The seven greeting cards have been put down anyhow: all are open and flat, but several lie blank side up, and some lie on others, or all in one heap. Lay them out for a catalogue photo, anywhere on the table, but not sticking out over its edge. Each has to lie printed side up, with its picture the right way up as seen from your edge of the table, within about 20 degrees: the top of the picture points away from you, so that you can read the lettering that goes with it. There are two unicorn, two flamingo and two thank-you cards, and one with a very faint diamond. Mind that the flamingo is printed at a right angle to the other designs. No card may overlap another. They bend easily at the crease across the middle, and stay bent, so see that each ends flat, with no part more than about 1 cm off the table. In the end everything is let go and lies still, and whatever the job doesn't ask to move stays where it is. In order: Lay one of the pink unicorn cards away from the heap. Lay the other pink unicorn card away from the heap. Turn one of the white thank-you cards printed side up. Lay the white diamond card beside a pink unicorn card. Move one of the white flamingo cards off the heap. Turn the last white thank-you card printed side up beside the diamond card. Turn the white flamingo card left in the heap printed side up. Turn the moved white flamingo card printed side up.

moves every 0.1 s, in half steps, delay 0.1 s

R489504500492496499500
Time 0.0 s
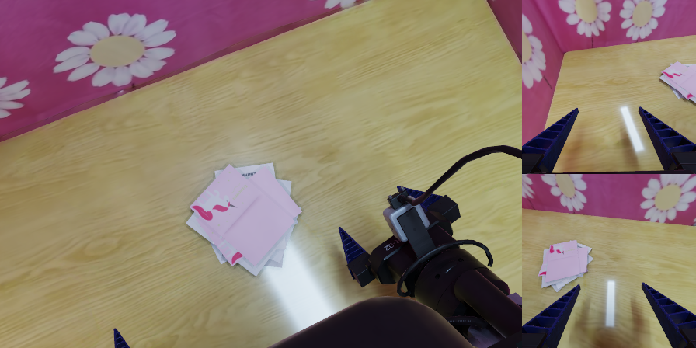C576 R541730297455560566582498557104e607665201 L439726251475555579596504528104e478666136

R477508498484490497500
R448510503472478494500
R425518503460470492500
R405516511460470488500
R397526510459470483500
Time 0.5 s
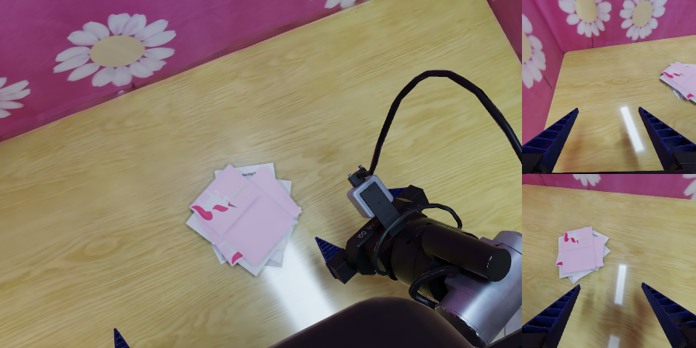C576 R529735295451578539572511568104e606676224 L439726251475555579596504528104e478666136

R389528507465478468500
R393530509472488452500
R396524501477490445500
R413522501478492441500e311466632
R441514505484496456500e370450603
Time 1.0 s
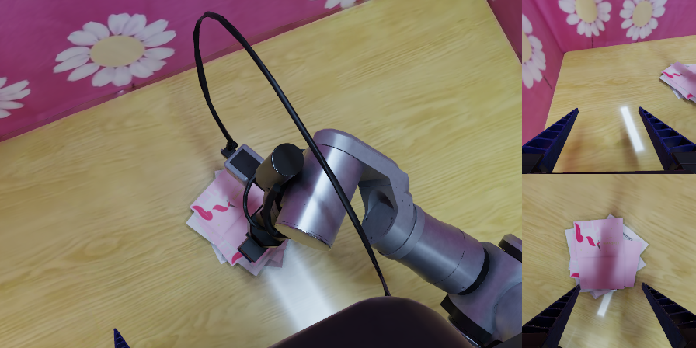C576 R504743295482598506567508574104e571690265 L439726251475555579596504528104e478666136

R469510508492496469500
R490506505496498486500
R496500501
hold
hold
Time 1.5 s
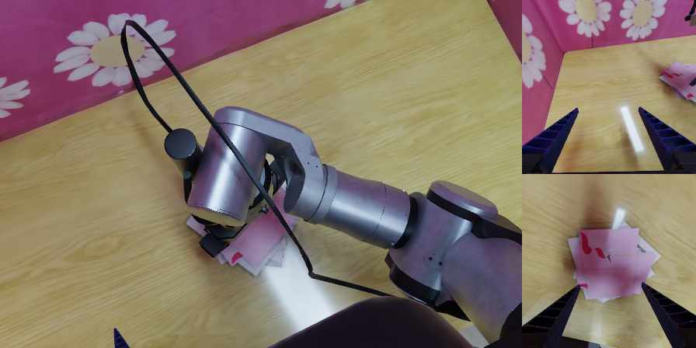C576 R497745295500600500566500575104e553682278 L439726251475555579596504528104e478666136

R500508500
R501516498
R503522497
R503522497501500498500e508486524
R501520498e510482531
R502518505
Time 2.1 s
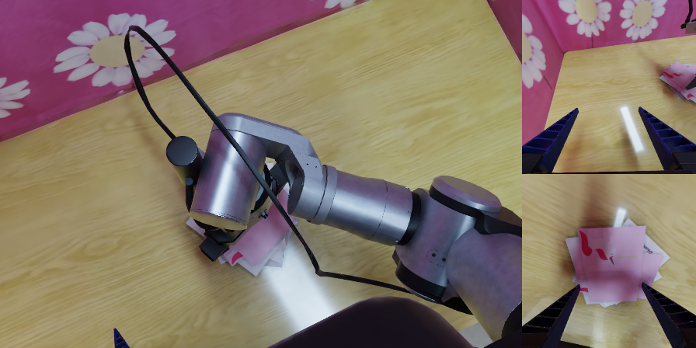C576 R497749294500600500567500575104e555682279 L439726251475555579596504528104e478666136

R501514503
R502512501
R502506501e503486520
Re503486520
R503502503
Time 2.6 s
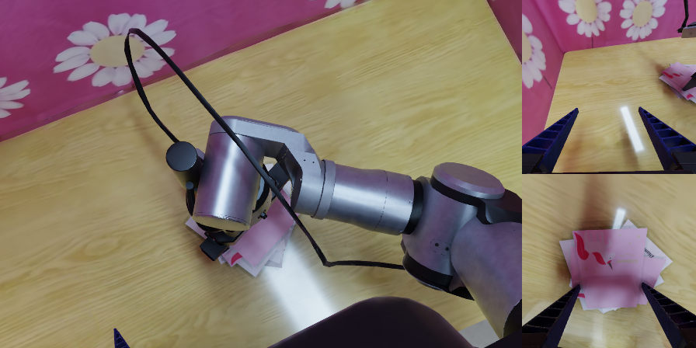C576 R497751295500600500567500575104e556680282 L439726251475555579596504528104e478666136

hold
hold
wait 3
R502502501501500498479
R502502501501500498479
R503500499501500498488
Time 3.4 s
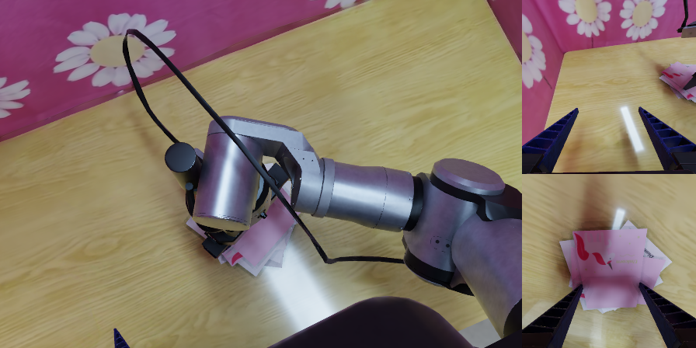C576 R497751295500600501566500575094e556679284 L439726251475555579596504528104e478666136

R503498499501500498490e506480525
R502488501500500500490e507472534
R502476505503498499490
R497464503
R497456501
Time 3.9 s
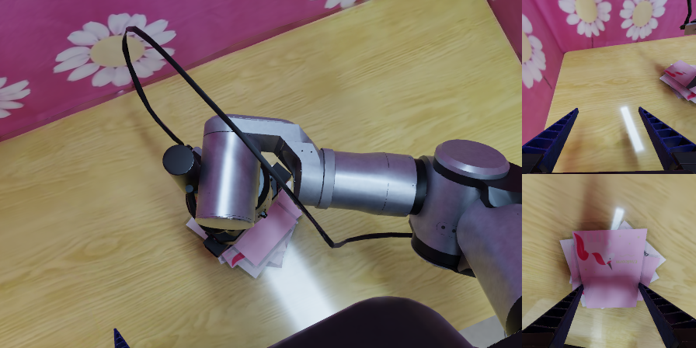C576 R498748295501600501567499575093e556675288 L439726251475555579596504528104e478666136

R497472503e503478522
R497490501e502484518
hold
hold
hold
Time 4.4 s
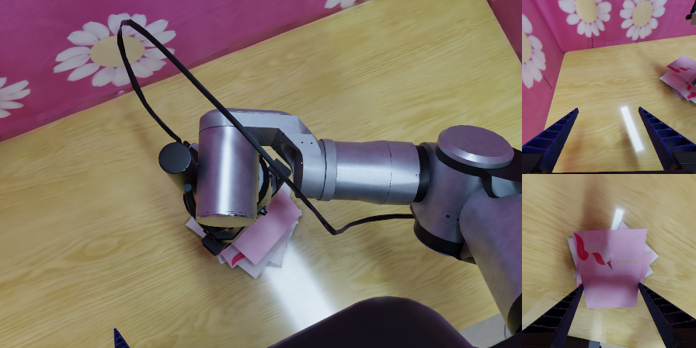C576 R497744295501600501566499575093e557672291 L439726251475555579596504528104e478666136

hold
R501500504499508502490
R503500510499518502490
R509500518500540500490
R511500527500558500490e514488514
R515500535500574500490e520486516
R520496545500584500490
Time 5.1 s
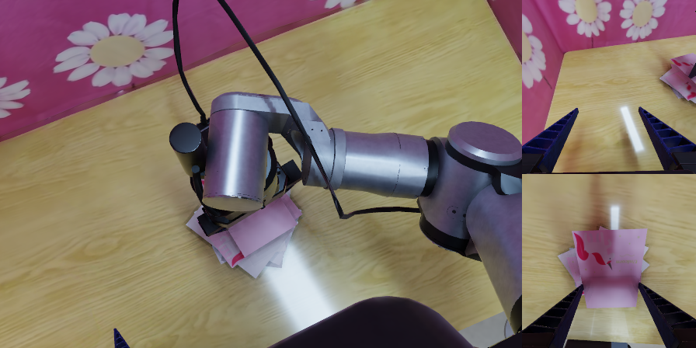C576 R499743299500600501588499547093e559672292 L439726251475555579596504528104e478666136

R519498543499588502490
R521502543500588500490
R519502541500588500490
R519502541500588500490e518498504
R518504540497588501490e520496505
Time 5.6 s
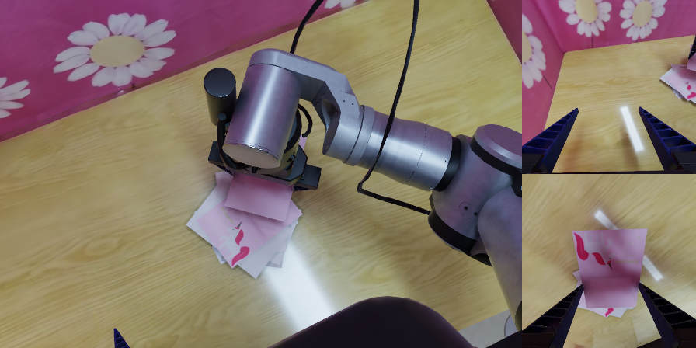C576 R503743310500600501594500466093e564673291 L439726251475555579596504528104e478666136

R520504545500586500490
R521504543500588500490
R520504539499588502490
R518504538499588502490
R518506538498588499490e505502498
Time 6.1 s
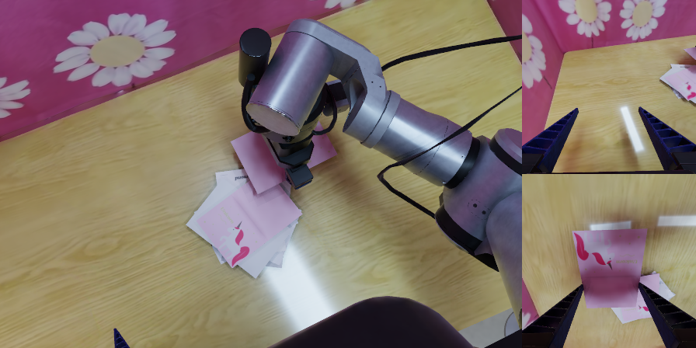C576 R508743322500600501538501408093e567674290 L439726251475555579596504528104e478666136

R518506538498588499490e502500501
R521504543500586500490
R517506542499586502490
R518510538499588502490
R518510538500588500490
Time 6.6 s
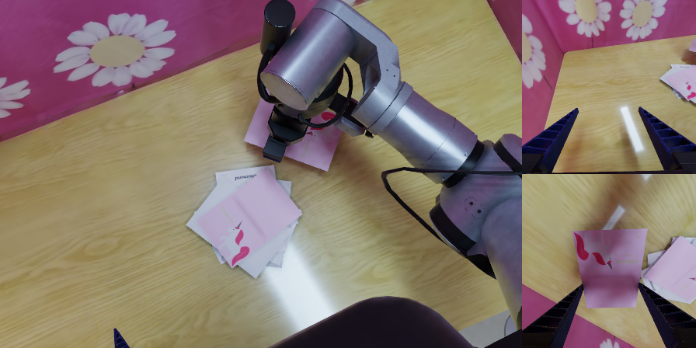C576 R512744333500600501457501409093e566675289 L439726251475555579596504528104e478666136

R519510536498586499490
R514514533497572501490
R511516529499560502490
R507524517500540500490
R502528507500520500490
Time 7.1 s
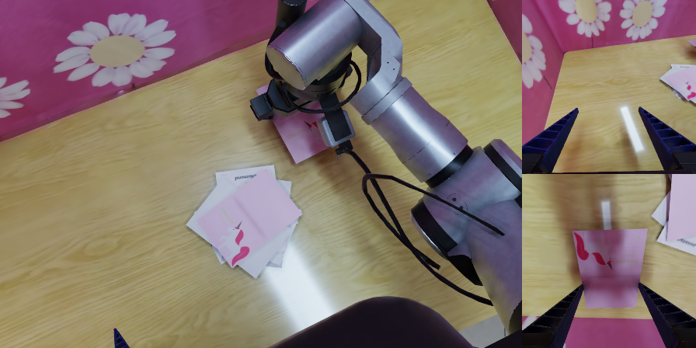C576 R516747342500600500410500456093e561675289 L439726251475555579596504528104e478666136

R502528501498508499490
R502524501e502496505
R500516500500500500514e504496506
R504508499501500498511
R503504499500500500507
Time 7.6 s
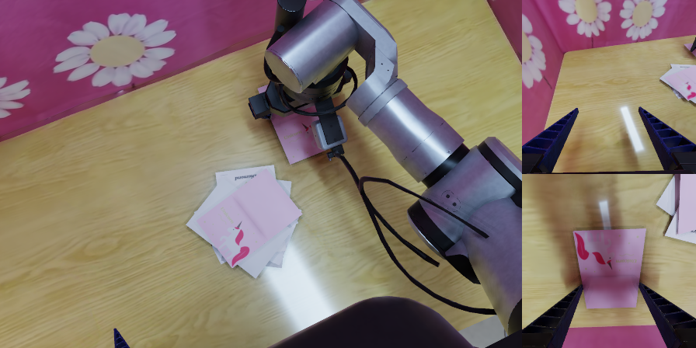C576 R516752343500600500408500461098e560675289 L439726251475555579596504528104e478666136

R503504499
R503504499
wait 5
R500494500 L512504508496506501500
R500488500 L521508518490512503500
R500476500 L549512543483526507500
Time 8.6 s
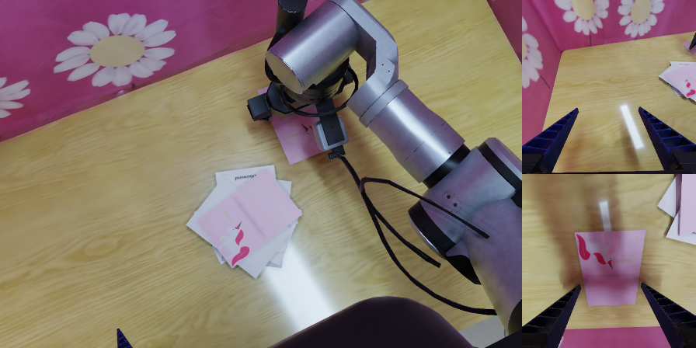C576 R517752343500600500408500461102e561675289 L440727251477558578597505525104e476669139

R497468501 L572520561474538508500
R497474501 L592522581470550506500
R497480503 L601524591469558508500
R497488503 L606526595472562507500e400578656
R497494503 L607530593475564504500e407554673
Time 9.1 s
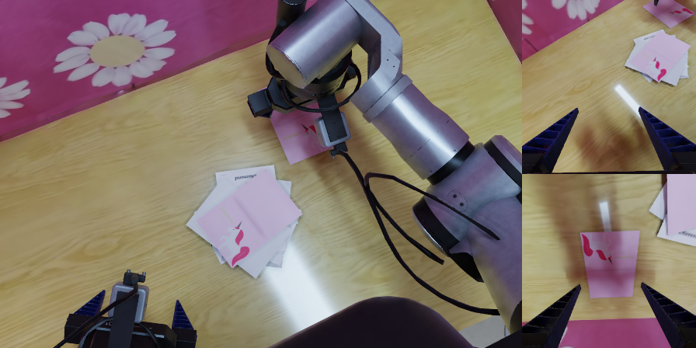C576 R517747342500600500408500461102e562674289 L462735268503577564597512481104e462686160

R497496501 L601532591478566503500
R497496501e507492509 L600532589478566501500
Re509490510 L588528580484558498500
L576526572487552495500e476474640
L551522548491536497500e476472598
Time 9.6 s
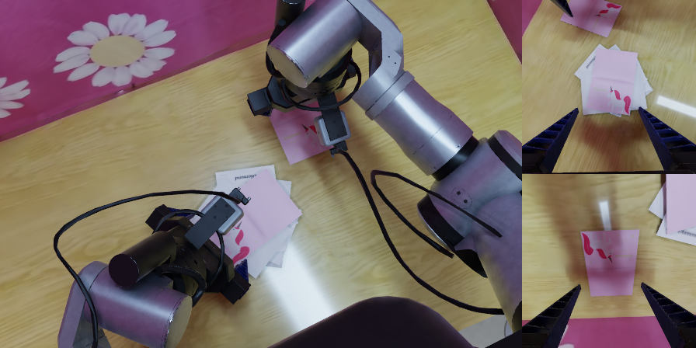C576 R517747343500600500408500461102e563674290 L489743290534586538571503429104e449692201

L525514532496520501500
L511508510498510499500
L505500504
hold
hold
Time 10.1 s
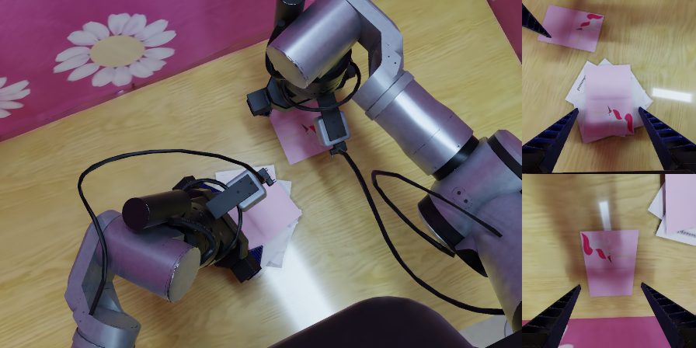C576 R517747343500600500408500461102e563673291 L494745295540586530560500420104e446688214

hold
L498508499
L499516497500498500500
L499520496
L499522496498498499500e484494503
L499520497e481490506
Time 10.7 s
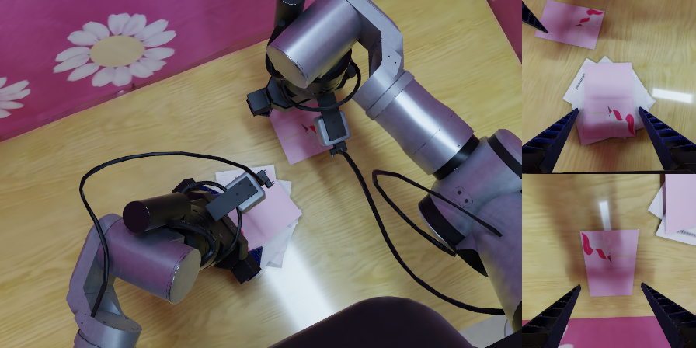C576 R517747343500600500408500461102e563673291 L494748295540586531561500421104e446689213

L496520499
L500514500
L500512500
L503506499
L503502499e492494506
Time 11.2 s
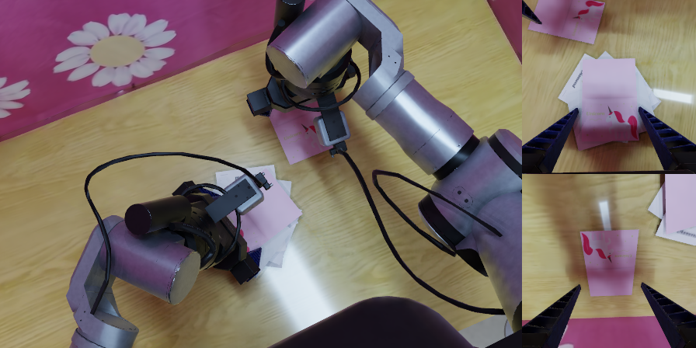C576 R517747343500600500408500461102e563673291 L493751295540586531561500421104e444688214

L503502497e490494505
hold
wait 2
L499504497
L499504497
L499504497499500502479
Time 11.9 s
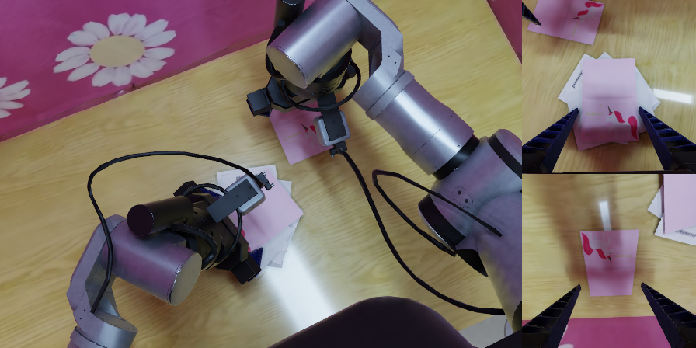C576 R517747343500600500408500461102e563673291 L494751295540586531561500421104e443687214

L499504497499500502479
L499502497497500501488e487492506
L499500497497500501490e485490507
L498488499500500500490
L498478499500500500490
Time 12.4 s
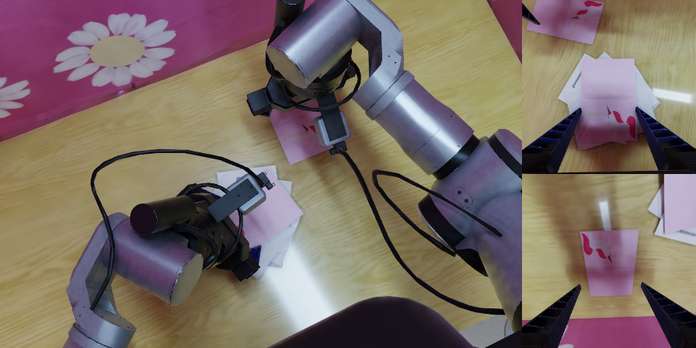C576 R517747343500600500408500461102e563673291 L494751295540587530561499421093e441686216

L501462504
L501452509
L501466509
L500486506
L499496504
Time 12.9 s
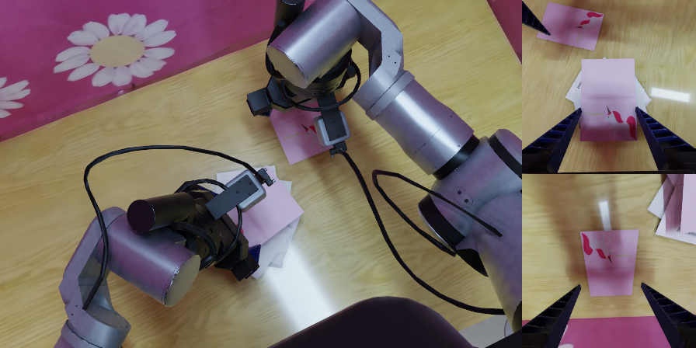C576 R517747343500600500408500461102e563673291 L494744294540587529561499421093e440685216

L501496504
L501496504
L501496504
L501496504
L501496503
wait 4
L487498506500490500490
L477496511499482502490
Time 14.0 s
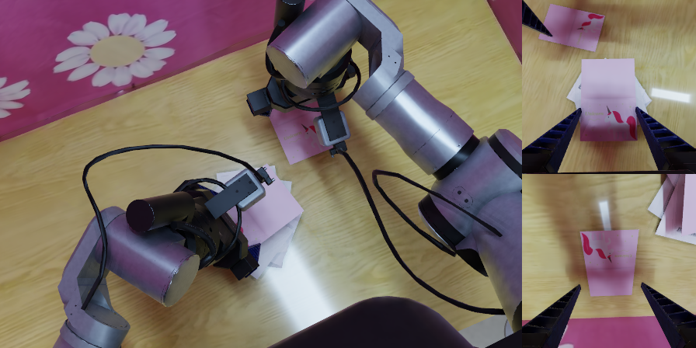C576 R517747343500600500408500461102e563673291 L494744295539587531562499422093e440685216

L444498520497462503490
L420498529494442504490
L392502530495426502490
L381504526497418501490
L368508515499412502490
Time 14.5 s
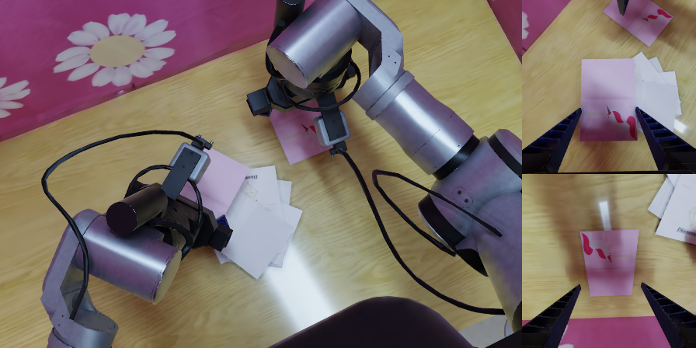C576 R517747343500600500408500461102e563673291 L473743302518589543592500462093e440686214

L366506506502412501490
L379516493504422501490e504508478
L396524489506432502490e500506481
L431534486502458501490
L460536488500476500490
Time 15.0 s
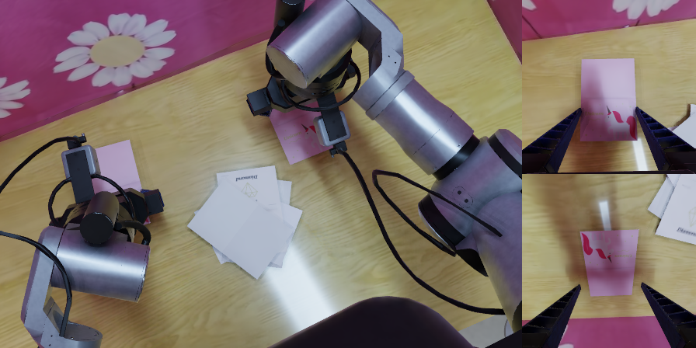C576 R517747343500600500408500461102e563673291 L442746303484587547595500531093e442688209

L482532491500488500490
L496530494
L499520496500500500514
L501514496498500499511e485494499
L501508496498500499508e484494503
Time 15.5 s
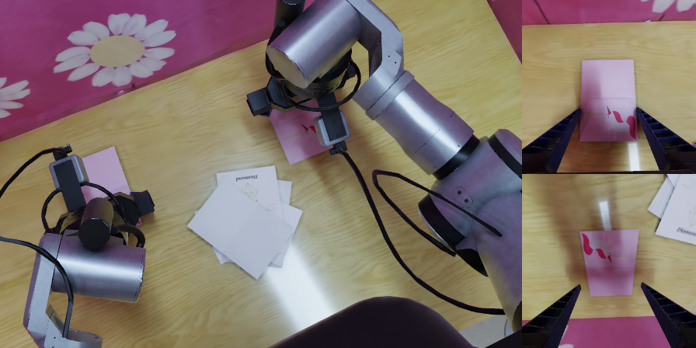C576 R517747343500600500408500461102e563673291 L439752302481587546592500538099e443689207

hold
hold
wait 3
R496496486501498503500 L500496500
R492490474503494503500 L500490500
R484488437507482509500 L500476500
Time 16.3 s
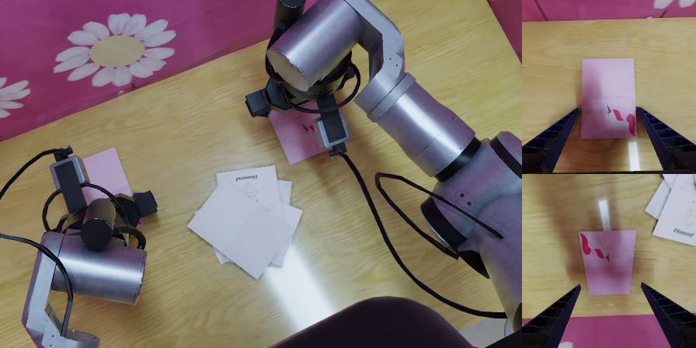C576 R516746341499600501408499460102e565675289 L439752302481587546592500538103e441688208

R475484408512474513500 L499468502
R470490381514468515500 L499472504
R463494370517466517500 L499480504
R463498364520464516500 L497490501
R460498361522464516500e559524423 L497494501e487494502
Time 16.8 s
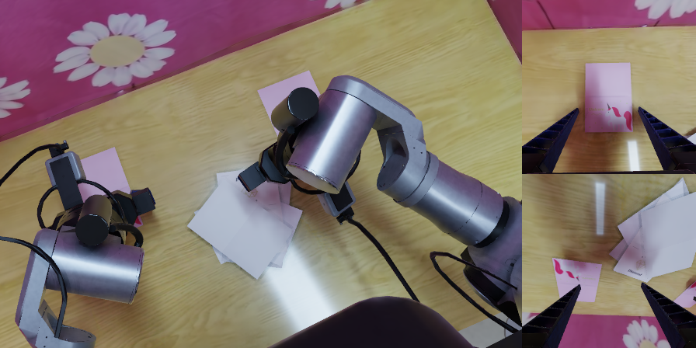C576 R508743315485598513422496438102e578685274 L439747302481587546592500538103e440688208

R466506373518468515500e549516428 Le487494502
R471512384515470512500
R481514421513482507500
R489512447507488505500
R495506477502494501500
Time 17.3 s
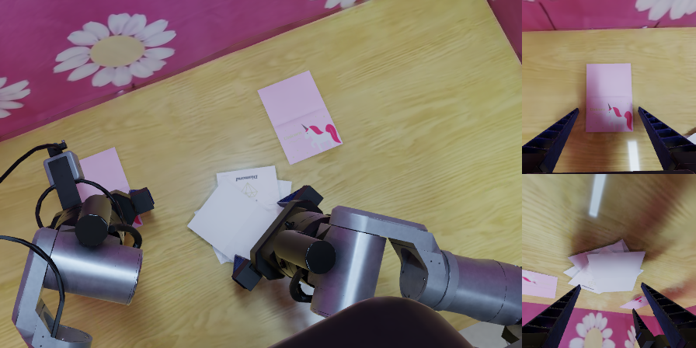C576 R500744289471593523439500421102e588689258 L438747302481587546592500538103e439687208

R501504492
hold
hold
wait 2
R503508499
R503516499
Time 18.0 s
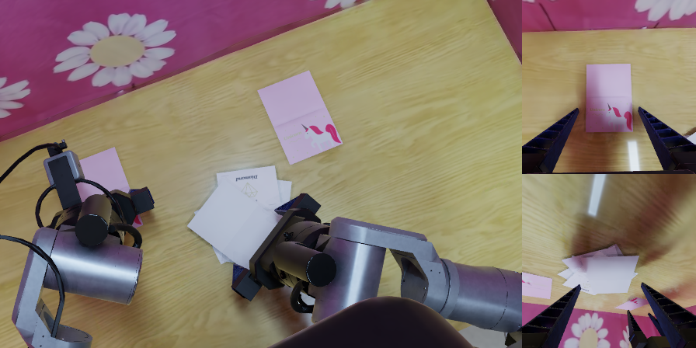C576 R500745287470593522440500420102e589689257 L438746302481587546592500538103e439687208

R503514497
R505516498503500499500
R505518498
R506516496
R504514499
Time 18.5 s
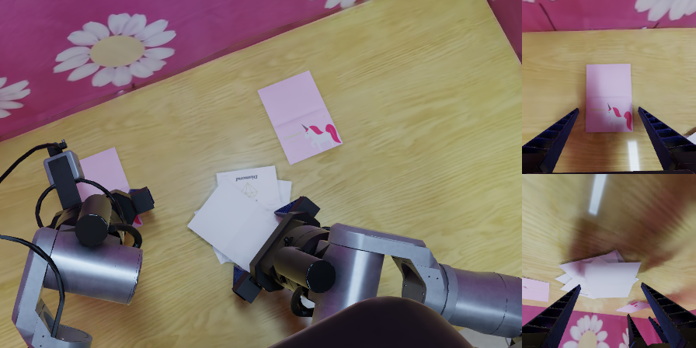C576 R500748287470592524441501420102e590689256 L438746302481587546592500538103e439687208

R504518499
R505516498
R504512499
R502510501
R503508499
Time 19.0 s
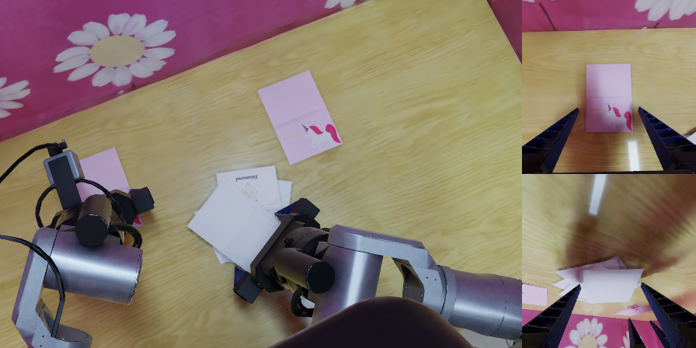C576 R501752287470593524441501420102e590689255 L438746302481587546592500538103e439687208

R503504499
hold
hold
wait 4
R500500500500500500480
R500500500500500500480
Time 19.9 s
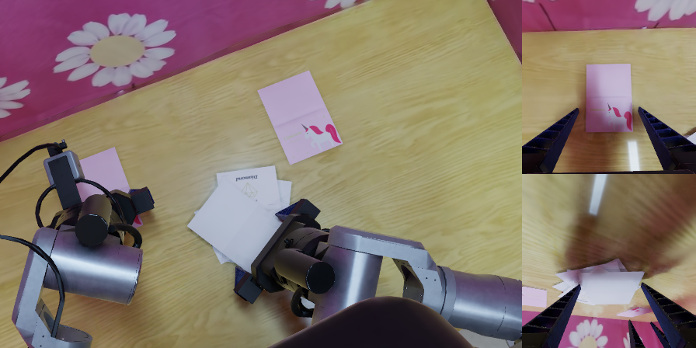C576 R501752287470593524440501420098e590689255 L438746302481587546592500538103e439687208

R500498500500500500489
R500496500500500500490
R500484500500500500490
R500472500
R497462501
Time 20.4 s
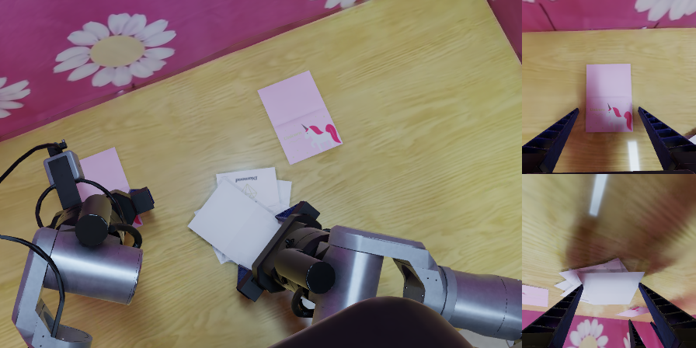C576 R501750287471593523440501420094e590689255 L438746302481587546592500538103e439687208

R495456502
R495470502
R495486502
R498496499
R497496501
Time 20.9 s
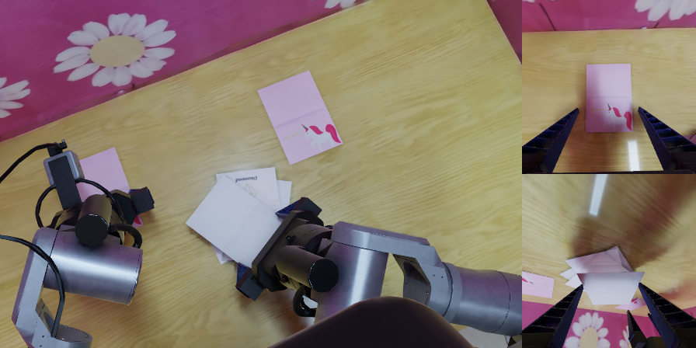C576 R501744287471593523440501420094e590689256 L438746302481587546592500538103e439687208

R497496501
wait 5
R498498499 L512496502504498495500
R497496501497502501490 L521492505508496490500
R491492501492504506490 L547482510518490474500
R488488504490504509490 L567470513524486462500
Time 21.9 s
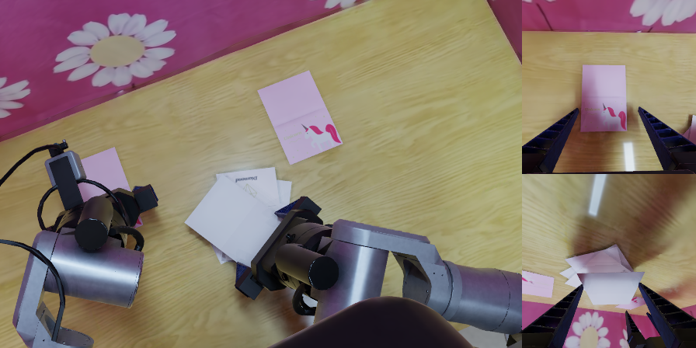C576 R501744287470593522440499420094e589689257 L442745303485585550591492540103e440688206

R483480507487506512490 L583462512531478449500
R483478507482508515490 L588458514536472441500
R479472512479508518490 L580462507536468434500
R476470513474510518490 L567464503534466434500e544512424
R475468517472512518490 L546460497532462433500e538506424
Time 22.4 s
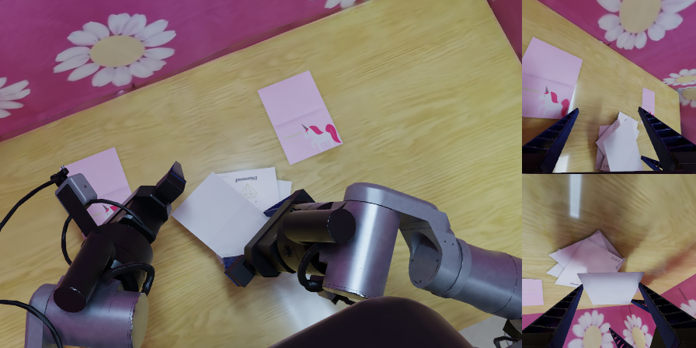C576 R495738287458591508437477426094e589688259 L464734308511566574561437547103e452693192

R471464517470512519490e478506507 L535454491530462432500
R471464517468512518490e473506510 L510450484530458432500
R473466516466512518490 L490448480530456432500
R471466515465510515490 L467464467532454435500e521482429
R471466515464510513490 L453478460531454437500e494478434
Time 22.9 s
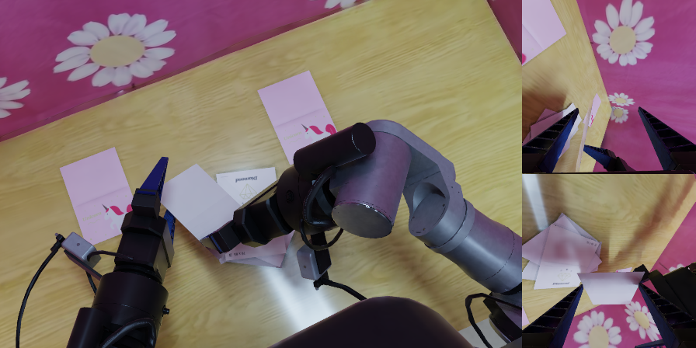C576 R488728290443581486437447443094e585688263 L468719305510530595492405531103e463693174

R471464515464510513490 L452508451525462447500
R472466513464508513490 L451520453522466457500
R470466513462508512490 L467526463512478472500
R470466513461506509490 L483518477508488484500
R472468513463504508490 L491506490505494493500
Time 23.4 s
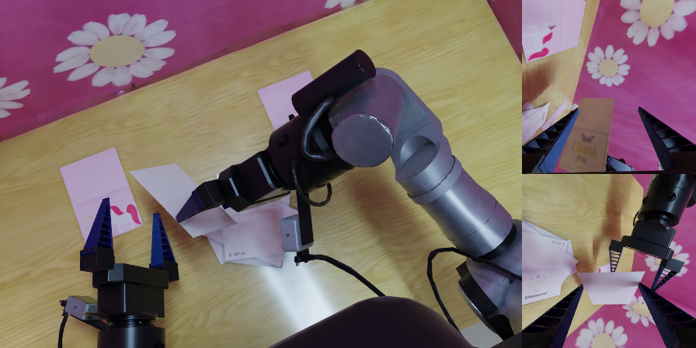C576 R480718292433565465442424470094e577687270 L456719295488509599449414502103e456689164

R474470514465504509490 L499506497
R478474509470504506490
R480478508473502503490e485484531
R483482505478500503490e492482529
R489492507485500501490
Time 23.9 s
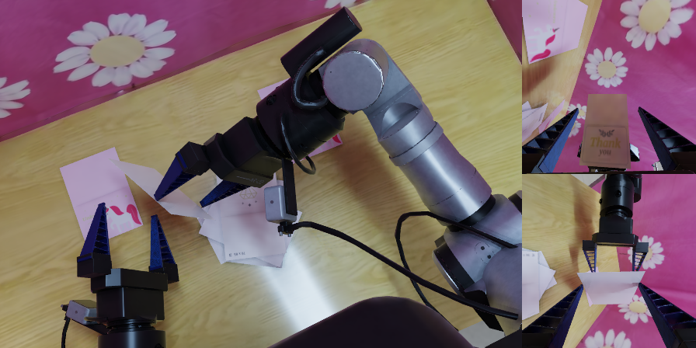C576 R474710295428549450447415494094e570684277 L455719295487508599448415500103e455688164

R493496502489500500490
R496496501493500502490
R496498499
Re504496506
Re506496506
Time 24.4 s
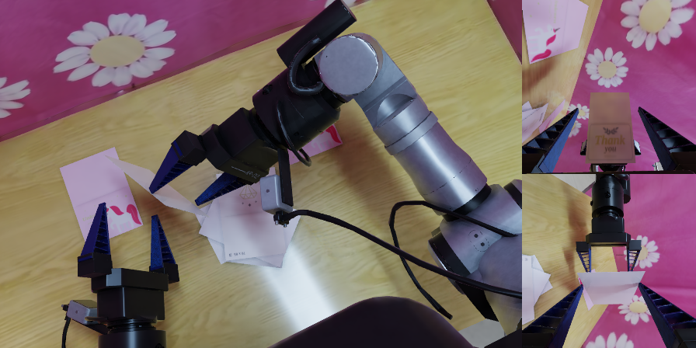C576 R473709295428544447448415500094e568683279 L456720295487509599448415500103e455688164

hold
hold
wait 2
L507494511
L513488524
L516482531499500502500
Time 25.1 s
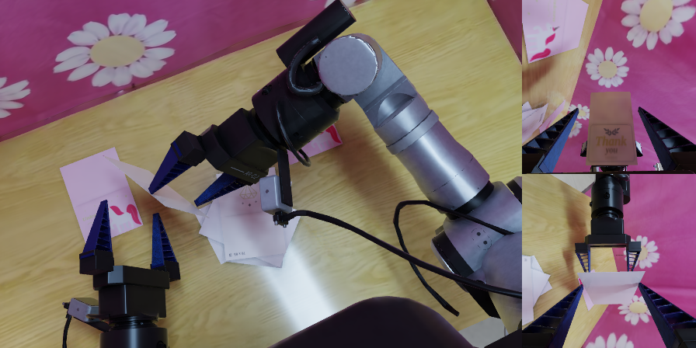C576 R473709295428544447448415500094e569682280 L457719296487509599448415501103e457689165

L517480536
L513484528
L510490519
L507492515
L506492513
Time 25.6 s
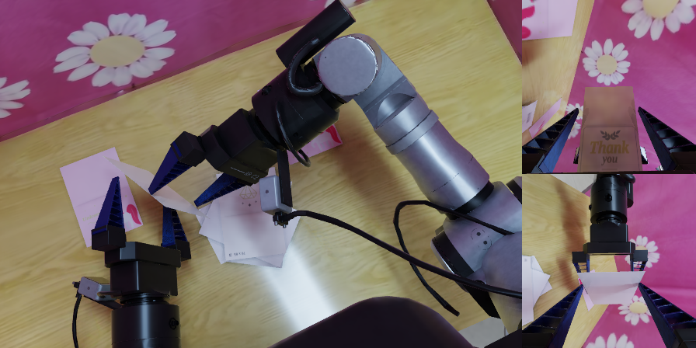C576 R473709295428544447448415500094e569682280 L460716303487510599449414501103e465692169

L506494513
L506494513
L504494508
L502496505
L501496503502500501480
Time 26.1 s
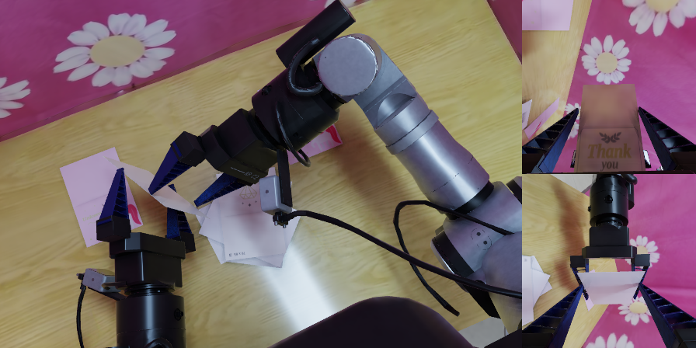C576 R473709295428544447448415500094e569682280 L462715305487510599449414501103e468692171

L499498502500500500480
L502498501500500500489
L502498501500500500490e489500500
L500498500500500500490e487500500
hold
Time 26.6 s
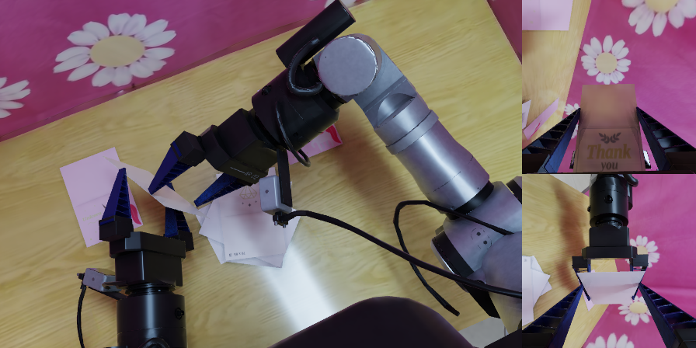C576 R472709295428544447448415500094e569682280 L462715306486510599449414501094e468692171

hold
hold
hold
hold
hold
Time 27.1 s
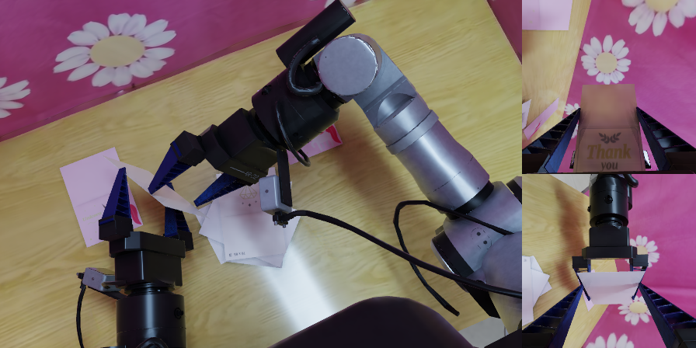C576 R472709295428544447448415500094e569682280 L462715306486510599449414501094e467692171

hold
R502500501501500498514
R502500501501500498510
R500500500498500499507
hold
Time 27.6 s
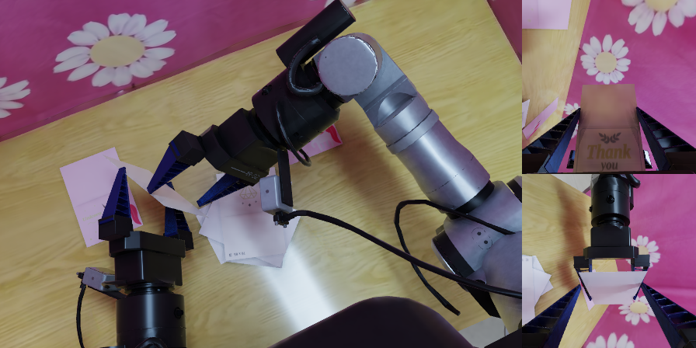C576 R473709295428545447447415500102e569682280 L462715306486509599449414501094e467692171

hold
hold
R502496505 L499502497
R505494510 L498504495
R515494524504498499500 L493506485499500502490
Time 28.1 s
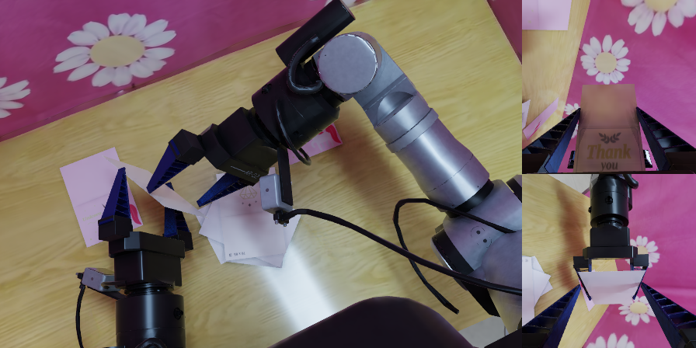C576 R473709296428544446447415501102e569682281 L461715305486509599449414501094e466692171

R524492534510496501500 L486508474499502504490
R523502525527486501500 L490504469496508518490e459488473
R519512511540474501500 L497500471493514531490e470486470
R517524495556458503500 L506500477486522550490
R519534488569450503500e515480522 L505506479480528567490
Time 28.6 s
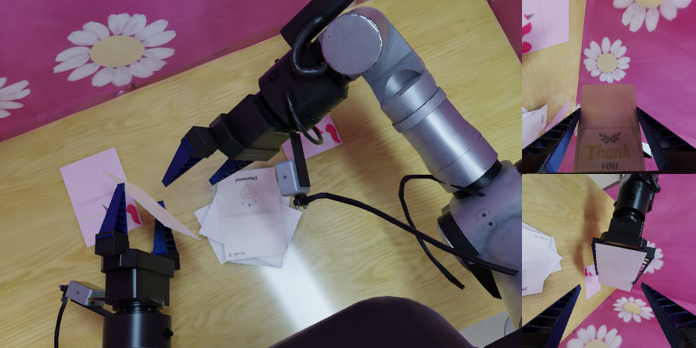C576 R478710300435556448451417472102e570678286 L460716299493512599466406509094e460690166

R522536485571442504500e518480521 L495520473476528572490
R526538488571438504500 L484538467473528575490
R527534495567436503500 L466552458471526577490
R529532496563434501500 L453558454468526578490
R532530501561432501500 L435560445464526576490
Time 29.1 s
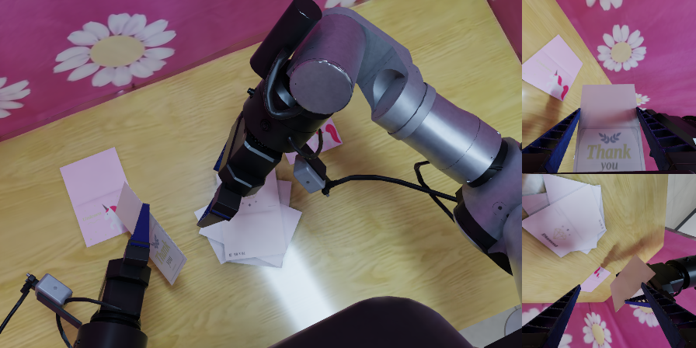C576 R484719298458583464490456411102e573674290 L457726291503536593539414532094e461688161

R534530501558430499500 L422558438462524576490
R534526506554428498500 L401554431460520577490
R536524506553426495500 L393552424457518574490
R537522509551426495500 L398548430462514561490
R538520507547426493500 L409544438467510550490
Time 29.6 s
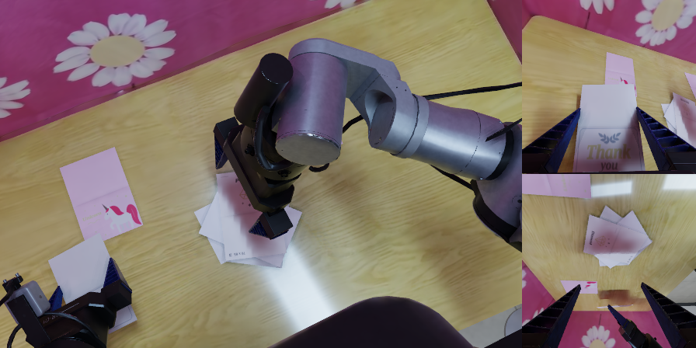C576 R494727299476596490553504415102e576669294 L434742273485565574588475540094e453685158

R539516510544426490500 L436540458478506532490
R539512510542424489500 L464538475488502517490
R538510511539424486500 L485530488495500507490
R539510510536424483500 L498526495
R539506510534424482500 L500516500500500500514
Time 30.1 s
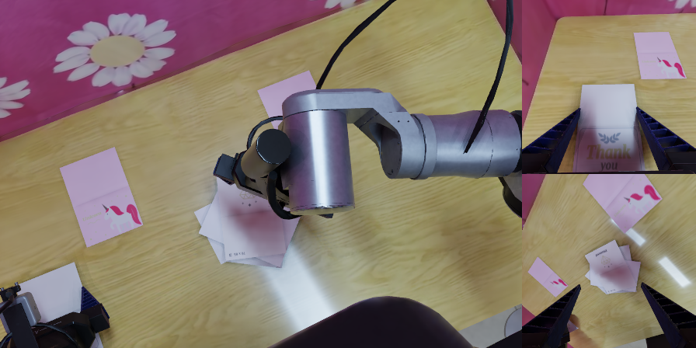C576 R504731302484598514595519476102e580663297 L422751265473571565592500538094e451684157

R540504508532424482500 L500510500499500502510
R534502506527434484500 L500502500499500502507
R531502502522444485500
R521500501515462488500
R513500500507476492500
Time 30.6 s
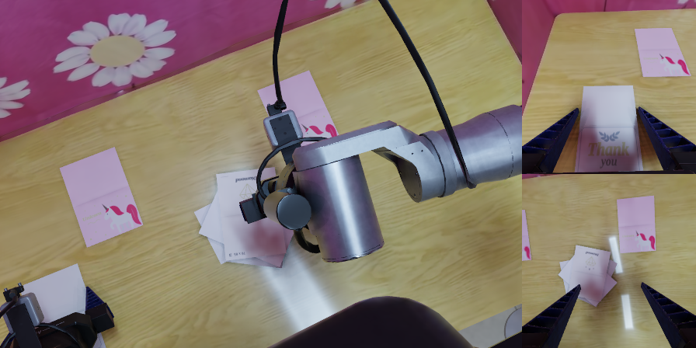C576 R513732304485594529593503538102e584657300 L422753265473571565592500538102e452684158

R505498504503490497500
hold
hold
hold
R491506497496504501500 L500496500
R484514490490508499500 L500490500
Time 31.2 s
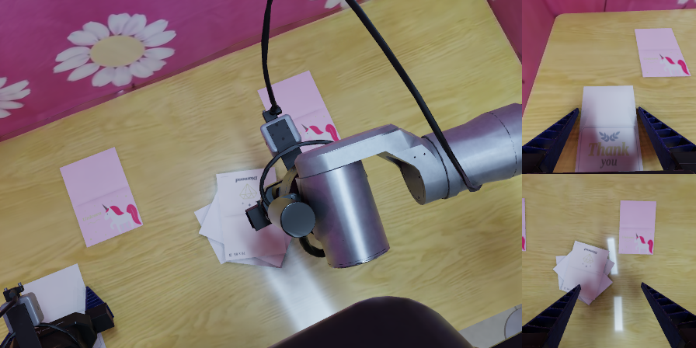C576 R514732304485594530590500544102e583656300 L422752265473571565592501538102e452684158

R466532477479520495500 L500478500
R451546470469532493500 L498470499
R445550470467534491500 L498474499
R446550472469534487500 L498482499
R461536480478526490500 L501494498
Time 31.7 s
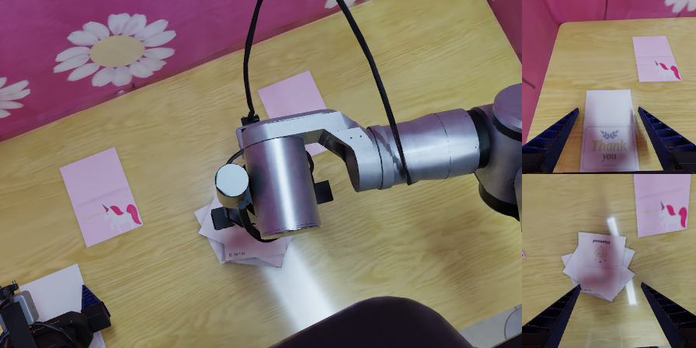C576 R503742296495600509597503523102e570663299 L422747265472571565592501538102e451684157

R478522490487518493500
R491512495493508495500
R496504499
hold
hold
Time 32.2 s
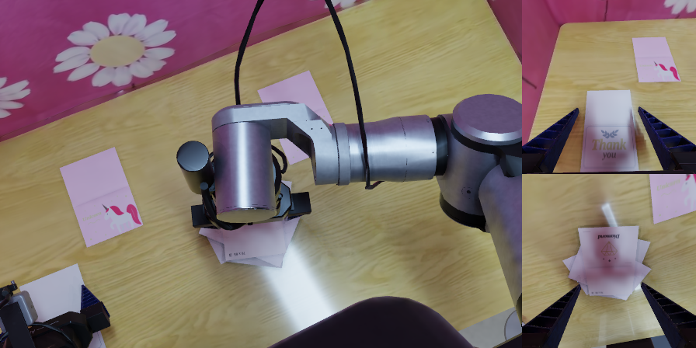C576 R498746294500600500599500512102e561665297 L422746265472571565592501538102e450683157

hold
R500508500
R499516502
R501514503
R502514501
R499518502
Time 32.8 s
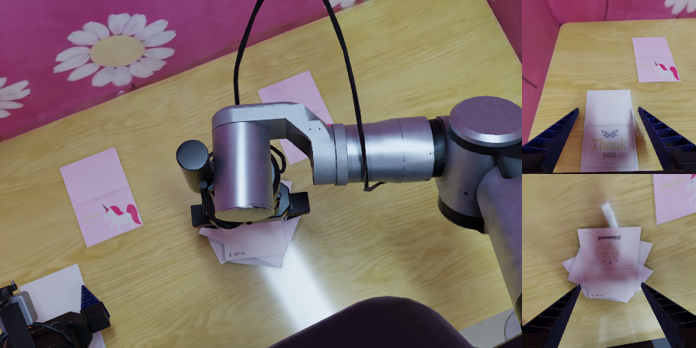C576 R498748294500600500599500513102e560666297 L422746265472571565592501538102e450683157

R502516501
R504516499
R503518499
R503514499
R503512499
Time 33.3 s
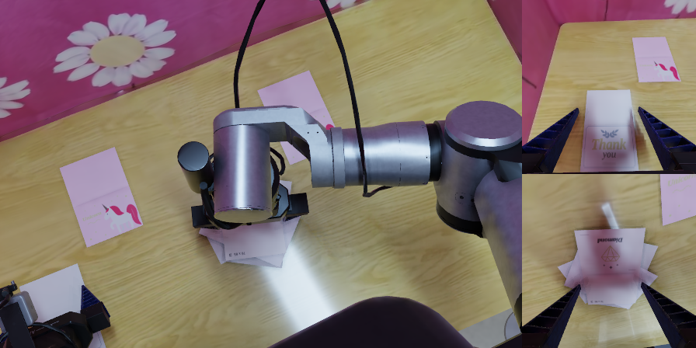C576 R498751295500600500599500513102e560667296 L422746265472571565592501538102e450683157

R501512498
R503508499
R503504499
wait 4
R500502500
R500504500
R500504500500500500480
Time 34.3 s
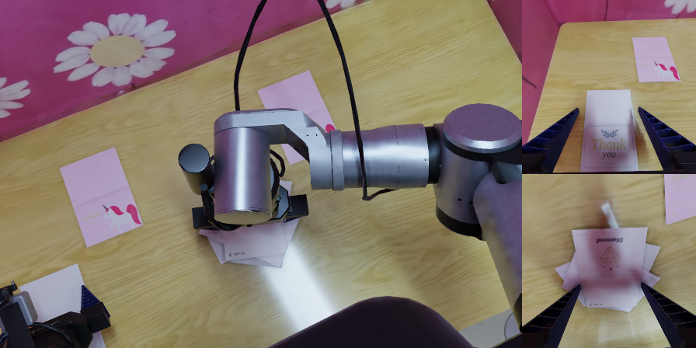C576 R498753294500600500599500513102e560668295 L422746265472571565592501538102e450683157

R500502500500498500480
R502500501500498500488
R503498499500500500489
R503488499500500500489
R500476500500500500489
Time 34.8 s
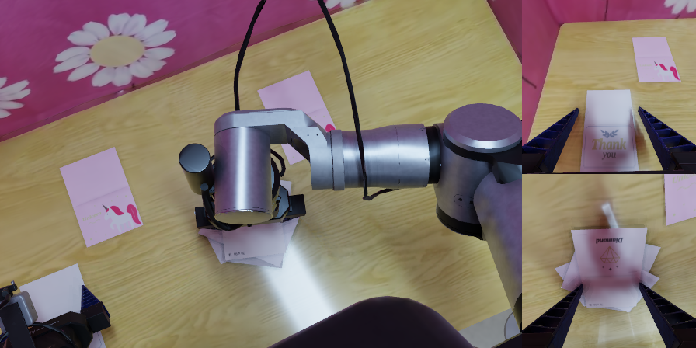C576 R498752294500600500599500513094e560667295 L422746265473571565592501538102e450683157

R497462501
R496454501
R496470501
R497490503
hold
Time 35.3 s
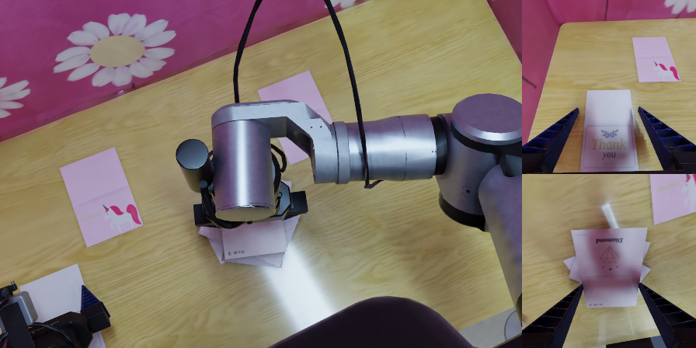C576 R498746294500600500599500513094e561665297 L422746265473571565592501538102e450683157

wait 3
R499496508500510500490
R501496515502518501490
R504496536502538501490
R508496549502556501490
R515496567504574501490
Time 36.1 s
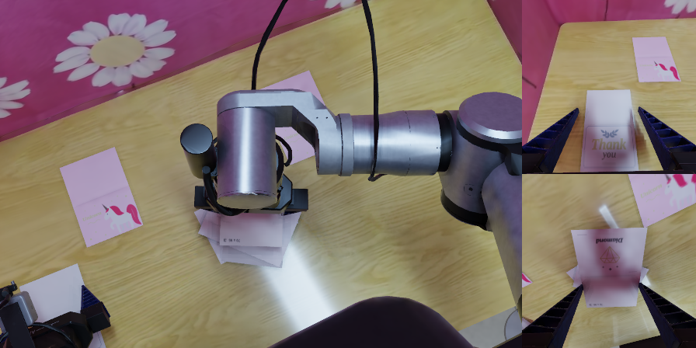C576 R498744299500600501600500492094e562665297 L422746265473571565592501538102e450683157

R519496572504584501490
R528496578502588501490
R532498577501588503490
R539500575501588503490
R545502571500588500490
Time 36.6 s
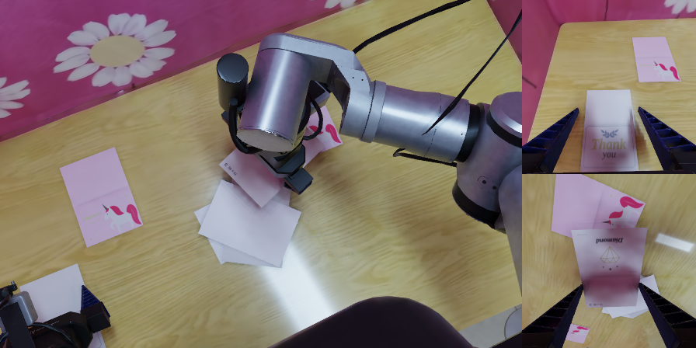C576 R504743319500600503564503423094e568665298 L422746265473571565592501538102e450683157

R549502571500586500490
R554504570499586502490
R561504566499588502490e520512490
R566504564499588502490e519512490
R567508556497588503490
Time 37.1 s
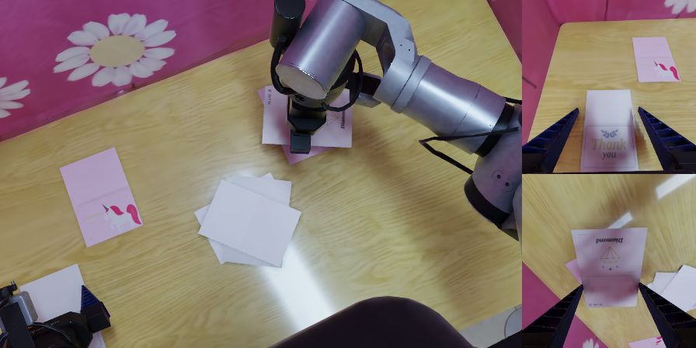C576 R518743337501600503487503401094e573666297 L422746265473571565592501538102e450683157

R572508555497588501490
R577510551497586501490
R579512547499584502490
R572518536500572500490
R561520526497558501490
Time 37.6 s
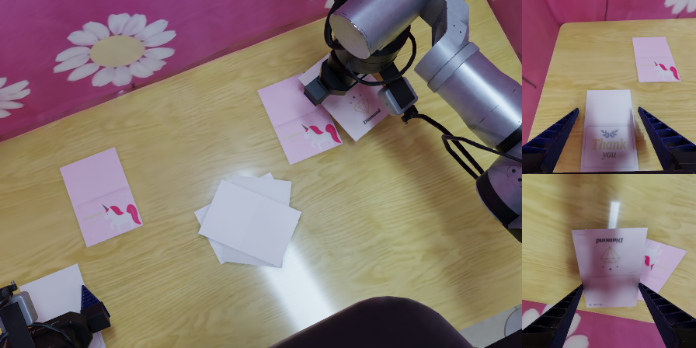C576 R536745351500600501420501440094e578667295 L422746265473571565592501538102e450683157

R540526514497538501490
R525530509500520500490
R509530499500508500490
R505526498
R501518496498500499514
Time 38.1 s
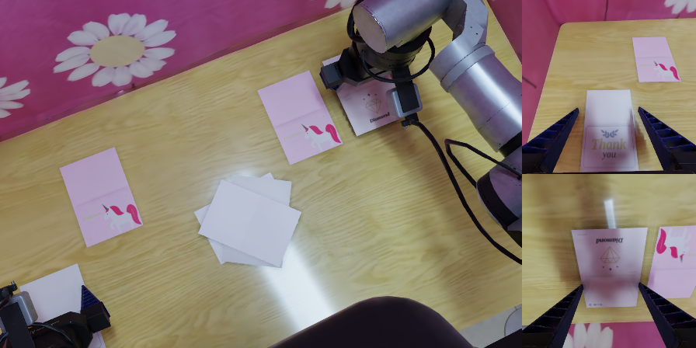C576 R544751355500600501408500461094e578668294 L422746265473571565592501538102e450683157

R501510496498500499510
R498502499500500500507
hold
hold
hold
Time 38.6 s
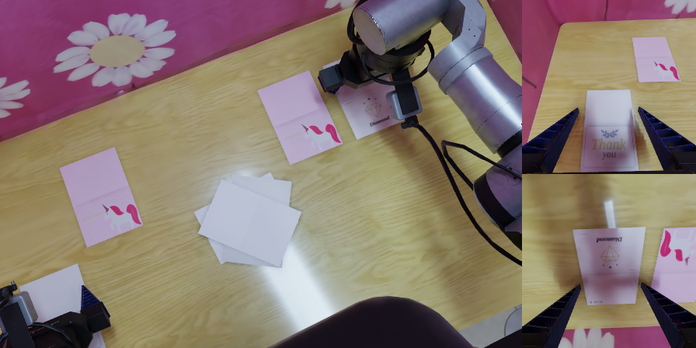C576 R544753354500600500408500462102e578668294 L422746265473571565592501538102e450683157

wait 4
R500496500
R500488500
R499474502503494499500
R500464506503488497500
R494464511508468494500
R486466516513450492500
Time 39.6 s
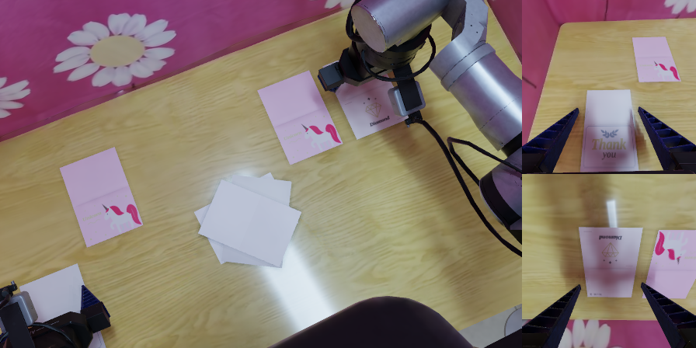C576 R543748355502600502411503454102e579667295 L422746265473571565592501538102e450683157

R477470517517432487500
R474472518521418484500
R466472511521414482500
R466474505519414481500
R460480494517412481500
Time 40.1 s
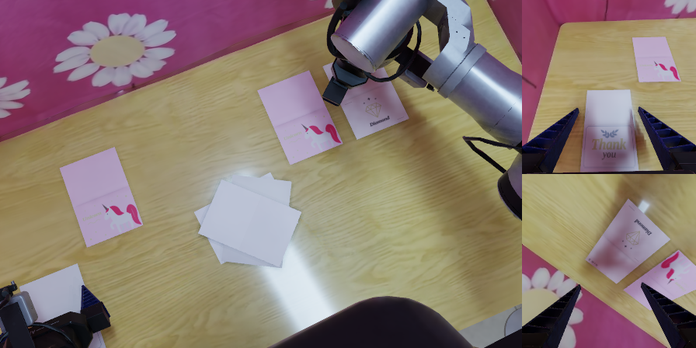C576 R537741358507597522463523410102e582665296 L422746265473571565592501538102e450683157

R460482492518414479500e508502494
R456490480516414478500e506506494
R456498469514416478500
R458502464514414478500
R457502459512414477500
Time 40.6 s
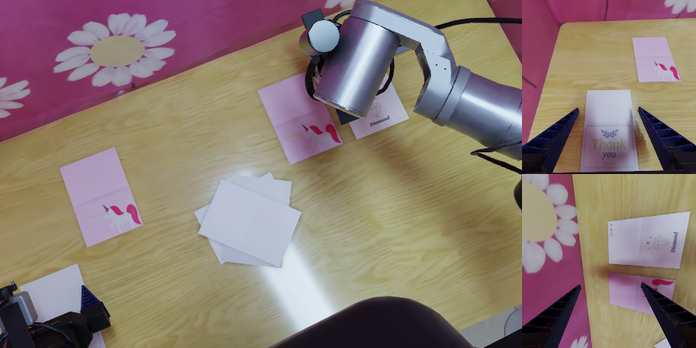C576 R525738353500592540544536418102e585664295 L422746265473571565592501538102e450683157

R458502451514414478500
R458504445514414478500e513500494
R462508433512416479500e513502492
R461512425511418481500
R467514420513416481500
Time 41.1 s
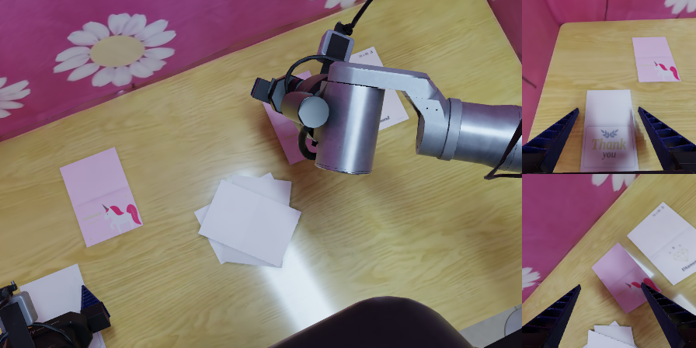C576 R514739339483588545594527481102e589663295 L422746265473571565592501538102e450683157

R469514415513416481500
R473516408512418483500
R473518401512418485500
R482518396513418488500e514504490
R485516393512418489500e515506488
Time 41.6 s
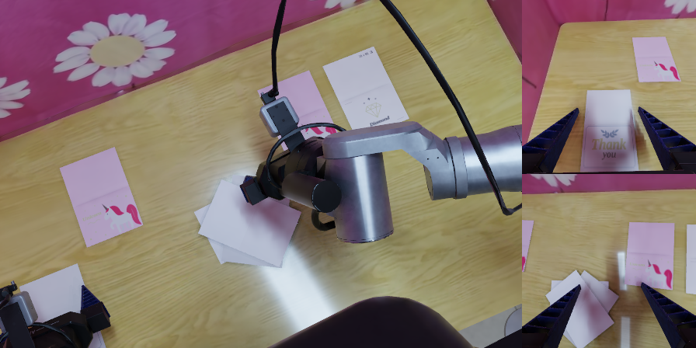C576 R507744315465587535581510557102e591661295 L422746265473571565592501538102e450683157

R494516398509430493500
R495510411508440494500
R500506441506460496500
R498502463503476499500
R500500487503490499500
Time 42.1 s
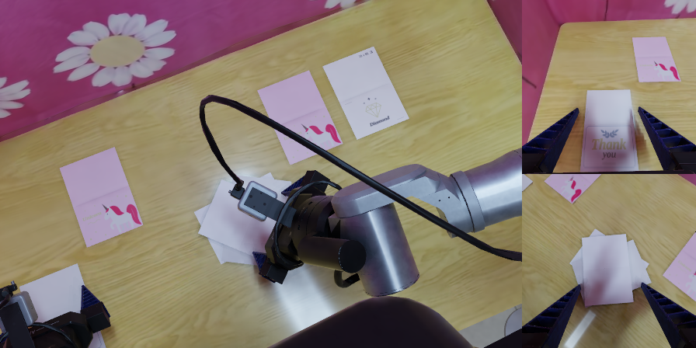C576 R504747293454587520541501591102e593661294 L422746265473571565592501538102e450683157

hold
hold
hold
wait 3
R497508501
R493514502
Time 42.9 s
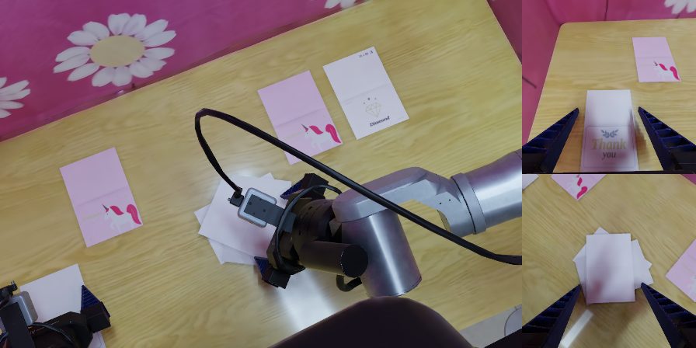C576 R504747292454587519538500592102e593661294 L422746265473571565592501538102e450683157

R497514503
R497514503
R495518502
R497514501
R502516501
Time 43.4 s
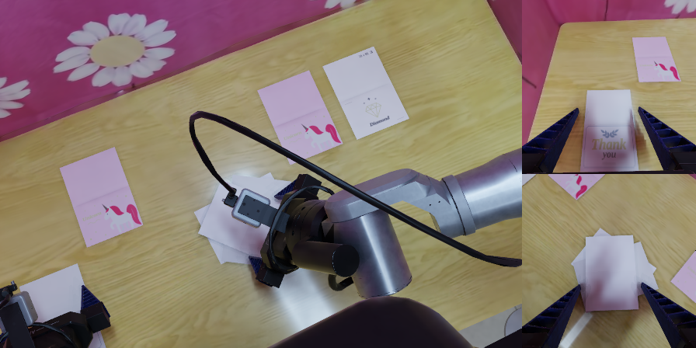C576 R502750293454587519538500592102e591663294 L422746265473571565592501538102e450683157

R504520499
R504518499
R504514499
R503510499
R504506499
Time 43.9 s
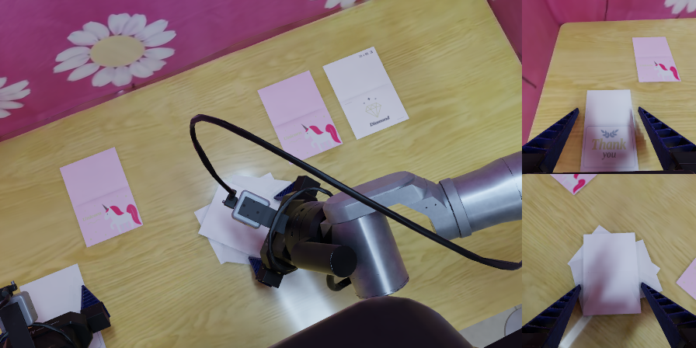C576 R502753293454587519538500592102e591664293 L422746265473571565592501538102e450683157

R502504501
R502502501
R502502501
R503502499
R502502501
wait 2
R502504501
R502504501
R503504499500498500480
R503504499500498500480
R504502499500500500488
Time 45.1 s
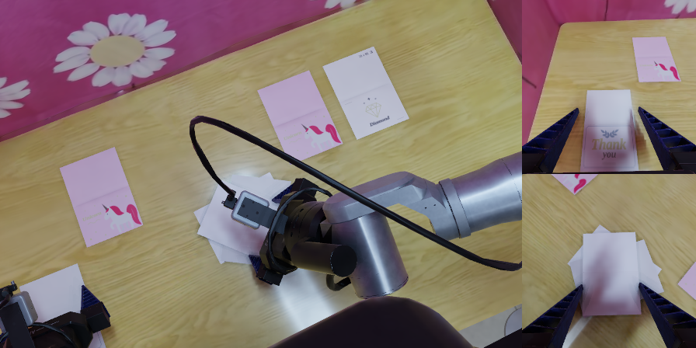C576 R502753293453586519538500593094e591664293 L422746265473571565592501538102e450683157

R506500500501502498490
R506488500499502497490
R503478499500500500490
R497462503
R497454501
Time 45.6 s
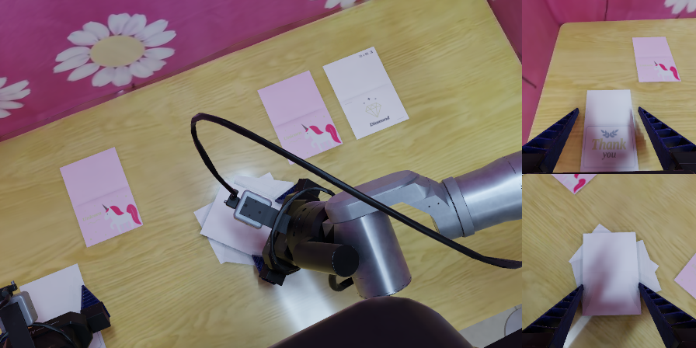C576 R503751292454587519538500592093e591663293 L422746265473571565592501538102e450683157

R495468502
R496488501
hold
R497496501
R497496501
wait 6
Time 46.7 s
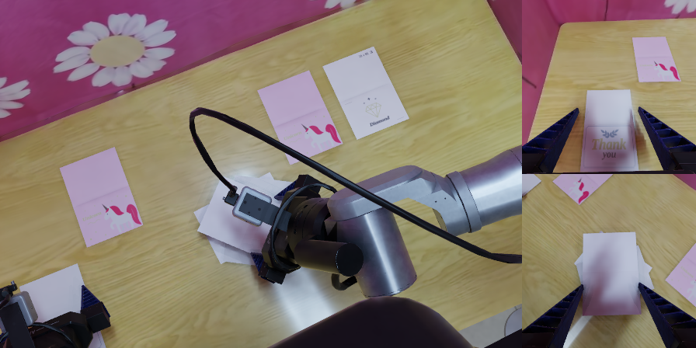C576 R503746293454586519538500592093e593661294 L422746265473571565592501538102e450684157

R514496503498508499490 L514496509499502496500
R526494505499516497490 L527494518498504493500
R556494509498534495490 L564484542497508490500
R581494512495548496490 L594480557496512486500
R603498515499560497490 L626478570497518484500
R615500517501568498490 L640484571493520485500
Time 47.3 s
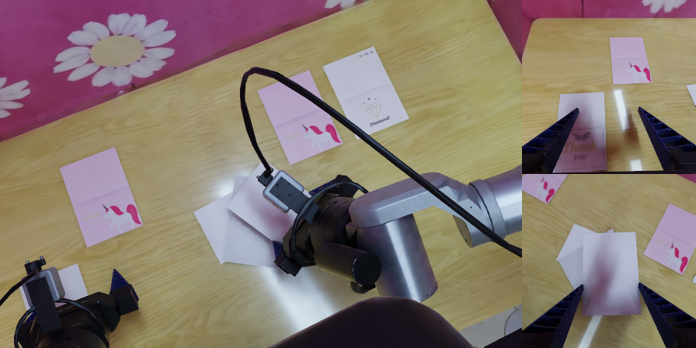C576 R516744296464588531564500576093e599660290 L437745273483575564594493533102e451688165

R604512511500562500490 L647486565491524488500
R589520512503552503490e549514439 L643490557490526492500
R560530504501534503490e533518448 L636492542490528499500
R539536499500520500490 L630488534491530501500
R515532501502508501490 L620496519490530505500e502504579
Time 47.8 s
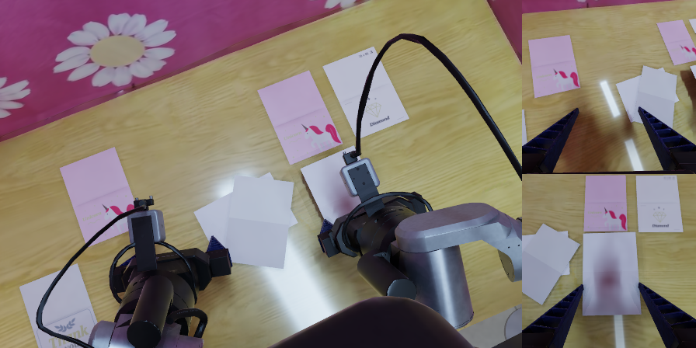C576 R538748300480587546592500540093e611662279 L474742287503582558599488512102e457694186

R507528498 L610500514490530511500e495498579
R503518497 L585514505492526516500
R501512496 L569520503495522515500
R501506496498500499514 L542522496496516511500e489494538
R501504496498500499511 L522514499499510508500e473492535
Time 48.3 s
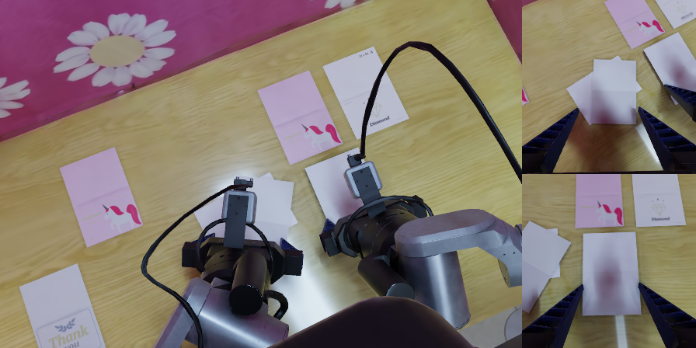C576 R539752300481586546592500538094e611664277 L498745288507586550600497491102e460695201

R501500498500500500508 L504508499500506506500
R500496500
R500482500 Le477492517
R500470500 Le471490522
R497470501 L497498503
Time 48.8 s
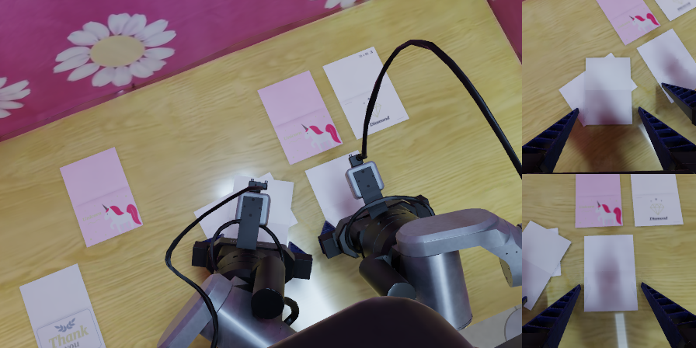C576 R539750300481587546593500538102e611664277 L500746288506587550599500488102e456693206

R498478499
R500490500
Le482492515
Le483492513
hold
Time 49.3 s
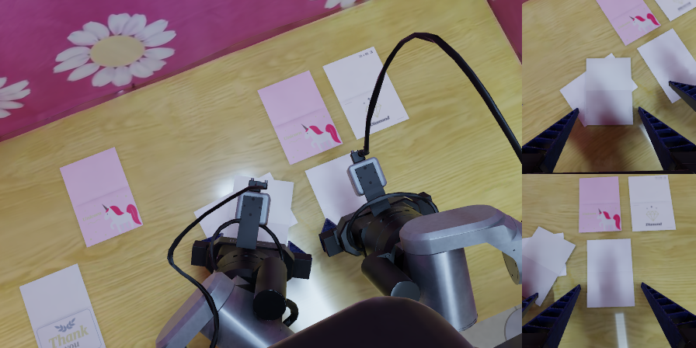C576 R539746300481587546593500538102e612662278 L499746288506587550599500488102e453692208

hold
hold
L500506500
L502512501
L502516501
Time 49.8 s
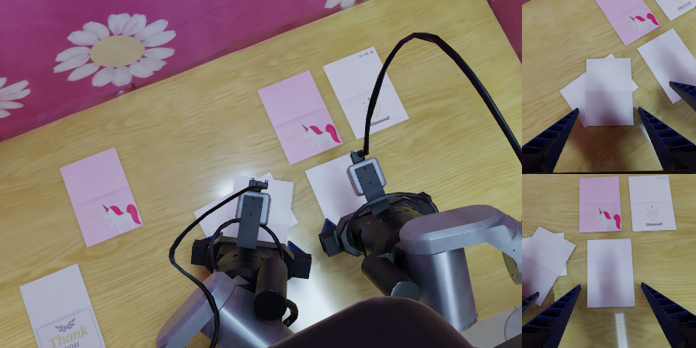C576 R539746300481587546592500538102e612662278 L499747288506587550599500487102e453692208

L500518500e486494514
L502518501499500502500e484492516
L499516502
L502514501
L502514501
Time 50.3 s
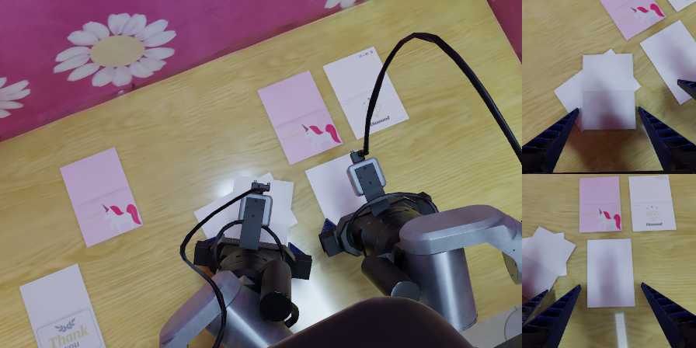C576 R539746300481587546592500538102e612662278 L500751288505587549599501487102e451691210

L500514500
L501512498e486492514
L500508500e486492514
hold
hold
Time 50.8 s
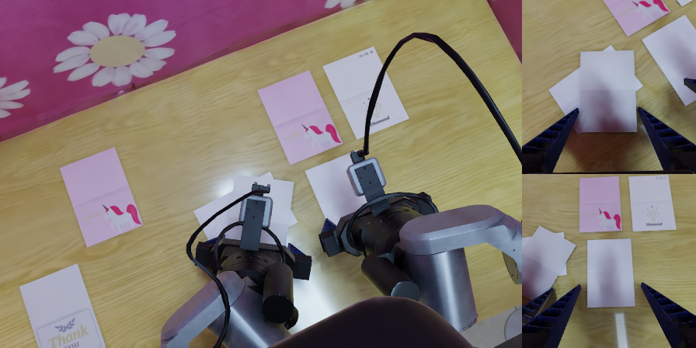C576 R539746300481587546592500538102e612662278 L500753288505587549599501487102e450690211

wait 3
L500502500
L500502500500500500480
L501502498500500500480
L501500498500500500489e490492511
L499498497500500500489e486492514
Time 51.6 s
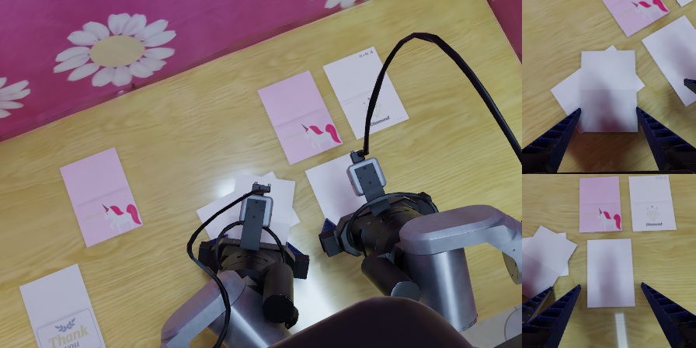C576 R539746300481587546592500538102e612662278 L500753289505587550599501487095e449690212

L498486499499500502489
L500474500
L505460504
L505454504
L504468506
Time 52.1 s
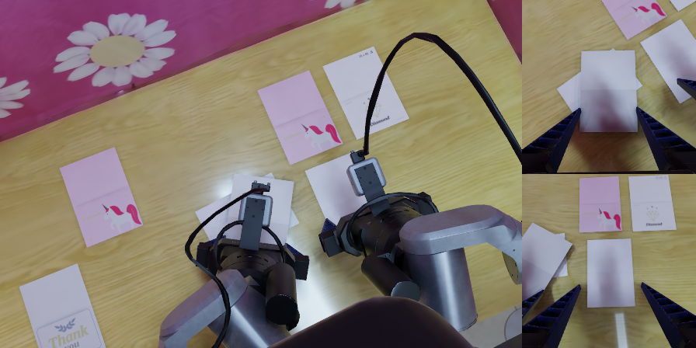C576 R539746300481587546592500538102e612662278 L499749288504587549599502488095e448689214

L502486505e490494509
L501496503e491494507
hold
hold
hold
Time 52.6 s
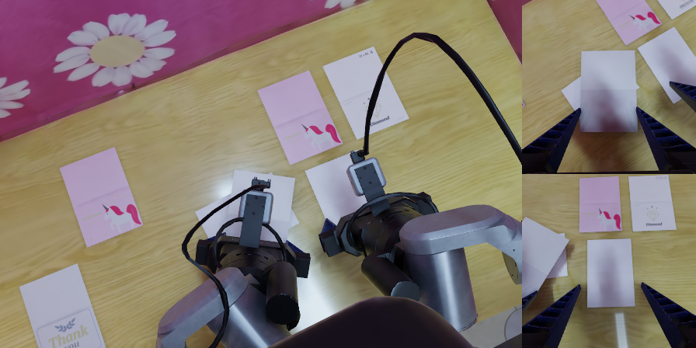C576 R539746300481587546592500538102e612662278 L500746288504587549599502487095e447688216

hold
hold
hold
R495498509498504499500 L499494504502496494490
R489494519496510501500 L498486506502490488490
R469484540489522507500 L491470514501478473490
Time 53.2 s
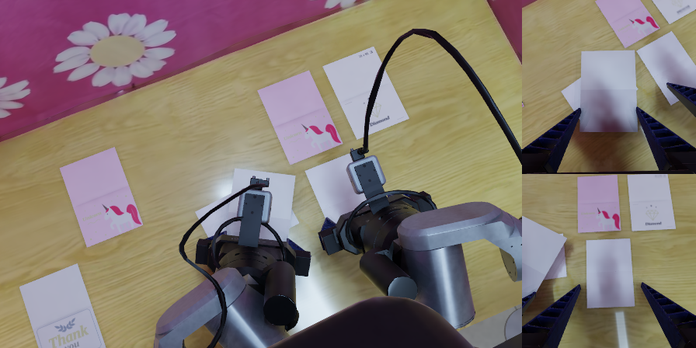C576 R538746301482588545594501535102e610662280 L500744289506586550600498491095e446688214

R457480555483532511500 L486456521501470462490
R439474563474542520500 L477440528498460451490
R431474556463550527500 L478432532496454439490
R419466550456550535500 L472426537492450438490
R411464534451548542500e474516508 L471428534489452437490
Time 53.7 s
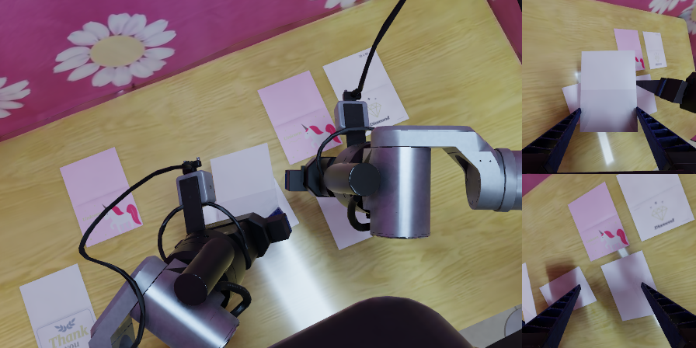C576 R525741311480594526598521499102e603663286 L497731295526581553588457522095e442689208

R406446526445546553500e487520493 L472426537485456435490e493498495
R404432515439546563500 L470428536480456436490e494496506
R413414524441544570500 L470428538475458438490
R419404526440540579500 L472428537473460437490
R445412536450538576500 L471428539471464439490
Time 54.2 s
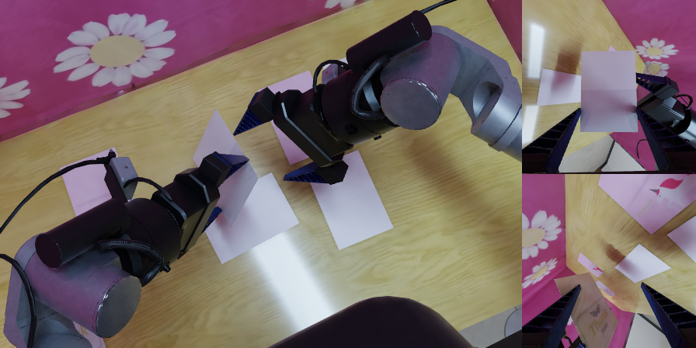C576 R499722316432573493564553444102e599668284 L491711303550568554534427560095e441688208

R469424540457534567500 L472430537469466438490e487486529
R487452529471522547500 L475438534470472447490e480482527
R499474521483514530500 L476452525473478456490
R501488509491508514500 L485468518481486470490
L490482511490492481490
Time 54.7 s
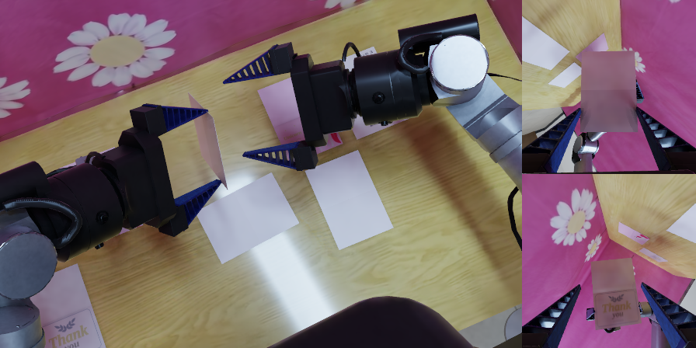C576 R492706323406533495523554419102e595678275 L486695311566553553483442580095e440685215

L496492505494498492490e484492503
R501502496 Le484492498
R501502496
hold
hold
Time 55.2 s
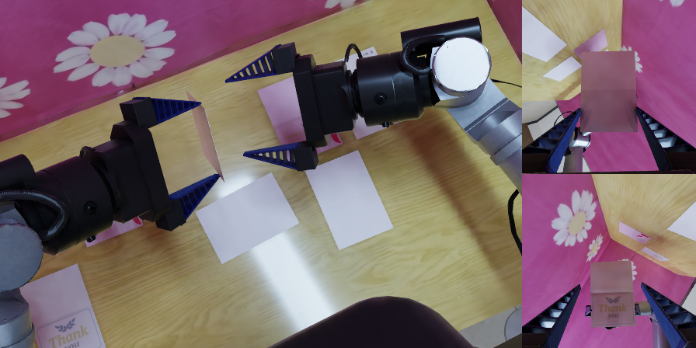C576 R492707323406533496522553418102e596678275 L485694312568551552478446581095e438684216

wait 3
R496500499502504494500
R492500497504508489500
R481498489510512478500
R471496486511516468500
R464488477510510478500
R464488477509504486500
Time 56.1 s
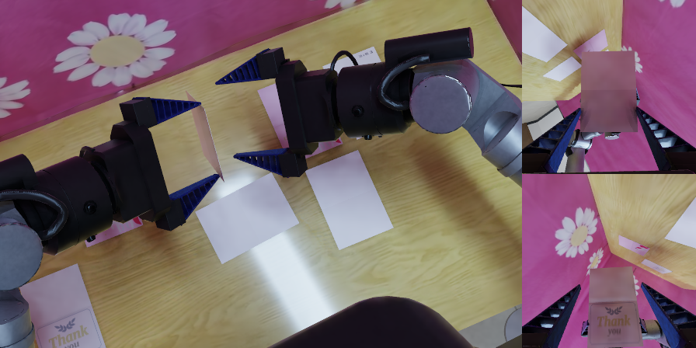C576 R487707322414550510522554419102e601674276 L485694312568551552478446582095e438684216

R474494484505502493500
R478492490
R481498493
R481496493
R487496495
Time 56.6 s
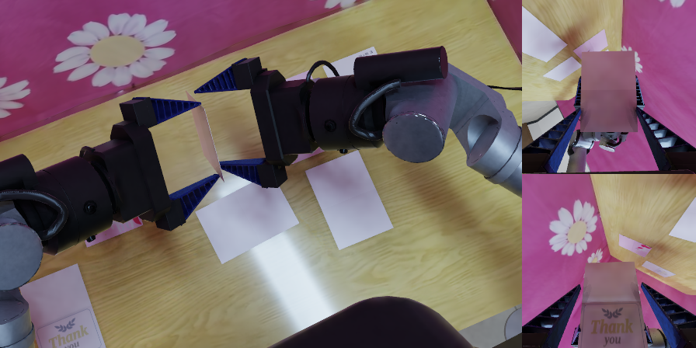C576 R482706319416553512523555419102e600673278 L485694312568551552478446582095e438684216

R491498497
R494498498500500500480
R496498499500500500480
R498498499500498500489
R498498499500498500489
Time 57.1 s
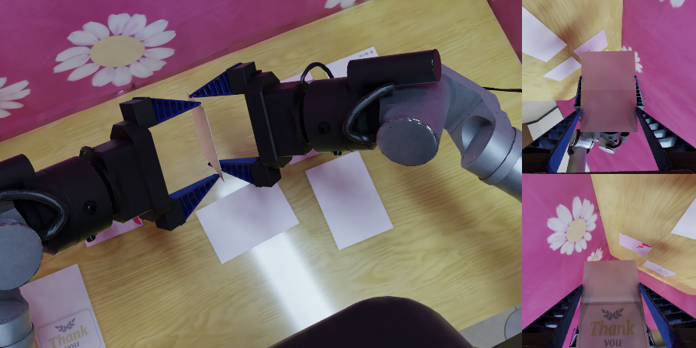C576 R481706319416553512523555419094e599674278 L485694312568551552478446582095e438684216

R498498499500500500489
hold
hold
hold
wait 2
L500500500500500500514
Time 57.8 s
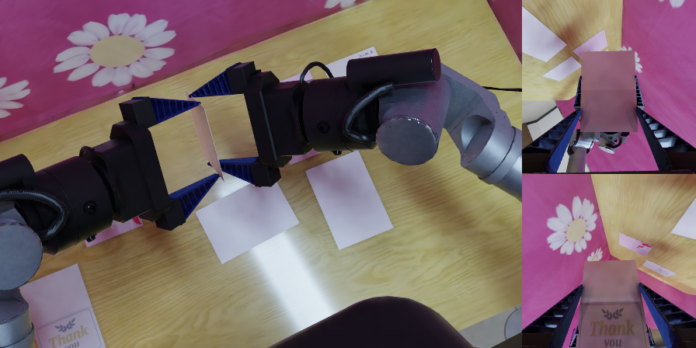C576 R481706319416553512523554419094e599674278 L485694312568551552478446581095e438684216

L500500500500500500510
L500500500500500500507
R501502503
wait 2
R506502502 L494498498
R509502503 L491498497
R528506512503500499490 L477502492498498499500
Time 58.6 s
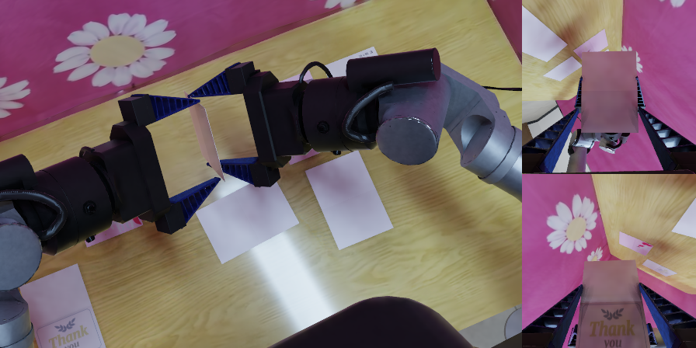C576 R481705319416552511523555419094e600673278 L485694312568551552478446582103e438684216

R543510517505500498490 L468504489496498501500
R565522532518498491490 L489528490485496501500e482492496
R579530541531494485490 L515548493475494500500e492494506
R598544554545490476490 L552580491463494504500
R606552561556486469490 L572602494452490509500
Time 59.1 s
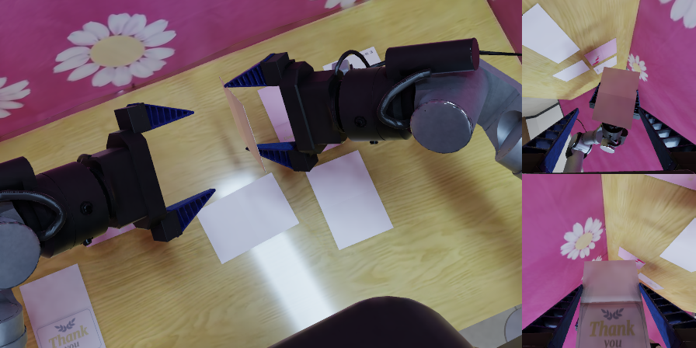C576 R496710326419556518532567433094e607669276 L484701310566559547475459588103e437683216

R613556564560484462490 L580614484451488512500
R615558564559482459490 L569618480453484517500
R615556564555480458490e528478482 L554618474458482521500
R618558563552480455490e523484483 L544616471462480525500e526494528
R618556563551480452490 L525600473470482525500e513490524
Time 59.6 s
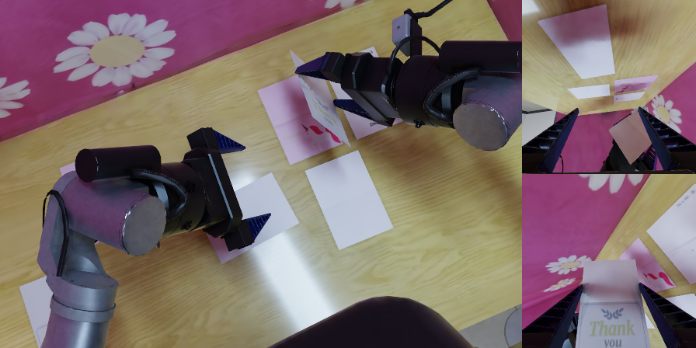C576 R524724343436566539566573483094e616661273 L501731305550583526463493593103e447684224

R618558563548478449490 L510586478479486524500
R616558560543476445490 L503554486488488517500
R618558561542478443490 L501532490492494510500
R610554560536478445490 L499514496496498505500e483488513
R601556555531478447490 L500506500e474484512
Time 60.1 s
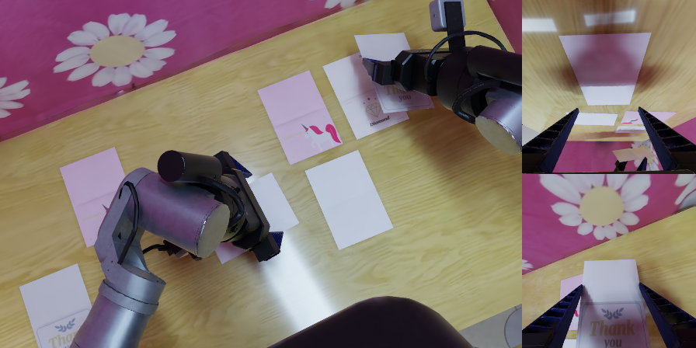C576 R555738360460571558592531525095e618659272 L503747301534592517453500588103e451683227

R576552542523484459490 L495502502
R553550525513490471490
R527540514505496485490
R511532506 Le478488507
R502522501 Le476484508
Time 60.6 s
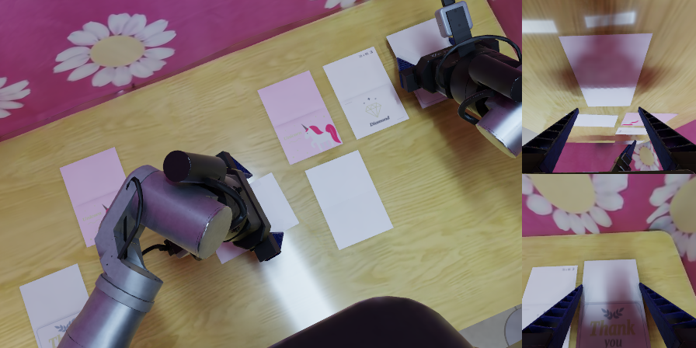C576 R570750368473571565593500538095e615663274 L503748301533593517453500588103e448681229

R500514500
R500508500500498500514
R500504500500498500509
R504500501501500498507e500506494
Re498506493
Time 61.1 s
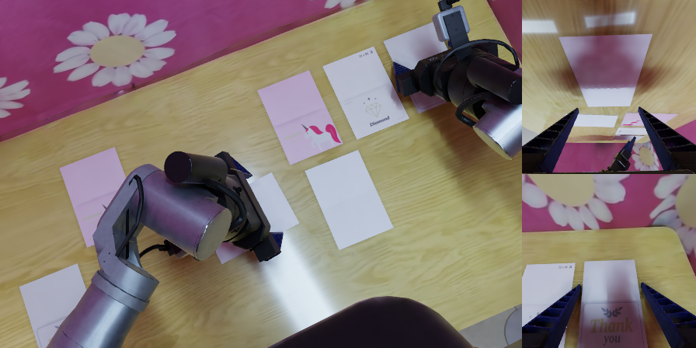C576 R570752368473571565592500539102e613664274 L503748301533593517454500589103e446680230

hold
hold
R501498498
R501496498
R500482500
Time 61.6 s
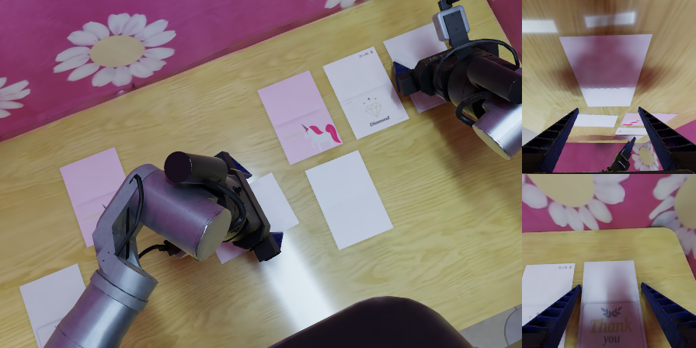C576 R570752368473571565592500538102e613664273 L503748301533593517453500588103e446679231

R500470500 Le483488507
R501468503 Le480486508
R502476501
R500488500
hold
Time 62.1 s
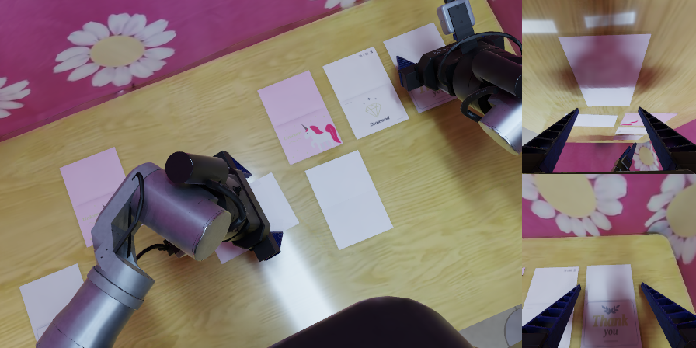C576 R570746368473571565592499539102e616662273 L503748301533593517454500589103e444678232

hold
hold
hold
hold
hold
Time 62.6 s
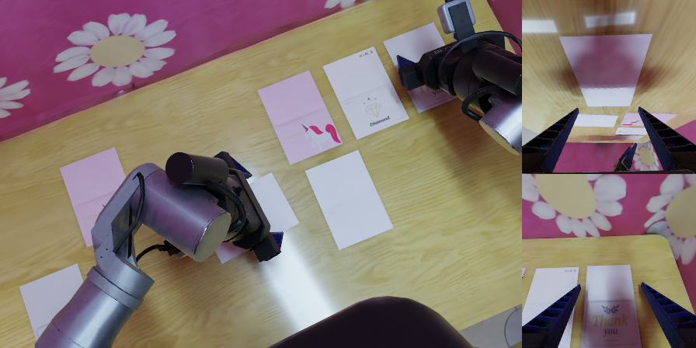C576 R570746368473571565592499538102e616661273 L503748301533593517453500589103e444678232

L500506500
L500514500
L498520499
L501522498
L501522498
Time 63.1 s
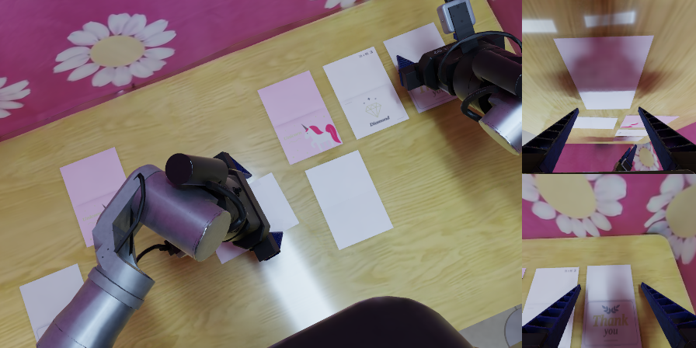C576 R570746368473571565592500538102e616662273 L503750301533593518453500588103e444678232

L501522498e495496502
L499518497e492494504
L494514498
L498508499
L498504499
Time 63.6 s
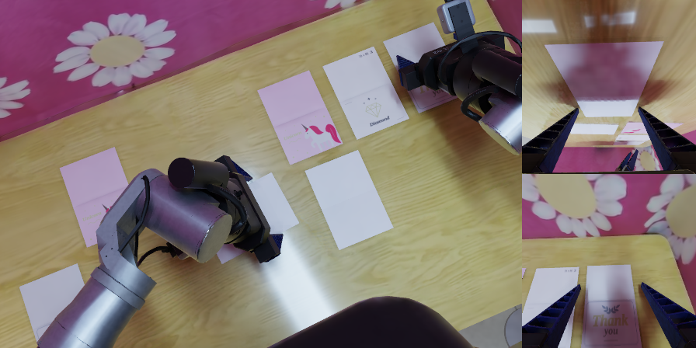C576 R570746368473571565592500538102e616662273 L503754301533593518453500588103e444678232

L499504497
L499504497
L499504497
L499504497
L499504497
L499504497
L499504497500500500480
L499504497500500500480
L499502497500500500489
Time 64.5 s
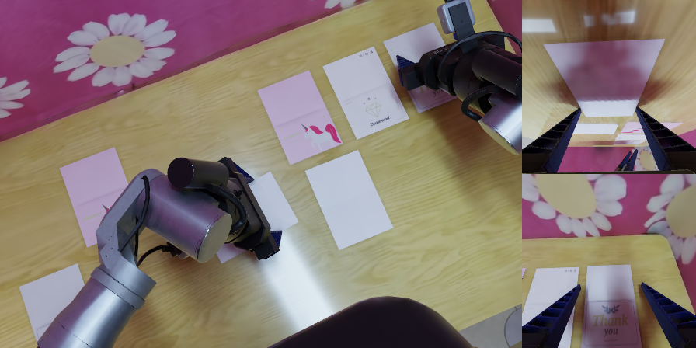C576 R570746368473571565592500538102e616662273 L503754302533593518453500588094e444678232

L499500497500500500491
L499488497500500500491
L499476497499500502491e483486507
L501460503e480482510
L502452505
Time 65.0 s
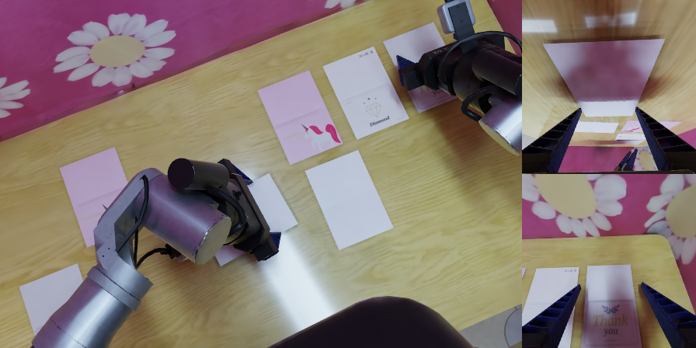C576 R570746368473571565592500538102e616662273 L503751301533593517453500588093e443677233

L503470503
L502488505
L501496503
L501496503
L501496503
L501496503
L501496503
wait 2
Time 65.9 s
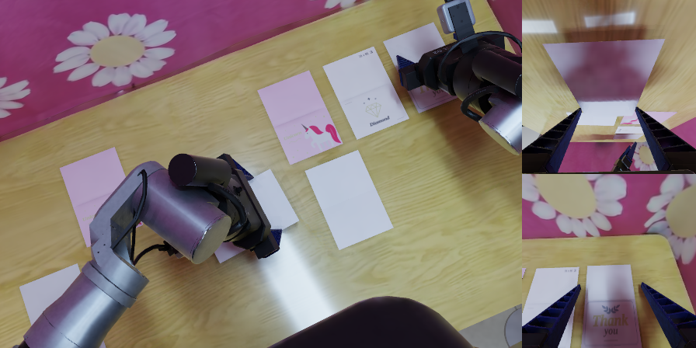C576 R570746368473571565592500538102e616662273 L503746301533593517453500589093e441675233

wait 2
R489496496497504508500 L497494503499492496490
R475494493495506513500 L494488506499484491490
R444484484491512526500 L488476511496468482490
R421476476487518538500 L483462517492454474490
R399460468481522546500 L477450524487442464490
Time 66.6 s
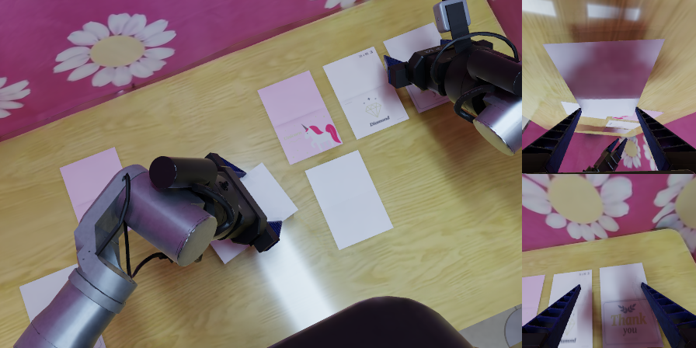C576 R562744365468570563594515531102e615663272 L501742303538590522438507578093e438676230

R389452461475526553500 L475442527484434456490
R383440459472524554500 L470440530481434453490
R389438454471522553500 L473440529479436450490
R396430452469520551500 L470440530476440449490
R400426447467518550500 L471440528472442448490
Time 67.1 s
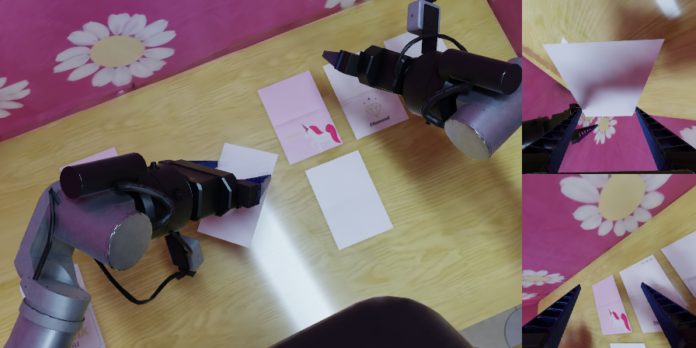C576 R533731354449565555579562500102e612670268 L495726311556575535418549528093e435680221

R407418446468516548500e478532479 L468440531468444446490
R413418441465514545500e476534479 L471442528467448444490e516514491
R420412440463512544500 L468442531466452441490e516510497
R423408437464510542500 L468444529463456438490
R430408433464508540500 L468444529460458439490
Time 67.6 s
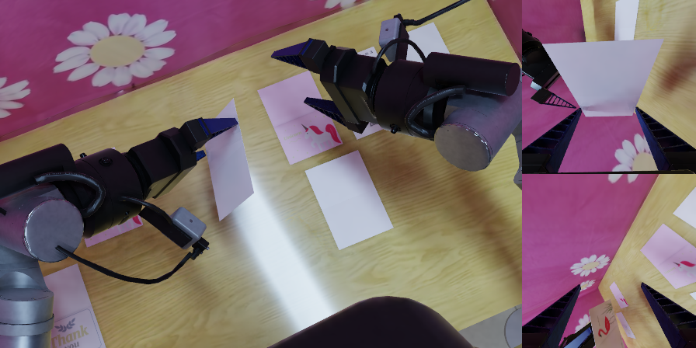C576 R510710338429556543544583465102e607677264 L487710318571553546455585472093e437682219

R436408429463506538500 L470442530460462439490
R453418436466504530500 L474448527464472445490
R462426444472500526500 L475456523468478453490
R475450462481500517500 L483472517477484469490
R485468476490500511500 L490482511488492481490
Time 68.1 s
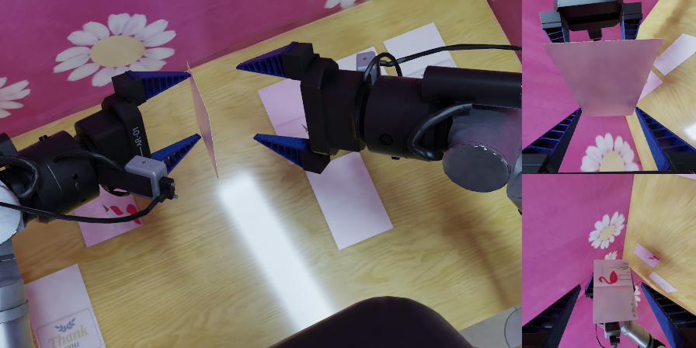C576 R496689322416545531518576438102e603680261 L480696325578532553509578438093e438681221

R493484491496500505500 L499494504495496490490
R498496499 Le492496497
Le491496497
L501504498
hold
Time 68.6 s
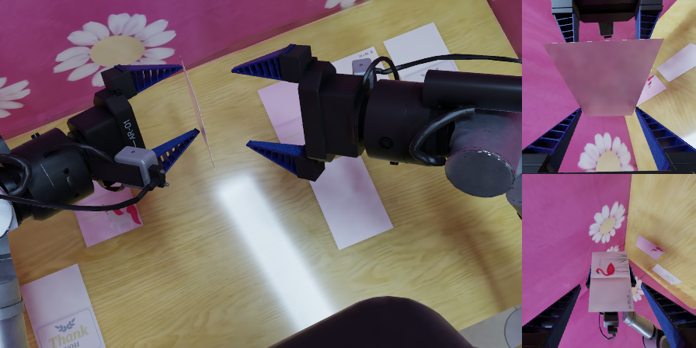C576 R495686320415543529516575435102e603681261 L480695326579529554516575436093e437681222

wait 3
R494498498499494504500
R489498496497488509500
R475500493495480515500
R464500489491474520500
R465500492492480516500
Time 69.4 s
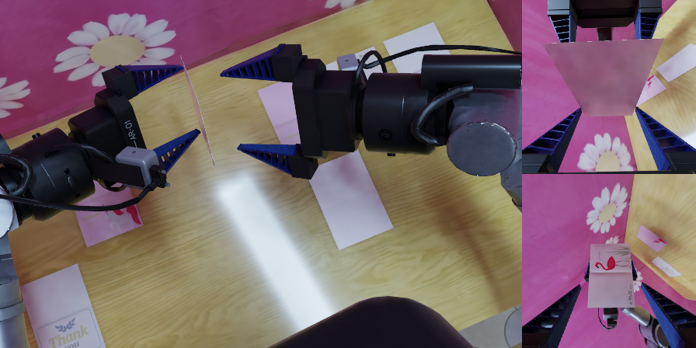C576 R491685318408536517517575436102e601681263 L480695326579529554516575436093e437681222

R468502495495488509500
R473500493496494505500
R479500493
R485502495
R485500495
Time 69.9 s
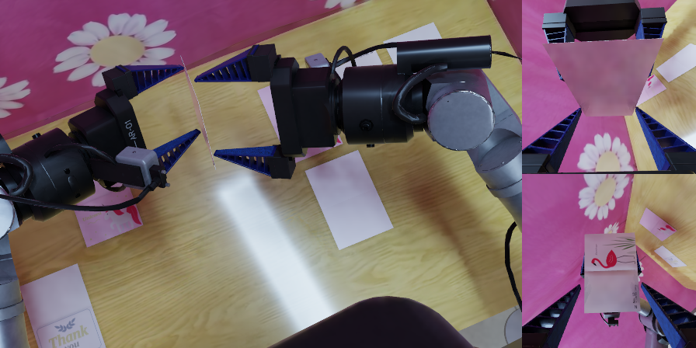C576 R484685316405531509518574435102e595682267 L480695326579529554516575436093e437681222

R487498495
R491498497
R496498499500500500480
R498498499500500500480
R498498499502500501489
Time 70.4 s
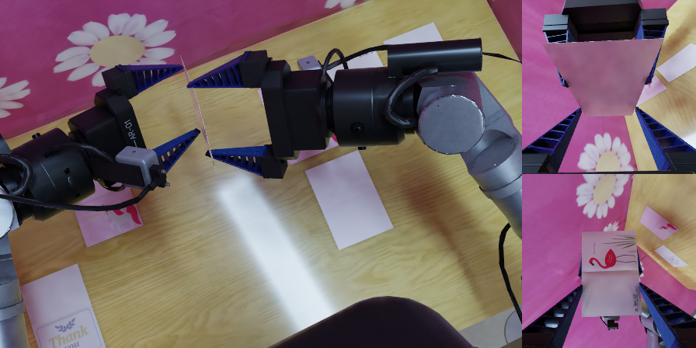C576 R482685315405531509518573435093e594683267 L480695326579529554517575436093e437681222

R500498500502500501490
R500498500500500500490
R500498500500500500490
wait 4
L500502500499502502514
L500502500499502502511
L499500502500500500508
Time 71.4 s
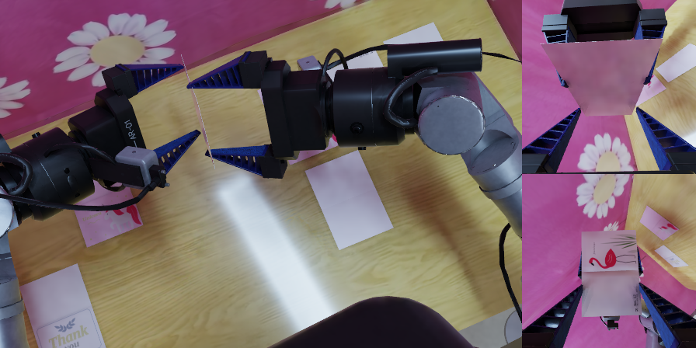C576 R482685315405531509518574435093e594683267 L480695325579529554516575436099e437681222

L497498503
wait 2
R504502501 L494498500
R508502503 L486496497
R527506507499502497490 L471498492
R545512512499502496490 L460498488
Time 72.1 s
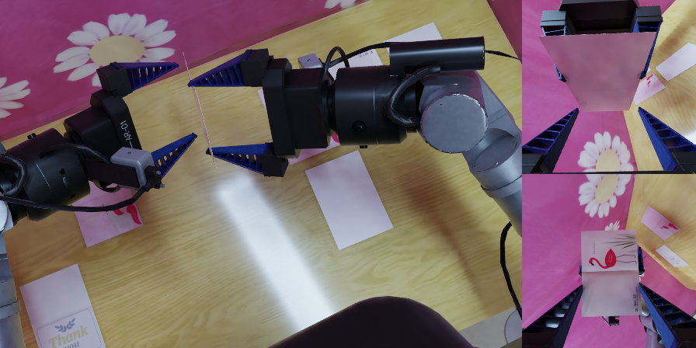C576 R483685316405530509518574435093e596682267 L478695325579529554516575436103e436680222

R566528513498504482490 L464498489
R582542514496508471490 L475500491
R600558510496512456490 L489500496
R614572509495516447490 L494500498
R619574506495516443490
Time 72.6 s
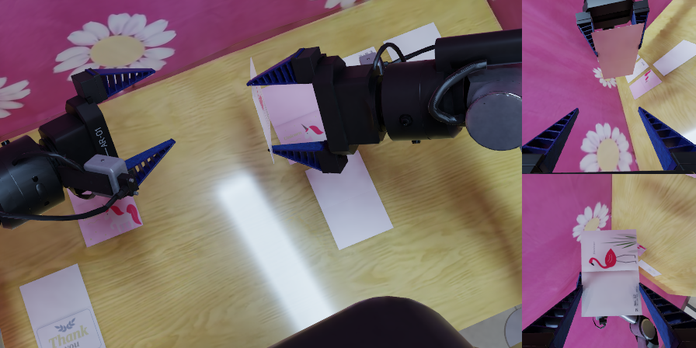C576 R504695319417554514530565431093e608674267 L471694323579529554516575436103e433679220

R621576507495516443490
R621574507497518444490
R623576506495518441490
R621576505495518441490
R621574507497518442490
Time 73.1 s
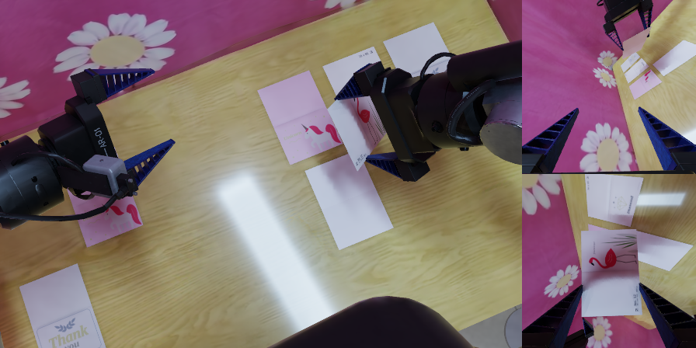C576 R536715322460589522546540421093e618661269 L471694323579529554516575436103e433679220

R618574504497518444490
R619574506497518444490
R621576507497518442490 Le491496497
R621574505497520442490 Le491496497
R607572502497518448490
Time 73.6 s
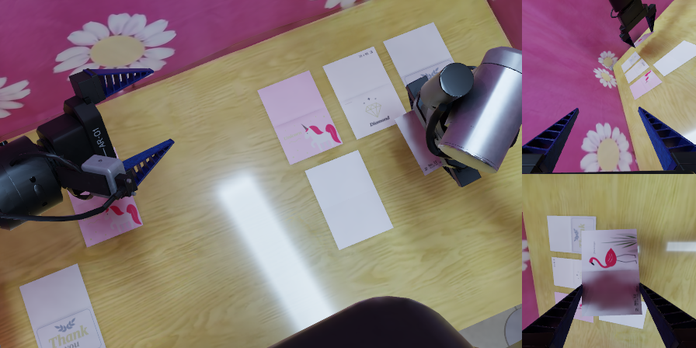C576 R568734325515596523546514412093e616660275 L471694323579529554516575436103e432679220

R597568502498516453490
R568560499499512468490
R543552498498506480490
R520540498499502491490
R505530498e493500508
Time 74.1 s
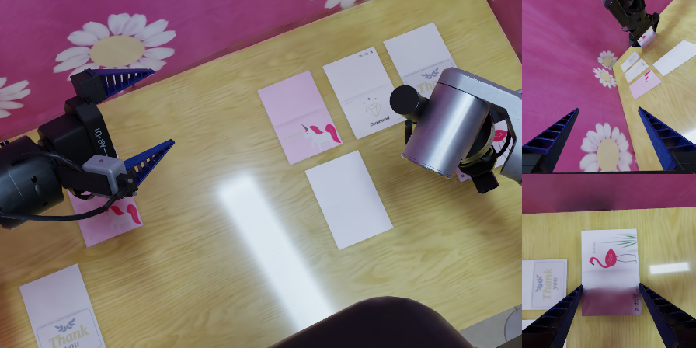C576 R587749325545587519539500408093e608666278 L471694323579529554516575436103e432679220

R503518499e497494509
R504510499
R503504499501502498514
R500502500501502498511
R500502500500500500508
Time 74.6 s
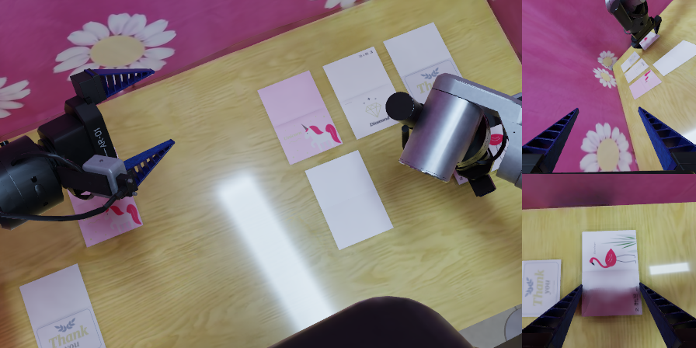C576 R587752325546587519538500408098e608666279 L471694323579529554516575436103e432679220

hold
hold
R503502497
hold
hold
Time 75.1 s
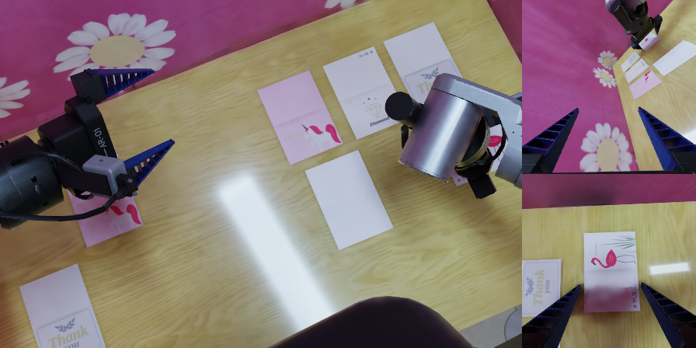C576 R587752325546587519538500408102e607666279 L471694323579529554516575436103e432679220

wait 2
R500494500
R500486500
R493472502500494500500
R489462502500486500500
R468460501500466500500
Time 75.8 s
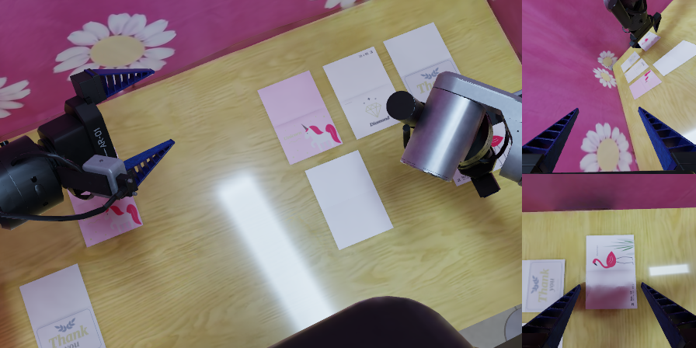C576 R587748326546586521541500409102e609664279 L471694323579529554516575436103e432679220

R451462500499448497500e513466517
R427478489497428497500e507474515
R411490483499414497500
R400502460498410499500
R396506446496410499500
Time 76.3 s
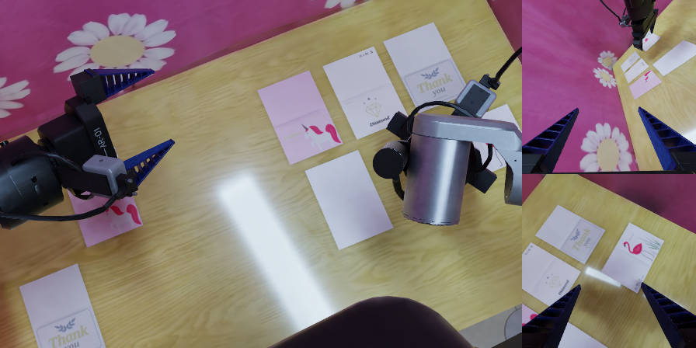C576 R571742324528586543586498449102e611659281 L471694323579529554516575436103e432679220

R395508426496412501500
R396506416497414503500
R413514412497426503500e505516480
R428520417498438506500e504522476
R453522435496460505500
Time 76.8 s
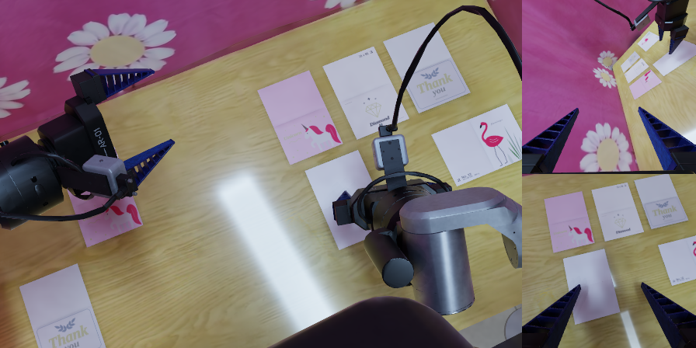C576 R545745305490586550597498523102e612660280 L471694323579529554516575436103e432679220

R473516456497476501500
R486506480500490500500
R494502492
hold
hold
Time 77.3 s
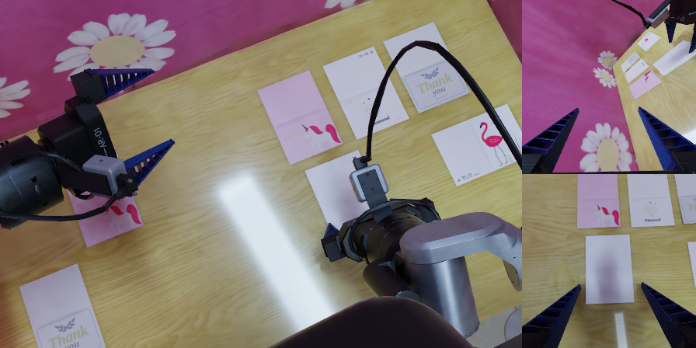C576 R540747298482586547593499537102e612663277 L471694323579529554516575436103e432679220

hold
R499508497
R499516497
R501522498
R501522498
R500520500
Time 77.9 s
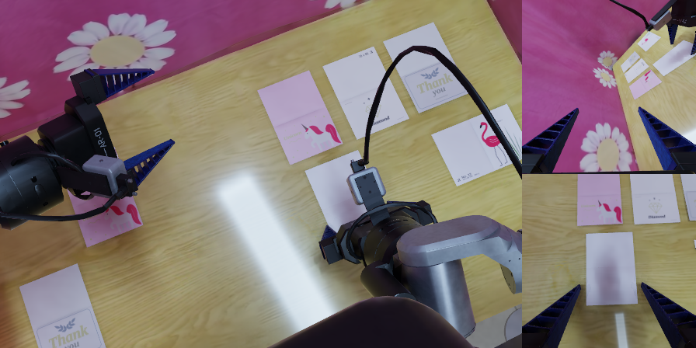C576 R540750298481586547593500537102e611664277 L471694323579529554516575436103e432679220

R502520501
R502516501
R503514499
R502508501
R502504501
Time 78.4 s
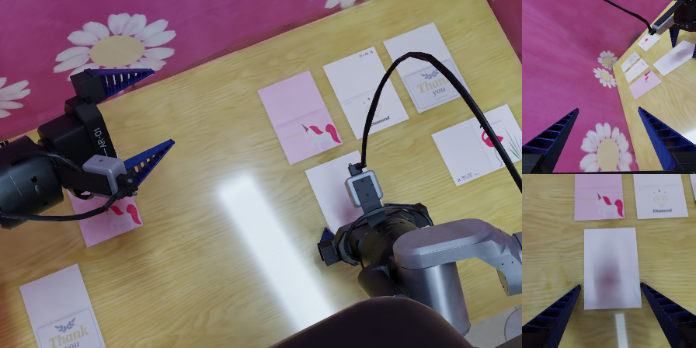C576 R539754297481586547593500537102e611666276 L471694323579529554516575436103e432679220

hold
hold
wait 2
R502502501500498500480
R502502501500498500480
R503500499498500499489
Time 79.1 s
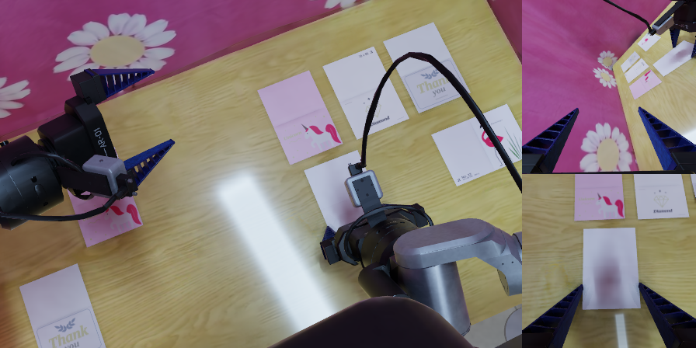C576 R539754298481586547593500538093e611666276 L471694323579529554516575436103e432679220

R503498499498500499490
R503486499500500500490
R500474500500500500490
R497462501
R496454505
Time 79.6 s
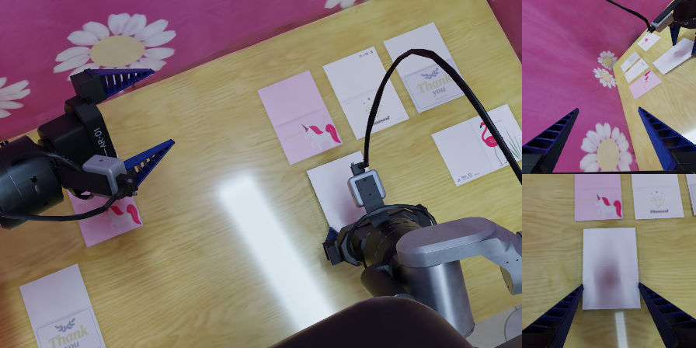C576 R540751297482587546593500537093e611664276 L471694323579529554516575436103e432679220

R496470505
R495488502
R497498501
R497498501
R497498501
R497498503
R497498501
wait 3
R487494506500508513490 L508508494
R475490510498516523490 L519516490
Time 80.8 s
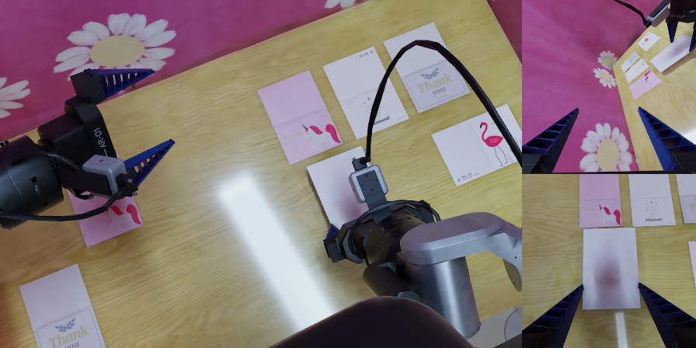C576 R539746298480586546593502537093e613662277 L471694323579529554516575436103e433679219

R457472525494534547490 L541536474500502500500
R439454540492548569490 L557546465502504501500
R448424556490550581490 L582552448503504497500
R461402563488550589490 L596548439504504495500
R485386554485538584490e557462410 L605536431507504492500
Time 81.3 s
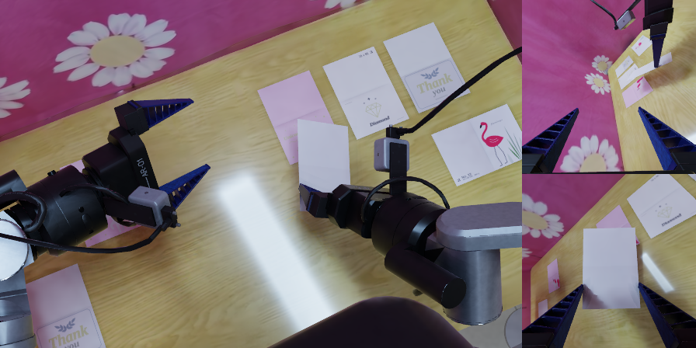C576 R525732307451569553582558500093e621656268 L485704315580528553515576437103e439686210

R502384537483526577490e550468395 L604520433508502490500
R518386510479514565490 L603502432508500488500e542524424
R523392483473500558490 L599484435510498484500e536516424
R529408447466486543490 L584476443509498486500
R536426422460478530490 L567470454507498486500
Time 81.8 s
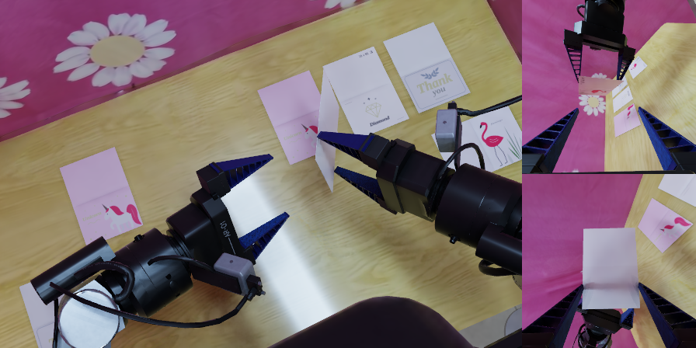C576 R524701309422539549529592473093e632643248 L511706298582515555523579443103e451693193

R535452402456474516490 L542474472506498489500
R538472399457472506490 L525482483504498495500e493496478
R529486423468480499490 L511490493e474494491
R525498454479488495490e492440523 L506496494
R511500476490494499490e494468517 L503498499
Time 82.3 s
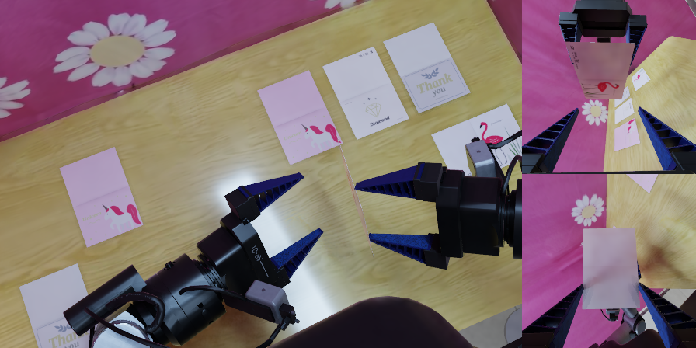C576 R532691287411541517528581449093e635618249 L519702293582508556529580447103e454694186

R505502493
R504504501
hold
hold
hold
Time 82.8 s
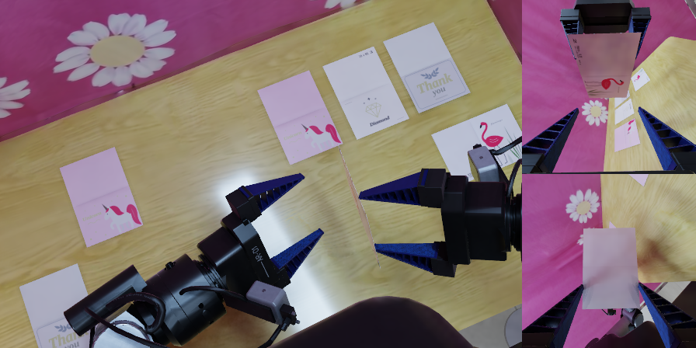C576 R533691285410542515529580447093e634616250 L519702293582508556529580447103e452693187

hold
R495504502501506504490 L501500504502506505500
R490506505502510511490 L504502508505510510500
R478514513505522527490 L497508520510522527500
R467522520509530539490 L492516529514534543500e428474600
R456528523511536553490 L471506545517538553500e418452628
R452532528513540560490 L460504552517540559500
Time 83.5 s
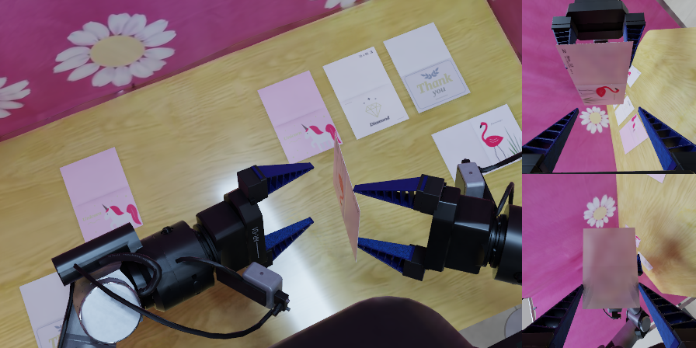C576 R528694289408519533500587450093e633637239 L518703297588524541499587451103e443690202

R455534524510536555490 L451490555514532556500
R461532520511530546490 L448480550512526551500
R474524514508520532490 L459482537509516535500
R484518509504512518490 L472486524505508521500
R494508506502506507490 L485498507500504511500
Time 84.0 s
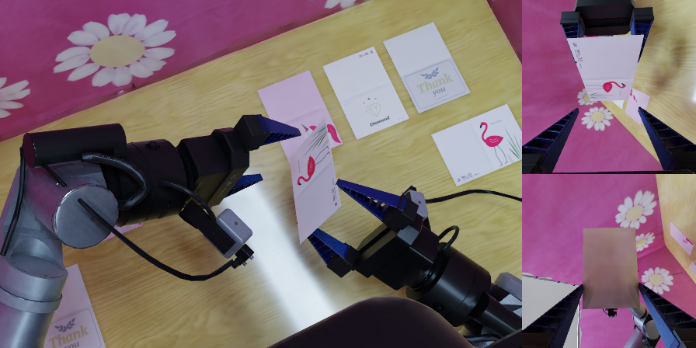C576 R519700294420478556453581465093e613673222 L508700308579556524453582466103e432674227

R497504501 L494500504
L497504501e507506498
Le507508498
hold
L496502499
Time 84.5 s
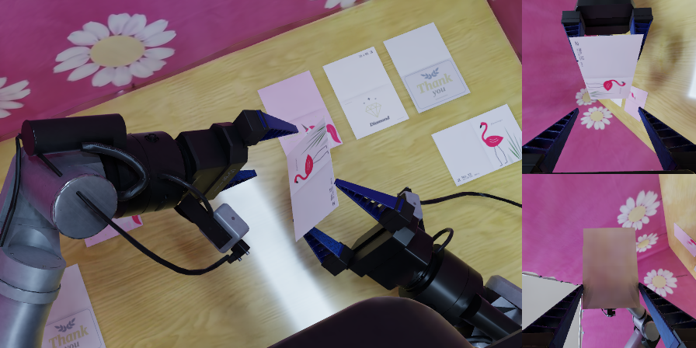C576 R518701294421476557451580466093e610676222 L507700309578558523450580466103e432673229

hold
hold
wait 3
L500500500508506501500
L500500500516512503500
L500500500531524509500
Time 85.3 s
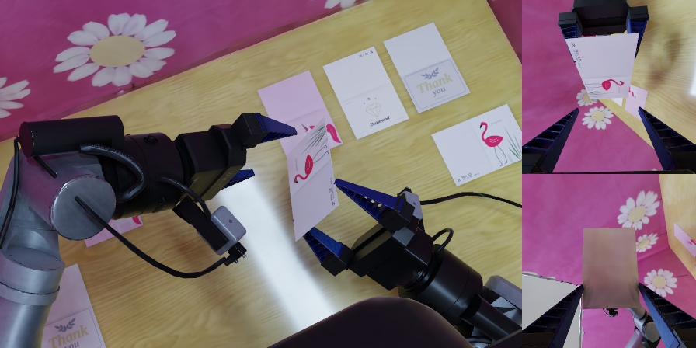C576 R518701294422476557451580466093e610676222 L506700309578558523448581471103e432673229

L499500502547538512500
L499502502558548516500
L499502502565552519500
L500500500568554518500
L500500500569554516500
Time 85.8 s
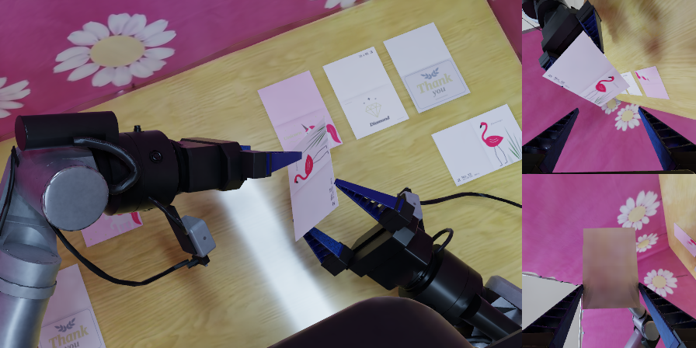C576 R518701294422476557451580466093e610676222 L506700309579558521439570537103e432672230

L499500502569554516500
L499500502569554516500
L499498502569554516500
L499498502569554514500
L499498504569554514500
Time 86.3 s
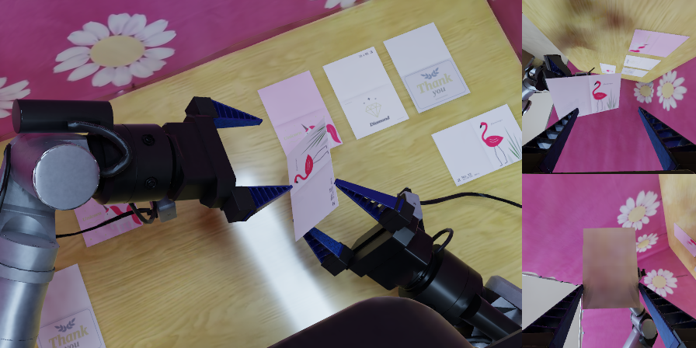C576 R518701294422476557451580466093e610676222 L507700308580557517469515594103e434671233

L499498504569554514500
L499496502570554512500
L499498502571554510500
L499500502571552510500
L501498503571552510500
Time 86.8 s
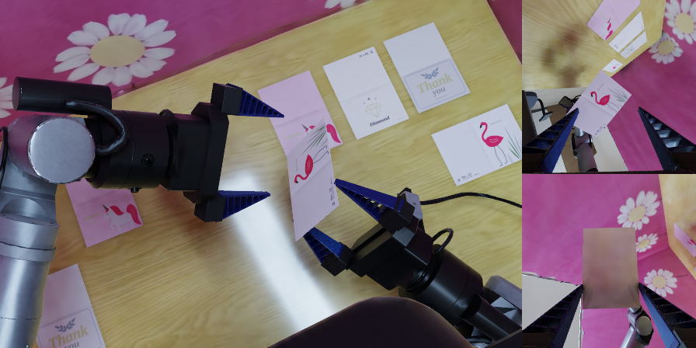C576 R518701294422476557451580466093e610676222 L506700309581556514521449584103e436668237

L501498503562548509500
L499496504554542509500
L499498502537528505500
L499498502521516501500
L500498500510508501500
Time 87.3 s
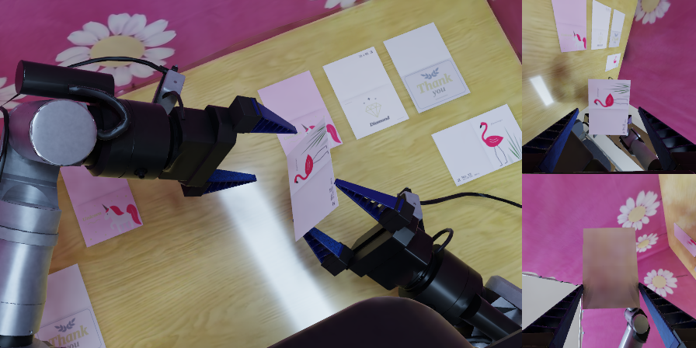C576 R518701294422476557451580466093e610676222 L506700309582556511549421538103e438666240

hold
hold
hold
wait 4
L513508498
L527516497500498500500
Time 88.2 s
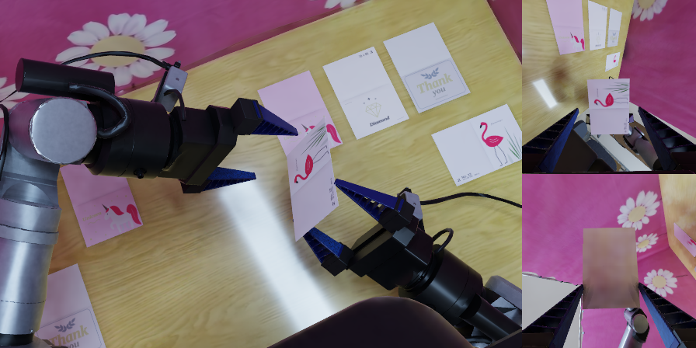C576 R518701294422476557451580466093e610676222 L507700309582556511550421534103e438666240

L539520493
L539522491500498500500
L532516492
L522512493
L514508496
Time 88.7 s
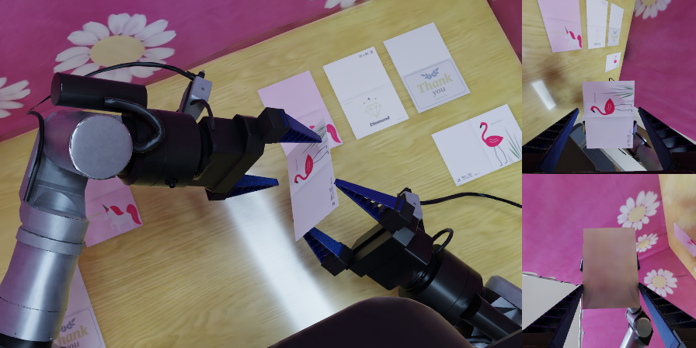C576 R518701294422476557451580466093e610676222 L514704308581557512550421535103e440669239

L511508498e494494500
L511506498e491492501
L509506499
L510504497
L511502500
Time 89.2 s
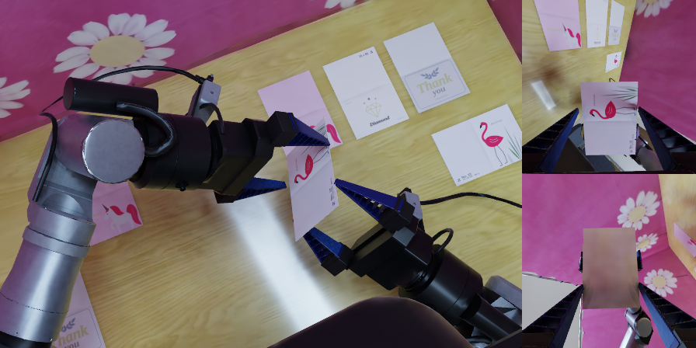C576 R518701294422476557451580466093e610676222 L517706307581557512550421535103e440669239

L507502498
L504504499
L503502499501500498480
L503502499501500498480e489492500
L503502499500500500489e489490502
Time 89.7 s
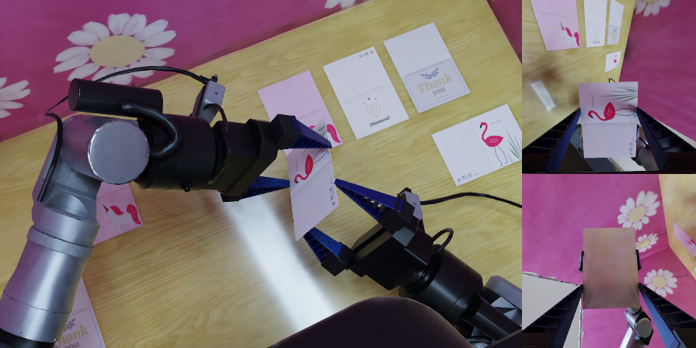C576 R518701294421477557451580466093e610676222 L518707307582556513550420535094e441669239

L503500499500500500490
L501498498500500500490
L501500498500500500491
hold
hold
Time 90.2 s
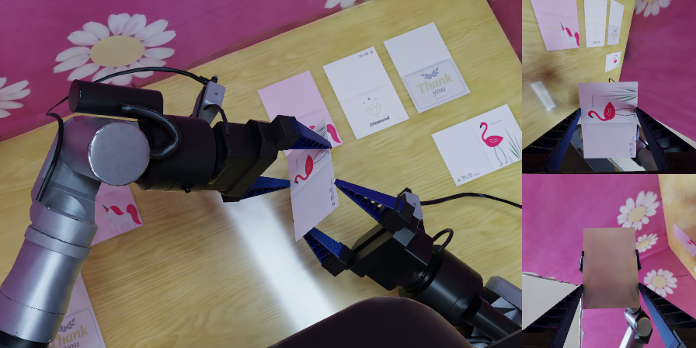C576 R518701294422477557451580466093e610676222 L518707307582556513550420535093e439668239

hold
hold
R500498500500500500514
R500498500500500500511
R500500500500500500507
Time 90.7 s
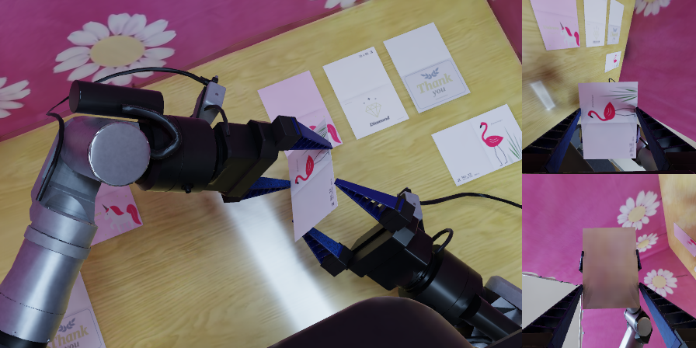C576 R518701294422476557451580466098e610676222 L518707307582556513550420535093e439668239

hold
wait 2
R506504500 L497498503
R511508498 L495496502
R527516497 L482492504
R537522496 L468490506502502501490
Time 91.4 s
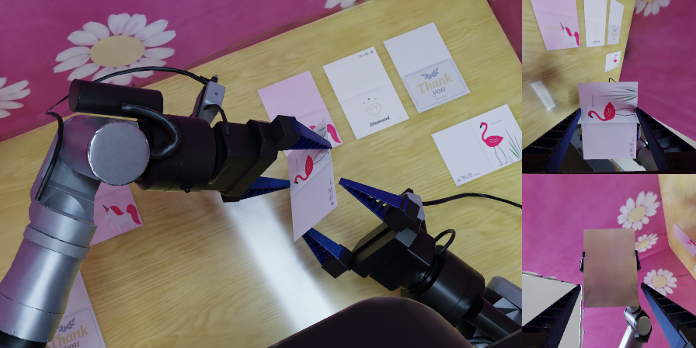C576 R520701294422476557451580466102e610675222 L518706307582556512550420535093e439667240

R533520497 L462508510516510510490
R524514498 L462528510526518518490
R513508498 L463558508536532530490
R504504499 L461582509546542538490
L458590511549550541490
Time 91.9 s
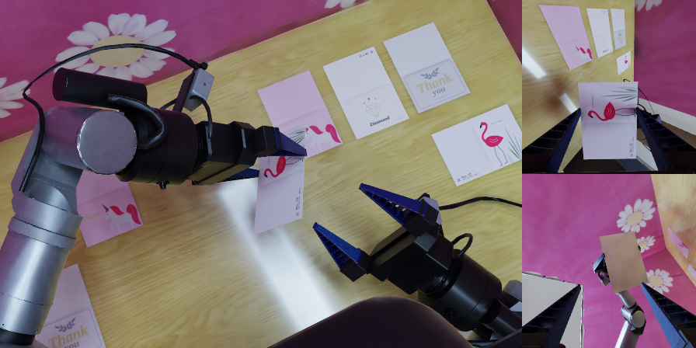C576 R526705293422476557451580466102e611675222 L508714309574567512567426504093e438664242

L450590510548556545490
L444584510543560545490
L439578510540562544490
L430570511535566544490
L424564511532568547490
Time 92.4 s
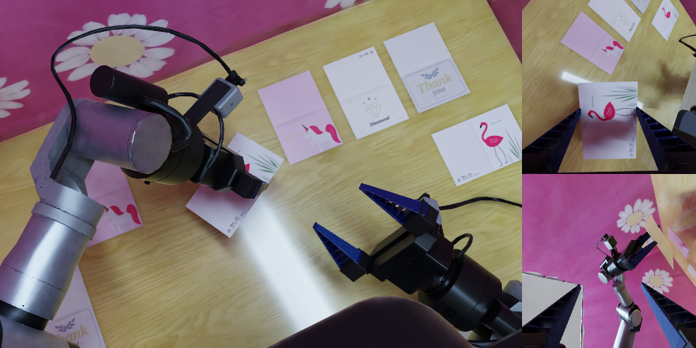C576 R526705293422476557451580466102e611675223 L494736312548587510571468438093e442661246

L430556513526560541490
L440548508518552534490
L459542507509532522490
L475538504504518512490
L487532502502508507490
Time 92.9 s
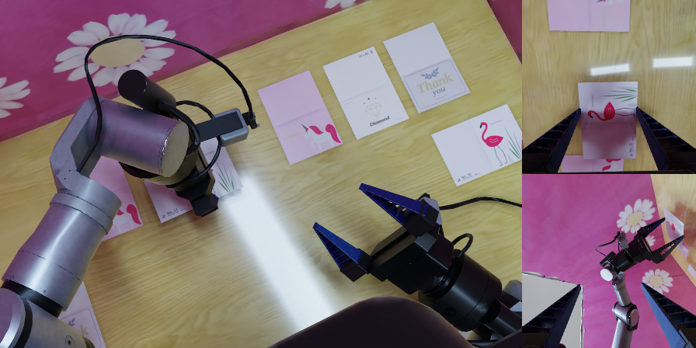C576 R526705293422477557451580466102e611675222 L479748315526596510540499408093e446660249

L494526500
L501516498500500500514
L499510497500500500511
L499506497500500500508
L499504497
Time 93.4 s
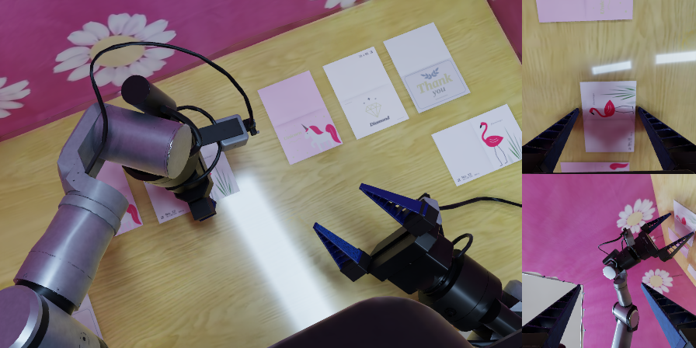C576 R526705293422477557451580466102e611675223 L478752315524597510538500408102e449661249

L499504497
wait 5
L500494500
L500488500
L501472498
L501460496
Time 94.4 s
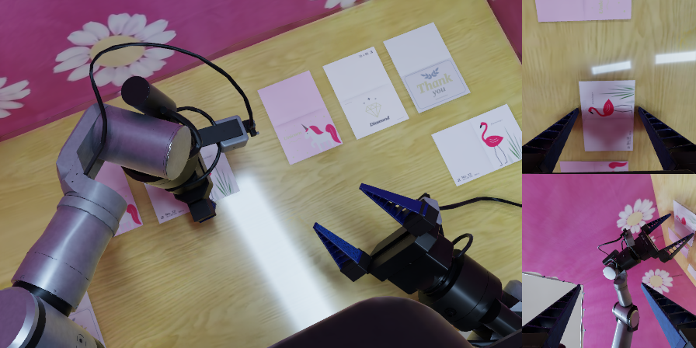C576 R526705293422477557451580466102e611675223 L478751314524597510539500408103e447660249

L508450490
L513446481
L520442473
L523440466
L520444467
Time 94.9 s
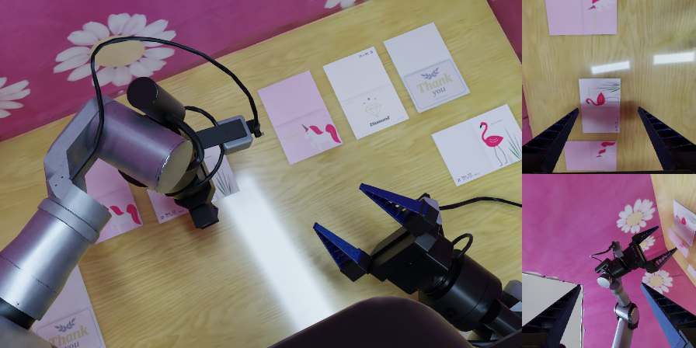C576 R526705293422477557451580466102e611675223 L480739309524597510539500408103e438657246

L516450472
L513464481
L510476489
L504488495
L502494501
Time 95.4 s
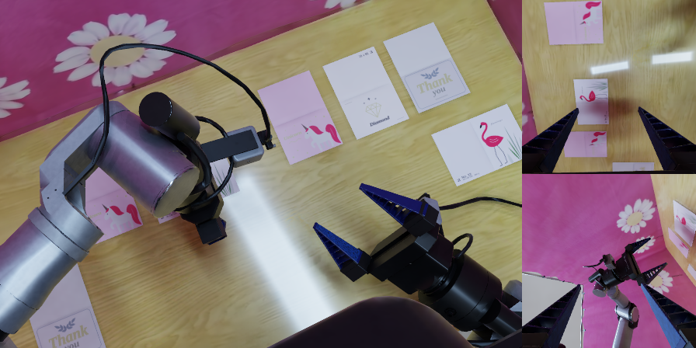C576 R526705293422477557451580466102e611675223 L484730303524597510538500408103e432655244

L502496501
L500496500
hold
hold
hold
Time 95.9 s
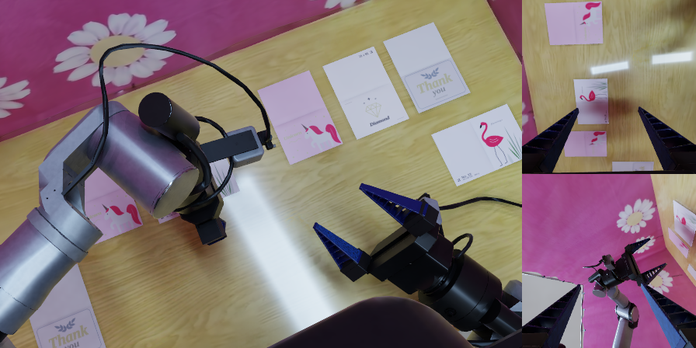C576 R526705293422477557451580466102e611675223 L484730303524597510538500408103e432655244

hold
hold
hold
hold
hold
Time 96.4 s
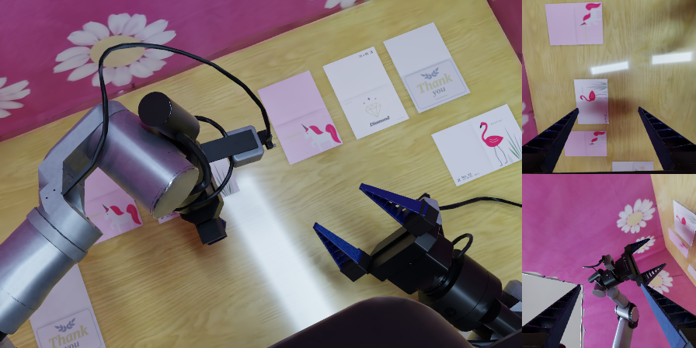C576 R526705293422477557451580466102e611675223 L484729303524597510538500408103e432655244

hold
hold
hold
hold
hold
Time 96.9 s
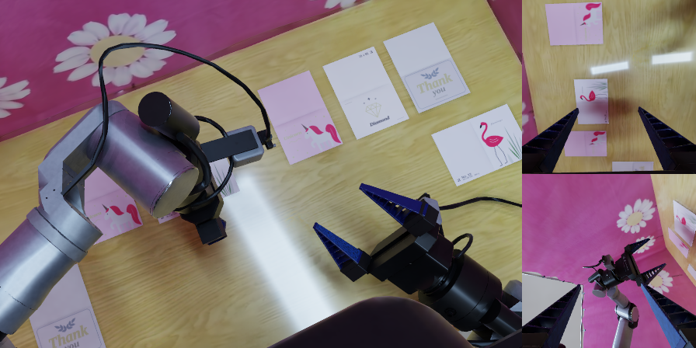C576 R526705293422477557451580466102e611675223 L484729303524597510538500408103e432655244

done
